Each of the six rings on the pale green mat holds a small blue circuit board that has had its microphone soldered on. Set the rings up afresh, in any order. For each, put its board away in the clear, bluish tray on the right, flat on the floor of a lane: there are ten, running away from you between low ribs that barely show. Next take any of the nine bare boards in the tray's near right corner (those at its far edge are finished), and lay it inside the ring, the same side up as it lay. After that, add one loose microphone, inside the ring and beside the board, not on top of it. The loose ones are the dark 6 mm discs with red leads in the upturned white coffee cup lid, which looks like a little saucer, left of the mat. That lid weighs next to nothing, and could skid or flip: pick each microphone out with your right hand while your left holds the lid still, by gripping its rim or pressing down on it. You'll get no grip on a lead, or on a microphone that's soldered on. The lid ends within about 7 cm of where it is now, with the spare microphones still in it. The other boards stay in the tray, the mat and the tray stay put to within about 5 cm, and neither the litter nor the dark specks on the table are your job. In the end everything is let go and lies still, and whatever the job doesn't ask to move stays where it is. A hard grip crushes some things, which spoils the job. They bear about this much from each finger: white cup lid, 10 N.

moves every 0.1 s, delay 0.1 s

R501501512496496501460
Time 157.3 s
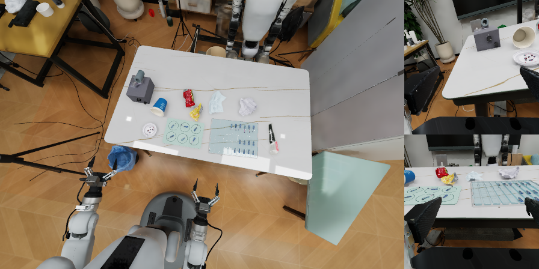C576 R504684241518505598598502482102e476675077 L370680268510506599595529489101e353683104

R502502523493493501460
R504494529493492500460e558535526
R503496529492492501460e568531531
R501496528492492500460
R501497527493493500470
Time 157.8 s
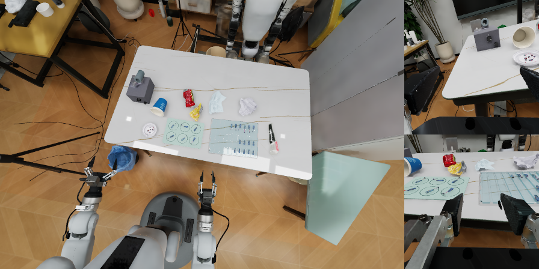C576 R504687252505520598600503494042e495686087 L370680268510506599595529489101e353683104

R501499528492493500485e549521544
R502501528492493500495e555515547
R501502531490493498500
R498506534488494498500
R498507531488495497500e599451562
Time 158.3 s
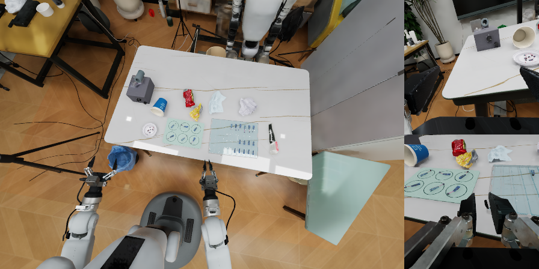C576 R502688268491538592600505508020e529689115 L370680268510506599595529489101e353683104

R495509530487497497500e573451569
R492509533486499497500
R494506527490499497500
R492508526489502497500e520470565
R486513527485505498500e511472580
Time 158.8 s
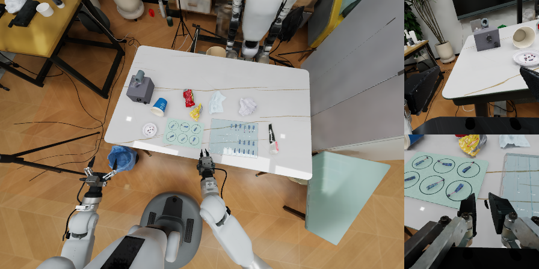C576 R497693280490558581599505509020e557671148 L370680268510506599595529489101e353683104

R491505522490504497500
R494503516493505498500
R492507510492507499500e489500540
R488506512491507500500e487496544
R490505512491507499500
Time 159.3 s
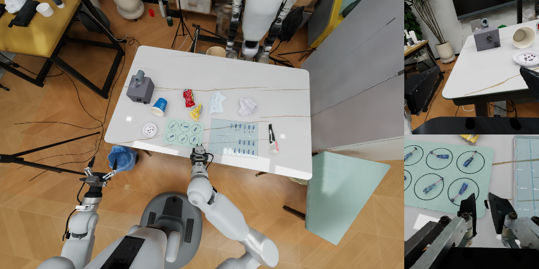C576 R492697287499571571600503499020e556666173 L370680268510506599595529489101e353683104

R492505511491508500500
R491506509491509500500e485489538
R493505508492509500500e489482535
R494504508493508500500
R496504506495507500500
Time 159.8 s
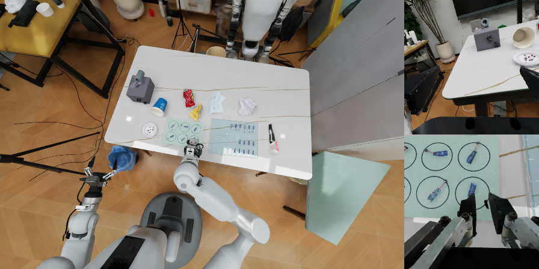C576 R486700291508582557599502483020e549659193 L370680268510506599595529489101e353683104

R497503505494508500500e501458525
R497503503492510501500e500448528
R500499505495507500500
R500500505495507500500
R497504503493509501500e490466520
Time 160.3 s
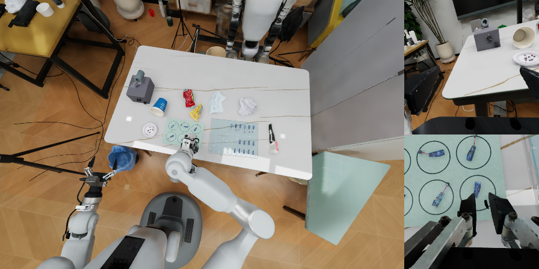C576 R484702291513588546595501470020e547644204 L370680268510506599595529489101e353683104

R499500505496507500500e493467516
R503498504499503499500
R502500501
hold
hold
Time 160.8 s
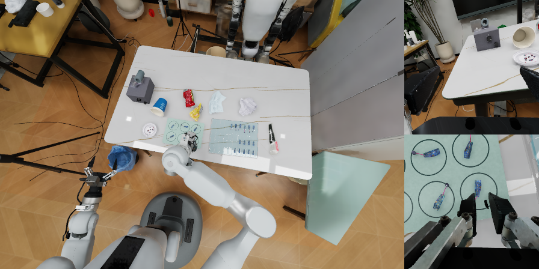C576 R484702292516590542593500464020e545635208 L370680268510506599595529489101e353683104

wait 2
R500506504
R501511509500498500500
R503517510e500491501
R504520509500498500500e501488501
R504516506
R504512503
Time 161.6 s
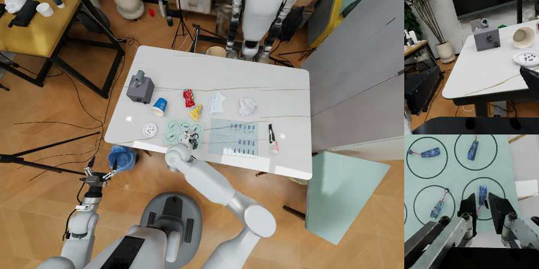C576 R484709296514589542595500468020e545633209 L370680268510506599595529489101e353683104

R503509502
R502508501e499489502
R501504501500500500486e499487502
R502501501500500499486
R501501500499500500491
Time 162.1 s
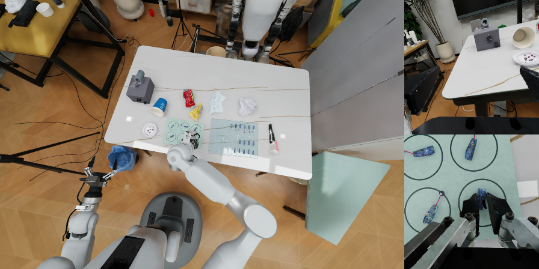C576 R485711297514589542595500468009e545631209 L370680268510506599595529489101e353683104

hold
hold
hold
R500496500
R500491500
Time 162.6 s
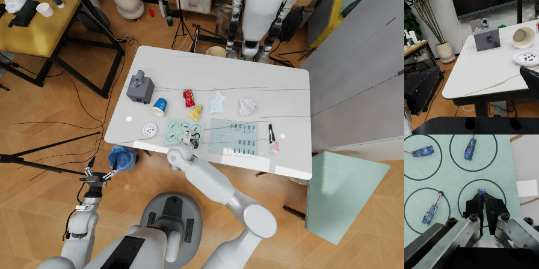C576 R485711297514590542595500468009e545630209 L370680268510506599595529489101e353683104

R500483500
R500477501
R500484501e501485500
R500493500e500489500
R501499499
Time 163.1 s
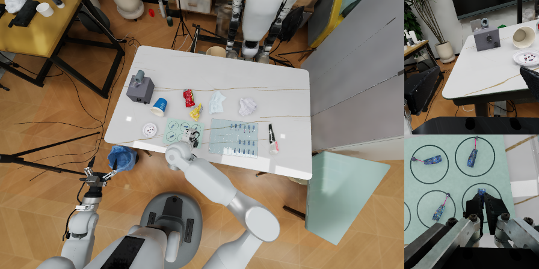C576 R484705297514590542595500468009e545626209 L370680268510506599595529489101e353683104

hold
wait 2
R507498499
R514495499500499500500
R526496499501498500500
R533497499501497500500
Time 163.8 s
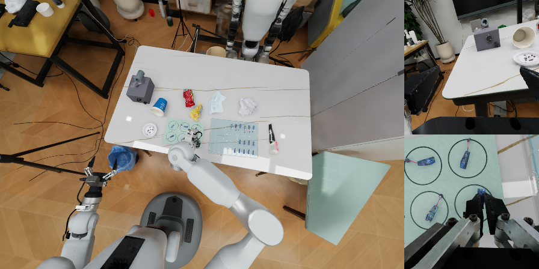C576 R490703297513590542595500470009e548625206 L370680268510506599595529489101e353683104

R527499498
R525499499500497500500
R529500498500496500500e515493480
R537499499500498499500e516492478
R534499499500497500500
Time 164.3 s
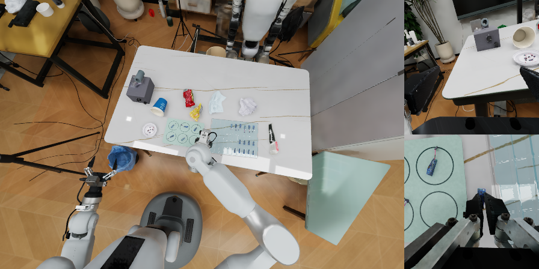C576 R504703296511590543597500474009e556624196 L370680268510506599595529489101e353683104

R535499499500497500500
R537500499500498500500
R535499499500497500500
R538499499500497500500
R537499499501498500500
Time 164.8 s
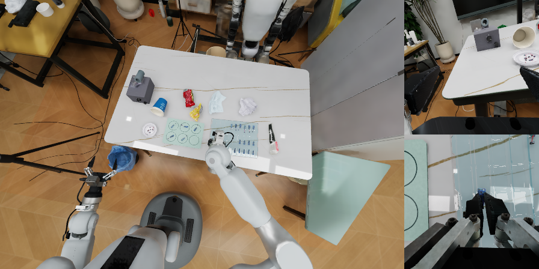C576 R520703295508590543598500481009e562622186 L370680268510506599595529489101e353683104

R536500499501498500500e507485483
R535500499500498500500e503467487
R536498499500498499500
R525497500
R520499499500499499500e498481497
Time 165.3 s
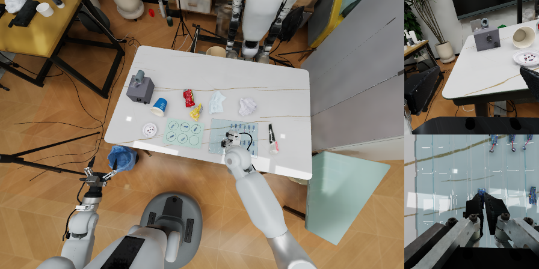C576 R538703294506589544599500485009e564612178 L370680268510506599595529489101e353683104

R517500500e497478498
R520498501
R516498501500499499500
R512499500e498488499
R512499500
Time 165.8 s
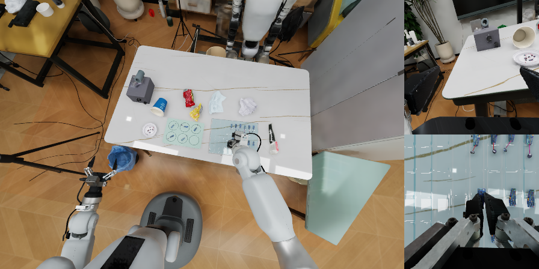C576 R544703293506590544599500487009e564606177 L370680268510506599595529489101e353683104

R509499501
R509499501500499500500
R509500500e495485501
R509499500e494483502
R505498501
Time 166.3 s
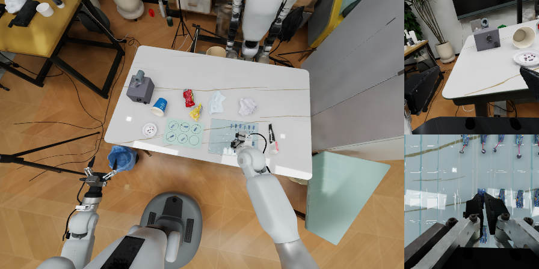C576 R548703293505590544599500488009e563602177 L370680268510506599595529489101e353683104

R503499501
hold
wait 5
R501503507
R502507513
R503513514
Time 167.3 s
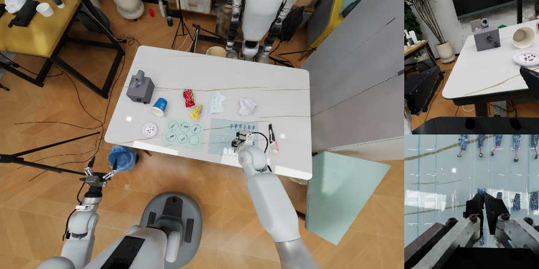C576 R548704296505590544599500489009e561599179 L370680268510506599595529489101e353683104

R504516513e488492520
R503516507e488489517
R504512501
R503508499
R500507500
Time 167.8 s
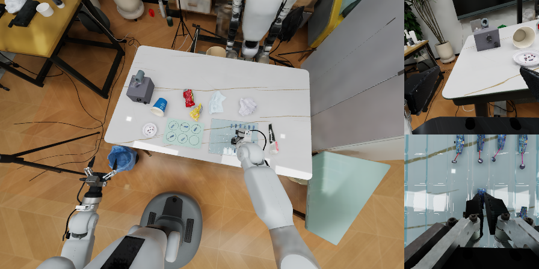C576 R549710299505589544599500488009e557597186 L370680268510506599595529489101e353683104

R500505500500500500505e492489507
R500502499500500500505e490485508
R501500498
hold
R499493499
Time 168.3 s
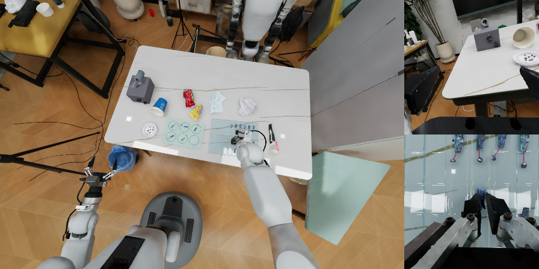C576 R550711299505589545599500488013e555593187 L370680268510506599595529489101e353683104

R499485499e493484500
R503481493e494479493
R507482486
R508491482
R506498484
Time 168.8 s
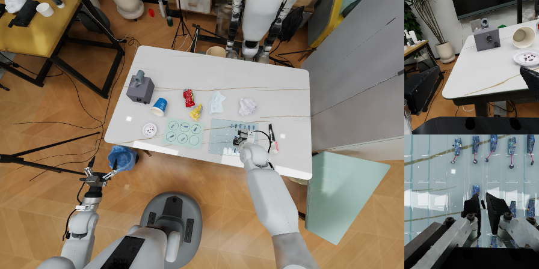C576 R552703296505589545599500488013e554587184 L370680268510506599595529489101e353683104

R504501485e497488493
R504500488e493485497
R503499491
R502500492
R502500492
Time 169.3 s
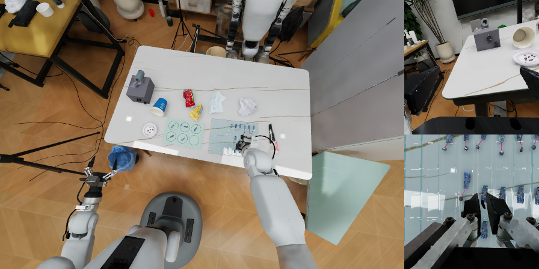C576 R554703290505589544599500488013e553583180 L370680268510506599595529489101e353683104

R503500492e493488500
R503500493e490486502
R502499495
R500500498
hold
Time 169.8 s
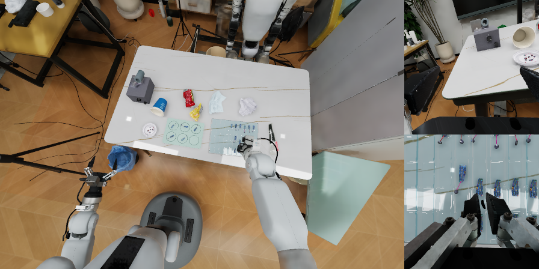C576 R555703288505589544599500488013e552581180 L370680268510506599595529489101e353683104

hold
R500508505
R501515510
R502518509
R502517507e493504517
R501513505e492500514
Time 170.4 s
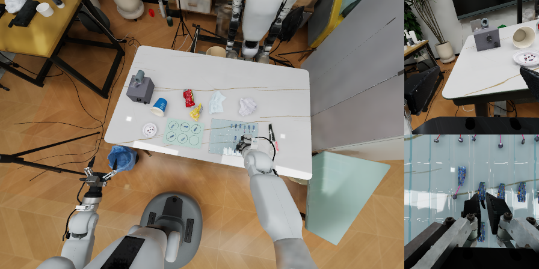C576 R555709291505589545599501488013e551583184 L370680268510506599595529489101e353683104

R502509502
R502504501500500500493
R501502500500500500493
hold
hold
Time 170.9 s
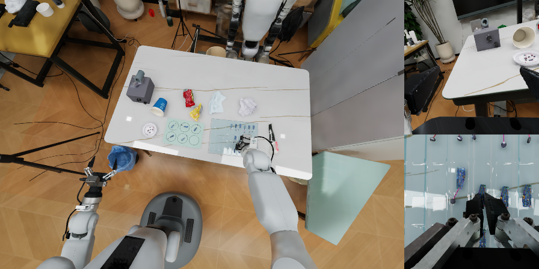C576 R555711292505589545599500488009e549583187 L370680268510506599595529489101e353683104

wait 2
R501496499
R501491499
R500483500
R499478501e492485496
R500485501e493488499
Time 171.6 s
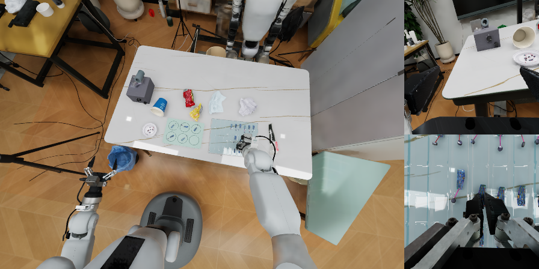C576 R556706292505589544599500488009e549581186 L370680268510506599595529489101e353683104

R500494500
R500501498
hold
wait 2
R490499500
R480499501
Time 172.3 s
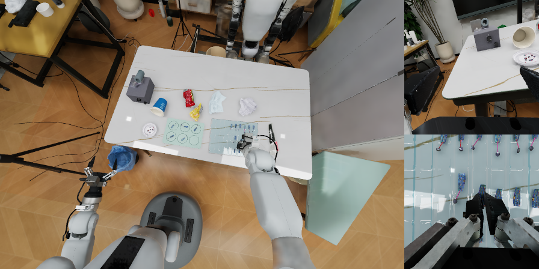C576 R555705291505590544599500488009e547578186 L370680268510506599595529489101e353683104

R468499502
R463498502
R465499501
R465499501
R463499501
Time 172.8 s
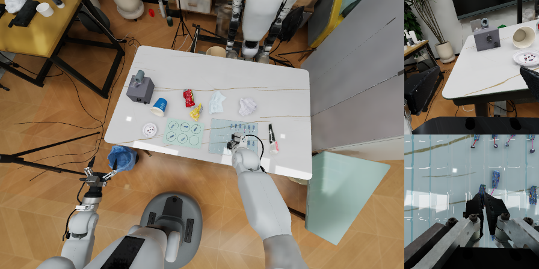C576 R541705292505589544599500488009e544576188 L370680268510506599595529489101e353683104

R460499501
R474500500
R475501500e501504503
R470501501e502507505
R459500501
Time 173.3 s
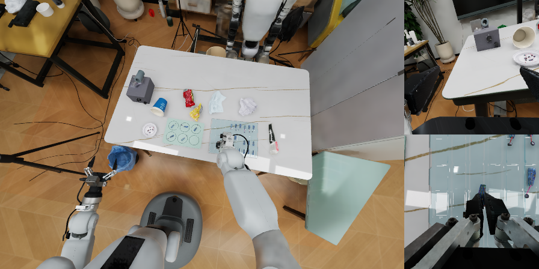C576 R524704293506589545599500488009e541575192 L370680268510506599595529489101e353683104

R474500500
R474500500e502508505
R470500501e504512507
R458500501
R474500500
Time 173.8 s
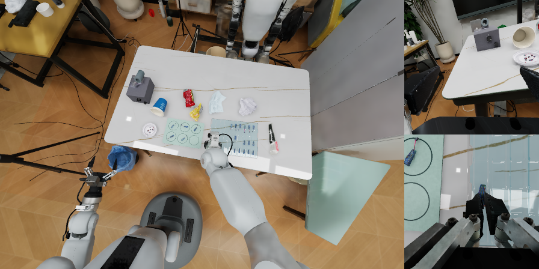C576 R509704293505589545599500488009e540579196 L370680268510506599595529489101e353683104

R475500500e503512507
R471501501e504517510
R459501501
R474500500
R476505500e502517511
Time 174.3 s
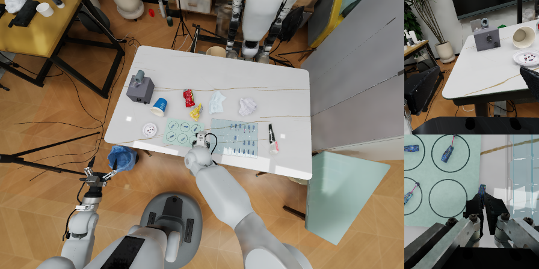C576 R496704294505589544599500488009e538582200 L370680268510506599595529489101e353683104

R472511501e503526516
R476509500
R490509501
R499512502e508520505
R499513501e510524504
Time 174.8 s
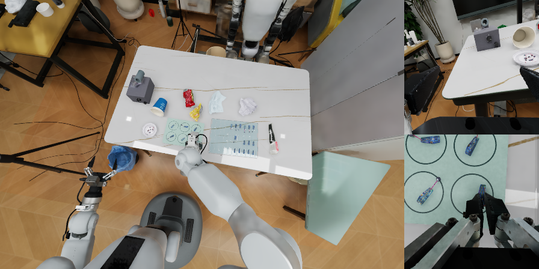C576 R487708294505589545599500489009e538589205 L370680268510506599595529489101e353683104

R500509500
R500502502500500500511
R501500502500500500511e507512499
R501499502500500500509e507511499
hold
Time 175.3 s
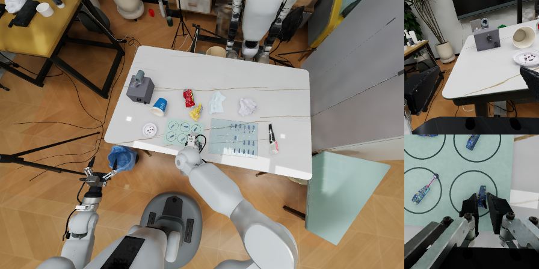C576 R487711294505590544599500489017e541596206 L370680268510506599595529489101e353683104

R500490503500504500500
R500481504500507500500
R496479514501512500500e496510509
R495484521501516500500e491521517
R493494522500516501500
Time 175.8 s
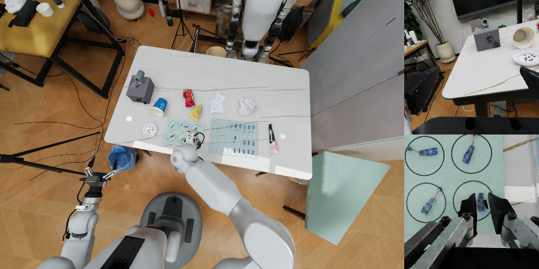C576 R486705297512590542596500473019e540599209 L370680268510506599595529489101e353683104

R496495521501514500500
R498496517501512500500e490523515
R499498510500507500500e500528508
R499501508500505501500
R500499508500506500500
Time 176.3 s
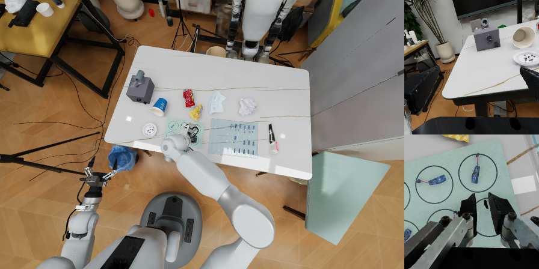C576 R484704304519590540590500457019e535608216 L370680268510506599595529489101e353683104

R499498509500506500500e495519508
R498498508500505500500e496523507
R499501507500506501500
R499499508500506500500
R499499506500504500500
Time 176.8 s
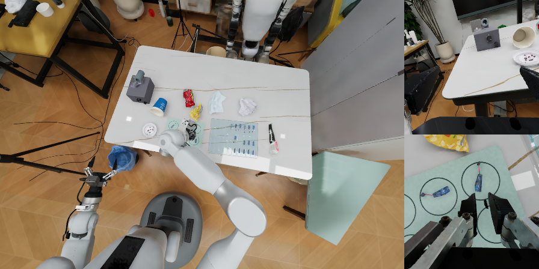C576 R483703308523589538586500449019e532614219 L370680268510506599595529489101e353683104

R501500503e499512502
Re502512500
hold
hold
hold
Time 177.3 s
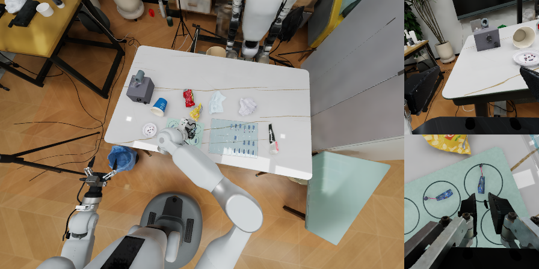C576 R483703309524589538585500447019e531616220 L370680268510506599595529489101e353683104

hold
hold
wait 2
R502504504
R505509507
R505514508
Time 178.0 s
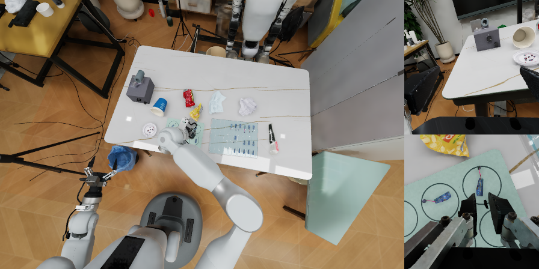C576 R485704310524589538585500447019e531618220 L370680268510506599595529489101e353683104

R503518506e498519503
R501515504e498520502
R500513501
R500507502
R499505502
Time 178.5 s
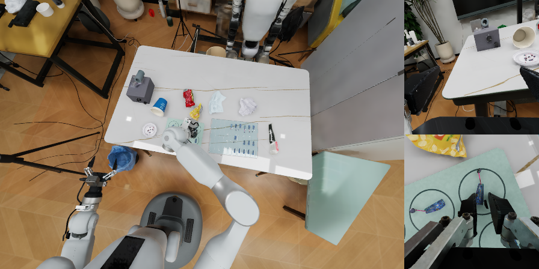C576 R486711312524589538585500447019e531623220 L370680268510506599595529489101e353683104

R498503501500501500487
R498502500500500500487
R498501500500500500491
hold
hold
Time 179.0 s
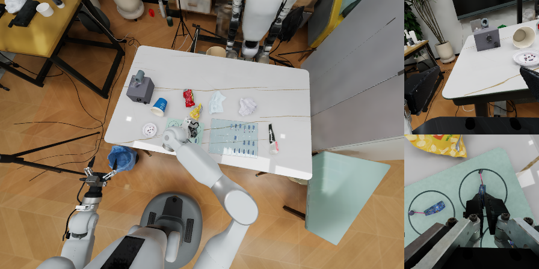C576 R486711313524589538584500446009e531623220 L370680268510506599595529489101e353683104

hold
R499496500
R499491500
R499483500
R499477500e503498498
R499484500e502501499
R499494500
hold
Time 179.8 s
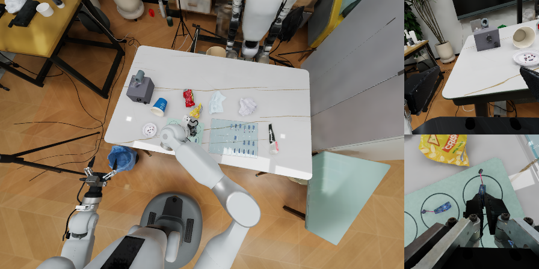C576 R486705313524589538584500446009e532622219 L370680268510506599595529489101e353683104

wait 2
R508500497499498500500
R517499495500497500500
R528498494500496501500
R532497492500494500500
R529498493500495500500
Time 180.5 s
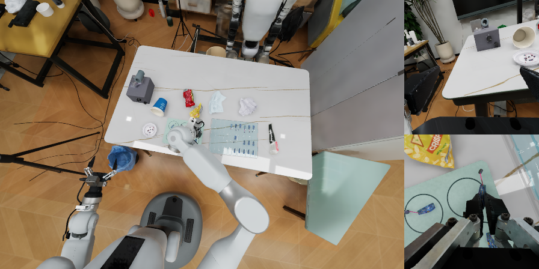C576 R496704310522590538587500451009e539622214 L370680268510506599595529489101e353683104

R527498493500494500500
R530498492501493500500
R536497491501494500500e526505473
R533498490500494500500e523505474
R532498491500494501500
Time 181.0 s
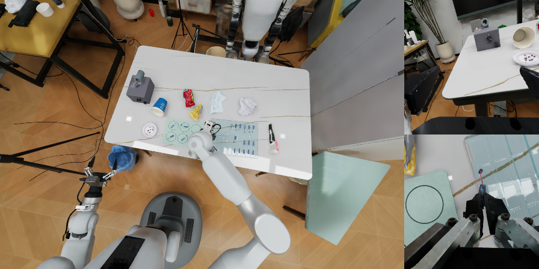C576 R512704306518590541592500461009e551622202 L370680268510506599595529489101e353683104

R533498492500494500500
R535497492500494500500
R533497491500494500500
R536498491500495500500
R534498492500494500500
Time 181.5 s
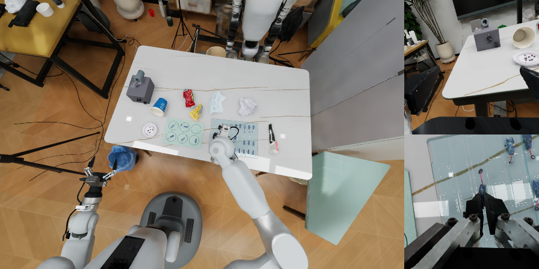C576 R529703301513590542596500472009e560620189 L370680268510506599595529489101e353683104

R536498492501494500500
R537497492501495500500e506459480
R538497491500495500500e500449484
R541497491500495499500
R541498491500495499500
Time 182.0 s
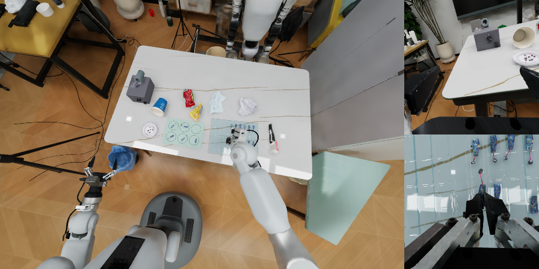C576 R546703297507590544599501483009e563609180 L370680268510506599595529489101e353683104

R532509493500495499500
R525517496500496499500
R512521497e496494505
R506518498e493489509
R501508501
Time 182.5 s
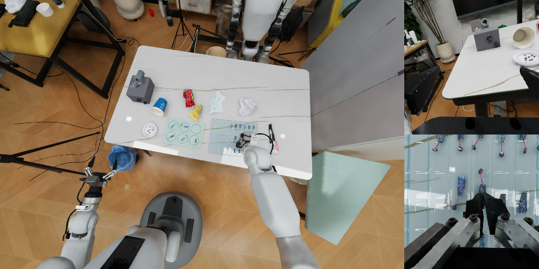C576 R556710294505590544599500489009e562602179 L370680268510506599595529489101e353683104

R501505501
R501503501500500500505
R500502501500500500505e492485507
R501500500e490481508
R502501498
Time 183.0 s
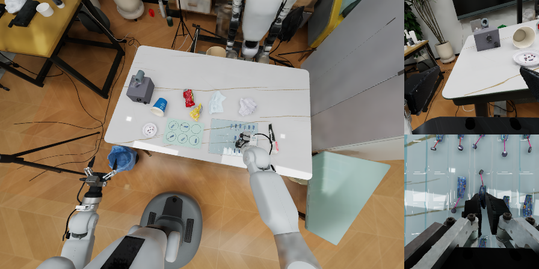C576 R555711295505590544599500489012e560598181 L370680268510506599595529489101e353683104

R501492499
R500484500
R504480497e494479495
R507481493e493476492
R509489488
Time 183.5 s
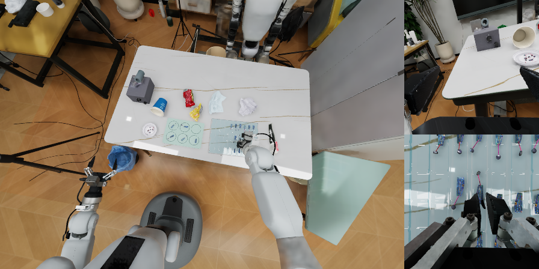C576 R557705293505590544599500489013e558592180 L370680268510506599595529489101e353683104

R508494489
R506498489e495486495
R505498492e491482500
R505497494
R506497494
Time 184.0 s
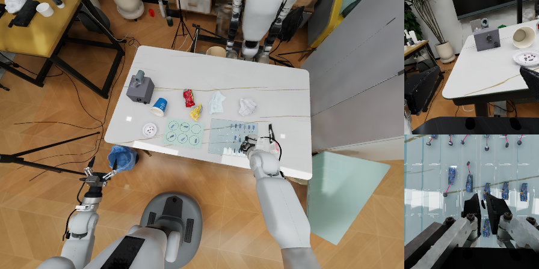C576 R560704289505590544599500489013e557587177 L370680268510506599595529489101e353683104

R505497494e493487500
R505498494e490483502
R504497496
R503498498
R501498500
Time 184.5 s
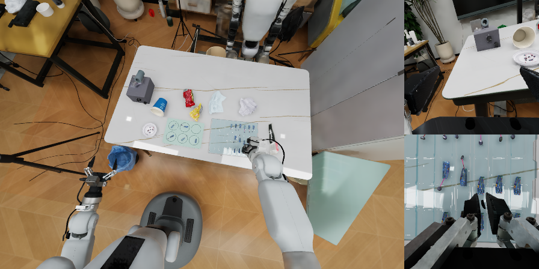C576 R562704286505590544599500489013e555583177 L370680268510506599595529489101e353683104

R501498500e496494502
R501498500
R501497500
hold
hold
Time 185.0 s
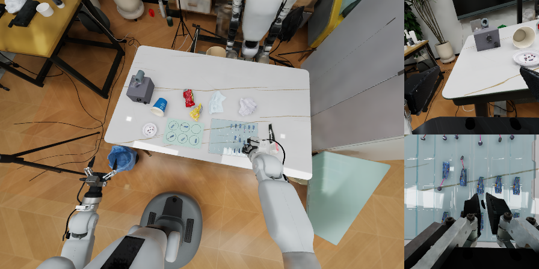C576 R562703286505590544599500489013e554582177 L370680268510506599595529489101e353683104

hold
hold
hold
hold
R501505505
R501509509
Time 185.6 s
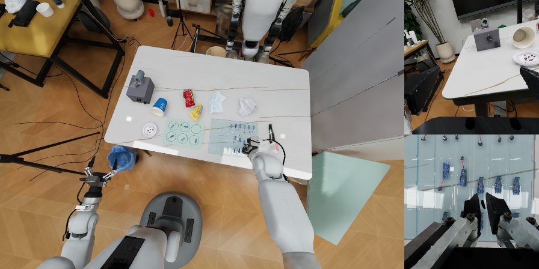C576 R562704287505590544599500489013e553582179 L370680268510506599595529489101e353683104

R502514509
R503515509e491502519
R502514506e490499517
R504511503
R504508501
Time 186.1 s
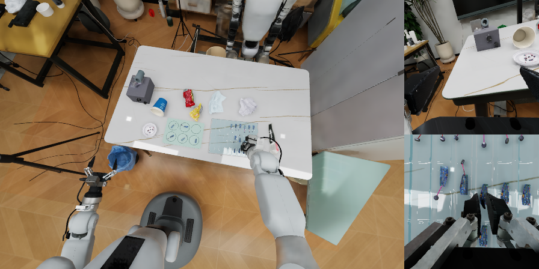C576 R562710290505590544599500489013e551583185 L370680268510506599595529489101e353683104

R502507501
R501503501500500500493
R501502500500500500493e496497504
Re496497504
R501502499
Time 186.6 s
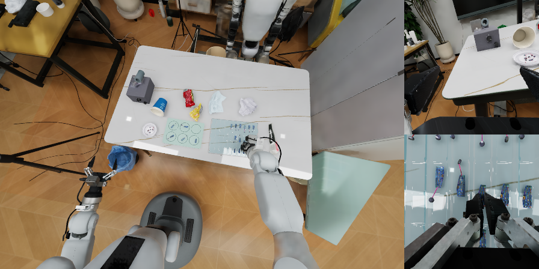C576 R562711291505590544599500489009e550583187 L370680268510506599595529489101e353683104

R501501499
R501501499
R501497499
R501492499
R501483500
R499477501
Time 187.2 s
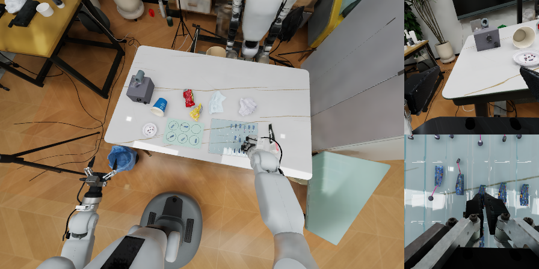C576 R563709290505590543599500489009e549582186 L370680268510506599595529489101e353683104

R499484502e494489498
R499494501e494493502
hold
hold
R499498502
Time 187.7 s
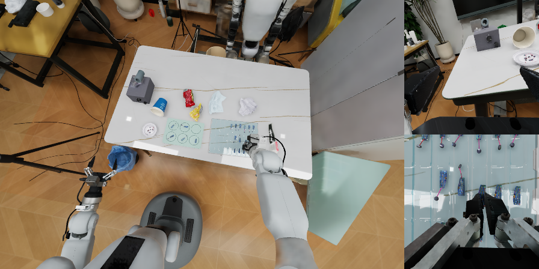C576 R563705290505590544599500488009e548579186 L370680268510506599595529489101e353683104

R499498502
hold
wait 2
R491500503500497500500
R483500506500495500500
R472500509500492500500
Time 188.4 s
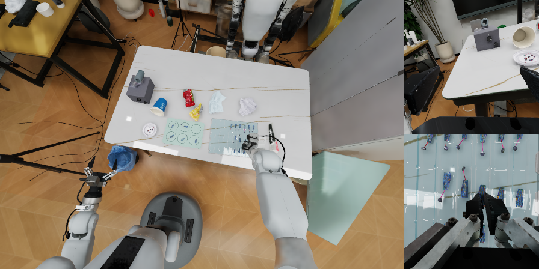C576 R561704291504590544600500491009e547579186 L370680268510506599595529489101e353683104

R466501510500490500500
R469501508500491500500
R470502508500491500500e487495513
R467502509499489500500e485495515
R465502510499489500500
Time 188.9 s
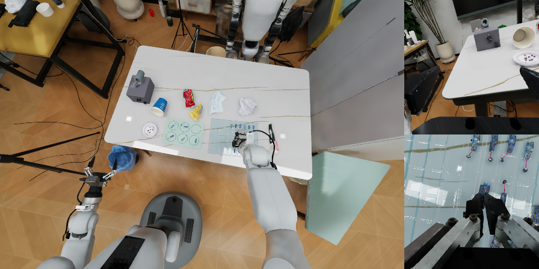C576 R543704297496589544600500509009e542577192 L370680268510506599595529489101e353683104

R466501511500490500500
R466500512500489500500
R465500512500489500500
R466500512500490500500
R465500512500489500500
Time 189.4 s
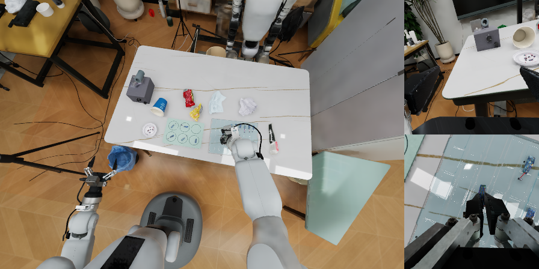C576 R526704302487590542596500528009e536577199 L370680268510506599595529489101e353683104

R466500513500489500500
R467500513500490499500
R467499513501490499500
R465499512501489500500
R466500512500489500500
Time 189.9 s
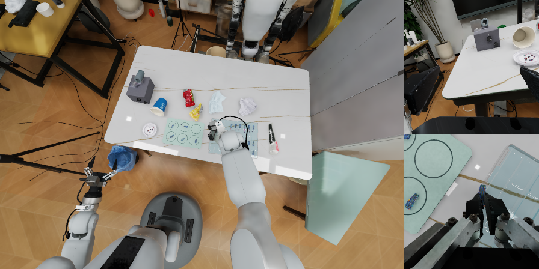C576 R508704308480590540589500546009e528578206 L370680268510506599595529489101e353683104

R466501513500489500500
R467500514500490500500
R470506512500490500500
R472511512500490500500
R485515507500494500500
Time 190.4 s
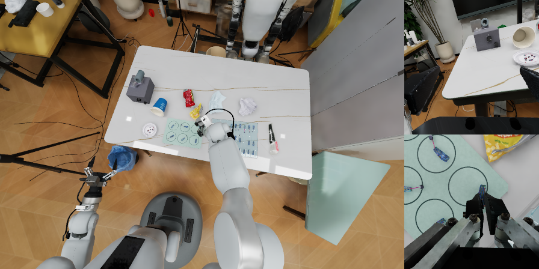C576 R491706313472590534578501562009e522581213 L370680268510506599595529489101e353683104

R496515504
R502512501
R501509500
R501504501500500499511
R501502501500500499511e506504499
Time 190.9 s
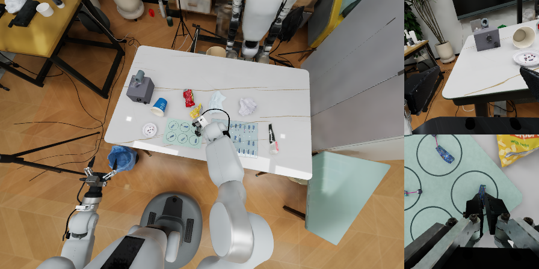C576 R490711313471590534577501563010e520585216 L370680268510506599595529489101e353683104

R501501501501500500509e507504499
hold
R501494499500496500500
R501486499499493500500
R498483504501488500500
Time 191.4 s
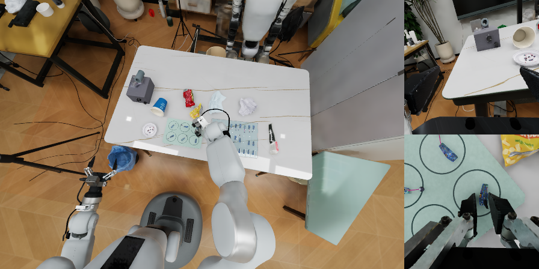C576 R489709312469590532574501568019e521586216 L370680268510506599595529489101e353683104

R494486506501483500500
R492492504501482499500
R492494505501483499500e500515507
R491495505501482500500e502518508
R489495506501482501500
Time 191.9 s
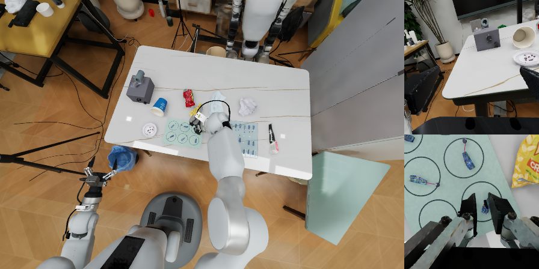C576 R485705313462590522551500586019e518588218 L370680268510506599595529489101e353683104

R491497507501483500500
R488497507501483500500
R495498506501490500500
R496497506501491500500e500516506
R495498503501489500500e500519506
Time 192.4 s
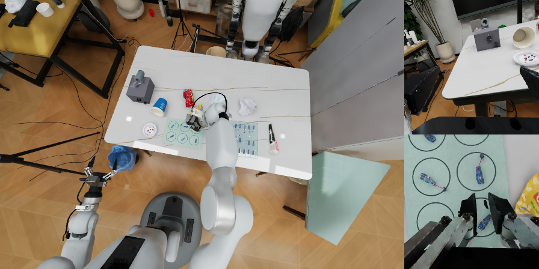C576 R480704314457590511526500597019e514597224 L370680268510506599595529489101e353683104

R493499504501490501500
R495499504501490500500
R494498504501490500500
R495498505500490500500
R497499505500492500500e492520507
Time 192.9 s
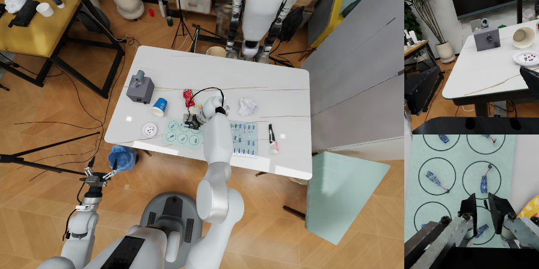C576 R476703314455590501504501600019e511605227 L370680268510506599595529489101e353683104

R500499506501497500500
R501498504
R502499501
R502500501
hold
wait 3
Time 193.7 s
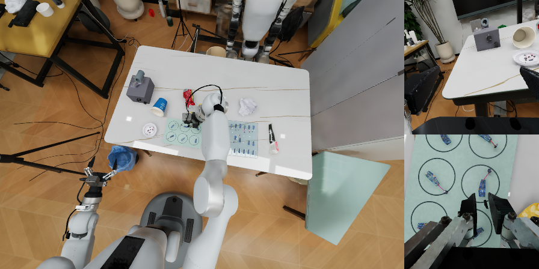C576 R476703315455590500501500600019e509609229 L370680268510506599595529489101e353683104

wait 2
R495508501
R490515502
R489519500
R492518500500501500500
R496512501
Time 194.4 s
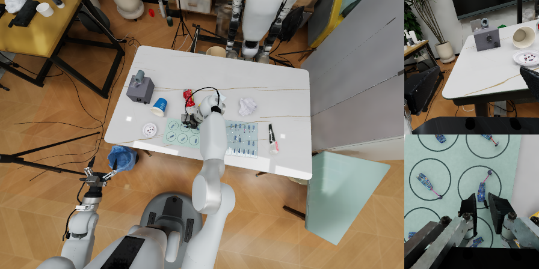C576 R473709317455589501502500600019e508612230 L370680268510506599595529489101e353683104

R496509498
R498505498500499500487
R498503499500499500487e503504500
R499501499500499499491e503504499
R498501499
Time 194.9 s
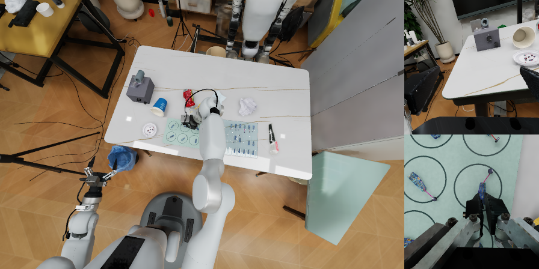C576 R473711317456590501502499600009e508613230 L370680268510506599595529489101e353683104

R498501499
R499501498
R499496499
R499491499
R499483499
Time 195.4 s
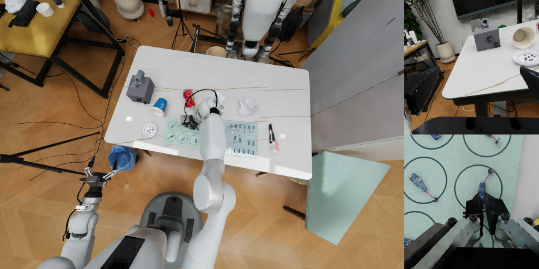C576 R472711316456590501502500600009e509613230 L370680268510506599595529489101e353683104

R499477501
R500484501
R500493500
hold
hold
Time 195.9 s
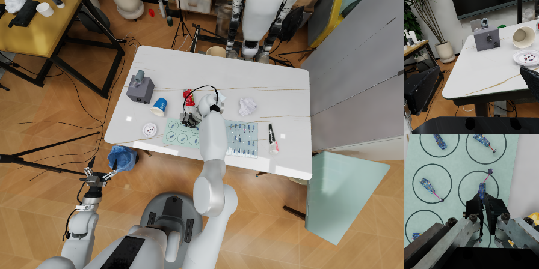C576 R472705316456590501502500600009e510609229 L370680268510506599595529489101e353683104

R500498501
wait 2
R509499498500505500500
R518499496500509500500
R528499492500513500500
R530501488499516501500
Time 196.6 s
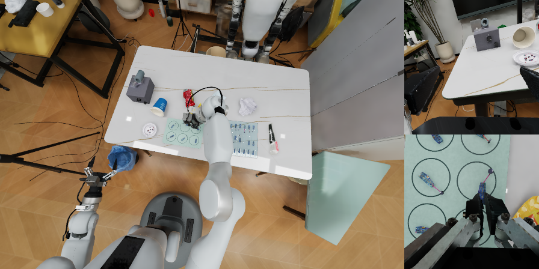C576 R479704316457590507514499599009e516605225 L370680268510506599595529489101e353683104

R519502489499510501500e527491485
R518502488499510500500e526494484
R522500490499514501500
R521500491499510500500
R519501491500510500500
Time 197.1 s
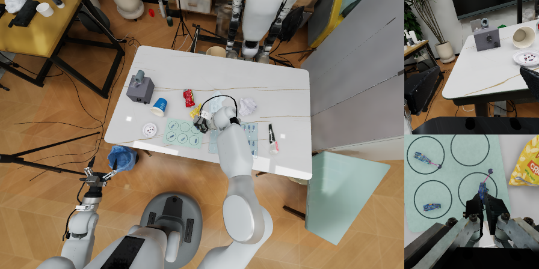C576 R492704312459590516535500594009e530599217 L370680268510506599595529489101e353683104

R524501490500514500500
R523500491500510500500
R519501491499510500500
R525500491499514501500
R523500493500511500500e519500483
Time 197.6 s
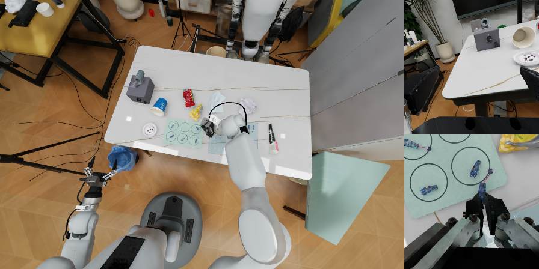C576 R503703309463590524554500584009e538596209 L370680268510506599595529489101e353683104

R521501491500511500500e518501482
R523499491500514501500
R521500492500510500500
R520501492500510500500
R526500491500514500500
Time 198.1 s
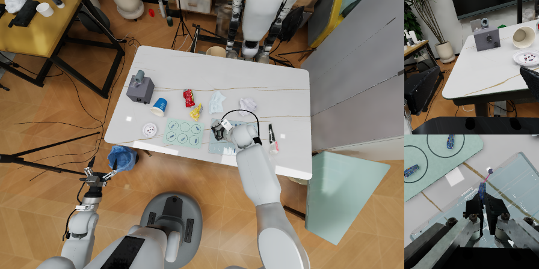C576 R516703305470590532572499569009e548595199 L370680268510506599595529489101e353683104

R523500493499511500500e506492488
R519500493499510500500e503490490
R527499493500514500500
R524500492500511500500
R522502491500511500500
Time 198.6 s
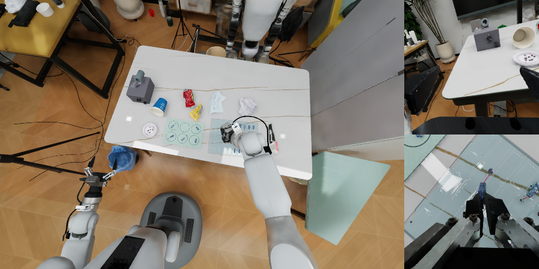C576 R530703302478590538586500550009e552593192 L370680268510506599595529489101e353683104

R526499492500515500500e502489488
R522500493500511500500e496485494
R522500493500510499500
R528500492500514500500
R523501492499511500500
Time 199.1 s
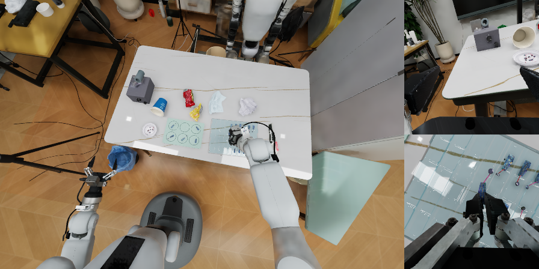C576 R543702299487589543596500529009e553590187 L370680268510506599595529489101e353683104

R522500493499511500500e497489496
R528498493500514500500e496487495
R525499494500510498500
R523502492500511499500
R529503491500515500500e498493496
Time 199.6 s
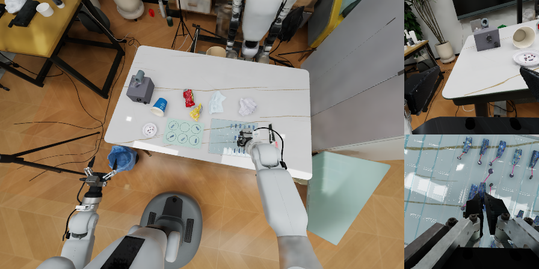C576 R554702296496590544600500509009e554587184 L370680268510506599595529489101e353683104

R523503492500511500500e493489501
R516511496500509499500
R514518497500512500500
R509523495499508500500
R502519498e493500512
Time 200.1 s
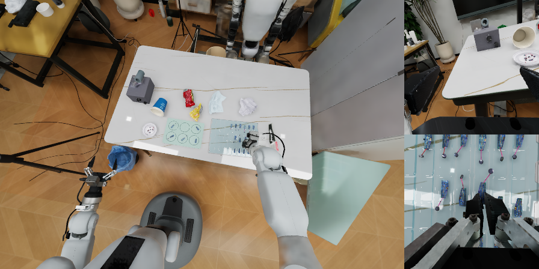C576 R564708294505590544599500489009e553586184 L370680268510506599595529489101e353683104

R499513500e490496513
R501510499
R502505499499500499505
R500502500500500500505
hold
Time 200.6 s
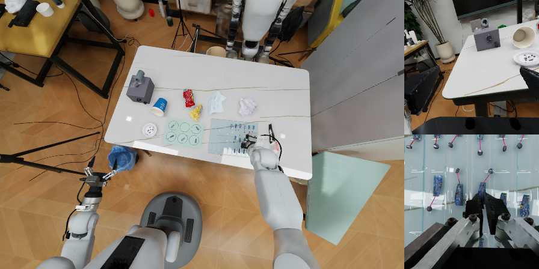C576 R563711294505590544599500489012e551586188 L370680268510506599595529489101e353683104

Re491493507
R501493499e489487505
R501484499
R504480496
R505483492
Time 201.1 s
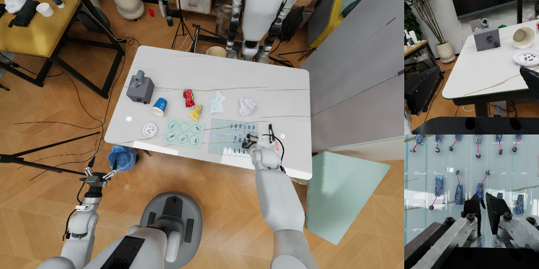C576 R564706293505589544599500489013e549582187 L370680268510506599595529489101e353683104

R508491488
R507497489e496491496
R506499491e495491499
R505499493
R504499494
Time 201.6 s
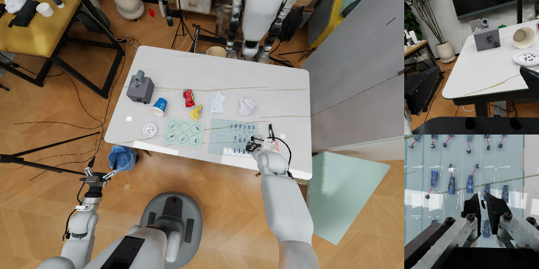C576 R567704289505590544599500489013e549579184 L370680268510506599595529489101e353683104

R504499494
R504499494
R504499494
R503500496
R501500498
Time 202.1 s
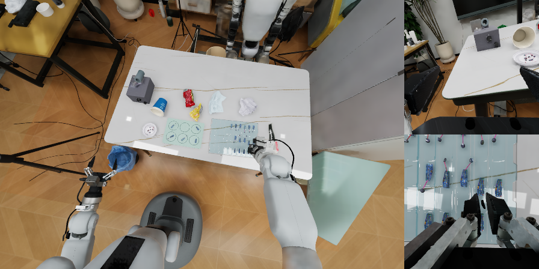C576 R569704286505590544599500489013e550578181 L370680268510506599595529489101e353683104

hold
hold
hold
hold
hold
hold
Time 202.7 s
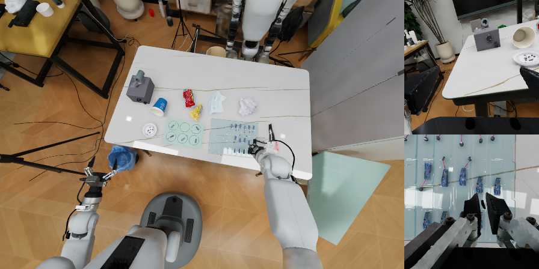C576 R569704286505590544599500489013e550579182 L370680268510506599595529489101e353683104

hold
R500504505
R500509510
R501514511
R502515510
R502513506
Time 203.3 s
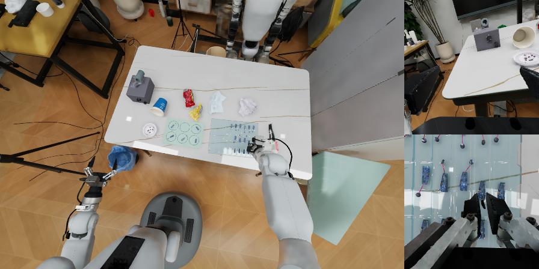C576 R569708289505590544599500489013e549581185 L370680268510506599595529489101e353683104

R502510504
R501507503
R501505503
R501502502500500500493
R500502501499500500493
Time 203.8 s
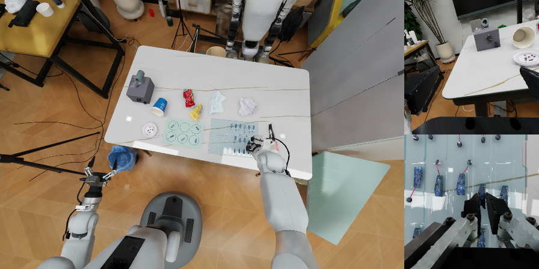C576 R570711290505589544599500489012e549583188 L370680268510506599595529489101e353683104

R500502500
hold
R500502499
R500502499
R500497499
R500492499
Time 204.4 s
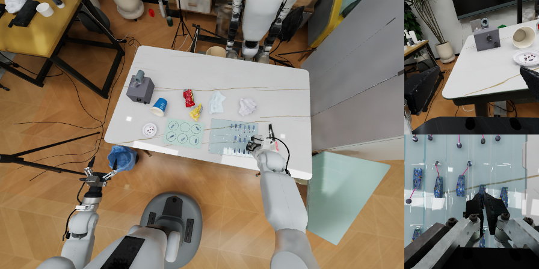C576 R570711290505590544599500489009e549583188 L370680268510506599595529489101e353683104

R500483500
R500477501
R500484501
R500494501
hold
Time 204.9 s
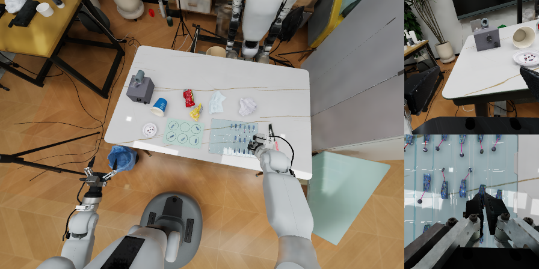C576 R570705290505590544599500489009e548580186 L370680268510506599595529489101e353683104

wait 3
R491499502
R482499504
R470499508
R465498510
R467499509
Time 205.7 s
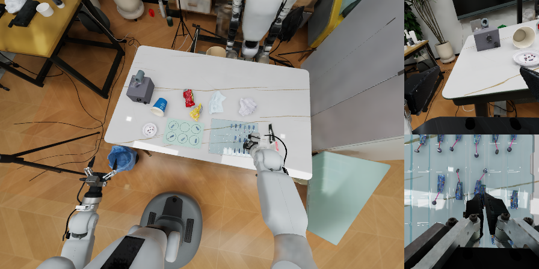C576 R560705293505590544599500488009e546579188 L370680268510506599595529489101e353683104

R468500508
R466501508
R461500509
R476500505
R477500505
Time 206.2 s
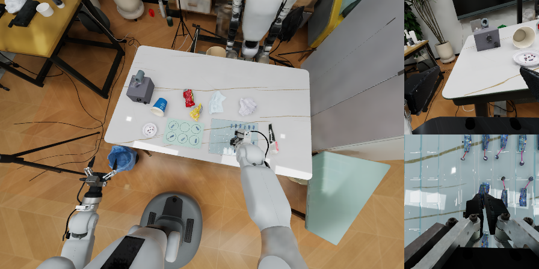C576 R544704297505590544599500489009e540576193 L370680268510506599595529489101e353683104

R472500507
R460500510
R476500505
R477501504e501504504
R472500507e501506505
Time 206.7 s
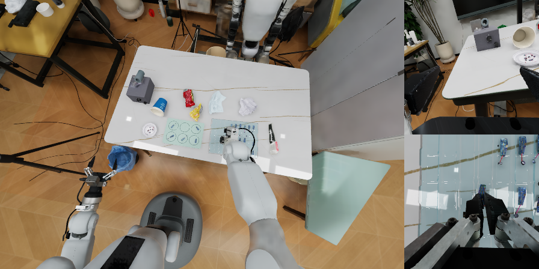C576 R533704300506590544599499488009e536576197 L370680268510506599595529489101e353683104

R460500509
R476500506
R477500506e501507505
R473500507e502510507
R462499510
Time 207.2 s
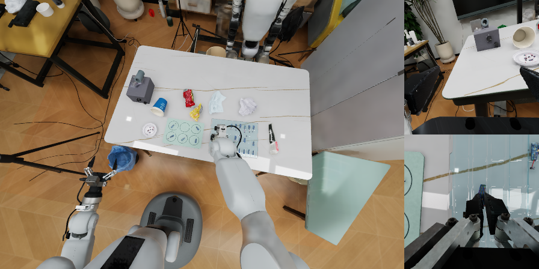C576 R518704304505590544599500489009e535579201 L370680268510506599595529489101e353683104

R476499506
R477499507e502511506
R473499508e504515508
R462499510
R478498507
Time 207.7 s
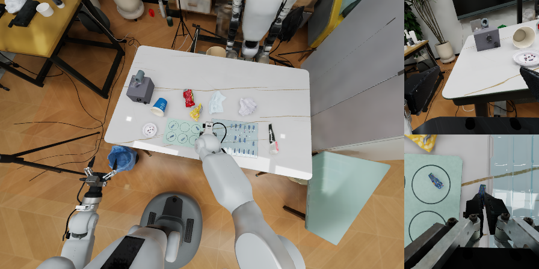C576 R502705307505590543599500489009e533583206 L370680268510506599595529489101e353683104

R479498508e502514508
R474499509e502520511
R462499510
R477498507
R479498508e500517509
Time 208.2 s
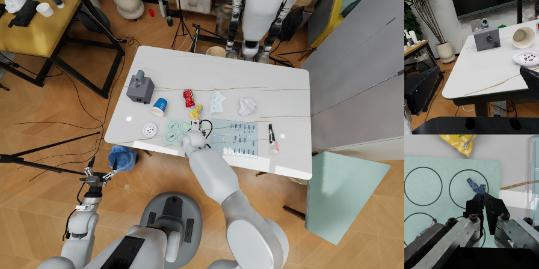C576 R489704310504590543599500490009e530589212 L370680268510506599595529489101e353683104

R474499510e500524512
R462500510
R478499507
R481504507e498521510
R478510509e496531513
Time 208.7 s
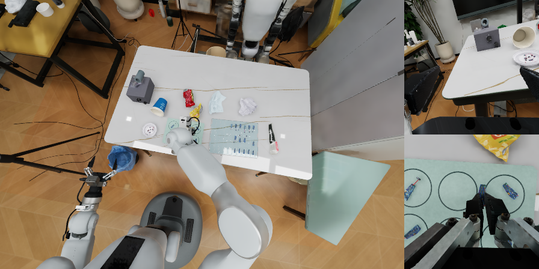C576 R477704314506590544599499489009e527596217 L370680268510506599595529489101e353683104

R479515505
R493514504
R502510503e507519501
R501508501e508521500
R501504500501500500511
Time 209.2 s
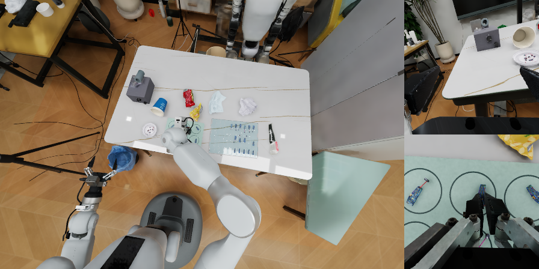C576 R471711315505590543599500490009e526606221 L370680268510506599595529489101e353683104

R502500501501500500511
R501500500500500500509
Re505511499
R500491499500503500500e506511499
R500482497500507501500
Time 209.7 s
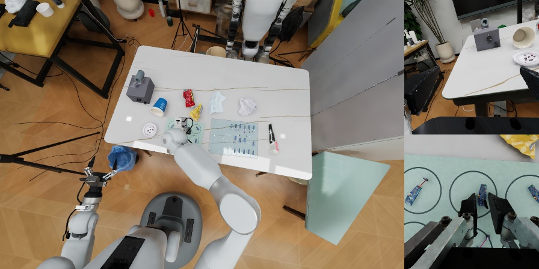C576 R472711315506590544599499489019e528610221 L370680268510506599595529489101e353683104

R495480491500511501500
R493485485501515500500
R489491480500515499500e497520505
R489494478500515500500e497525506
R488499478500516501500
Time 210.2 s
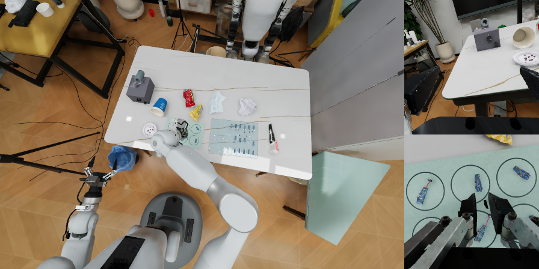C576 R470704308517589541593499463019e526613222 L370680268510506599595529489101e353683104

R489498478500516500500
R489497479500514500500
R492498483500511500500e493512505
R493499486500509500500e495513504
R495500491499505501500
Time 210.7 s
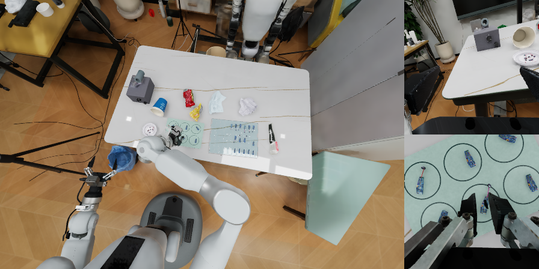C576 R466704299527589536581499441019e522617225 L370680268510506599595529489101e353683104

R496498494500504501500
R498498494500506500500
R497498492500506500500
R496498493500505500500
R497498493500505500500
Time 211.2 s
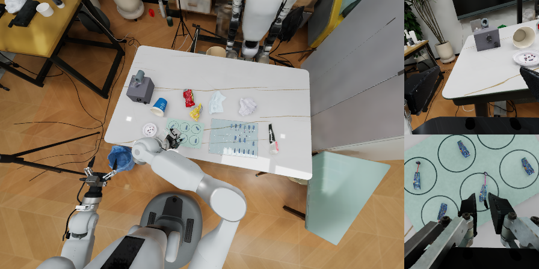C576 R465704296529589534576500435019e520618226 L370680268510506599595529489101e353683104

R496498492500505500500
R499498496
R500498499
hold
hold
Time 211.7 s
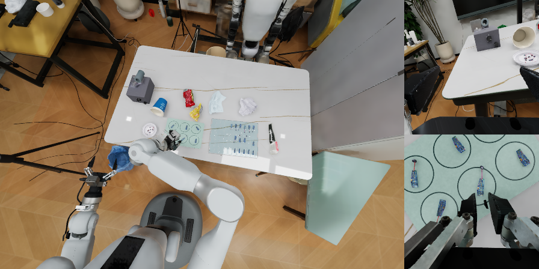C576 R464703294531589533572500431019e519616226 L370680268510506599595529489101e353683104

hold
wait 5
R503508503
R507516507
R508520506
R507519505
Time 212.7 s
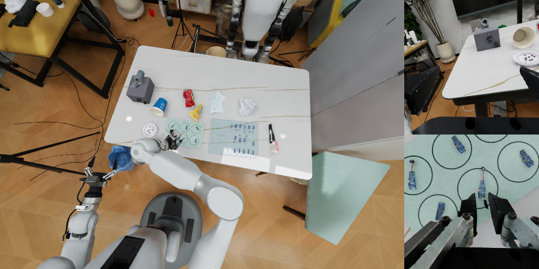C576 R465706295531589533573500431019e519618226 L370680268510506599595529489101e353683104

R503513503e501514500
R502510502e501513500
R501505500499500501487
R501502500499500500487
R501501500500501500491
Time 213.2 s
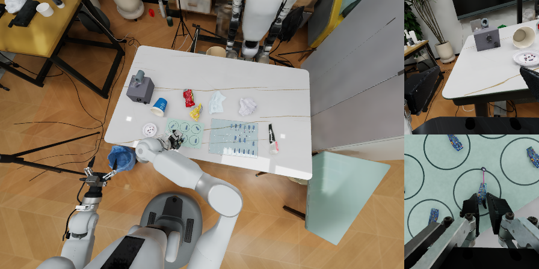C576 R466711296531589532573500431009e519622227 L370680268510506599595529489101e353683104

hold
hold
hold
R500496499
R500491500
R499483500
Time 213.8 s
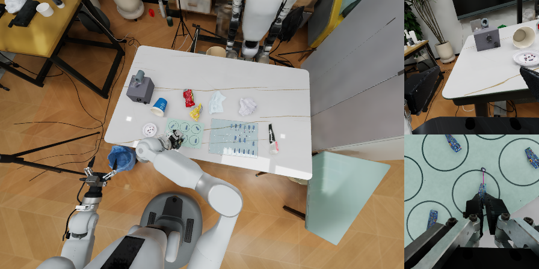C576 R467710296531589532572499431009e519621226 L370680268510506599595529489101e353683104

R499477501
R499484501
R500494501
hold
hold
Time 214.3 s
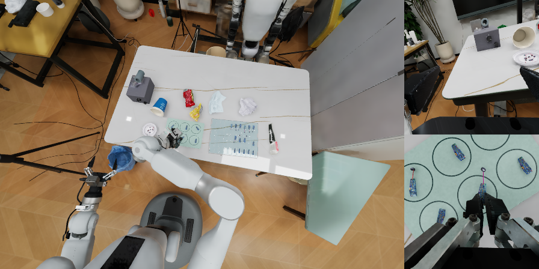C576 R466705297531589532572500431009e522619225 L370680268510506599595529489101e353683104

hold
R510500498500497500500
R519499496500495500500
R529498494500494500500
R531497494500492500500
R529498494500492500500
R528498494501492500500
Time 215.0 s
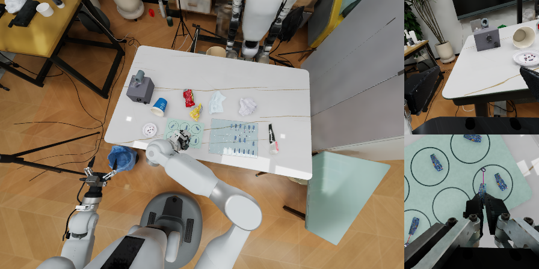C576 R480704294528590535579499439009e534618218 L370680268510506599595529489101e353683104

R530498493501491500500
R535498492500491500500
R520498495500495500500
R520497496501495500500
R526497495501492500500
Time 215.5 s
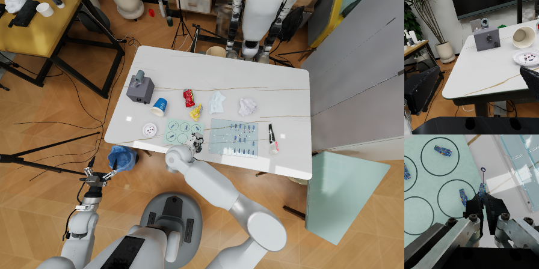C576 R493704291523590538586499449009e546617207 L370680268510506599595529489101e353683104

R538498493500492500500
R520499495500495500500
R521498496500495500500
R526497495500492500500
R538497494501492500500e523507464
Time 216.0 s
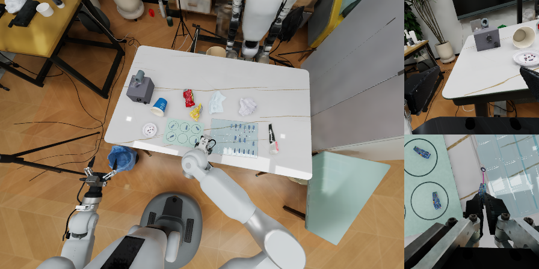C576 R509703287518590540592499461009e557617194 L370680268510506599595529489101e353683104

R520498496501495500500e513506478
R520499495500495500500
R526498494500492500500
R539498493500493500500
R522498496500495500500
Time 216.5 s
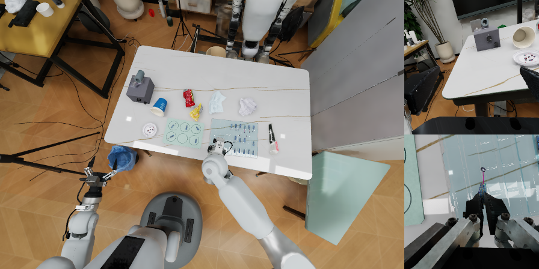C576 R523703284513590542596499473009e565619179 L370680268510506599595529489101e353683104

R522498497501495500500
R528499496501493501500
R539500493500493500500
R524499497500496500500
R518508498500496500500
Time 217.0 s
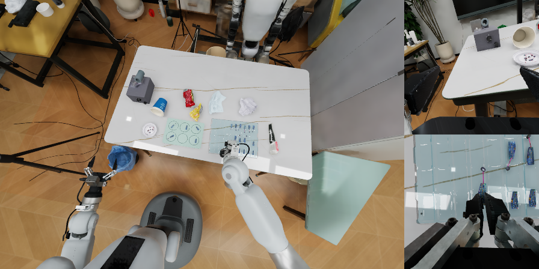C576 R536703281508590543599499483009e568619168 L370680268510506599595529489101e353683104

R517518498500493500500
R517520497500496499500
R509516499
R501511501e498493505
R501509500e497490506
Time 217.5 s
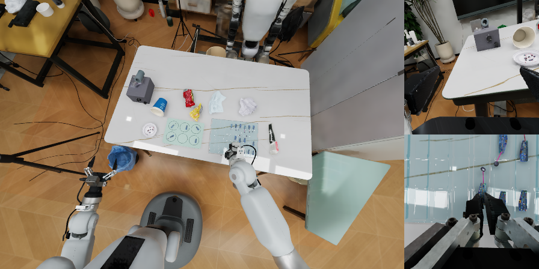C576 R540711280505590544599500489009e569614166 L370680268510506599595529489101e353683104

R501502502500500500505
R501500501500500500505
hold
Re497489504
R501492500e497485502
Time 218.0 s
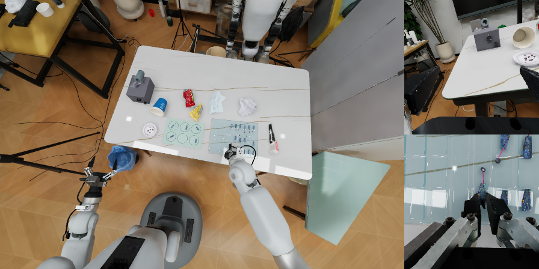C576 R540711281505589544599500489012e568612166 L370680268510506599595529489101e353683104

R501484500
R503480498
R505482494
R508488492
R507493493e500490491
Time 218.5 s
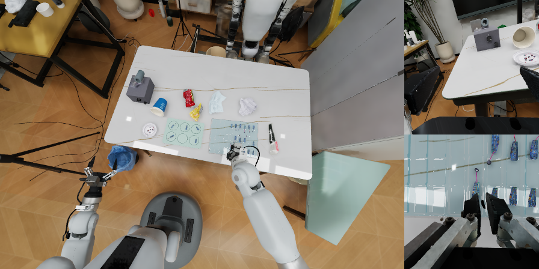C576 R543705278505590544599499489013e568608163 L370680268510506599595529489101e353683104

R506497494e499487493
R505497495
R504497495
R504498495
R504499495e498489496
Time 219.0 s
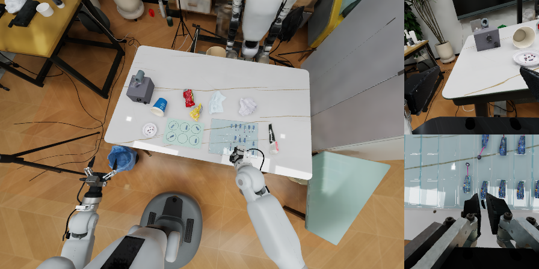C576 R545704275506590544599499489013e568606159 L370680268510506599595529489101e353683104

R504498496e497486497
R503497498
R500498500
hold
hold
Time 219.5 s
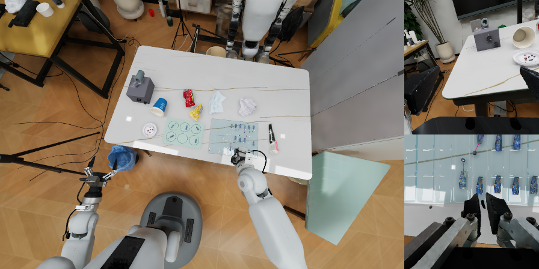C576 R547704273505590544599499489013e568604158 L370680268510506599595529489101e353683104

hold
hold
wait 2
R500504505
R501509509
R503515509
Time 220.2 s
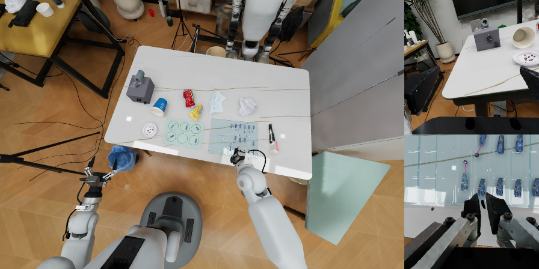C576 R546704275505589545599500490013e568603159 L370680268510506599595529489101e353683104

R504516508e492486519
R503514505e492484517
R504510502
R503508501
R502507501
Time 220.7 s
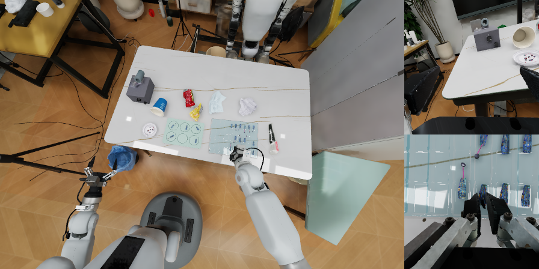C576 R546711278505589545599499490013e565598166 L370680268510506599595529489101e353683104

R502504500499501500493e495491507
R502502500499501500493e495490506
R501502498
R501501499
R501501499
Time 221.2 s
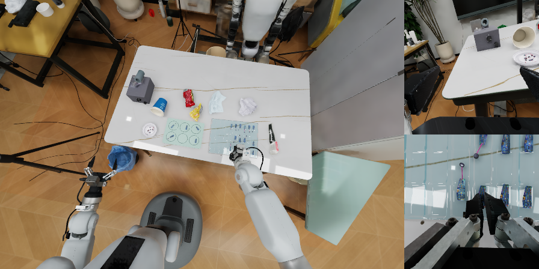C576 R546711278505590544599499489009e564595168 L370680268510506599595529489101e353683104

R501502499
R501497499
R501492499
R501483500
R500477501e494482495
R500485501e494484498
R499493501
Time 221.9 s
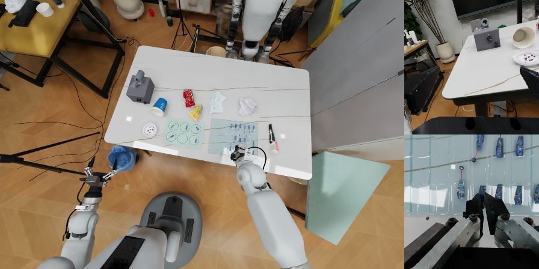C576 R547705278506590544599499489009e563593167 L370680268510506599595529489101e353683104

R499500500
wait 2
R499499501
hold
R490499503501497500500
R481499506501494500500
R470500508500491500500
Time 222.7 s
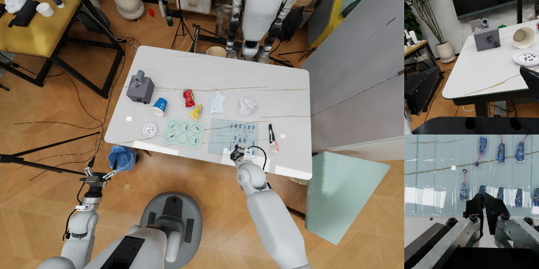C576 R544705279504589545600499492009e561590169 L370680268510506599595529489101e353683104

R466500509499490500500e485482521
R467500508500491500500e483480521
R470500507500491500500
R467502506499490500500
R464501509499490500500
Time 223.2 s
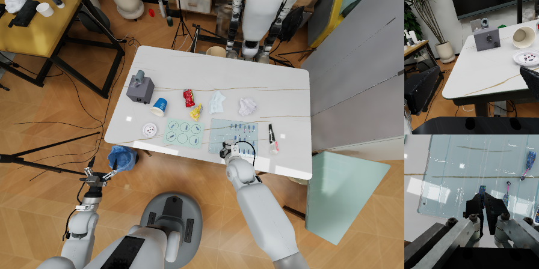C576 R527704283496590544600500509009e555584177 L370680268510506599595529489101e353683104

R478500506500494500500e486488516
R479500506500494500500e484487515
R473500507500492499500
R465500510500490499500
R478500507500493500500
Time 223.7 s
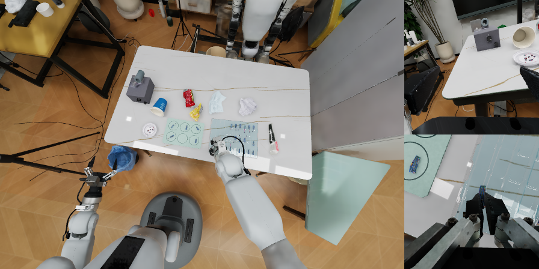C576 R512704287490590543597500524009e548580186 L370680268510506599595529489101e353683104

R479500507500493500500
R473500509500492500500e481491518
R464500510500490500500e476490522
R480500507500494499500
R481501507500494499500
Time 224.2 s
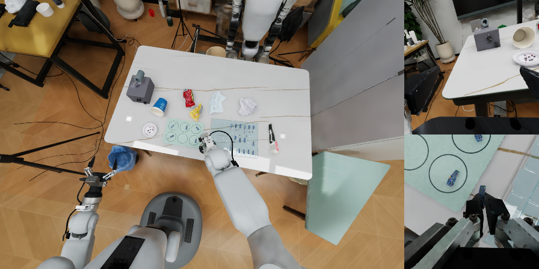C576 R498704291484590541593500537009e540577194 L370680268510506599595529489101e353683104

R472499509500491500500
R464499510500490500500
R479500508501494500500e482495513
R479500507500494500500e481495513
R475500508500492499500
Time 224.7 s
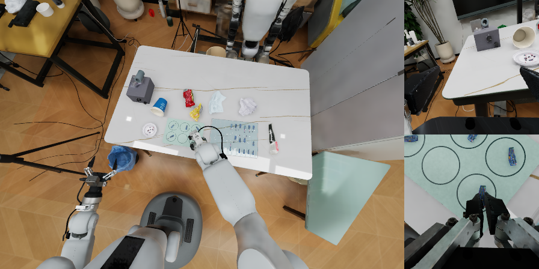C576 R485704294478590538587500549009e533577201 L370680268510506599595529489101e353683104

R465499512500490500500
R478500508500494500500
R481505508501494500500
R475510509501491499500e480505517
R479509505500493500500e481502514
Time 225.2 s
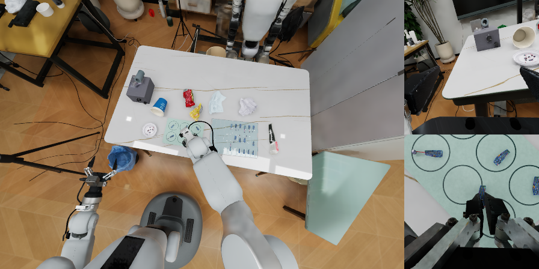C576 R473705297473590536580500560009e526577207 L370680268510506599595529489101e353683104

R494509504
R504514503
R501514501
R502510501
R502504501500499499511
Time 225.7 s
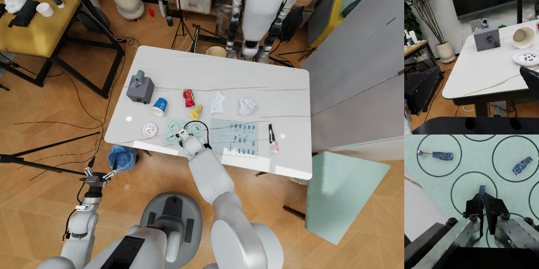C576 R468711299472589535577500563009e522580212 L370680268510506599595529489101e353683104

R502501501500499499511
R502500501500500500509
R502500501
R501493500500496500500
R501486500500492500500
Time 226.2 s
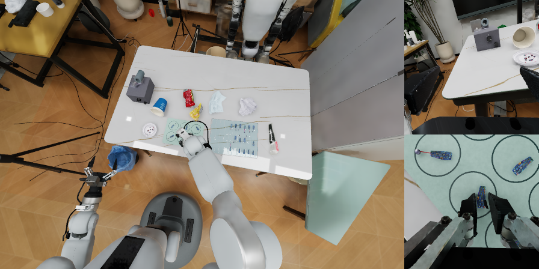C576 R468711298471590533575500566019e521580212 L370680268510506599595529489101e353683104

R500485503501488500500
R498489504501484500500
R496493504500482500500
R494494505500482499500
R494495506500483499500
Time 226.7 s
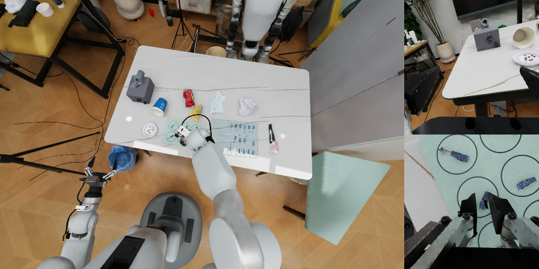C576 R466706298463590523553500585019e520580213 L370680268510506599595529489101e353683104

R493496505501482500500e501514508
R494497506501482500500e503518509
R491496506500483501500
R491496507500482501500
R492497506501482500500
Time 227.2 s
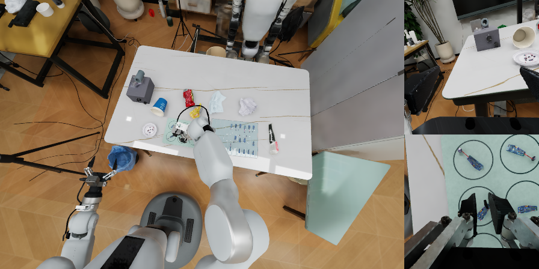C576 R462704299457590509521501598019e517587218 L370680268510506599595529489101e353683104

R493498507501482500500e495520512
R491497506501482500500e495523512
R491497507501483501500
R491496507501482501500
R495498506500490500500
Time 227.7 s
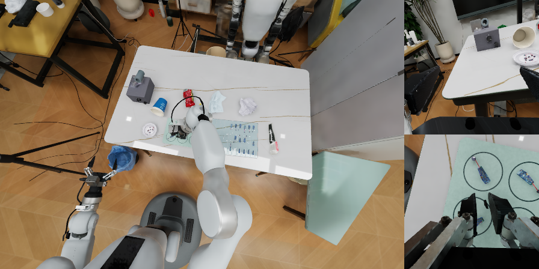C576 R458704300456590494487500599019e512596224 L370680268510506599595529489101e353683104

R497498506501492500500
R496498504501488500500e493520508
R494499504500489500500e493521509
R492498505500489501500
R494498505501487500500
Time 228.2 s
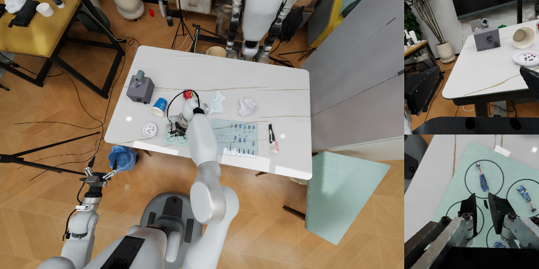C576 R456703301458590486469501595019e507604228 L370680268510506599595529489101e353683104

R495498505501489500500
R499499505501495500500
R501499504
hold
hold
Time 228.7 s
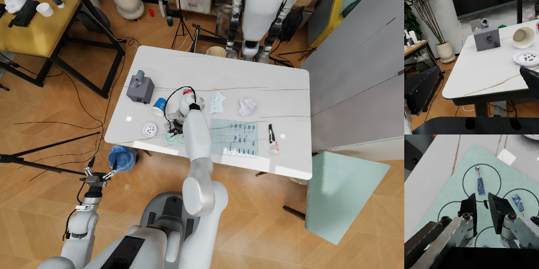C576 R455703302460590482460500592019e502608231 L370680268510506599595529489101e353683104

hold
R495507498
R489515496500499500500
R490519494
R493520495
R497514497
R498510498e502511501
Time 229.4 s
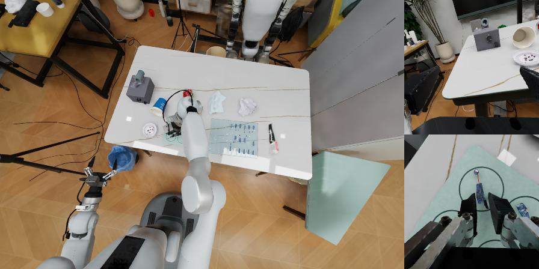C576 R451710301460590482459500591019e501611231 L370680268510506599595529489101e353683104

R499505499500499500487e503509501
R498502499499500501487
R499501499499500501491
hold
hold
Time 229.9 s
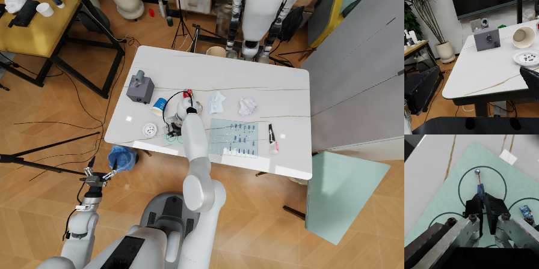C576 R451711301460590482459500591010e501613232 L370680268510506599595529489101e353683104

hold
R500496499
R500491499
R500483500
R500477501
R500484501
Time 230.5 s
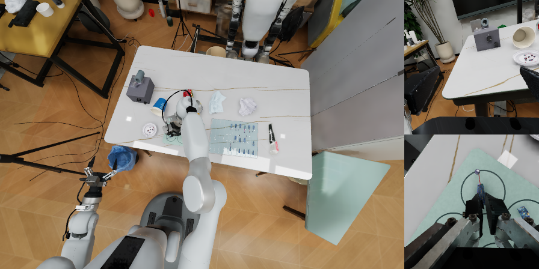C576 R451707300460589481458500591010e501612231 L370680268510506599595529489101e353683104

R500494501
hold
hold
hold
hold
R510499498500506500491
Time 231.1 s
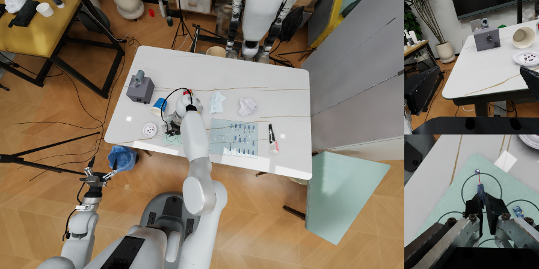C576 R451705301459589481458500591010e504608230 L370680268510506599595529489101e353683104

R519499496500512500491
R529499493500516499491
R529500489500517499491
R531500486499518500491e546484476
R531500486499518500491e545489474
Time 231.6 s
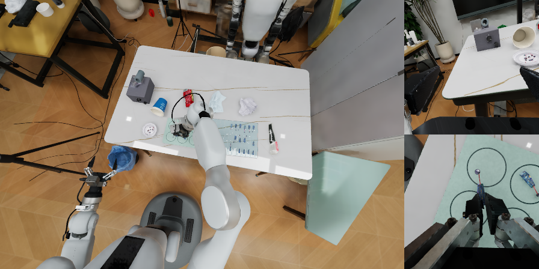C576 R465704299456590495487499599010e519601222 L370680268510506599595529489101e353683104

R529500487499518501491
R528499488500518500491
R530499488500519500491
R530500487500519500491
R530500488499518500491
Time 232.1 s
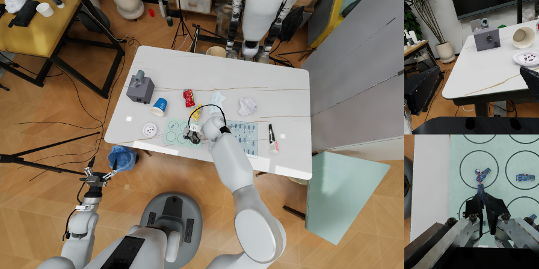C576 R481703295457590511523499597010e538596209 L370680268510506599595529489101e353683104

R530500488499518500491e530502471
R531499490500519500491e529504470
R530499490500519500491
R529498490500518500491
R531500490500518500491
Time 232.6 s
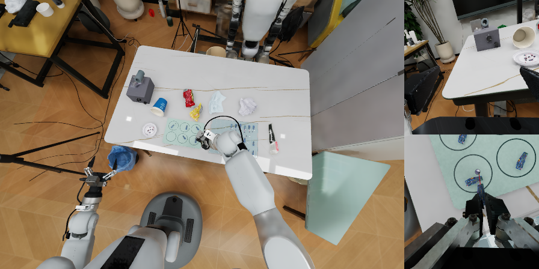C576 R498703291463590525555500583010e552596194 L370680268510506599595529489101e353683104

R531500490500519500491
R531499490500519500491e513494474
R530499490500519500491e510492476
R532499490500519500491
R533500490500519500491
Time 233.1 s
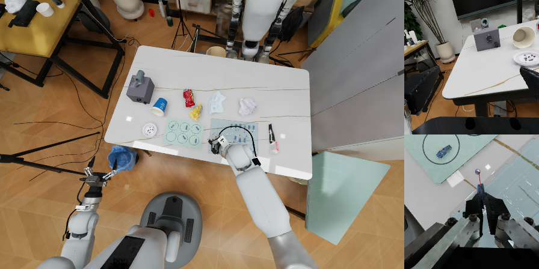C576 R515703287474590536581500559010e559596181 L370680268510506599595529489101e353683104

R532499491500519500491
R531499491500519500491e504493482
R532499491500519499491e502490484
R534499491500519499491
R533499491500519500491
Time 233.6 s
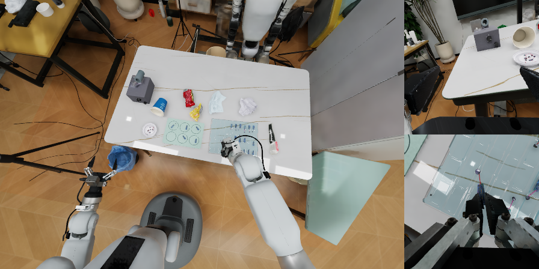C576 R532702284489590543596500526010e563595171 L370680268510506599595529489101e353683104

R533501490500519500491
R532501491500519499491e499491490
R526509493500518499491e495487500
R523516494500518499491
R512521495499511500491
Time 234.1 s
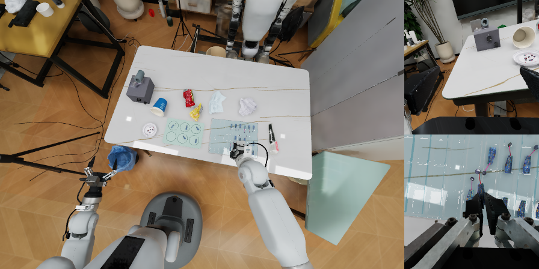C576 R547705281504589545600500491010e563594168 L370680268510506599595529489101e353683104

R503521497
R500515499e493491511
R501510500e492487510
R502503500500500499514
R502501500500500499505
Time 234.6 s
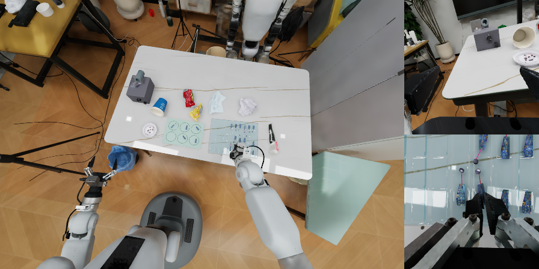C576 R547711280505590544599500489010e561592172 L370680268510506599595529489101e353683104

R501500499
Re493488505
R501492499e492483503
R501484498
R503481497
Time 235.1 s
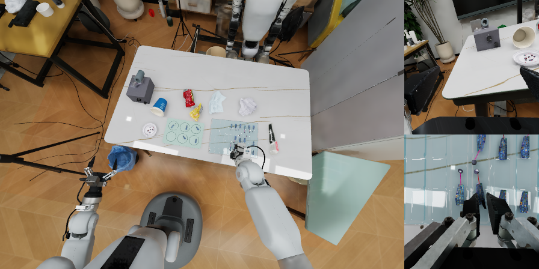C576 R547710280506590544599499489014e560589172 L370680268510506599595529489101e353683104

R506483494
R509491491e495485491
R508496491e492483496
R507498492
R506498493
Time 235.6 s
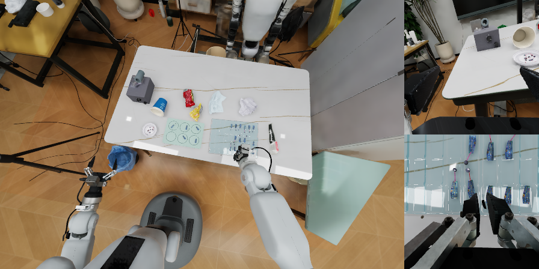C576 R551704276506590544599499489014e558583168 L370680268510506599595529489101e353683104

R504498494
R504499494e491485501
R504499494e489482503
R506498495
R503499497
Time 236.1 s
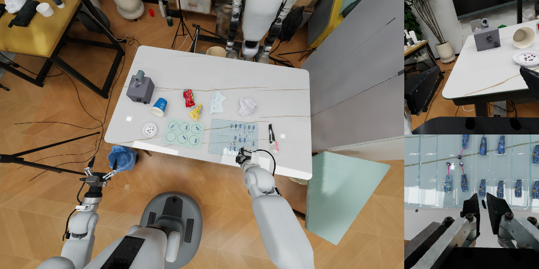C576 R553704274506590544599499489014e556580167 L370680268510506599595529489101e353683104

hold
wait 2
R501507505
R501515511
R502518510
R502516508
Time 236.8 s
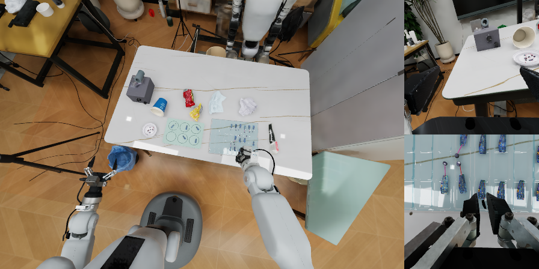C576 R553708276505590544599499489014e556581171 L370680268510506599595529489101e353683104

R502512505e494499514
R502508503e493496512
R502503502500500500492
R502502500500500500492
R501502499500500500495
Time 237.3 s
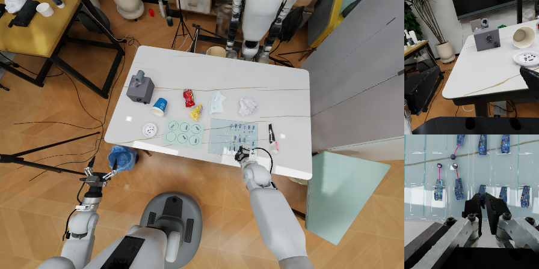C576 R554711278505590544599500489009e554581175 L370680268510506599595529489101e353683104

R501502499
R501501499
R501501499
R501496499
R501491499
R500483500
R499477502
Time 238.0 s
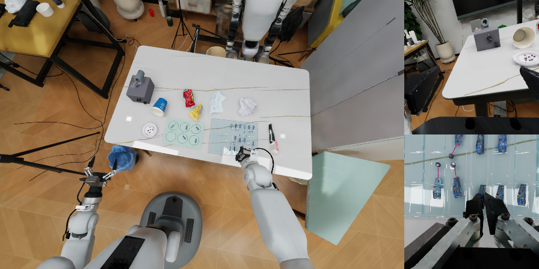C576 R554709277505590544599499489009e554580174 L370680268510506599595529489101e353683104

R499484502
R499494502
hold
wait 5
R490499502
R480499504
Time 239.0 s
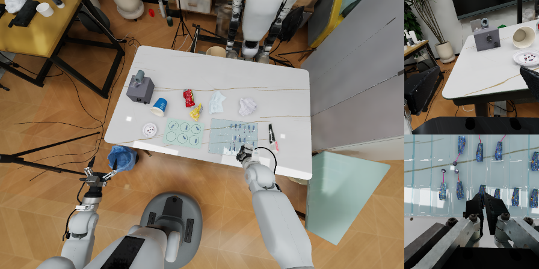C576 R554705278505590544599500489009e553578173 L370680268510506599595529489101e353683104

R470499507
R466500507
R466500507
R466500506
R465500507
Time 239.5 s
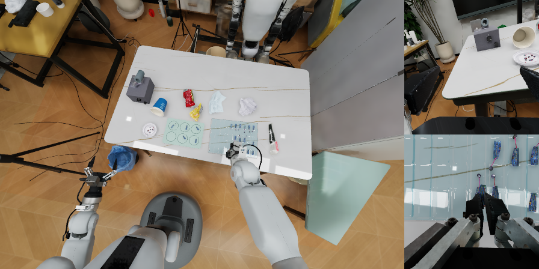C576 R537704281505590544599500489009e549576179 L370680268510506599595529489101e353683104

R463500508
R476501505
R476501504
R471500506
R461499508e497508514
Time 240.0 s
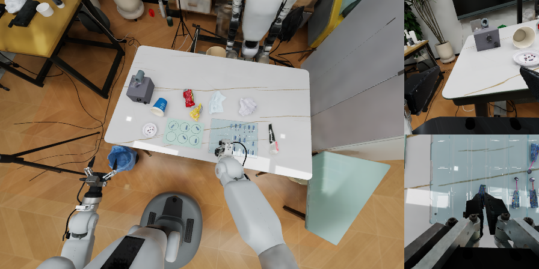C576 R522704284505590544599500489009e544575186 L370680268510506599595529489101e353683104

R476500505e505512507
R476501504
R471500506
R463499509e495510517
R476500506e504515509
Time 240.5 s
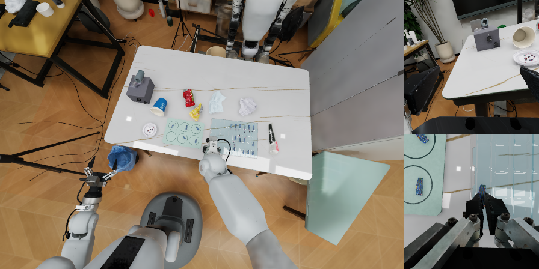C576 R509704287505590544599499489009e541577192 L370680268510506599595529489101e353683104

R476500505
R472499507
R464498510e494514518
R478499507e505520511
R477500507
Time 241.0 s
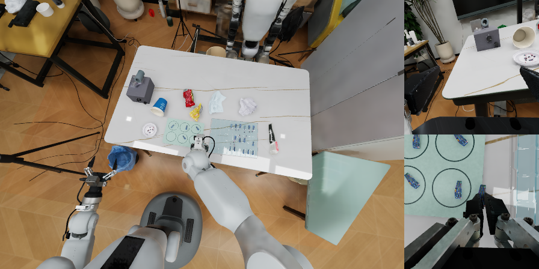C576 R494704290505590544599499490009e539582200 L370680268510506599595529489101e353683104

R473499509
R464498510e492518520
R478498507e504524512
R477500506
R473499509
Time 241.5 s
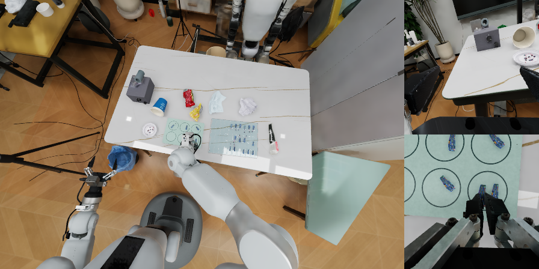C576 R480704293505590544599499489009e536591208 L370680268510506599595529489101e353683104

R464498510e488522520
R479498508e501528513
R477500507
R473499509
R463498510e484526520
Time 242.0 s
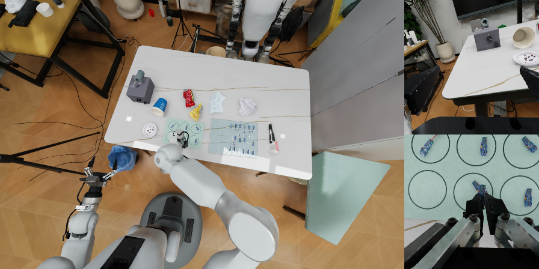C576 R464704296505590544599500490009e531599216 L370680268510506599595529489101e353683104

R479499508e496532513
R479506507
R474509509
R477507507e488527512
R493509504e501532505
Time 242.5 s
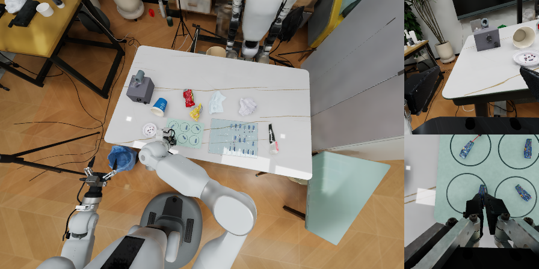C576 R450706299505589544600499491009e524609223 L370680268510506599595529489101e353683104

R500514502
R501513501
R502508502e503516500
R502504502501500500511e504516499
R502502501500501500511
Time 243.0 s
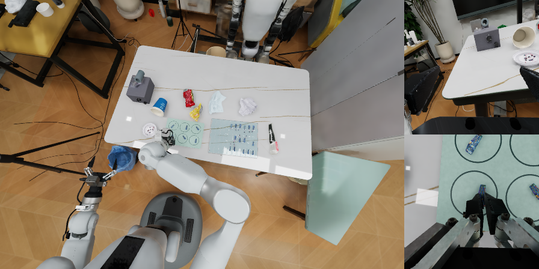C576 R450711300505589544599500490010e524618224 L370680268510506599595529489101e353683104

R503499501500501500509
R502499501
R501490503500504500500
R501481504500509500500e494503503
R497479513501515500500e482505509
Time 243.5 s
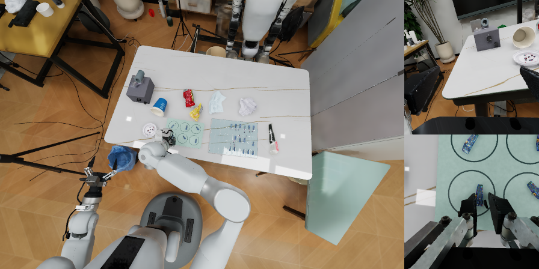C576 R451708300508589544599499484019e522619225 L370680268510506599595529489101e353683104

R494486518500519501500
R495493520500518500500
R499495520501516500500
R499498516500513500500
R501499510500508500500e486509505
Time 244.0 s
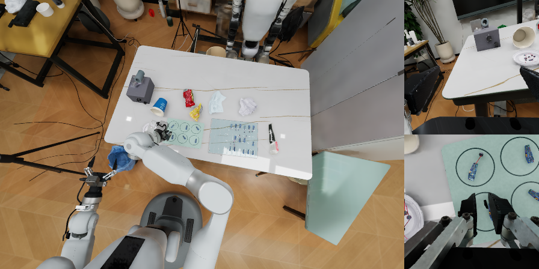C576 R448704308518589541591500459019e511621230 L370680268510506599595529489101e353683104

R501498509500507500500e489509503
R500500507500507500500
R498498508500507500500
R500499508500507500500
R500499509500507500500
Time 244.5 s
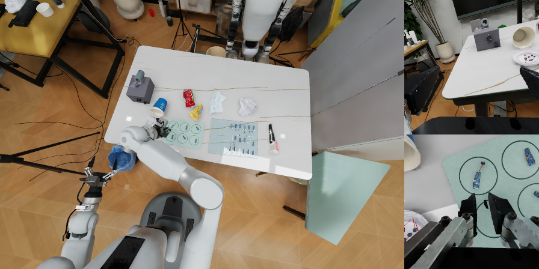C576 R447703312523589539586500449019e504623232 L370680268510506599595529489101e353683104

R500499508500507500500
R501499505500505500500
R502500502
hold
hold
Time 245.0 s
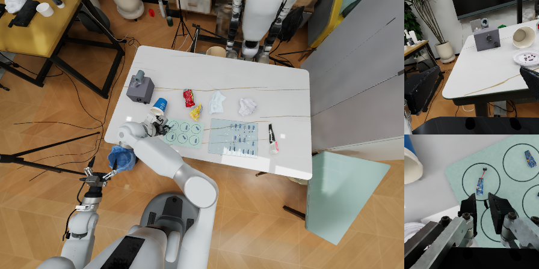C576 R446703314526589537582500443019e500624233 L370680268510506599595529489101e353683104

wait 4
R502507505
R505515509500499500500
R507519509
R506518506
R504513504e500514499
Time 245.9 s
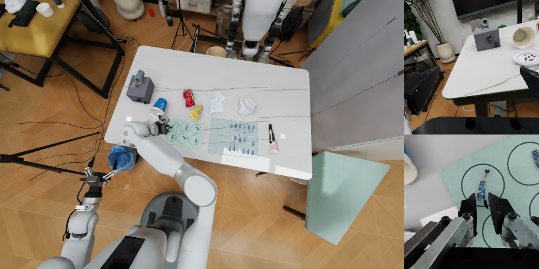C576 R448709317526589537582500443019e499627233 L370680268510506599595529489101e353683104

R502509503e500513499
R500505501499499500487
R501501501500499500487
R501501501500500500491
hold
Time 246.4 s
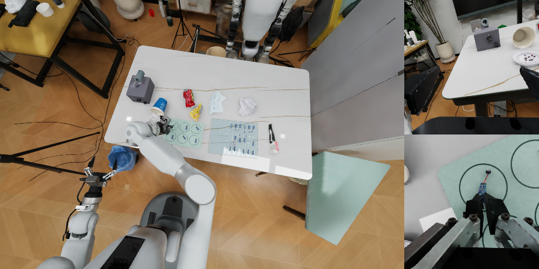C576 R448711317526589537583499444009e499630233 L370680268510506599595529489101e353683104

hold
hold
R501495500
R501490500
R500482500
R500477501
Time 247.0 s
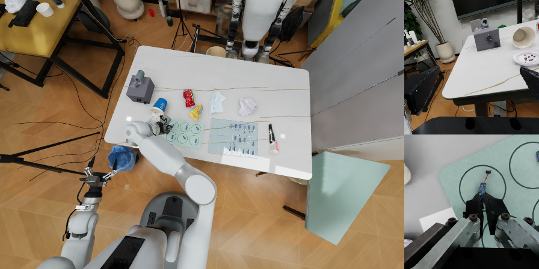C576 R449709317526590536582499443009e499629233 L370680268510506599595529489101e353683104

R500484501
R500494500
R501499499
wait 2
R509499496500499500500
R518499493500498500500
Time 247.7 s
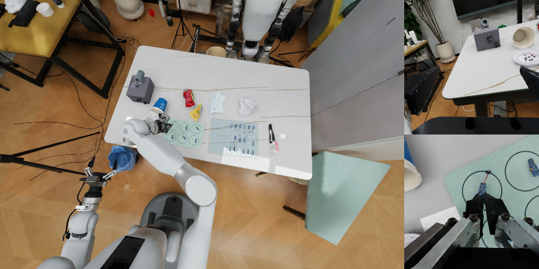C576 R449705317525590537583500444009e503626232 L370680268510506599595529489101e353683104

R528498491500497500500
R530498489500495500500
R528498489500495500500
R527498488501495500500
R529498487501495500500
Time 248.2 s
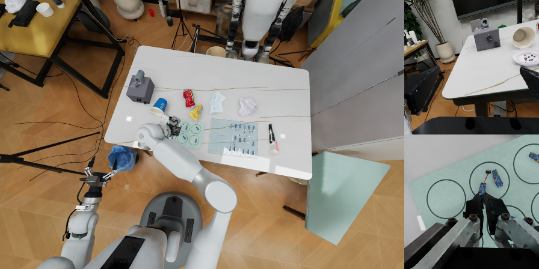C576 R465704312523590538586500449009e518626227 L370680268510506599595529489101e353683104

R533498487500495500500
R519498492500496500500
R519498492501496500500
R525498489501495500500
R536498488500496499500
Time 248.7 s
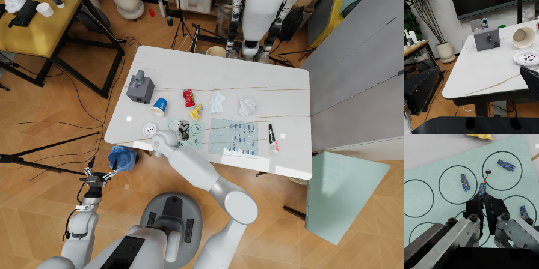C576 R479704306520590540589500455009e532625219 L370680268510506599595529489101e353683104

R519498492500497500500
R519498492500496500500
R527498490500495500500e524493479
R537498488501496499500
R520499492
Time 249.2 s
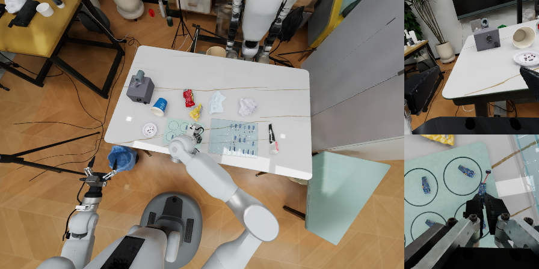C576 R492704302518590540592499460009e544623210 L370680268510506599595529489101e353683104

R519499491500497500500
R525498490500495501500
R537497489500496500500
R521499492
R520499492501497500500
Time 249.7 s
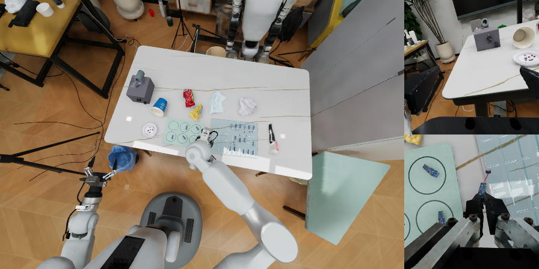C576 R507703297516590541594499466009e555623197 L370680268510506599595529489101e353683104

R526498490501495500500
R537498487500496499500
R520498492
R521499492500497500500
R526499490500496500500
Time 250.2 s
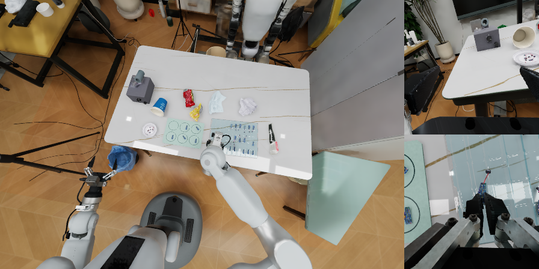C576 R518703292512590543596500473009e562622186 L370680268510506599595529489101e353683104

R538498488500497500500
R520498493
R522498493500497500500e507492481
R527498491501495500500e508492476
R539498487501497499500
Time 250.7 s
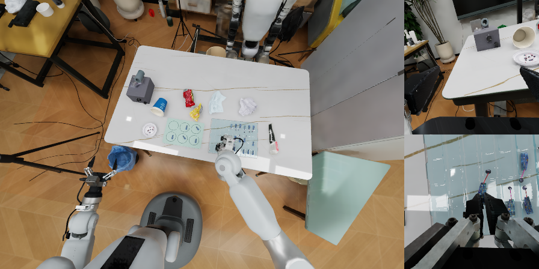C576 R533702287510589544598500479009e566619175 L370680268510506599595529489101e353683104

R523499491
R521499493500498500500e500471488
R528499491500496500500e498457485
R541497488500496499500
R528497493
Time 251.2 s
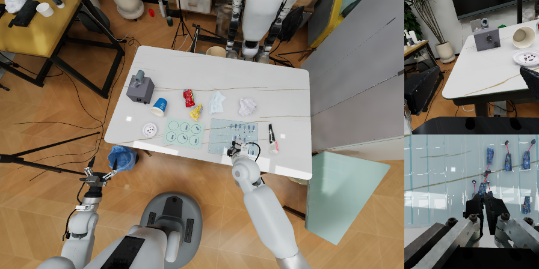C576 R546702281506590544599500486009e568609166 L370680268510506599595529489101e353683104

R522508494500499499500
R520518494500496500500e500497494
R517522494e499494500
R509517498
R501510502
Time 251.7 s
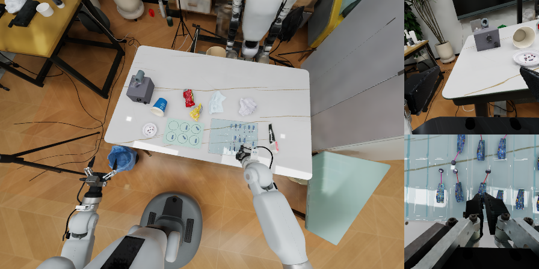C576 R554709279505590544599500489009e567604163 L370680268510506599595529489101e353683104

R501509500
R501504500500501500505e495485508
R501501501500500500505e493481509
R502500499
R503500499
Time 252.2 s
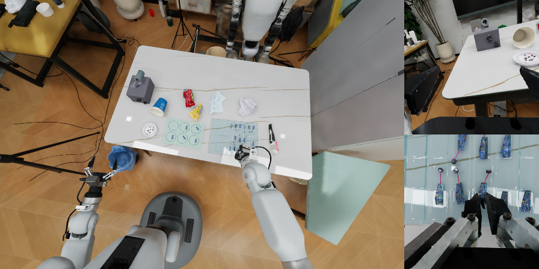C576 R554711279504590544599500489012e565599165 L370680268510506599595529489101e353683104

R502492499e495486502
R502484500e493480501
R504479498
R505482494
R507491490e497488490
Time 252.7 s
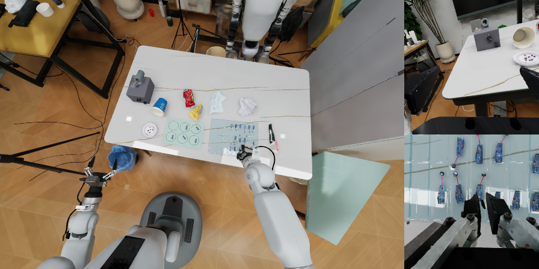C576 R556705278505590544599500489013e564594164 L370680268510506599595529489101e353683104

R507496491e495484495
R507498492
R505497494
R504498495e494485500
R504499495e490480503
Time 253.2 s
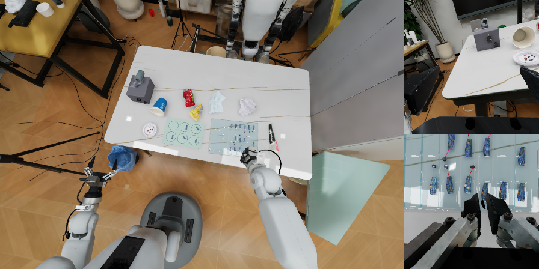C576 R559704274505590544599500489013e563590161 L370680268510506599595529489101e353683104

R505497494
R504498495
R501499498e494489503
Re493489505
hold
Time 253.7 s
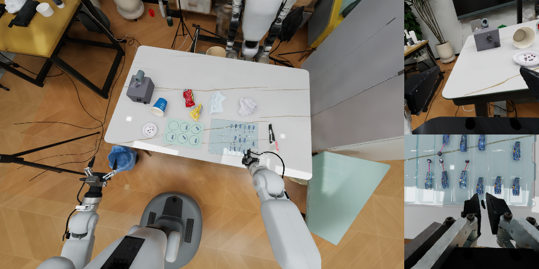C576 R561704272505590544599500489013e561585161 L370680268510506599595529489101e353683104

hold
hold
hold
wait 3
R500504504
R500509508
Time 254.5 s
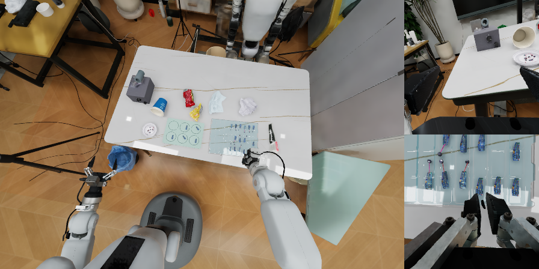C576 R560704272505590544599500489013e560584163 L370680268510506599595529489101e353683104

R502514509e491494522
R503516508e490494524
R504514504
R503513501
R502508502
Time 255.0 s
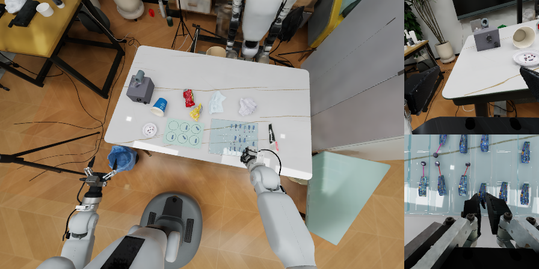C576 R560711276505590544599500489013e557583170 L370680268510506599595529489101e353683104

R501505503
R501502502500501499493e495496507
R501502500500501500493e496496506
R501502499
R501501499
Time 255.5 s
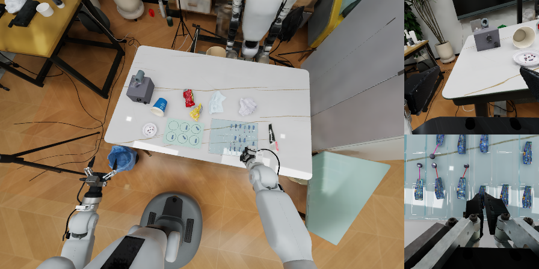C576 R561711277505589545599500489009e556583173 L370680268510506599595529489101e353683104

R501501499
R501501499
R501496499
R501491499
R501483500
R499478501
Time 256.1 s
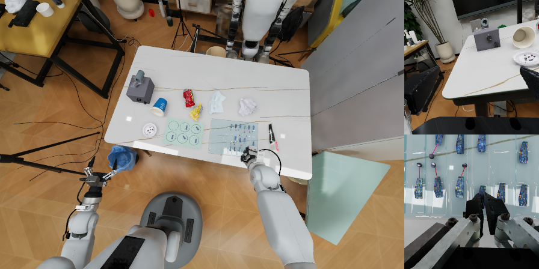C576 R561709276505590544599500488009e556582172 L370680268510506599595529489101e353683104

R499485502
R498494502
hold
hold
R490499504500498499500 L503501513499505500500
R482499507500496499500 L505503525497509500500
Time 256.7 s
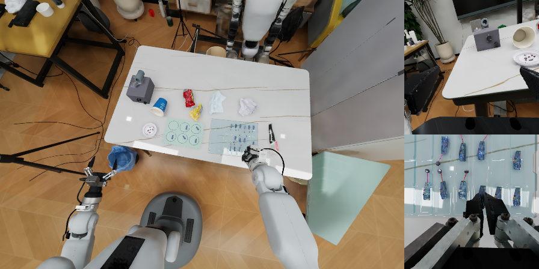C576 R561705276505590544599500489009e555580170 L371680268511506599595529487101e352684106

R471499512500494500500 L504503528497509501500e458512539
R467500514500494500500 L504503524497508501500e463506534
R467500514500494501500e486491520 L503504519498507501500
R468500513500494500500e485491520 L503503517498507501500
R468500513500494500500 L504505517497507501500
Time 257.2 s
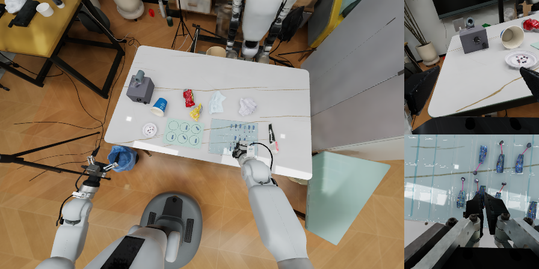C576 R545705283501590544600499499009e550577178 L374681281528512595591529470101e337689122

R465500514500494500500 L503503518498507501500
R477499509500496500500 L501503511499504500500
R477499510500496500500 L501504511498504500500
R472500512500495500500 L506504513498506500500
R464499516501493500500e483495520 L505504516498507501500
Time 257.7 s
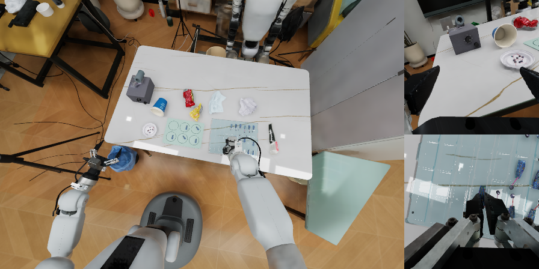C576 R531705288497590544600500508009e545575186 L376682288537515592587528460101e330691133

R478498511501496500500e486495514 L503505510498504501500
R478499510500496500500 L502504510498504500500
R473499513500495500500 L506505511498506500500
R464498516500493500500 L505505514498507501500
R478498511501496500500 L504504509498504500500
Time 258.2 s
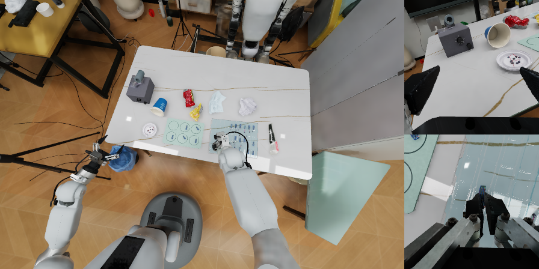C576 R517705294493590543598500517009e538574193 L379684293547518587582527450101e324690143

R478499511501496500500 L503504509498504500500
R473500513500495500500 L506505509498506500500
R464498516500494500500 L505505512498507501500
R478497511501496500500 L503504508498504501500
R478498511501496500500 L503504508498504500500
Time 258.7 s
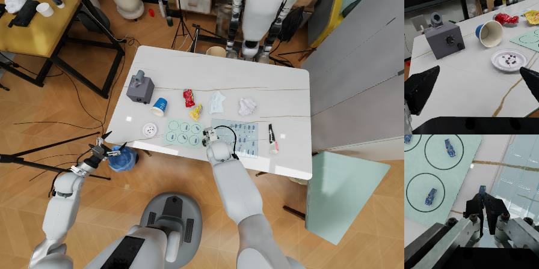C576 R504704299489590543597500525009e532575200 L381686298554521582577526442101e320689152

R473499513500495500500 L507505508498506500500
R463498516500493500500 L506506511498507500500
R479498512501496500500 L503504507498505500500
R479499511501496500500 L503504507498504501500
R473499514500495500500e481501514 L506504507498506501500
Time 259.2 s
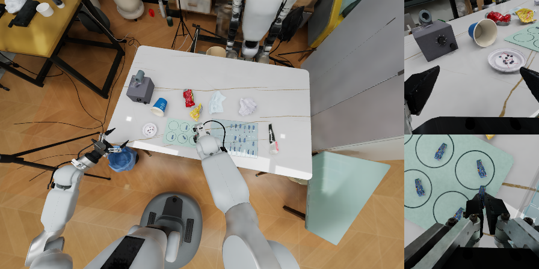C576 R492705304486590542595499533009e525576206 L385688301562524575571524434101e317687160

R463498516500493500500e477503517 L507506509498507500500
R478497513501496500500 L502504507498504500500
R479498512501497500500 L503504506498504500500
R473499514500495500500 L505504505498506500500
R463498516500493500500 L506506507498507501500
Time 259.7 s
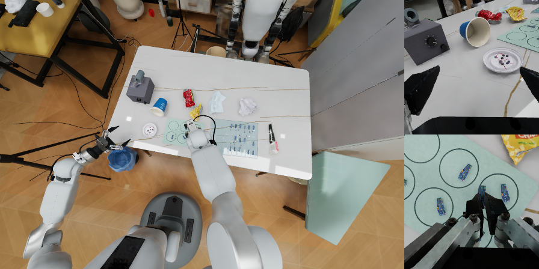C576 R477705309482590540591500542009e518578212 L388690304569526567563522426101e315685168

R479497512501496500500 L502504506498504501500
R479497512501497500500e495508508 L503503505498504500500
R473499514501495500500 L505505504498506500500
R463498517501494501500 L505505506498507500500
R477497512501496500500 L502503505498504500500
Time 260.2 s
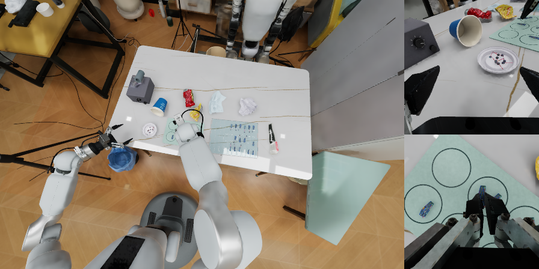C576 R463705315478590538587500550009e512582218 L391692307576529558555520419101e314683176

R480502512501496500500 L503504505498505501500
R475509513500495500500e491520514 L507506505497509501500
R479508510500496500500e495518511 L503503506498506500500
R491507507 L501504506498506500500
R499510505 L506506504497509501500
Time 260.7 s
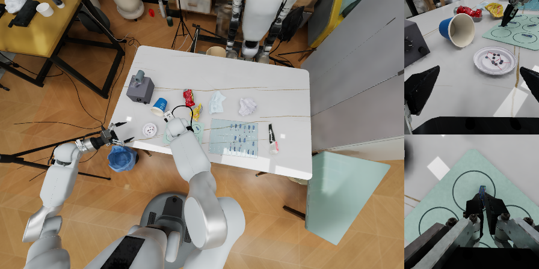C576 R454708319476590537584500555009e507588223 L394693308582531548545516412101e314681186

R499512502 L505505506496510501500
R500509501 L504505506496511501500
R501502502501499500511 L503505506497510501500
R501500502501499500511e505504500 L503505505496510500500
R500499502500500500509e505504500 L503505504496510500500
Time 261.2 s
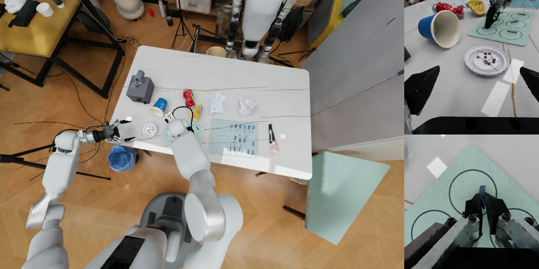C576 R454711319476590537583499555013e507590224 L397695310589535530528512405101e318678199

L502504505496510501500
R497493500 L502504503496511501500
R495486499 L501502503496510500500
R493483499 L499503503497507500500e504482522
R492486499 L498502503498504500500e498482515
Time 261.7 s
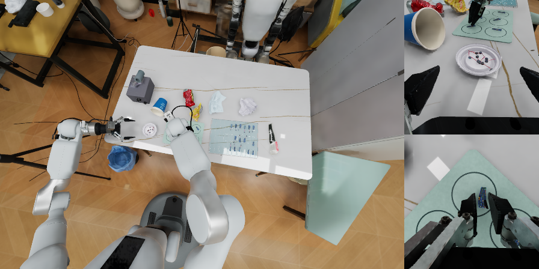C576 R453707319476590537584500555019e507589223 L399696311593536509508505400101e324674213

R492490498 L497502502499503501500
R493491499 L499501501499503501500
R494492500
R495493499 L500501500499502500500e497488506
R494492499 Le496486507
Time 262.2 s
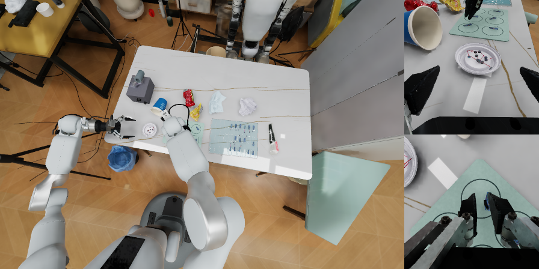C576 R450704319476590537583500555019e507587222 L399697311593537505504504400101e324670218

R494492499 L498501502499502501500
R496494500
R498497500
Le497495500
Le497495500
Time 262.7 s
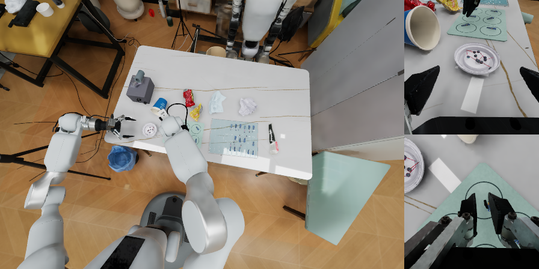C576 R449702319476590537583500555019e506586222 L399697312593537502501503400101e324666220

hold
hold
hold
hold
hold
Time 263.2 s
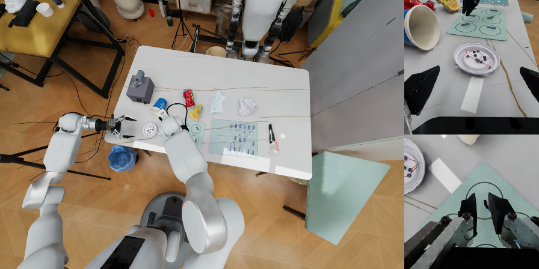C576 R448702319476590537583500555019e506586222 L399697312593537502501503400101e323665220

hold
hold
R493500497501499501495 L505505500
R486500493502498501495 L511509500
R475499487503497503495 L521515499
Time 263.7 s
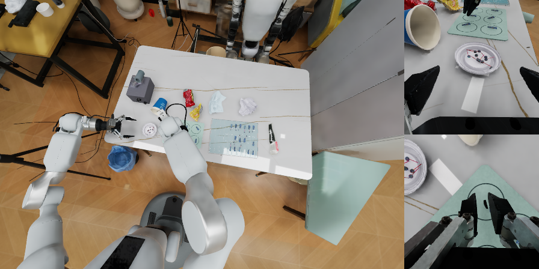C576 R446702318475589538583499556016e506586222 L400698312593537503502503400101e324665221

R469499484504497503500 L527518499
R477500486502497502500 L521514498e503499504
R477501486502497502500e509506500 L522512499e503498505
R473499487504497503500e511509501 L524512500
R469501484503496504500 L528511499
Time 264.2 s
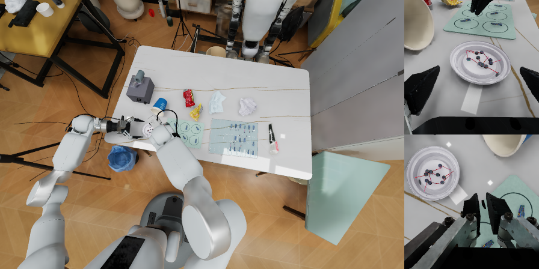C576 R432700312469585543580499560014e507585221 L411705313593537503502503400101e326667222

R482502488501497502500 L519508497
R487501492501498501500 L507504498499501500495
R486500493502499501500e506508502 L502502499499500500495
R485500492502498502500e508511502 L502501500500500500495e497494502
R488502492 L502500499500500500495e496493502
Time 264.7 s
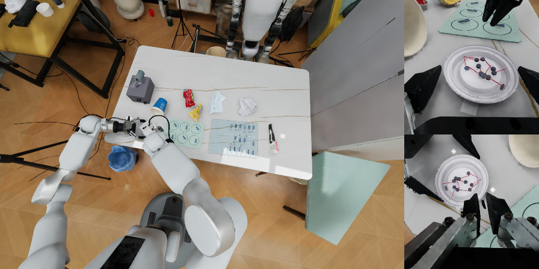C576 R424700308465582544577499563014e509587222 L416707312593537502501502400097e329668223

R492502495 L500500499500500500495
R492501496501499501500 L500500499500500500495
R493501496e506508502 L501501499500501500495
R494501495e508510502 L501500499500500500495
R493501496500499501500
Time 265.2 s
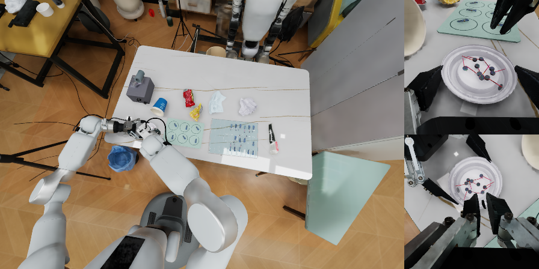C576 R420700306464582545577499564014e510590223 L416707312593537502501503400090e328667223

R494501497 Le497493502
R498501498 Le498493503
hold
hold
hold
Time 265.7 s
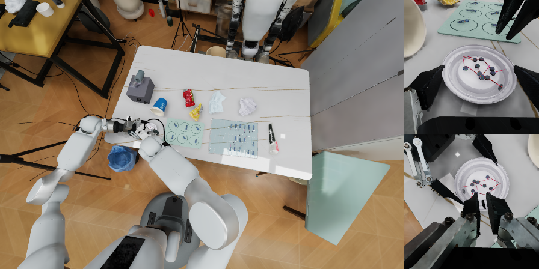C576 R419700305463581545576499565014e511591223 L416707312593537502501503400089e327666224

hold
hold
hold
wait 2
R497505508
R494509516
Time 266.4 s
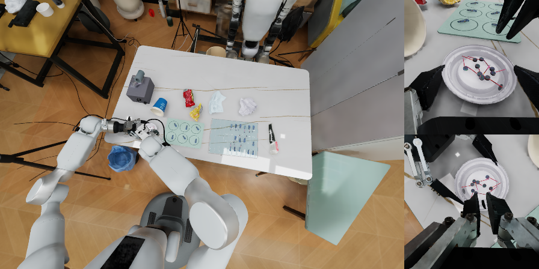C576 R418701306462581545576500565014e510593224 L416707312593537502501503400089e327665223

R493511520
R496510519e495519509
R497509516e498519507
R497507512
R497504511
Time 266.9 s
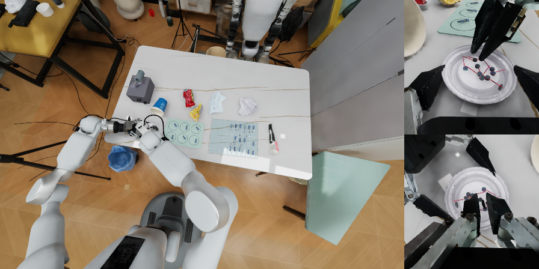C576 R415706312462581544576500565014e507599227 L416707312593537502501503400089e327665223

R498502506
R499504504
R499506503
R498508502e502511502
R499507502e503511502
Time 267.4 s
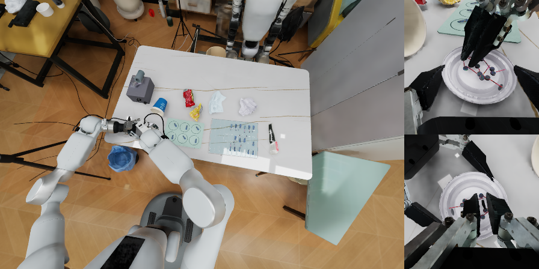C576 R414708315462581545576500565014e505601228 L416707312593537502501503400089e327665223

R500506502
R501502503
R501501502
R501501501
R501501501
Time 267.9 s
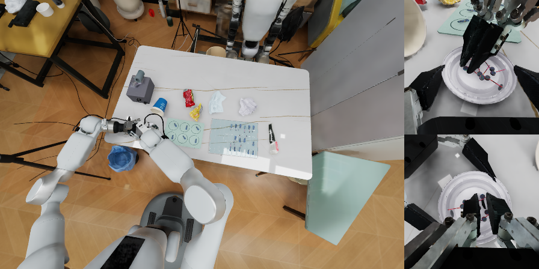C576 R414709315462581545576500565013e506604229 L416707312593537502501503400089e327665223

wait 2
R501502500
R501502500501500500492
R500502500501500500492
R500502498
R500501498
hold
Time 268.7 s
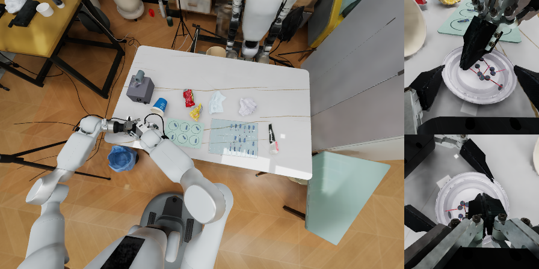C576 R414710316462581546576499565005e506604229 L416707312593537502501503400089e327665223

hold
R500496499
R500491499
R500483501
R499476504
R499481504
R499490503e504501499
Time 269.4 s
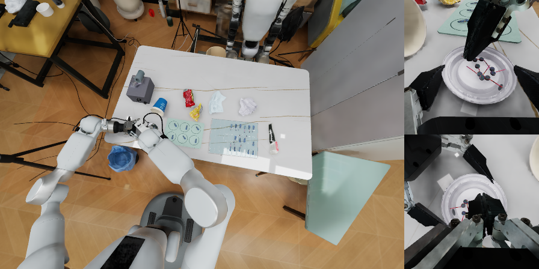C576 R414704315463581545576499565005e506602228 L416707312593537502501503400089e327665223

R499496502
R498496503
R499496503
R499496503
R499497503
R500497502
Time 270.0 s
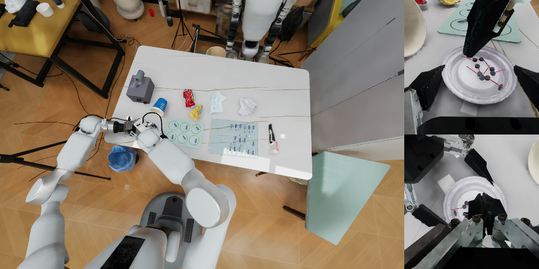C576 R414704315462581545576499565005e507602228 L416707312593537502501503400089e327665223

R500498502
hold
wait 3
R508500497500495500500
R516499493500490500500
R528501490499486500500
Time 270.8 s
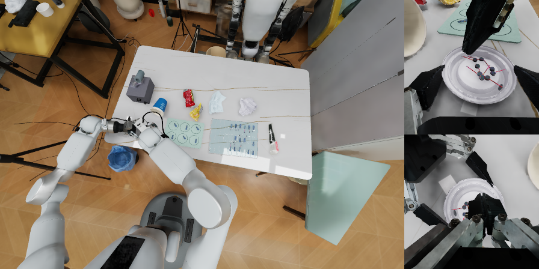C576 R417703314459580543571499570005e510601227 L416707312593537502501503400089e327665223

R529502487499483500500
R531502487499482500500
R530501488499482500500
R531500490500483500500
R532500490500483499500
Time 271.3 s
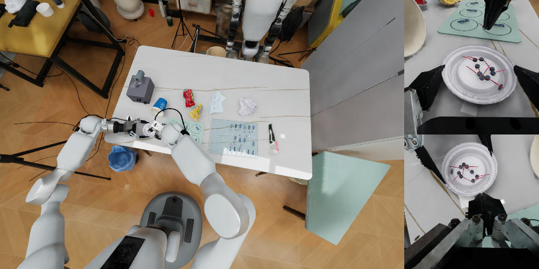C576 R429703308448581528547500588005e519599223 L416707312593537502501503400089e327665223

R532501489500483499500
R532502491500483500500
R529510492499484500500
R525517494499484500500e503521505
R514520497500491499500e503521505
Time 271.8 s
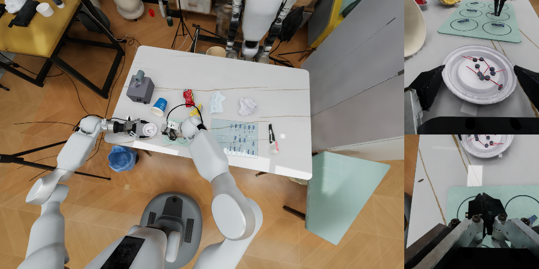C576 R444705302442581510516500599005e523600221 L416707312593537502501503400089e327665223

R504516502
R499511501
R500509499
R500506499499500500507
R500503499499500500507
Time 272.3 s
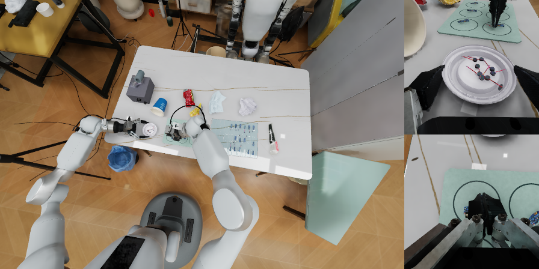C576 R446711302442581507512499599006e523606222 L416707312593537502501503400089e327665223

R499502499500500500506
hold
R499492498
R499482499499502500500
R487476503500507500500
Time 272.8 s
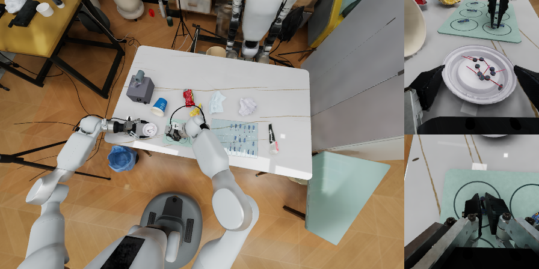C576 R446709302442581507512500599011e523605222 L416707312593537502501503400089e327665223

R474477506500511501500e503493496
R465485504500510501500e499500501
R467493504500509501500
R471499502499508500500
R482500499499504500500
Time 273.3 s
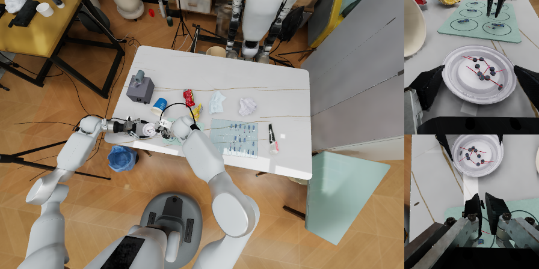C576 R433701306444581519531500595011e522603222 L416707312593537502501503400089e327665223

R486499500500503500500
R488500503500504500500
R484499500500503500500
R487500500500503500500
R490500500500503500500
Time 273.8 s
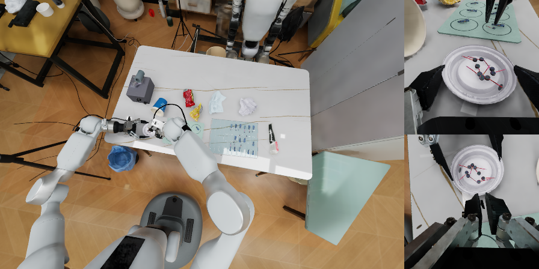C576 R427700307445581522537499593011e520603224 L416707312593537502501503400089e327665223

R491500500
R491500500499502500500
R491500501
R493500502500503500500e492494502
R496500501e494493501
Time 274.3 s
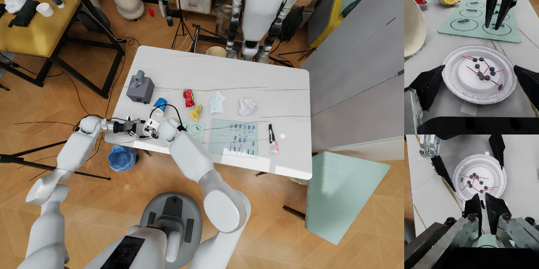C576 R422700308446581524541500591011e517603225 L416707312593537502501503400089e327665223

hold
hold
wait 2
R495506503500495500500
R489511506500491500500
R490514509500492500500
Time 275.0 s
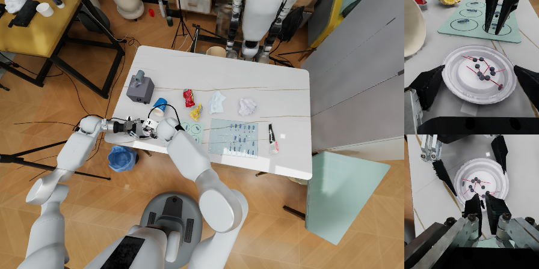C576 R420701308445581522537500593011e514602226 L416707312593537502501503400089e327665223

R495512510501495500500
R497510509501496499500
R496509506500496499500
R498504504e497512503
R501505504e503512501
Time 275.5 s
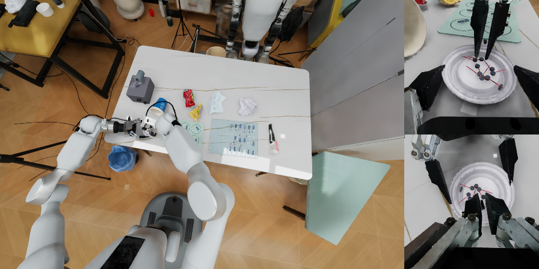C576 R416707310444581516526499596011e507608229 L416707312593537502501503400089e327665223

R499505502
R499507501
R498507501
R498507502
R500504501
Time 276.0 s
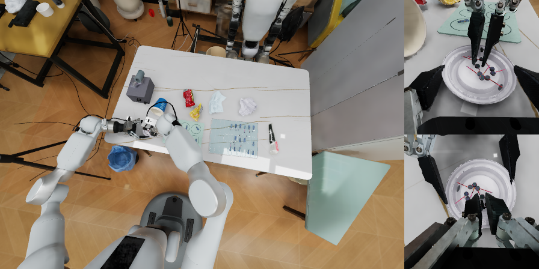C576 R415710311444581516527500596011e507611230 L416707312593537502501503400089e327665223

R501502501e503506500
R501502501e503506500
R501502500
R502502500
R502502500
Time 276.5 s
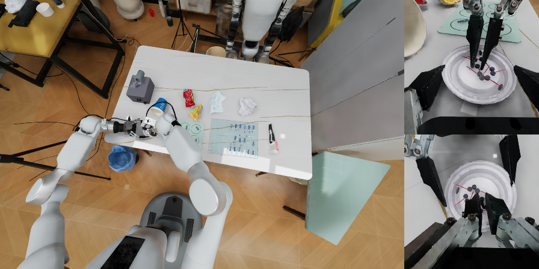C576 R415710311443581516527499596011e507612230 L416707312593537502501503400089e327665223

R502502500
R502502500
R502501500
R502501500
hold
R501501500500500500494
R501501500500500500494
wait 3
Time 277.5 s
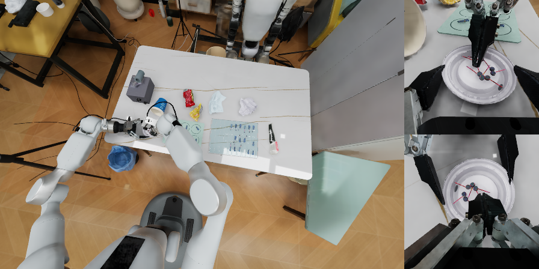C576 R416710311444581517527499596005e508612230 L416707312593537502501503400089e327665223

hold
R499496499
R499491499
R499483499
R498476502
R497480503
R497489502
R498495500
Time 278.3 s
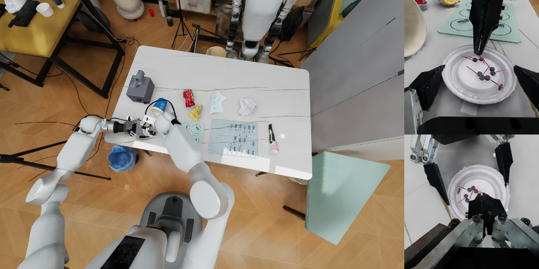C576 R416705311444581516527499596005e508609229 L416707312593537502501503400089e327665223

R498495501
R498495501
R498496501
R499498501
hold
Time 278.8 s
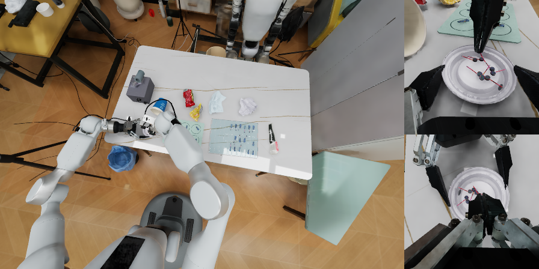C576 R416704311444581516527499596005e509609229 L416707312593537502501503400089e327665223

hold
R508500502500505500500
R517499503500510500500
R526499503500515500500
R528500502500517500500
R529501500499517500500
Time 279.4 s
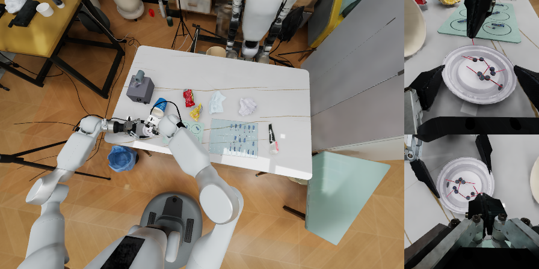C576 R425703314448581528547499588005e517608226 L416707312593537502501503400089e327665223

R528500499499516500500
R528499501500516500500e518490488
R529500501500517500500e515487489
R531502502500517499500
R532504501500517499500
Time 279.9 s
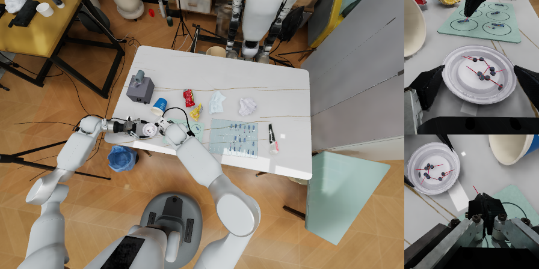C576 R441703317459581543572499569005e527606221 L416707312593537502501503400089e327665223

R525511500500516500500
R519517500499515500500e501498499
R509521497499509500507e494495503
R504516499
R501512499
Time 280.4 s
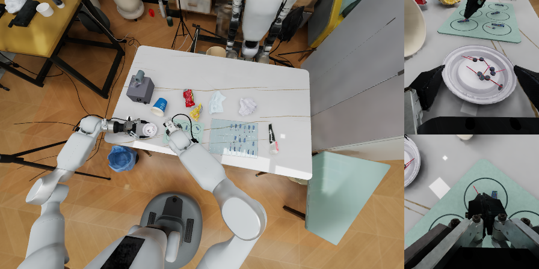C576 R449709318469580551585500553005e529605219 L416707312593537502501503400089e327665223

R501510499
R501506500500500499514e493493503
R501503500500500499507e492489502
hold
hold
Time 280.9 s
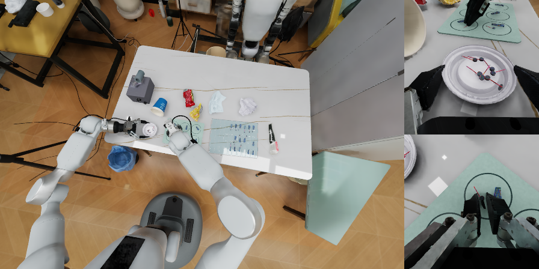C576 R449711317469581550585499553012e527603220 L416707312593537502501503400089e327665223

R499491500500496500500
R499481500500493500500
R496478501500488500500e495480497
R492483499500484500500e491481499
R488489498500482499500
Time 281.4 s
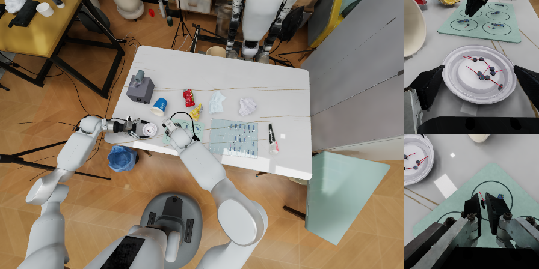C576 R446705316462581545576500565012e526599219 L416707312593537502501503400089e327665223

R486492498501482499500
R484495498501482500500
R484497497500482500500
R484498498500482499500
R484499498500482499500
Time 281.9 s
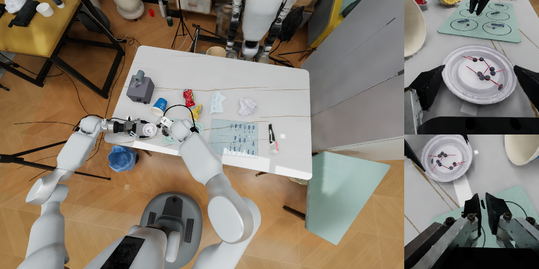C576 R437702313449581529550500587012e520597222 L416707312593537502501503400089e327665223

R484499498501482500500
R485500498501482500500
R486500499500484499500e485518511
R488499501500486499500e488519510
R489497502500490501500
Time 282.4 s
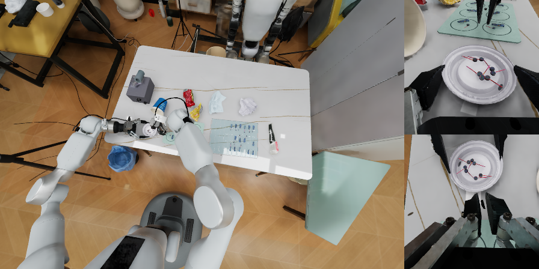C576 R429701309443581511519500598012e511602227 L416707312593537502501503400089e327665223

R494498502501495500500
R496499501501495500500
R494500499500493500500
R494501500500493500500e493514505
R495501500500494500500e495515504
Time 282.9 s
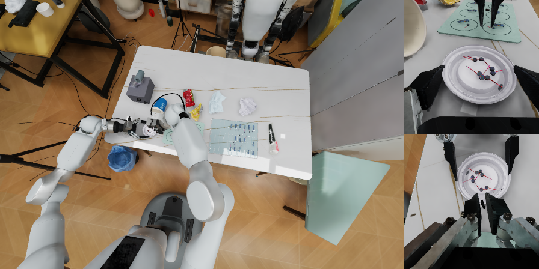C576 R425701308442581502504500600012e505606229 L416707312593537502501503400089e327665223

R493499500500494500500
R495499501501495500500
R498499502
R502501501
hold
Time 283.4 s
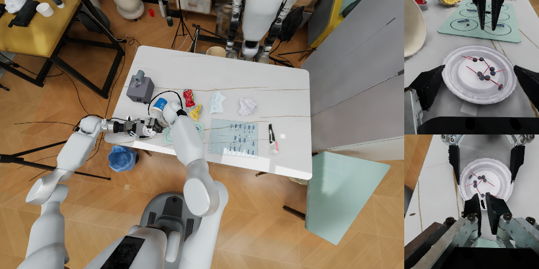C576 R422700308441581499498499600012e503610231 L416707312593537502501503400089e327665223

hold
R496506498
R490511496
R486515494
R486514494
R489511495e501514502
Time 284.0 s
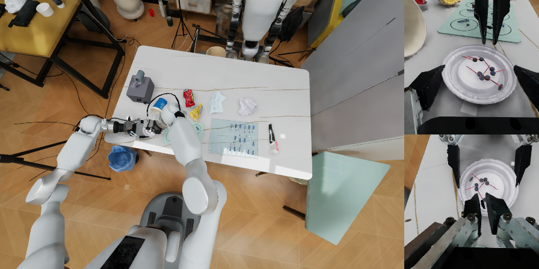C576 R419705307441581499498499600012e502612231 L416707312593537502501503400089e327665223

R492509497e503514501
R493505497
R497505499
R497506500
R497508500
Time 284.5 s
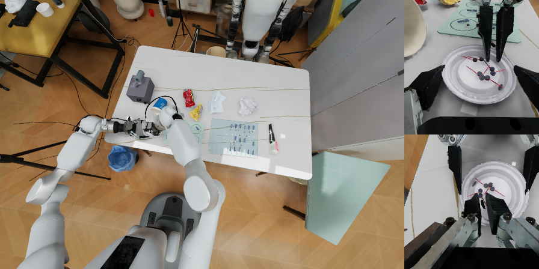C576 R416708306441581499498500600012e502616232 L416707312593537502501503400089e327665223

R497508500e501512501
R498506501e502513500
R498503500
R501502500
R502502500
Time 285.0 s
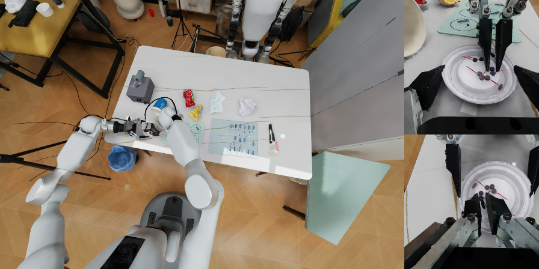C576 R415710306441581499497499600012e502619232 L416707312593537502501503400089e327665223

R501502500
R501502500
R501502500
R501502500
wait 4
R501501500500500499494
R501501500500500499494
hold
hold
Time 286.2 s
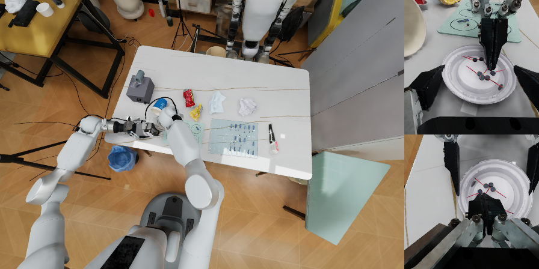C576 R415710307441581499498499600005e502619232 L416707312593537502501503400089e327665223

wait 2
R500496499
R500491499
R499483499
R498476501
R497480502e505498499
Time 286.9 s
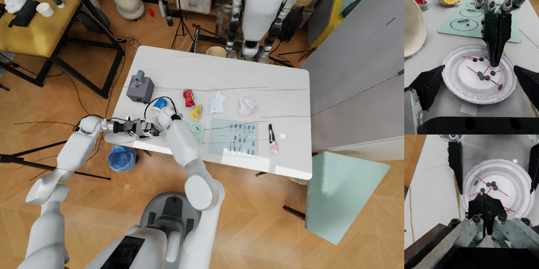C576 R416707306443582499498500600005e503618232 L416707312593537502501503400089e327665223

R496488501e504503499
R495494500
R496494500
R496493501
R496494501
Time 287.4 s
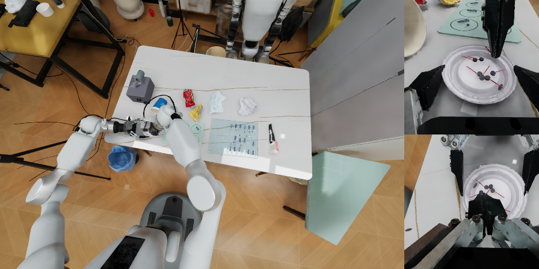C576 R416705306442582499498500600005e504618232 L416707312593537502501503400089e327665223

R497495501
R498496501
R499497501
hold
hold
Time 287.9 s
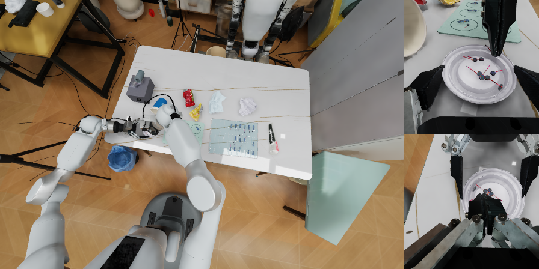C576 R415704306442581499498499600005e505617231 L416707312593537502501503400089e327665223

hold
R509500502500501501500
R518500504
R530500506499503500500
R534501507499503499500
R532501507
R532501507501502499500e518508495
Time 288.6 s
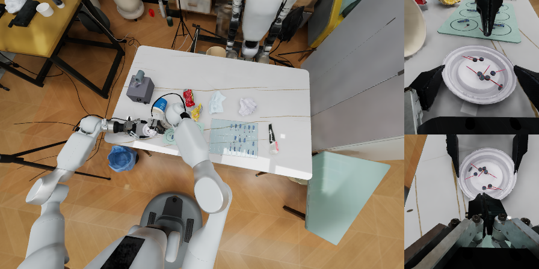C576 R428703309441581500501500600005e510618230 L416707312593537502501503400089e327665223

R535500508501503500500e520509494
R536500507499504501500
R535501506
R537501508500503499500
R540502509500504499500
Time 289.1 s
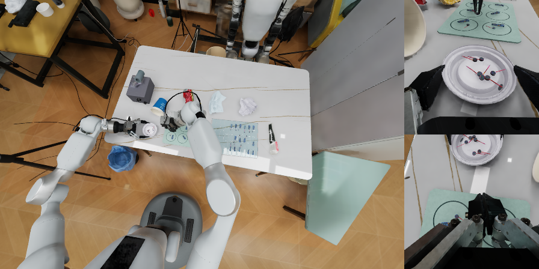C576 R445703313441581503505500600005e518619227 L416707312593537502501503400089e327665223

R539502508500503499500
R539502508500503500500
R539504508500504500500e509509496
R536512508500504499500
R529517507
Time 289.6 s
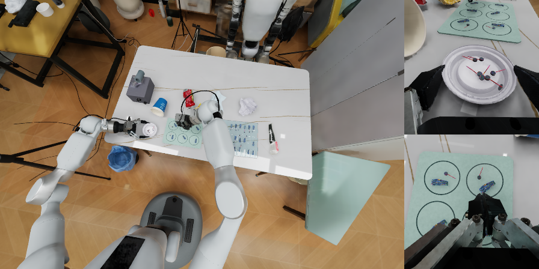C576 R461703316441581506510499600005e522621225 L416707312593537502501503400089e327665223

R517520503
R508519502
R500514500
R500511500
R502506500500501500507
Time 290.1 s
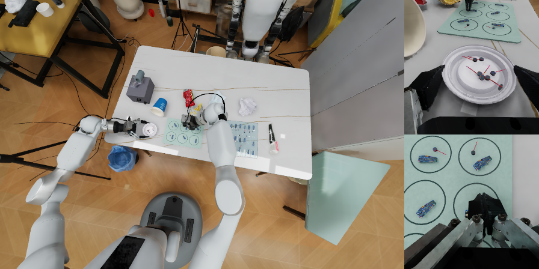C576 R467710317441581507511499599005e522626225 L416707312593537502501503400089e327665223

R501504500500501500507
R501502499499500500506
R500502499
R498489499
R495477499
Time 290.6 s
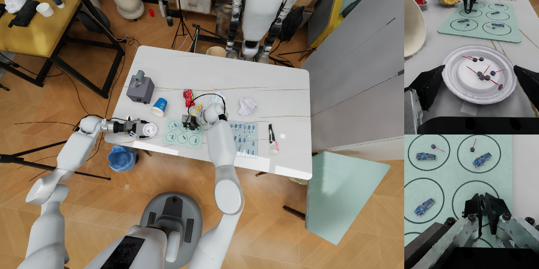C576 R467711317441581507512500599011e522626225 L416707312593537502501503400089e327665223

R482476497
R469485493
R463492489
R462494489
R462496490500500500500
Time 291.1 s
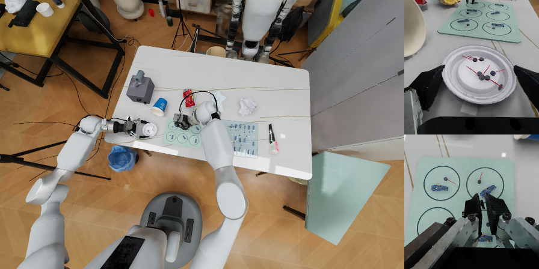C576 R456703315441581507512500599011e523620225 L416707312593537502501503400089e327665223

R461499489
R473499492
R474499493
R470498494
R463497490
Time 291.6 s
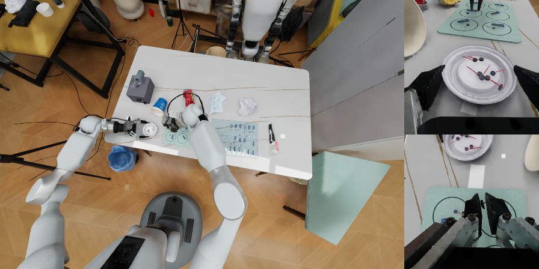C576 R442702312442581508513500599011e521619225 L416707312593537502501503400089e327665223

R473498492e495506503
R480499495e496507502
R480501495
R480501494
R484500495
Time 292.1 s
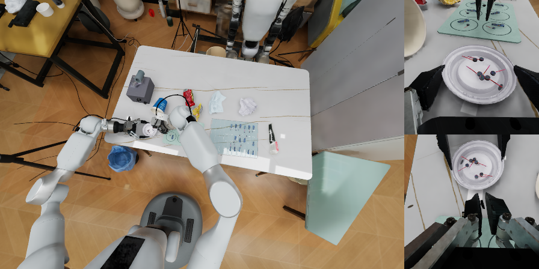C576 R429701309442581508513500599011e518620227 L416707312593537502501503400089e327665223

R488500497
R489500497
R491501497
R491501497
R491501497
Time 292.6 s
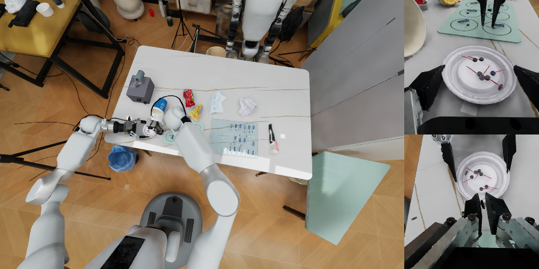C576 R424700308442581508513500599011e516620228 L416707312593537502501503400089e327665223

R490501497
R494501498
R497501499
hold
hold
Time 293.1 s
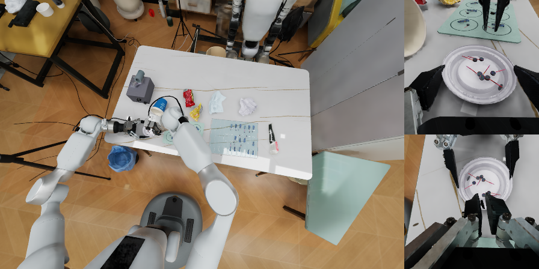C576 R422701308441581507512500599011e516621228 L416707312593537502501503400089e327665223

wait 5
R493505498500504500500
R487510496500508500500
R484514492500507500500
R486513493500506500500
R489510496500505500500
R492507497500504500500e498495501
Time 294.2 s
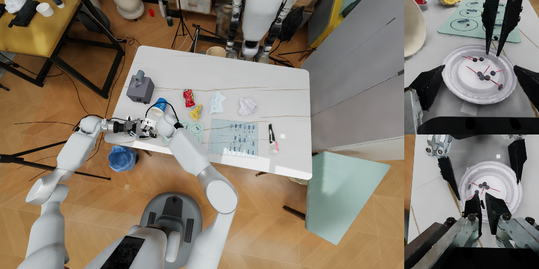C576 R416706307443581515525500597011e516624228 L416707312593537502501503400089e327665223

R495504498e498489501
R498505499
R498506500
R498508501
R499509501
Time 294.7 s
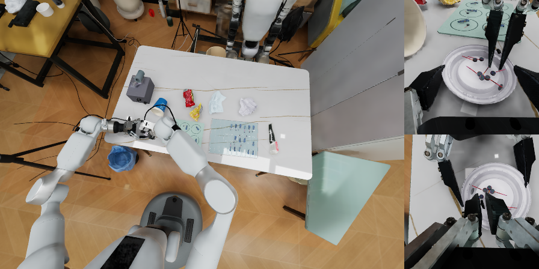C576 R413709306443581516527500596011e515623228 L416707312593537502501503400089e327665223

R500507502e495493502
R500504501e496491501
R502502502
R502502501
R502502501
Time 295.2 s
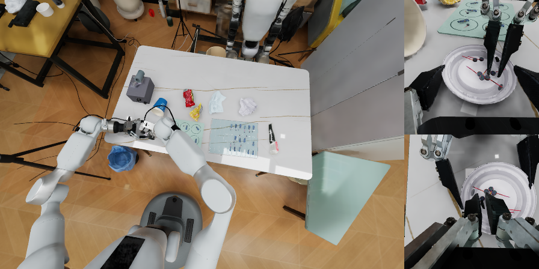C576 R413710306443581516527500596011e514622229 L416707312593537502501503400089e327665223

R502502501
R502502501
R502501501
R502501501
R502501501
R502501500
hold
R501501500500501500494
R501501500500501500494
hold
R499501498
R499500498
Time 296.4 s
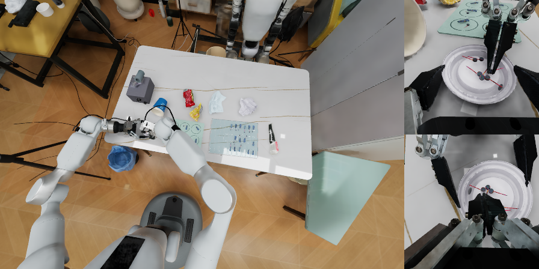C576 R413710307444581517528499596005e514621229 L416707312593537502501503400089e327665223

R499500498
R499496498
R499491499
R499483500
R498476502
R497480503e498484500
R497489502e497489500
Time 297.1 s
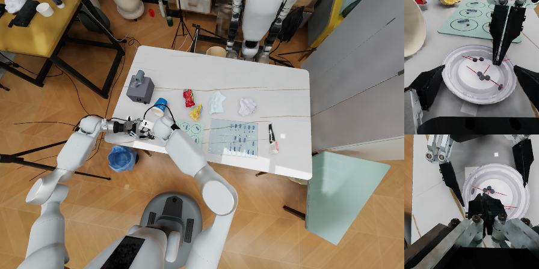C576 R414705306443581516528501596005e515619228 L416707312593537502501503400089e327665223

R499496502
R497496501
R497496502
R497496502
R498496502
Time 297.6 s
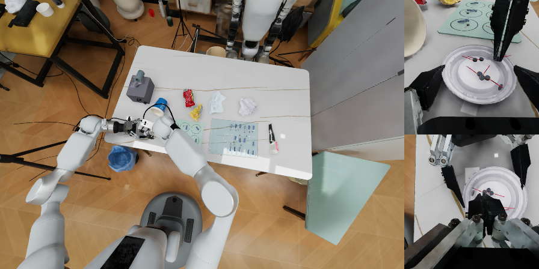C576 R414705306444581516528500596005e515617228 L416707312593537502501503400089e327665223

R499497502
R499498501
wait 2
R508499501500502500500
R517499502500504500500
R529500502500506500500
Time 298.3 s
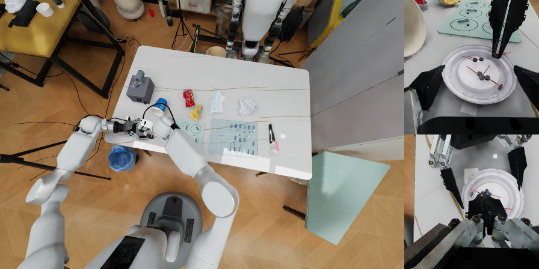C576 R416704307444581518530500595005e517616227 L416707312593537502501503400089e327665223

R534500501500507500500
R528500499500506500500e518488490
R527500499500506500500e516485490
R533501499500506499500
R538502501499507499500
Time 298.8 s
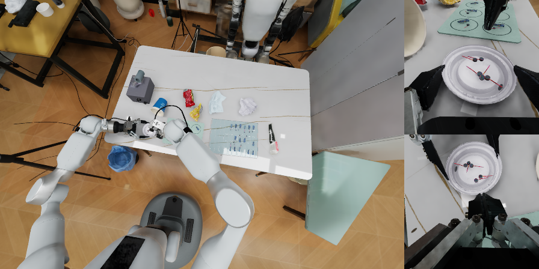C576 R432703309446580526542499591005e527612222 L416707312593537502501503400089e327665223

R536501500499508500500
R535500500500508500500
R535501500500507500500e516488486
R533500500499507500500e513485487
R537501501499508499500
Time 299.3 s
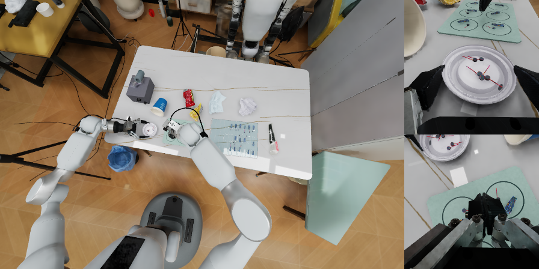C576 R449703310450580532554500584005e537610215 L416707312593537502501503400089e327665223

R538502501500508499500
R536502499500508500500
R536501499499508500500e513490486
R535501500499508500500e509488488
R536501502500507499500
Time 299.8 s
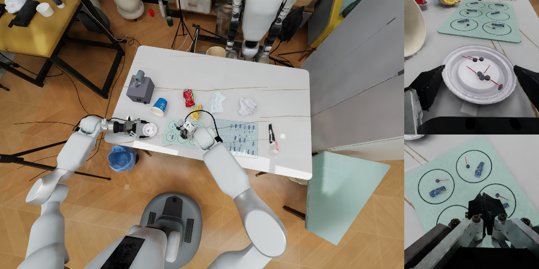C576 R468703311456581539566500575005e544607208 L416707312593537502501503400089e327665223

R537503501500508499500
R536503501500508500500
R528510499499507500500
R524518499499506500500e503498496
R513521498499503500500e498497501
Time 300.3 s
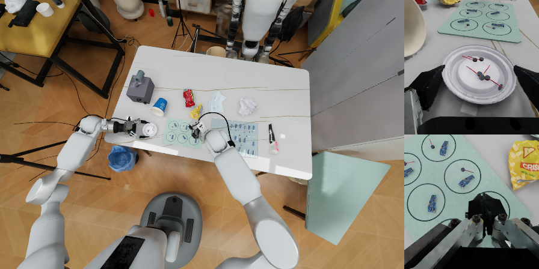C576 R482705313461580544574500567005e548606203 L416707312593537502501503400089e327665223

R507519498
R500511500
R501511499
R502506499500501500507
R501503499500501500507e495492502
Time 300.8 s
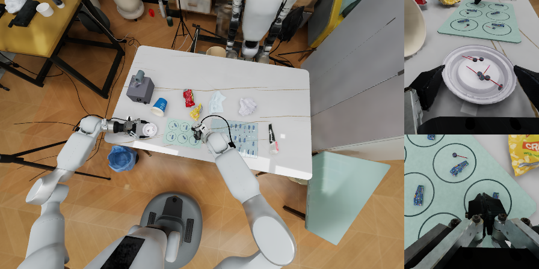C576 R485711313462581545576499565006e547606204 L416707312593537502501503400089e327665223

R500502498500500500506e494489503
R500501498
R499490498
R497479497
R483476499500498500500
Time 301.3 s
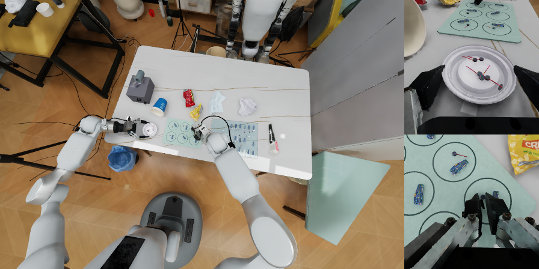C576 R485709312462581545576499565011e546603205 L416707312593537502501503400089e327665223

R470483497
R468491495500497500500
R468495495e486488509
R466498496500498500500e482488512
R465500495499497500500
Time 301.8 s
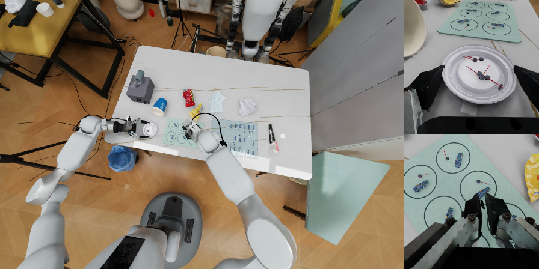C576 R469702311460581544574499568011e541599207 L416707312593537502501503400089e327665223

R467501495499497500500
R465500496
R465500495500498500500
R465500494500497500500
R465501495e478491512
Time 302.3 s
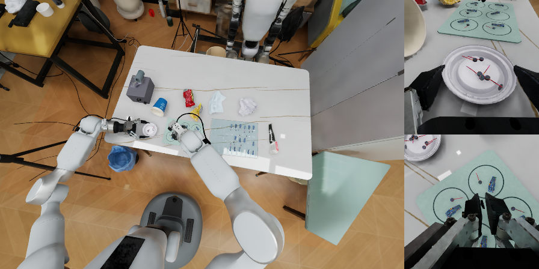C576 R454701310459581542571500570011e534597212 L416707312593537502501503400089e327665223

R465501495500498500500e476490512
R467500496500497499500
R468500497
R469499498500498500500
R482500498
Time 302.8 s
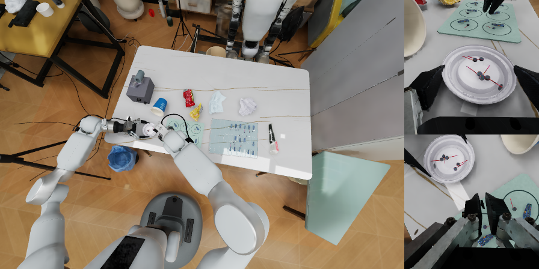C576 R434700307456581540568500574011e524594218 L416707312593537502501503400089e327665223

R487501499
R486500500500499499500e485493505
R484500498e484493505
R490499501
R493500502
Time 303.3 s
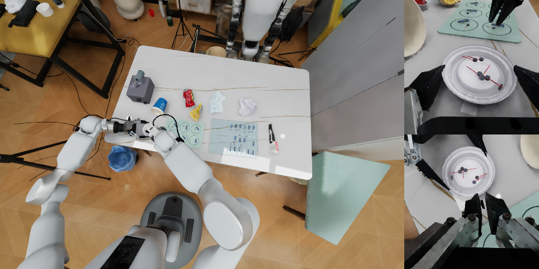C576 R427701306456581539566500575011e518593221 L416707312593537502501503400089e327665223

R493500501
R494501500
R494501500
R494501500500499500500
R495501500
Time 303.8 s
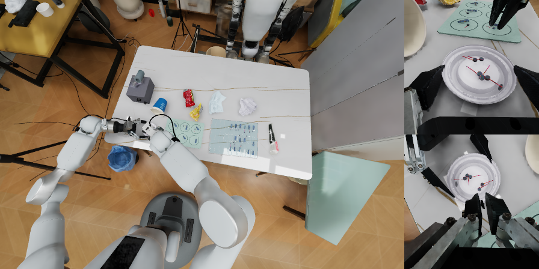C576 R423700306456581539566500575011e516593222 L416707312593537502501503400089e327665223

R498501500
R500501500
hold
R501501501
R501501501
R501501500
R502501500
hold
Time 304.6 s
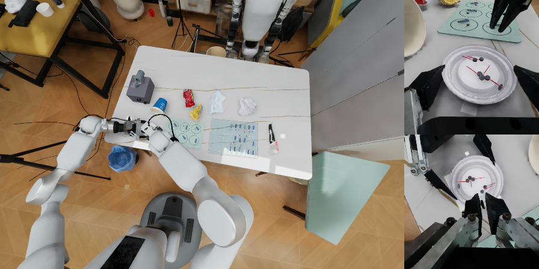C576 R422700306456581539566500575011e515594222 L416707312593537502501503400089e327665223

hold
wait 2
R497505504
R495510509
R494514511
R497513511
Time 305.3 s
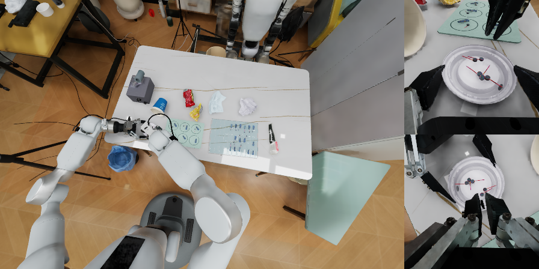C576 R420703309456581539566500575011e513595224 L416707312593537502501503400089e327665223

R497510509
R498508508
R499505505
R499505503
R499507503
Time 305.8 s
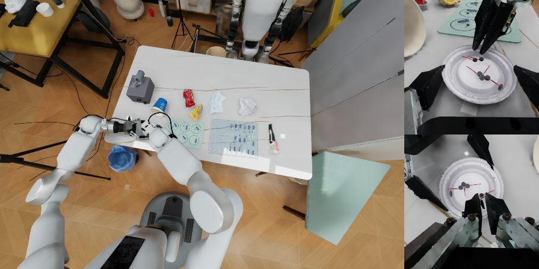C576 R419707311456581539566500575011e510599226 L416707312593537502501503400089e327665223

R499509502
R499508502
R499506502e502510502
R500504502e503509502
R501502501
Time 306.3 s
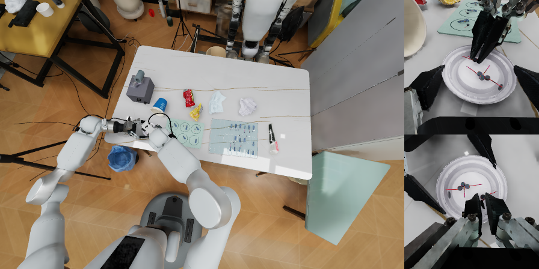C576 R418710312456581539566500575011e509601227 L416707312593537502501503400089e327665223

R502502501
R502502501
R502502501
R502502500
R502501500
R502501500
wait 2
R501501500500500500494
R501501500500500500494
hold
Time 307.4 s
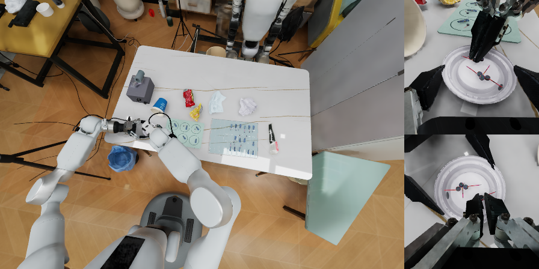C576 R419710313456581539566499575005e510602227 L416707312593537502501503400089e327665223

R498500499
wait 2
R499496499500500500507
R499491499
R499484499
R498476502
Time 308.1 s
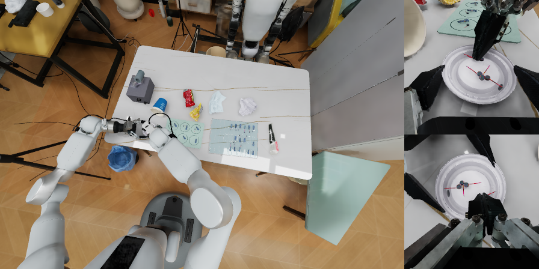C576 R419708311457581538566500575005e510601227 L416707312593537502501503400089e327665223

R498481503
R497490502
R498496500
R499496501
R499497501
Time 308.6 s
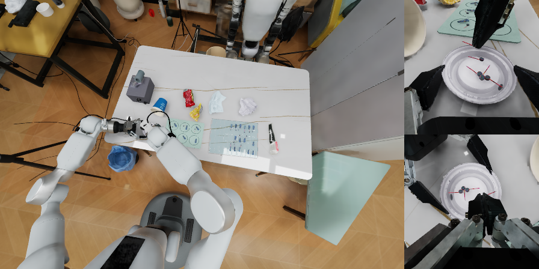C576 R419704312456581539566500575005e511599226 L416707312593537502501503400089e327665223

R499497502
R499498501
hold
hold
hold
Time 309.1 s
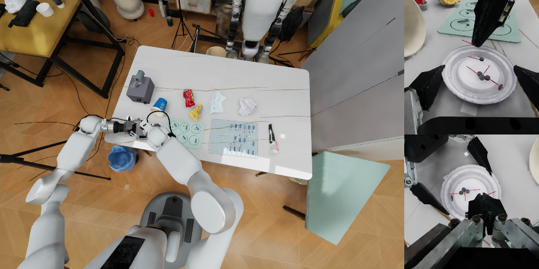C576 R418704312456581539566500575005e512598225 L416707312593537502501503400089e327665223

hold
R509500498500498500500
R518500495500496500500
R530501493500495499500
R534501490500494499500
R531501490499495500500
R531502490499494500500
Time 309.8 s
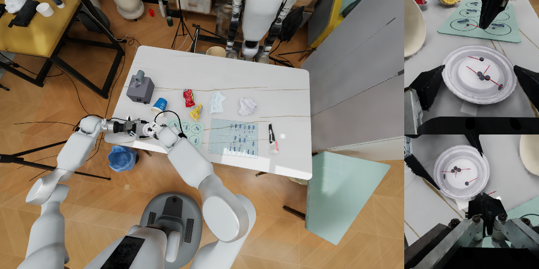C576 R431703309453581535559499581005e520596221 L416707312593537502501503400089e327665223

R533502489500493500500
R538501490500494500500
R523501493499496500500
R521501493499496499500
R528500491500494499500
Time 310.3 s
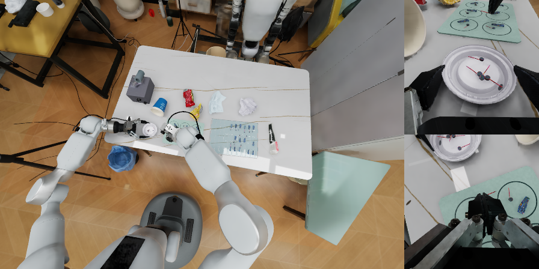C576 R444703304449581529550500587005e529595216 L416707312593537502501503400089e327665223

R539501491500494500500
R524502494500497500500
R524501495500497500500
R529499492500494500500e517506489
R540502491499494499500e521508486
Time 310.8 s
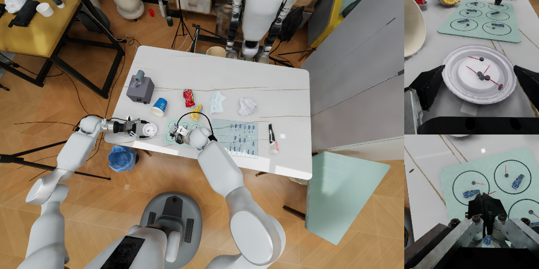C576 R459703300446581525541500591005e535595211 L416707312593537502501503400089e327665223

R523501496500497500500
R522501495500496500500
R529502491500494500500
R540502492500495499500
R525501496500497500500
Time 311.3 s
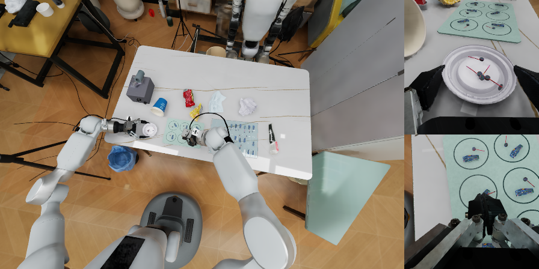C576 R474703296444581519532500595005e542597206 L416707312593537502501503400089e327665223

R521508497500496500500e507510497
R524516494500494500500
R520520496
R509518500
R502514500
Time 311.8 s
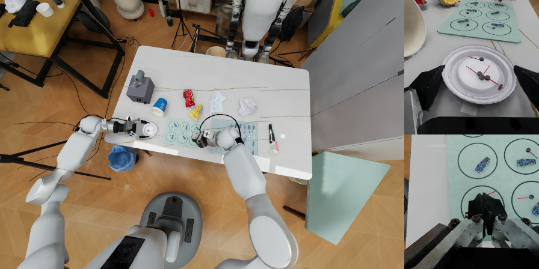C576 R482709294443580516526500596005e545601205 L416707312593537502501503400089e327665223

R501511500
R501506500500500499514
R501504500500500499507
R501502499
R501502499
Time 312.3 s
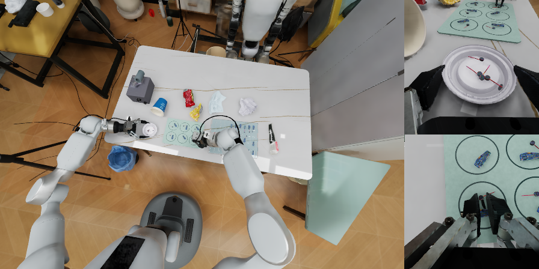C576 R482711295443580516527499596013e544602205 L416707312593537502501503400089e327665223

R500491499499501500500
R499480500499502500500
R484477503500506500500
R470483504500509500500e503496495
R468490499500506500500e503501498
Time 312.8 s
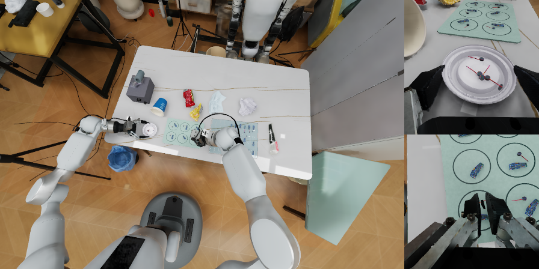C576 R479704296445581520534499594012e544599204 L416707312593537502501503400089e327665223

R467495500500506501500
R466499502499509501500
R464500502499508500500
R463500501500507500500
R463500502500508500500
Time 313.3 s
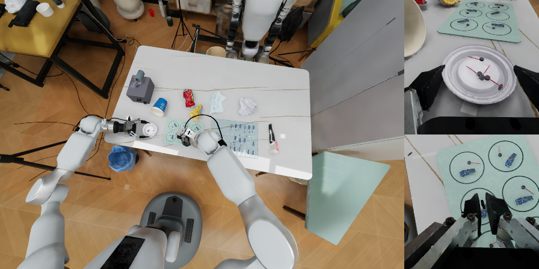C576 R461701299449581530549499587012e542599207 L416707312593537502501503400089e327665223

R464501500499508500500
R464501501499508500500
R464500502500508500500
R464500502500507500500
R465500502499508500500e477494515
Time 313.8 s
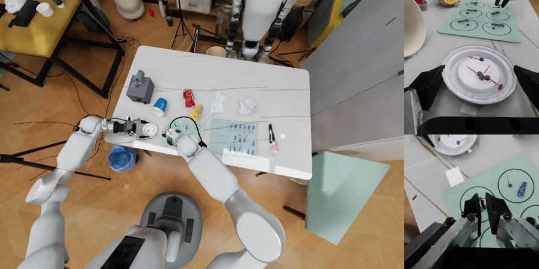C576 R446701302454581537561499579012e536599212 L416707312593537502501503400089e327665223

R465501503499508500500e473491516
R469500503500507500500
R482500502500504500500
R484500501500503500500
R484501502500505500500e481490507
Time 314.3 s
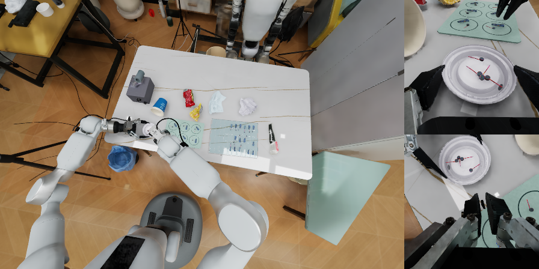C576 R432701303458581541570500571012e526598218 L416707312593537502501503400089e327665223

R483500501500504500500e479489507
R489499502501503499500
R492500502
R491501501500502500500
R492501502
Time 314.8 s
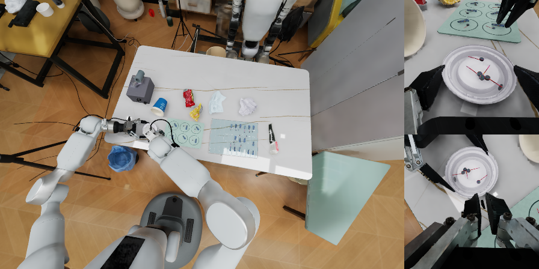C576 R425700304461581544574499567012e520595221 L416707312593537502501503400089e327665223

R492500501500502500500e490496503
R493500502e490495503
R495500502500502500500
R498500502
hold
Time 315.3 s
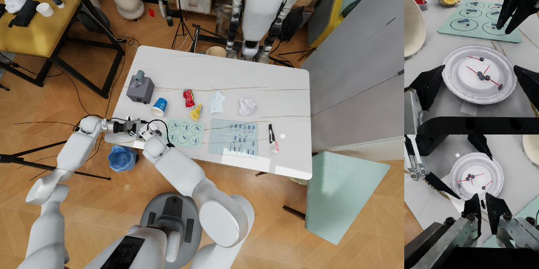C576 R422700305462581545576500564012e516594222 L416707312593537502501503400089e327665223

hold
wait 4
R498506504500504500500
R496512509500508500500
R495515509500508500500
R497512508500507500500
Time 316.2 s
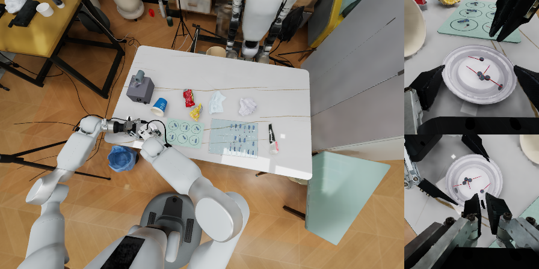C576 R420704307466581548582500558012e513597224 L416707312593537502501503400089e327665223

R498510507500506500500
R498507505500504500500e499515505
R499506503e503515504
R499507502
R501507503
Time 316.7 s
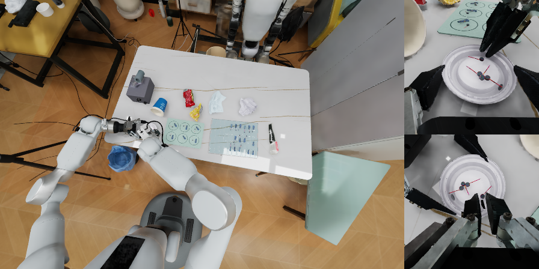C576 R419708309469581550585500553012e511602227 L416707312593537502501503400089e327665223

R500507503
R500507502
R500505501e502509501
R501502500e503507501
R501502499
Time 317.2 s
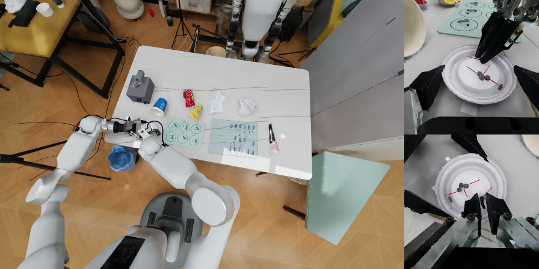C576 R418710311469580551585500553012e511605228 L416707312593537502501503400089e327665223

R502502499
R502502499
R502502499
R502501499
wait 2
R500501499500500500494
R500501499500500500494
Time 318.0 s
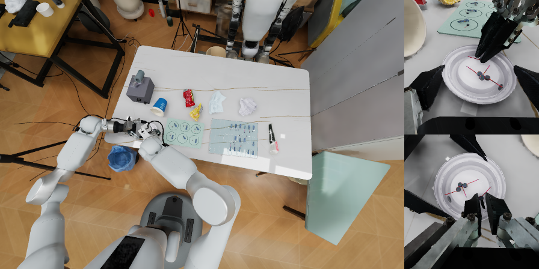C576 R419710311469580551585500552009e511605227 L416707312593537502501503400089e327665223

hold
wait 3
R500496500
R500491500
R500483500
R499476503
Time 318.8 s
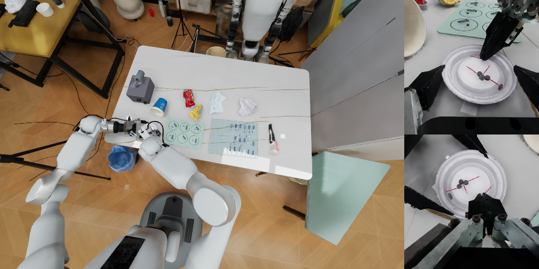C576 R419709309469581550585500553005e512605227 L416707312593537502501503400089e327665223

R499482504
R499491503
R500497501
R500497501
R499497502
R499497502
R500498501
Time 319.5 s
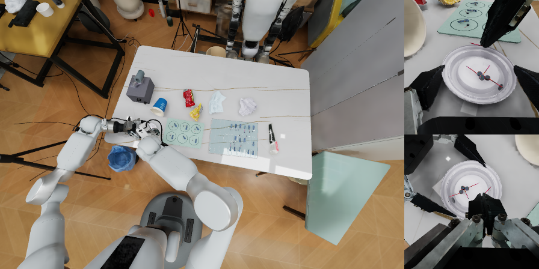C576 R419704310469581550585500553005e513602226 L416707312593537502501503400089e327665223

hold
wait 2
R509499498500499500500
R518499495
R530500492500497499500
R533502487499496499500
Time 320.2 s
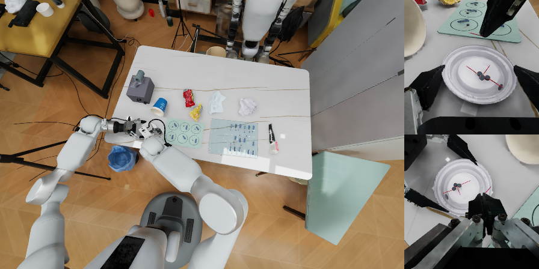C576 R424703310468580551584499553005e517601224 L416707312593537502501503400089e327665223

R533502488499497500500
R530502488499496500500
R532502487500496500500
R536501488500496500500
R522502490
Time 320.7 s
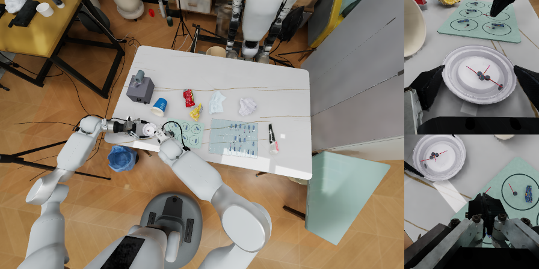C576 R441703305465580548581499559005e530599216 L416707312593537502501503400089e327665223

R522501491499498499500e511490488
R527501488499496500500e514488484
R538501489500497500500
R525502492
R520508491500497500500
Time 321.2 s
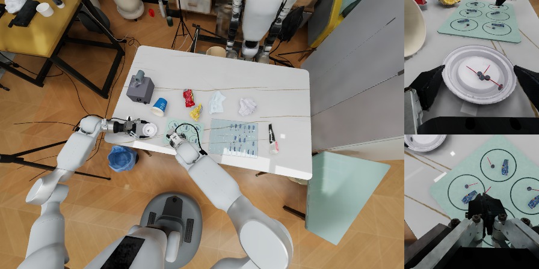C576 R457703300464581547579500562005e540596207 L416707312593537502501503400089e327665223

R524514490500496500500
R523514493e507499493
R507514495e498499501
R499514498
R500515497
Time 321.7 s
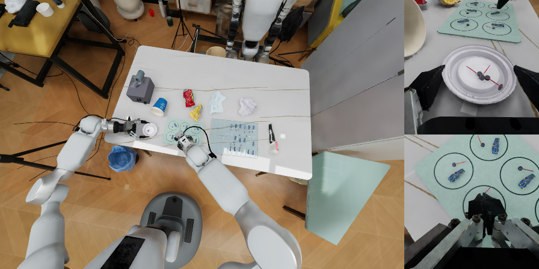C576 R463708298462580546576500565005e543596204 L416707312593537502501503400089e327665223

R501513498
R500506500500499499507
R501504500500499499507
R501502500499499500506
R501502499
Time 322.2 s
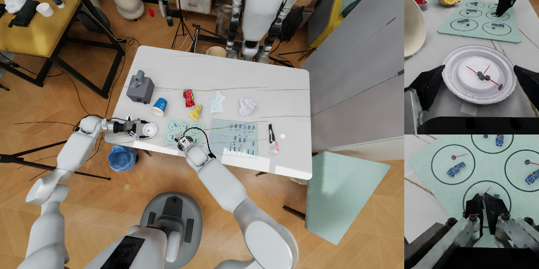C576 R463711298461581545576500565011e543597205 L416707312593537502501503400089e327665223

R502496498
R503490495e500489495
R507480491e505484486
R510475487
R506485489
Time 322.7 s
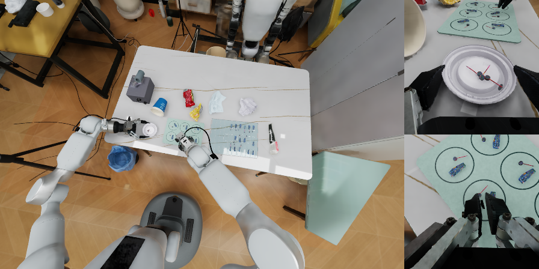C576 R466704296462581545576499565011e544593202 L416707312593537502501503400089e327665223

R500496494
R499502496
R500501498
R500502498
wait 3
R500492500500503500500 L500500500500500500513
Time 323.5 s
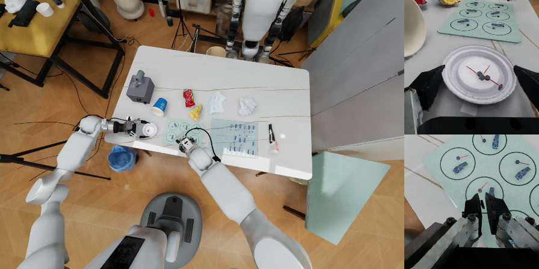C576 R466703294461581545576500566011e545591199 L416707312593537502501503400089e327665223

R500484500500505500500 L500500500500500500513
R499478501501511500540 L493497500500500500510
R500480501501517500540 L485494500
R499483498501517500540 L475487501
R499483498501516500540e491486500 L470481501
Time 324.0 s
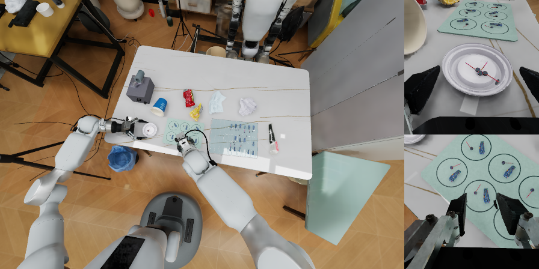C576 R468696294471581551587500549046e545588198 L412706311593537502501502400101e325664223

R498488498501511499540e491487501 L478485502
R499490499501508499537 L482486502e492486500
R500493499500508500522 L485487499e492486501
R498490501500507500510 L482487501
R498492501501506499500 L487490500
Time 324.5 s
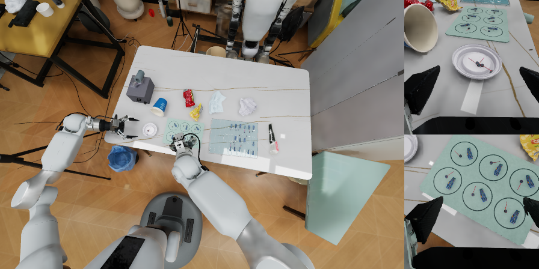C576 R468691293483581556596501529101e542584198 L401697312593537502501503400101e320658221

R499493501501505499500 L490492500
R499495499500503500500 L490493500
R499495501 L494494501
R500494501501505500500 L497497501e498491502
R501492501501508500500 Le498491503
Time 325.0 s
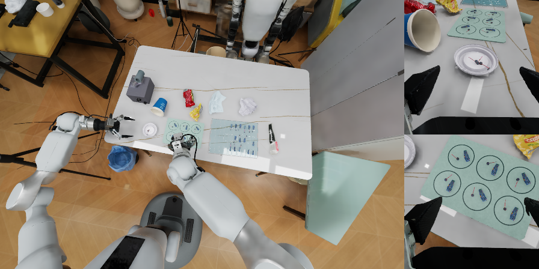C576 R469689293488581557598500521101e541583198 L398694312593537502501503400101e319656221

R499490500501508500500 L498501500
R500490500501508500500
R499492500501506499500e500505504
R498495501e502507503
R498499500
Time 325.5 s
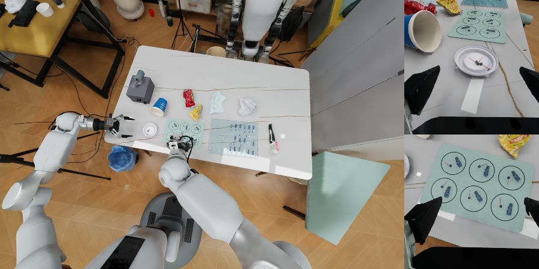C576 R469686293495581559600499510101e539582199 L398694312593537502501503400101e318655221

hold
hold
hold
hold
hold
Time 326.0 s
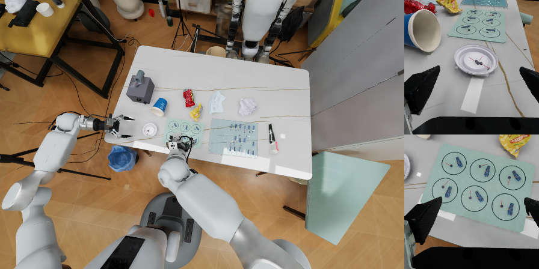C576 R469686293495581559600499510101e540583200 L398695312593537502501503400101e318655221

hold
hold
hold
hold
hold
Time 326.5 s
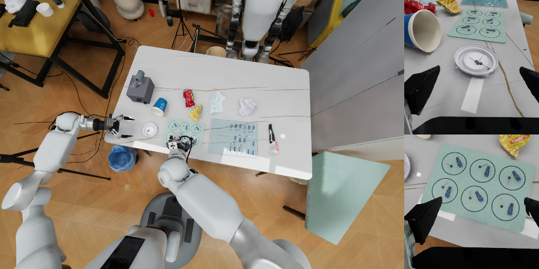C576 R469686293495581559600499510101e540583200 L398695312593537502501503400101e318655221

hold
hold
hold
hold
hold
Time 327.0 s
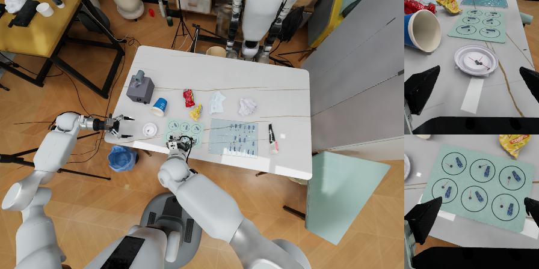C576 R469686293495581559600499510101e540583200 L398695312593537502501503400101e318655221

done
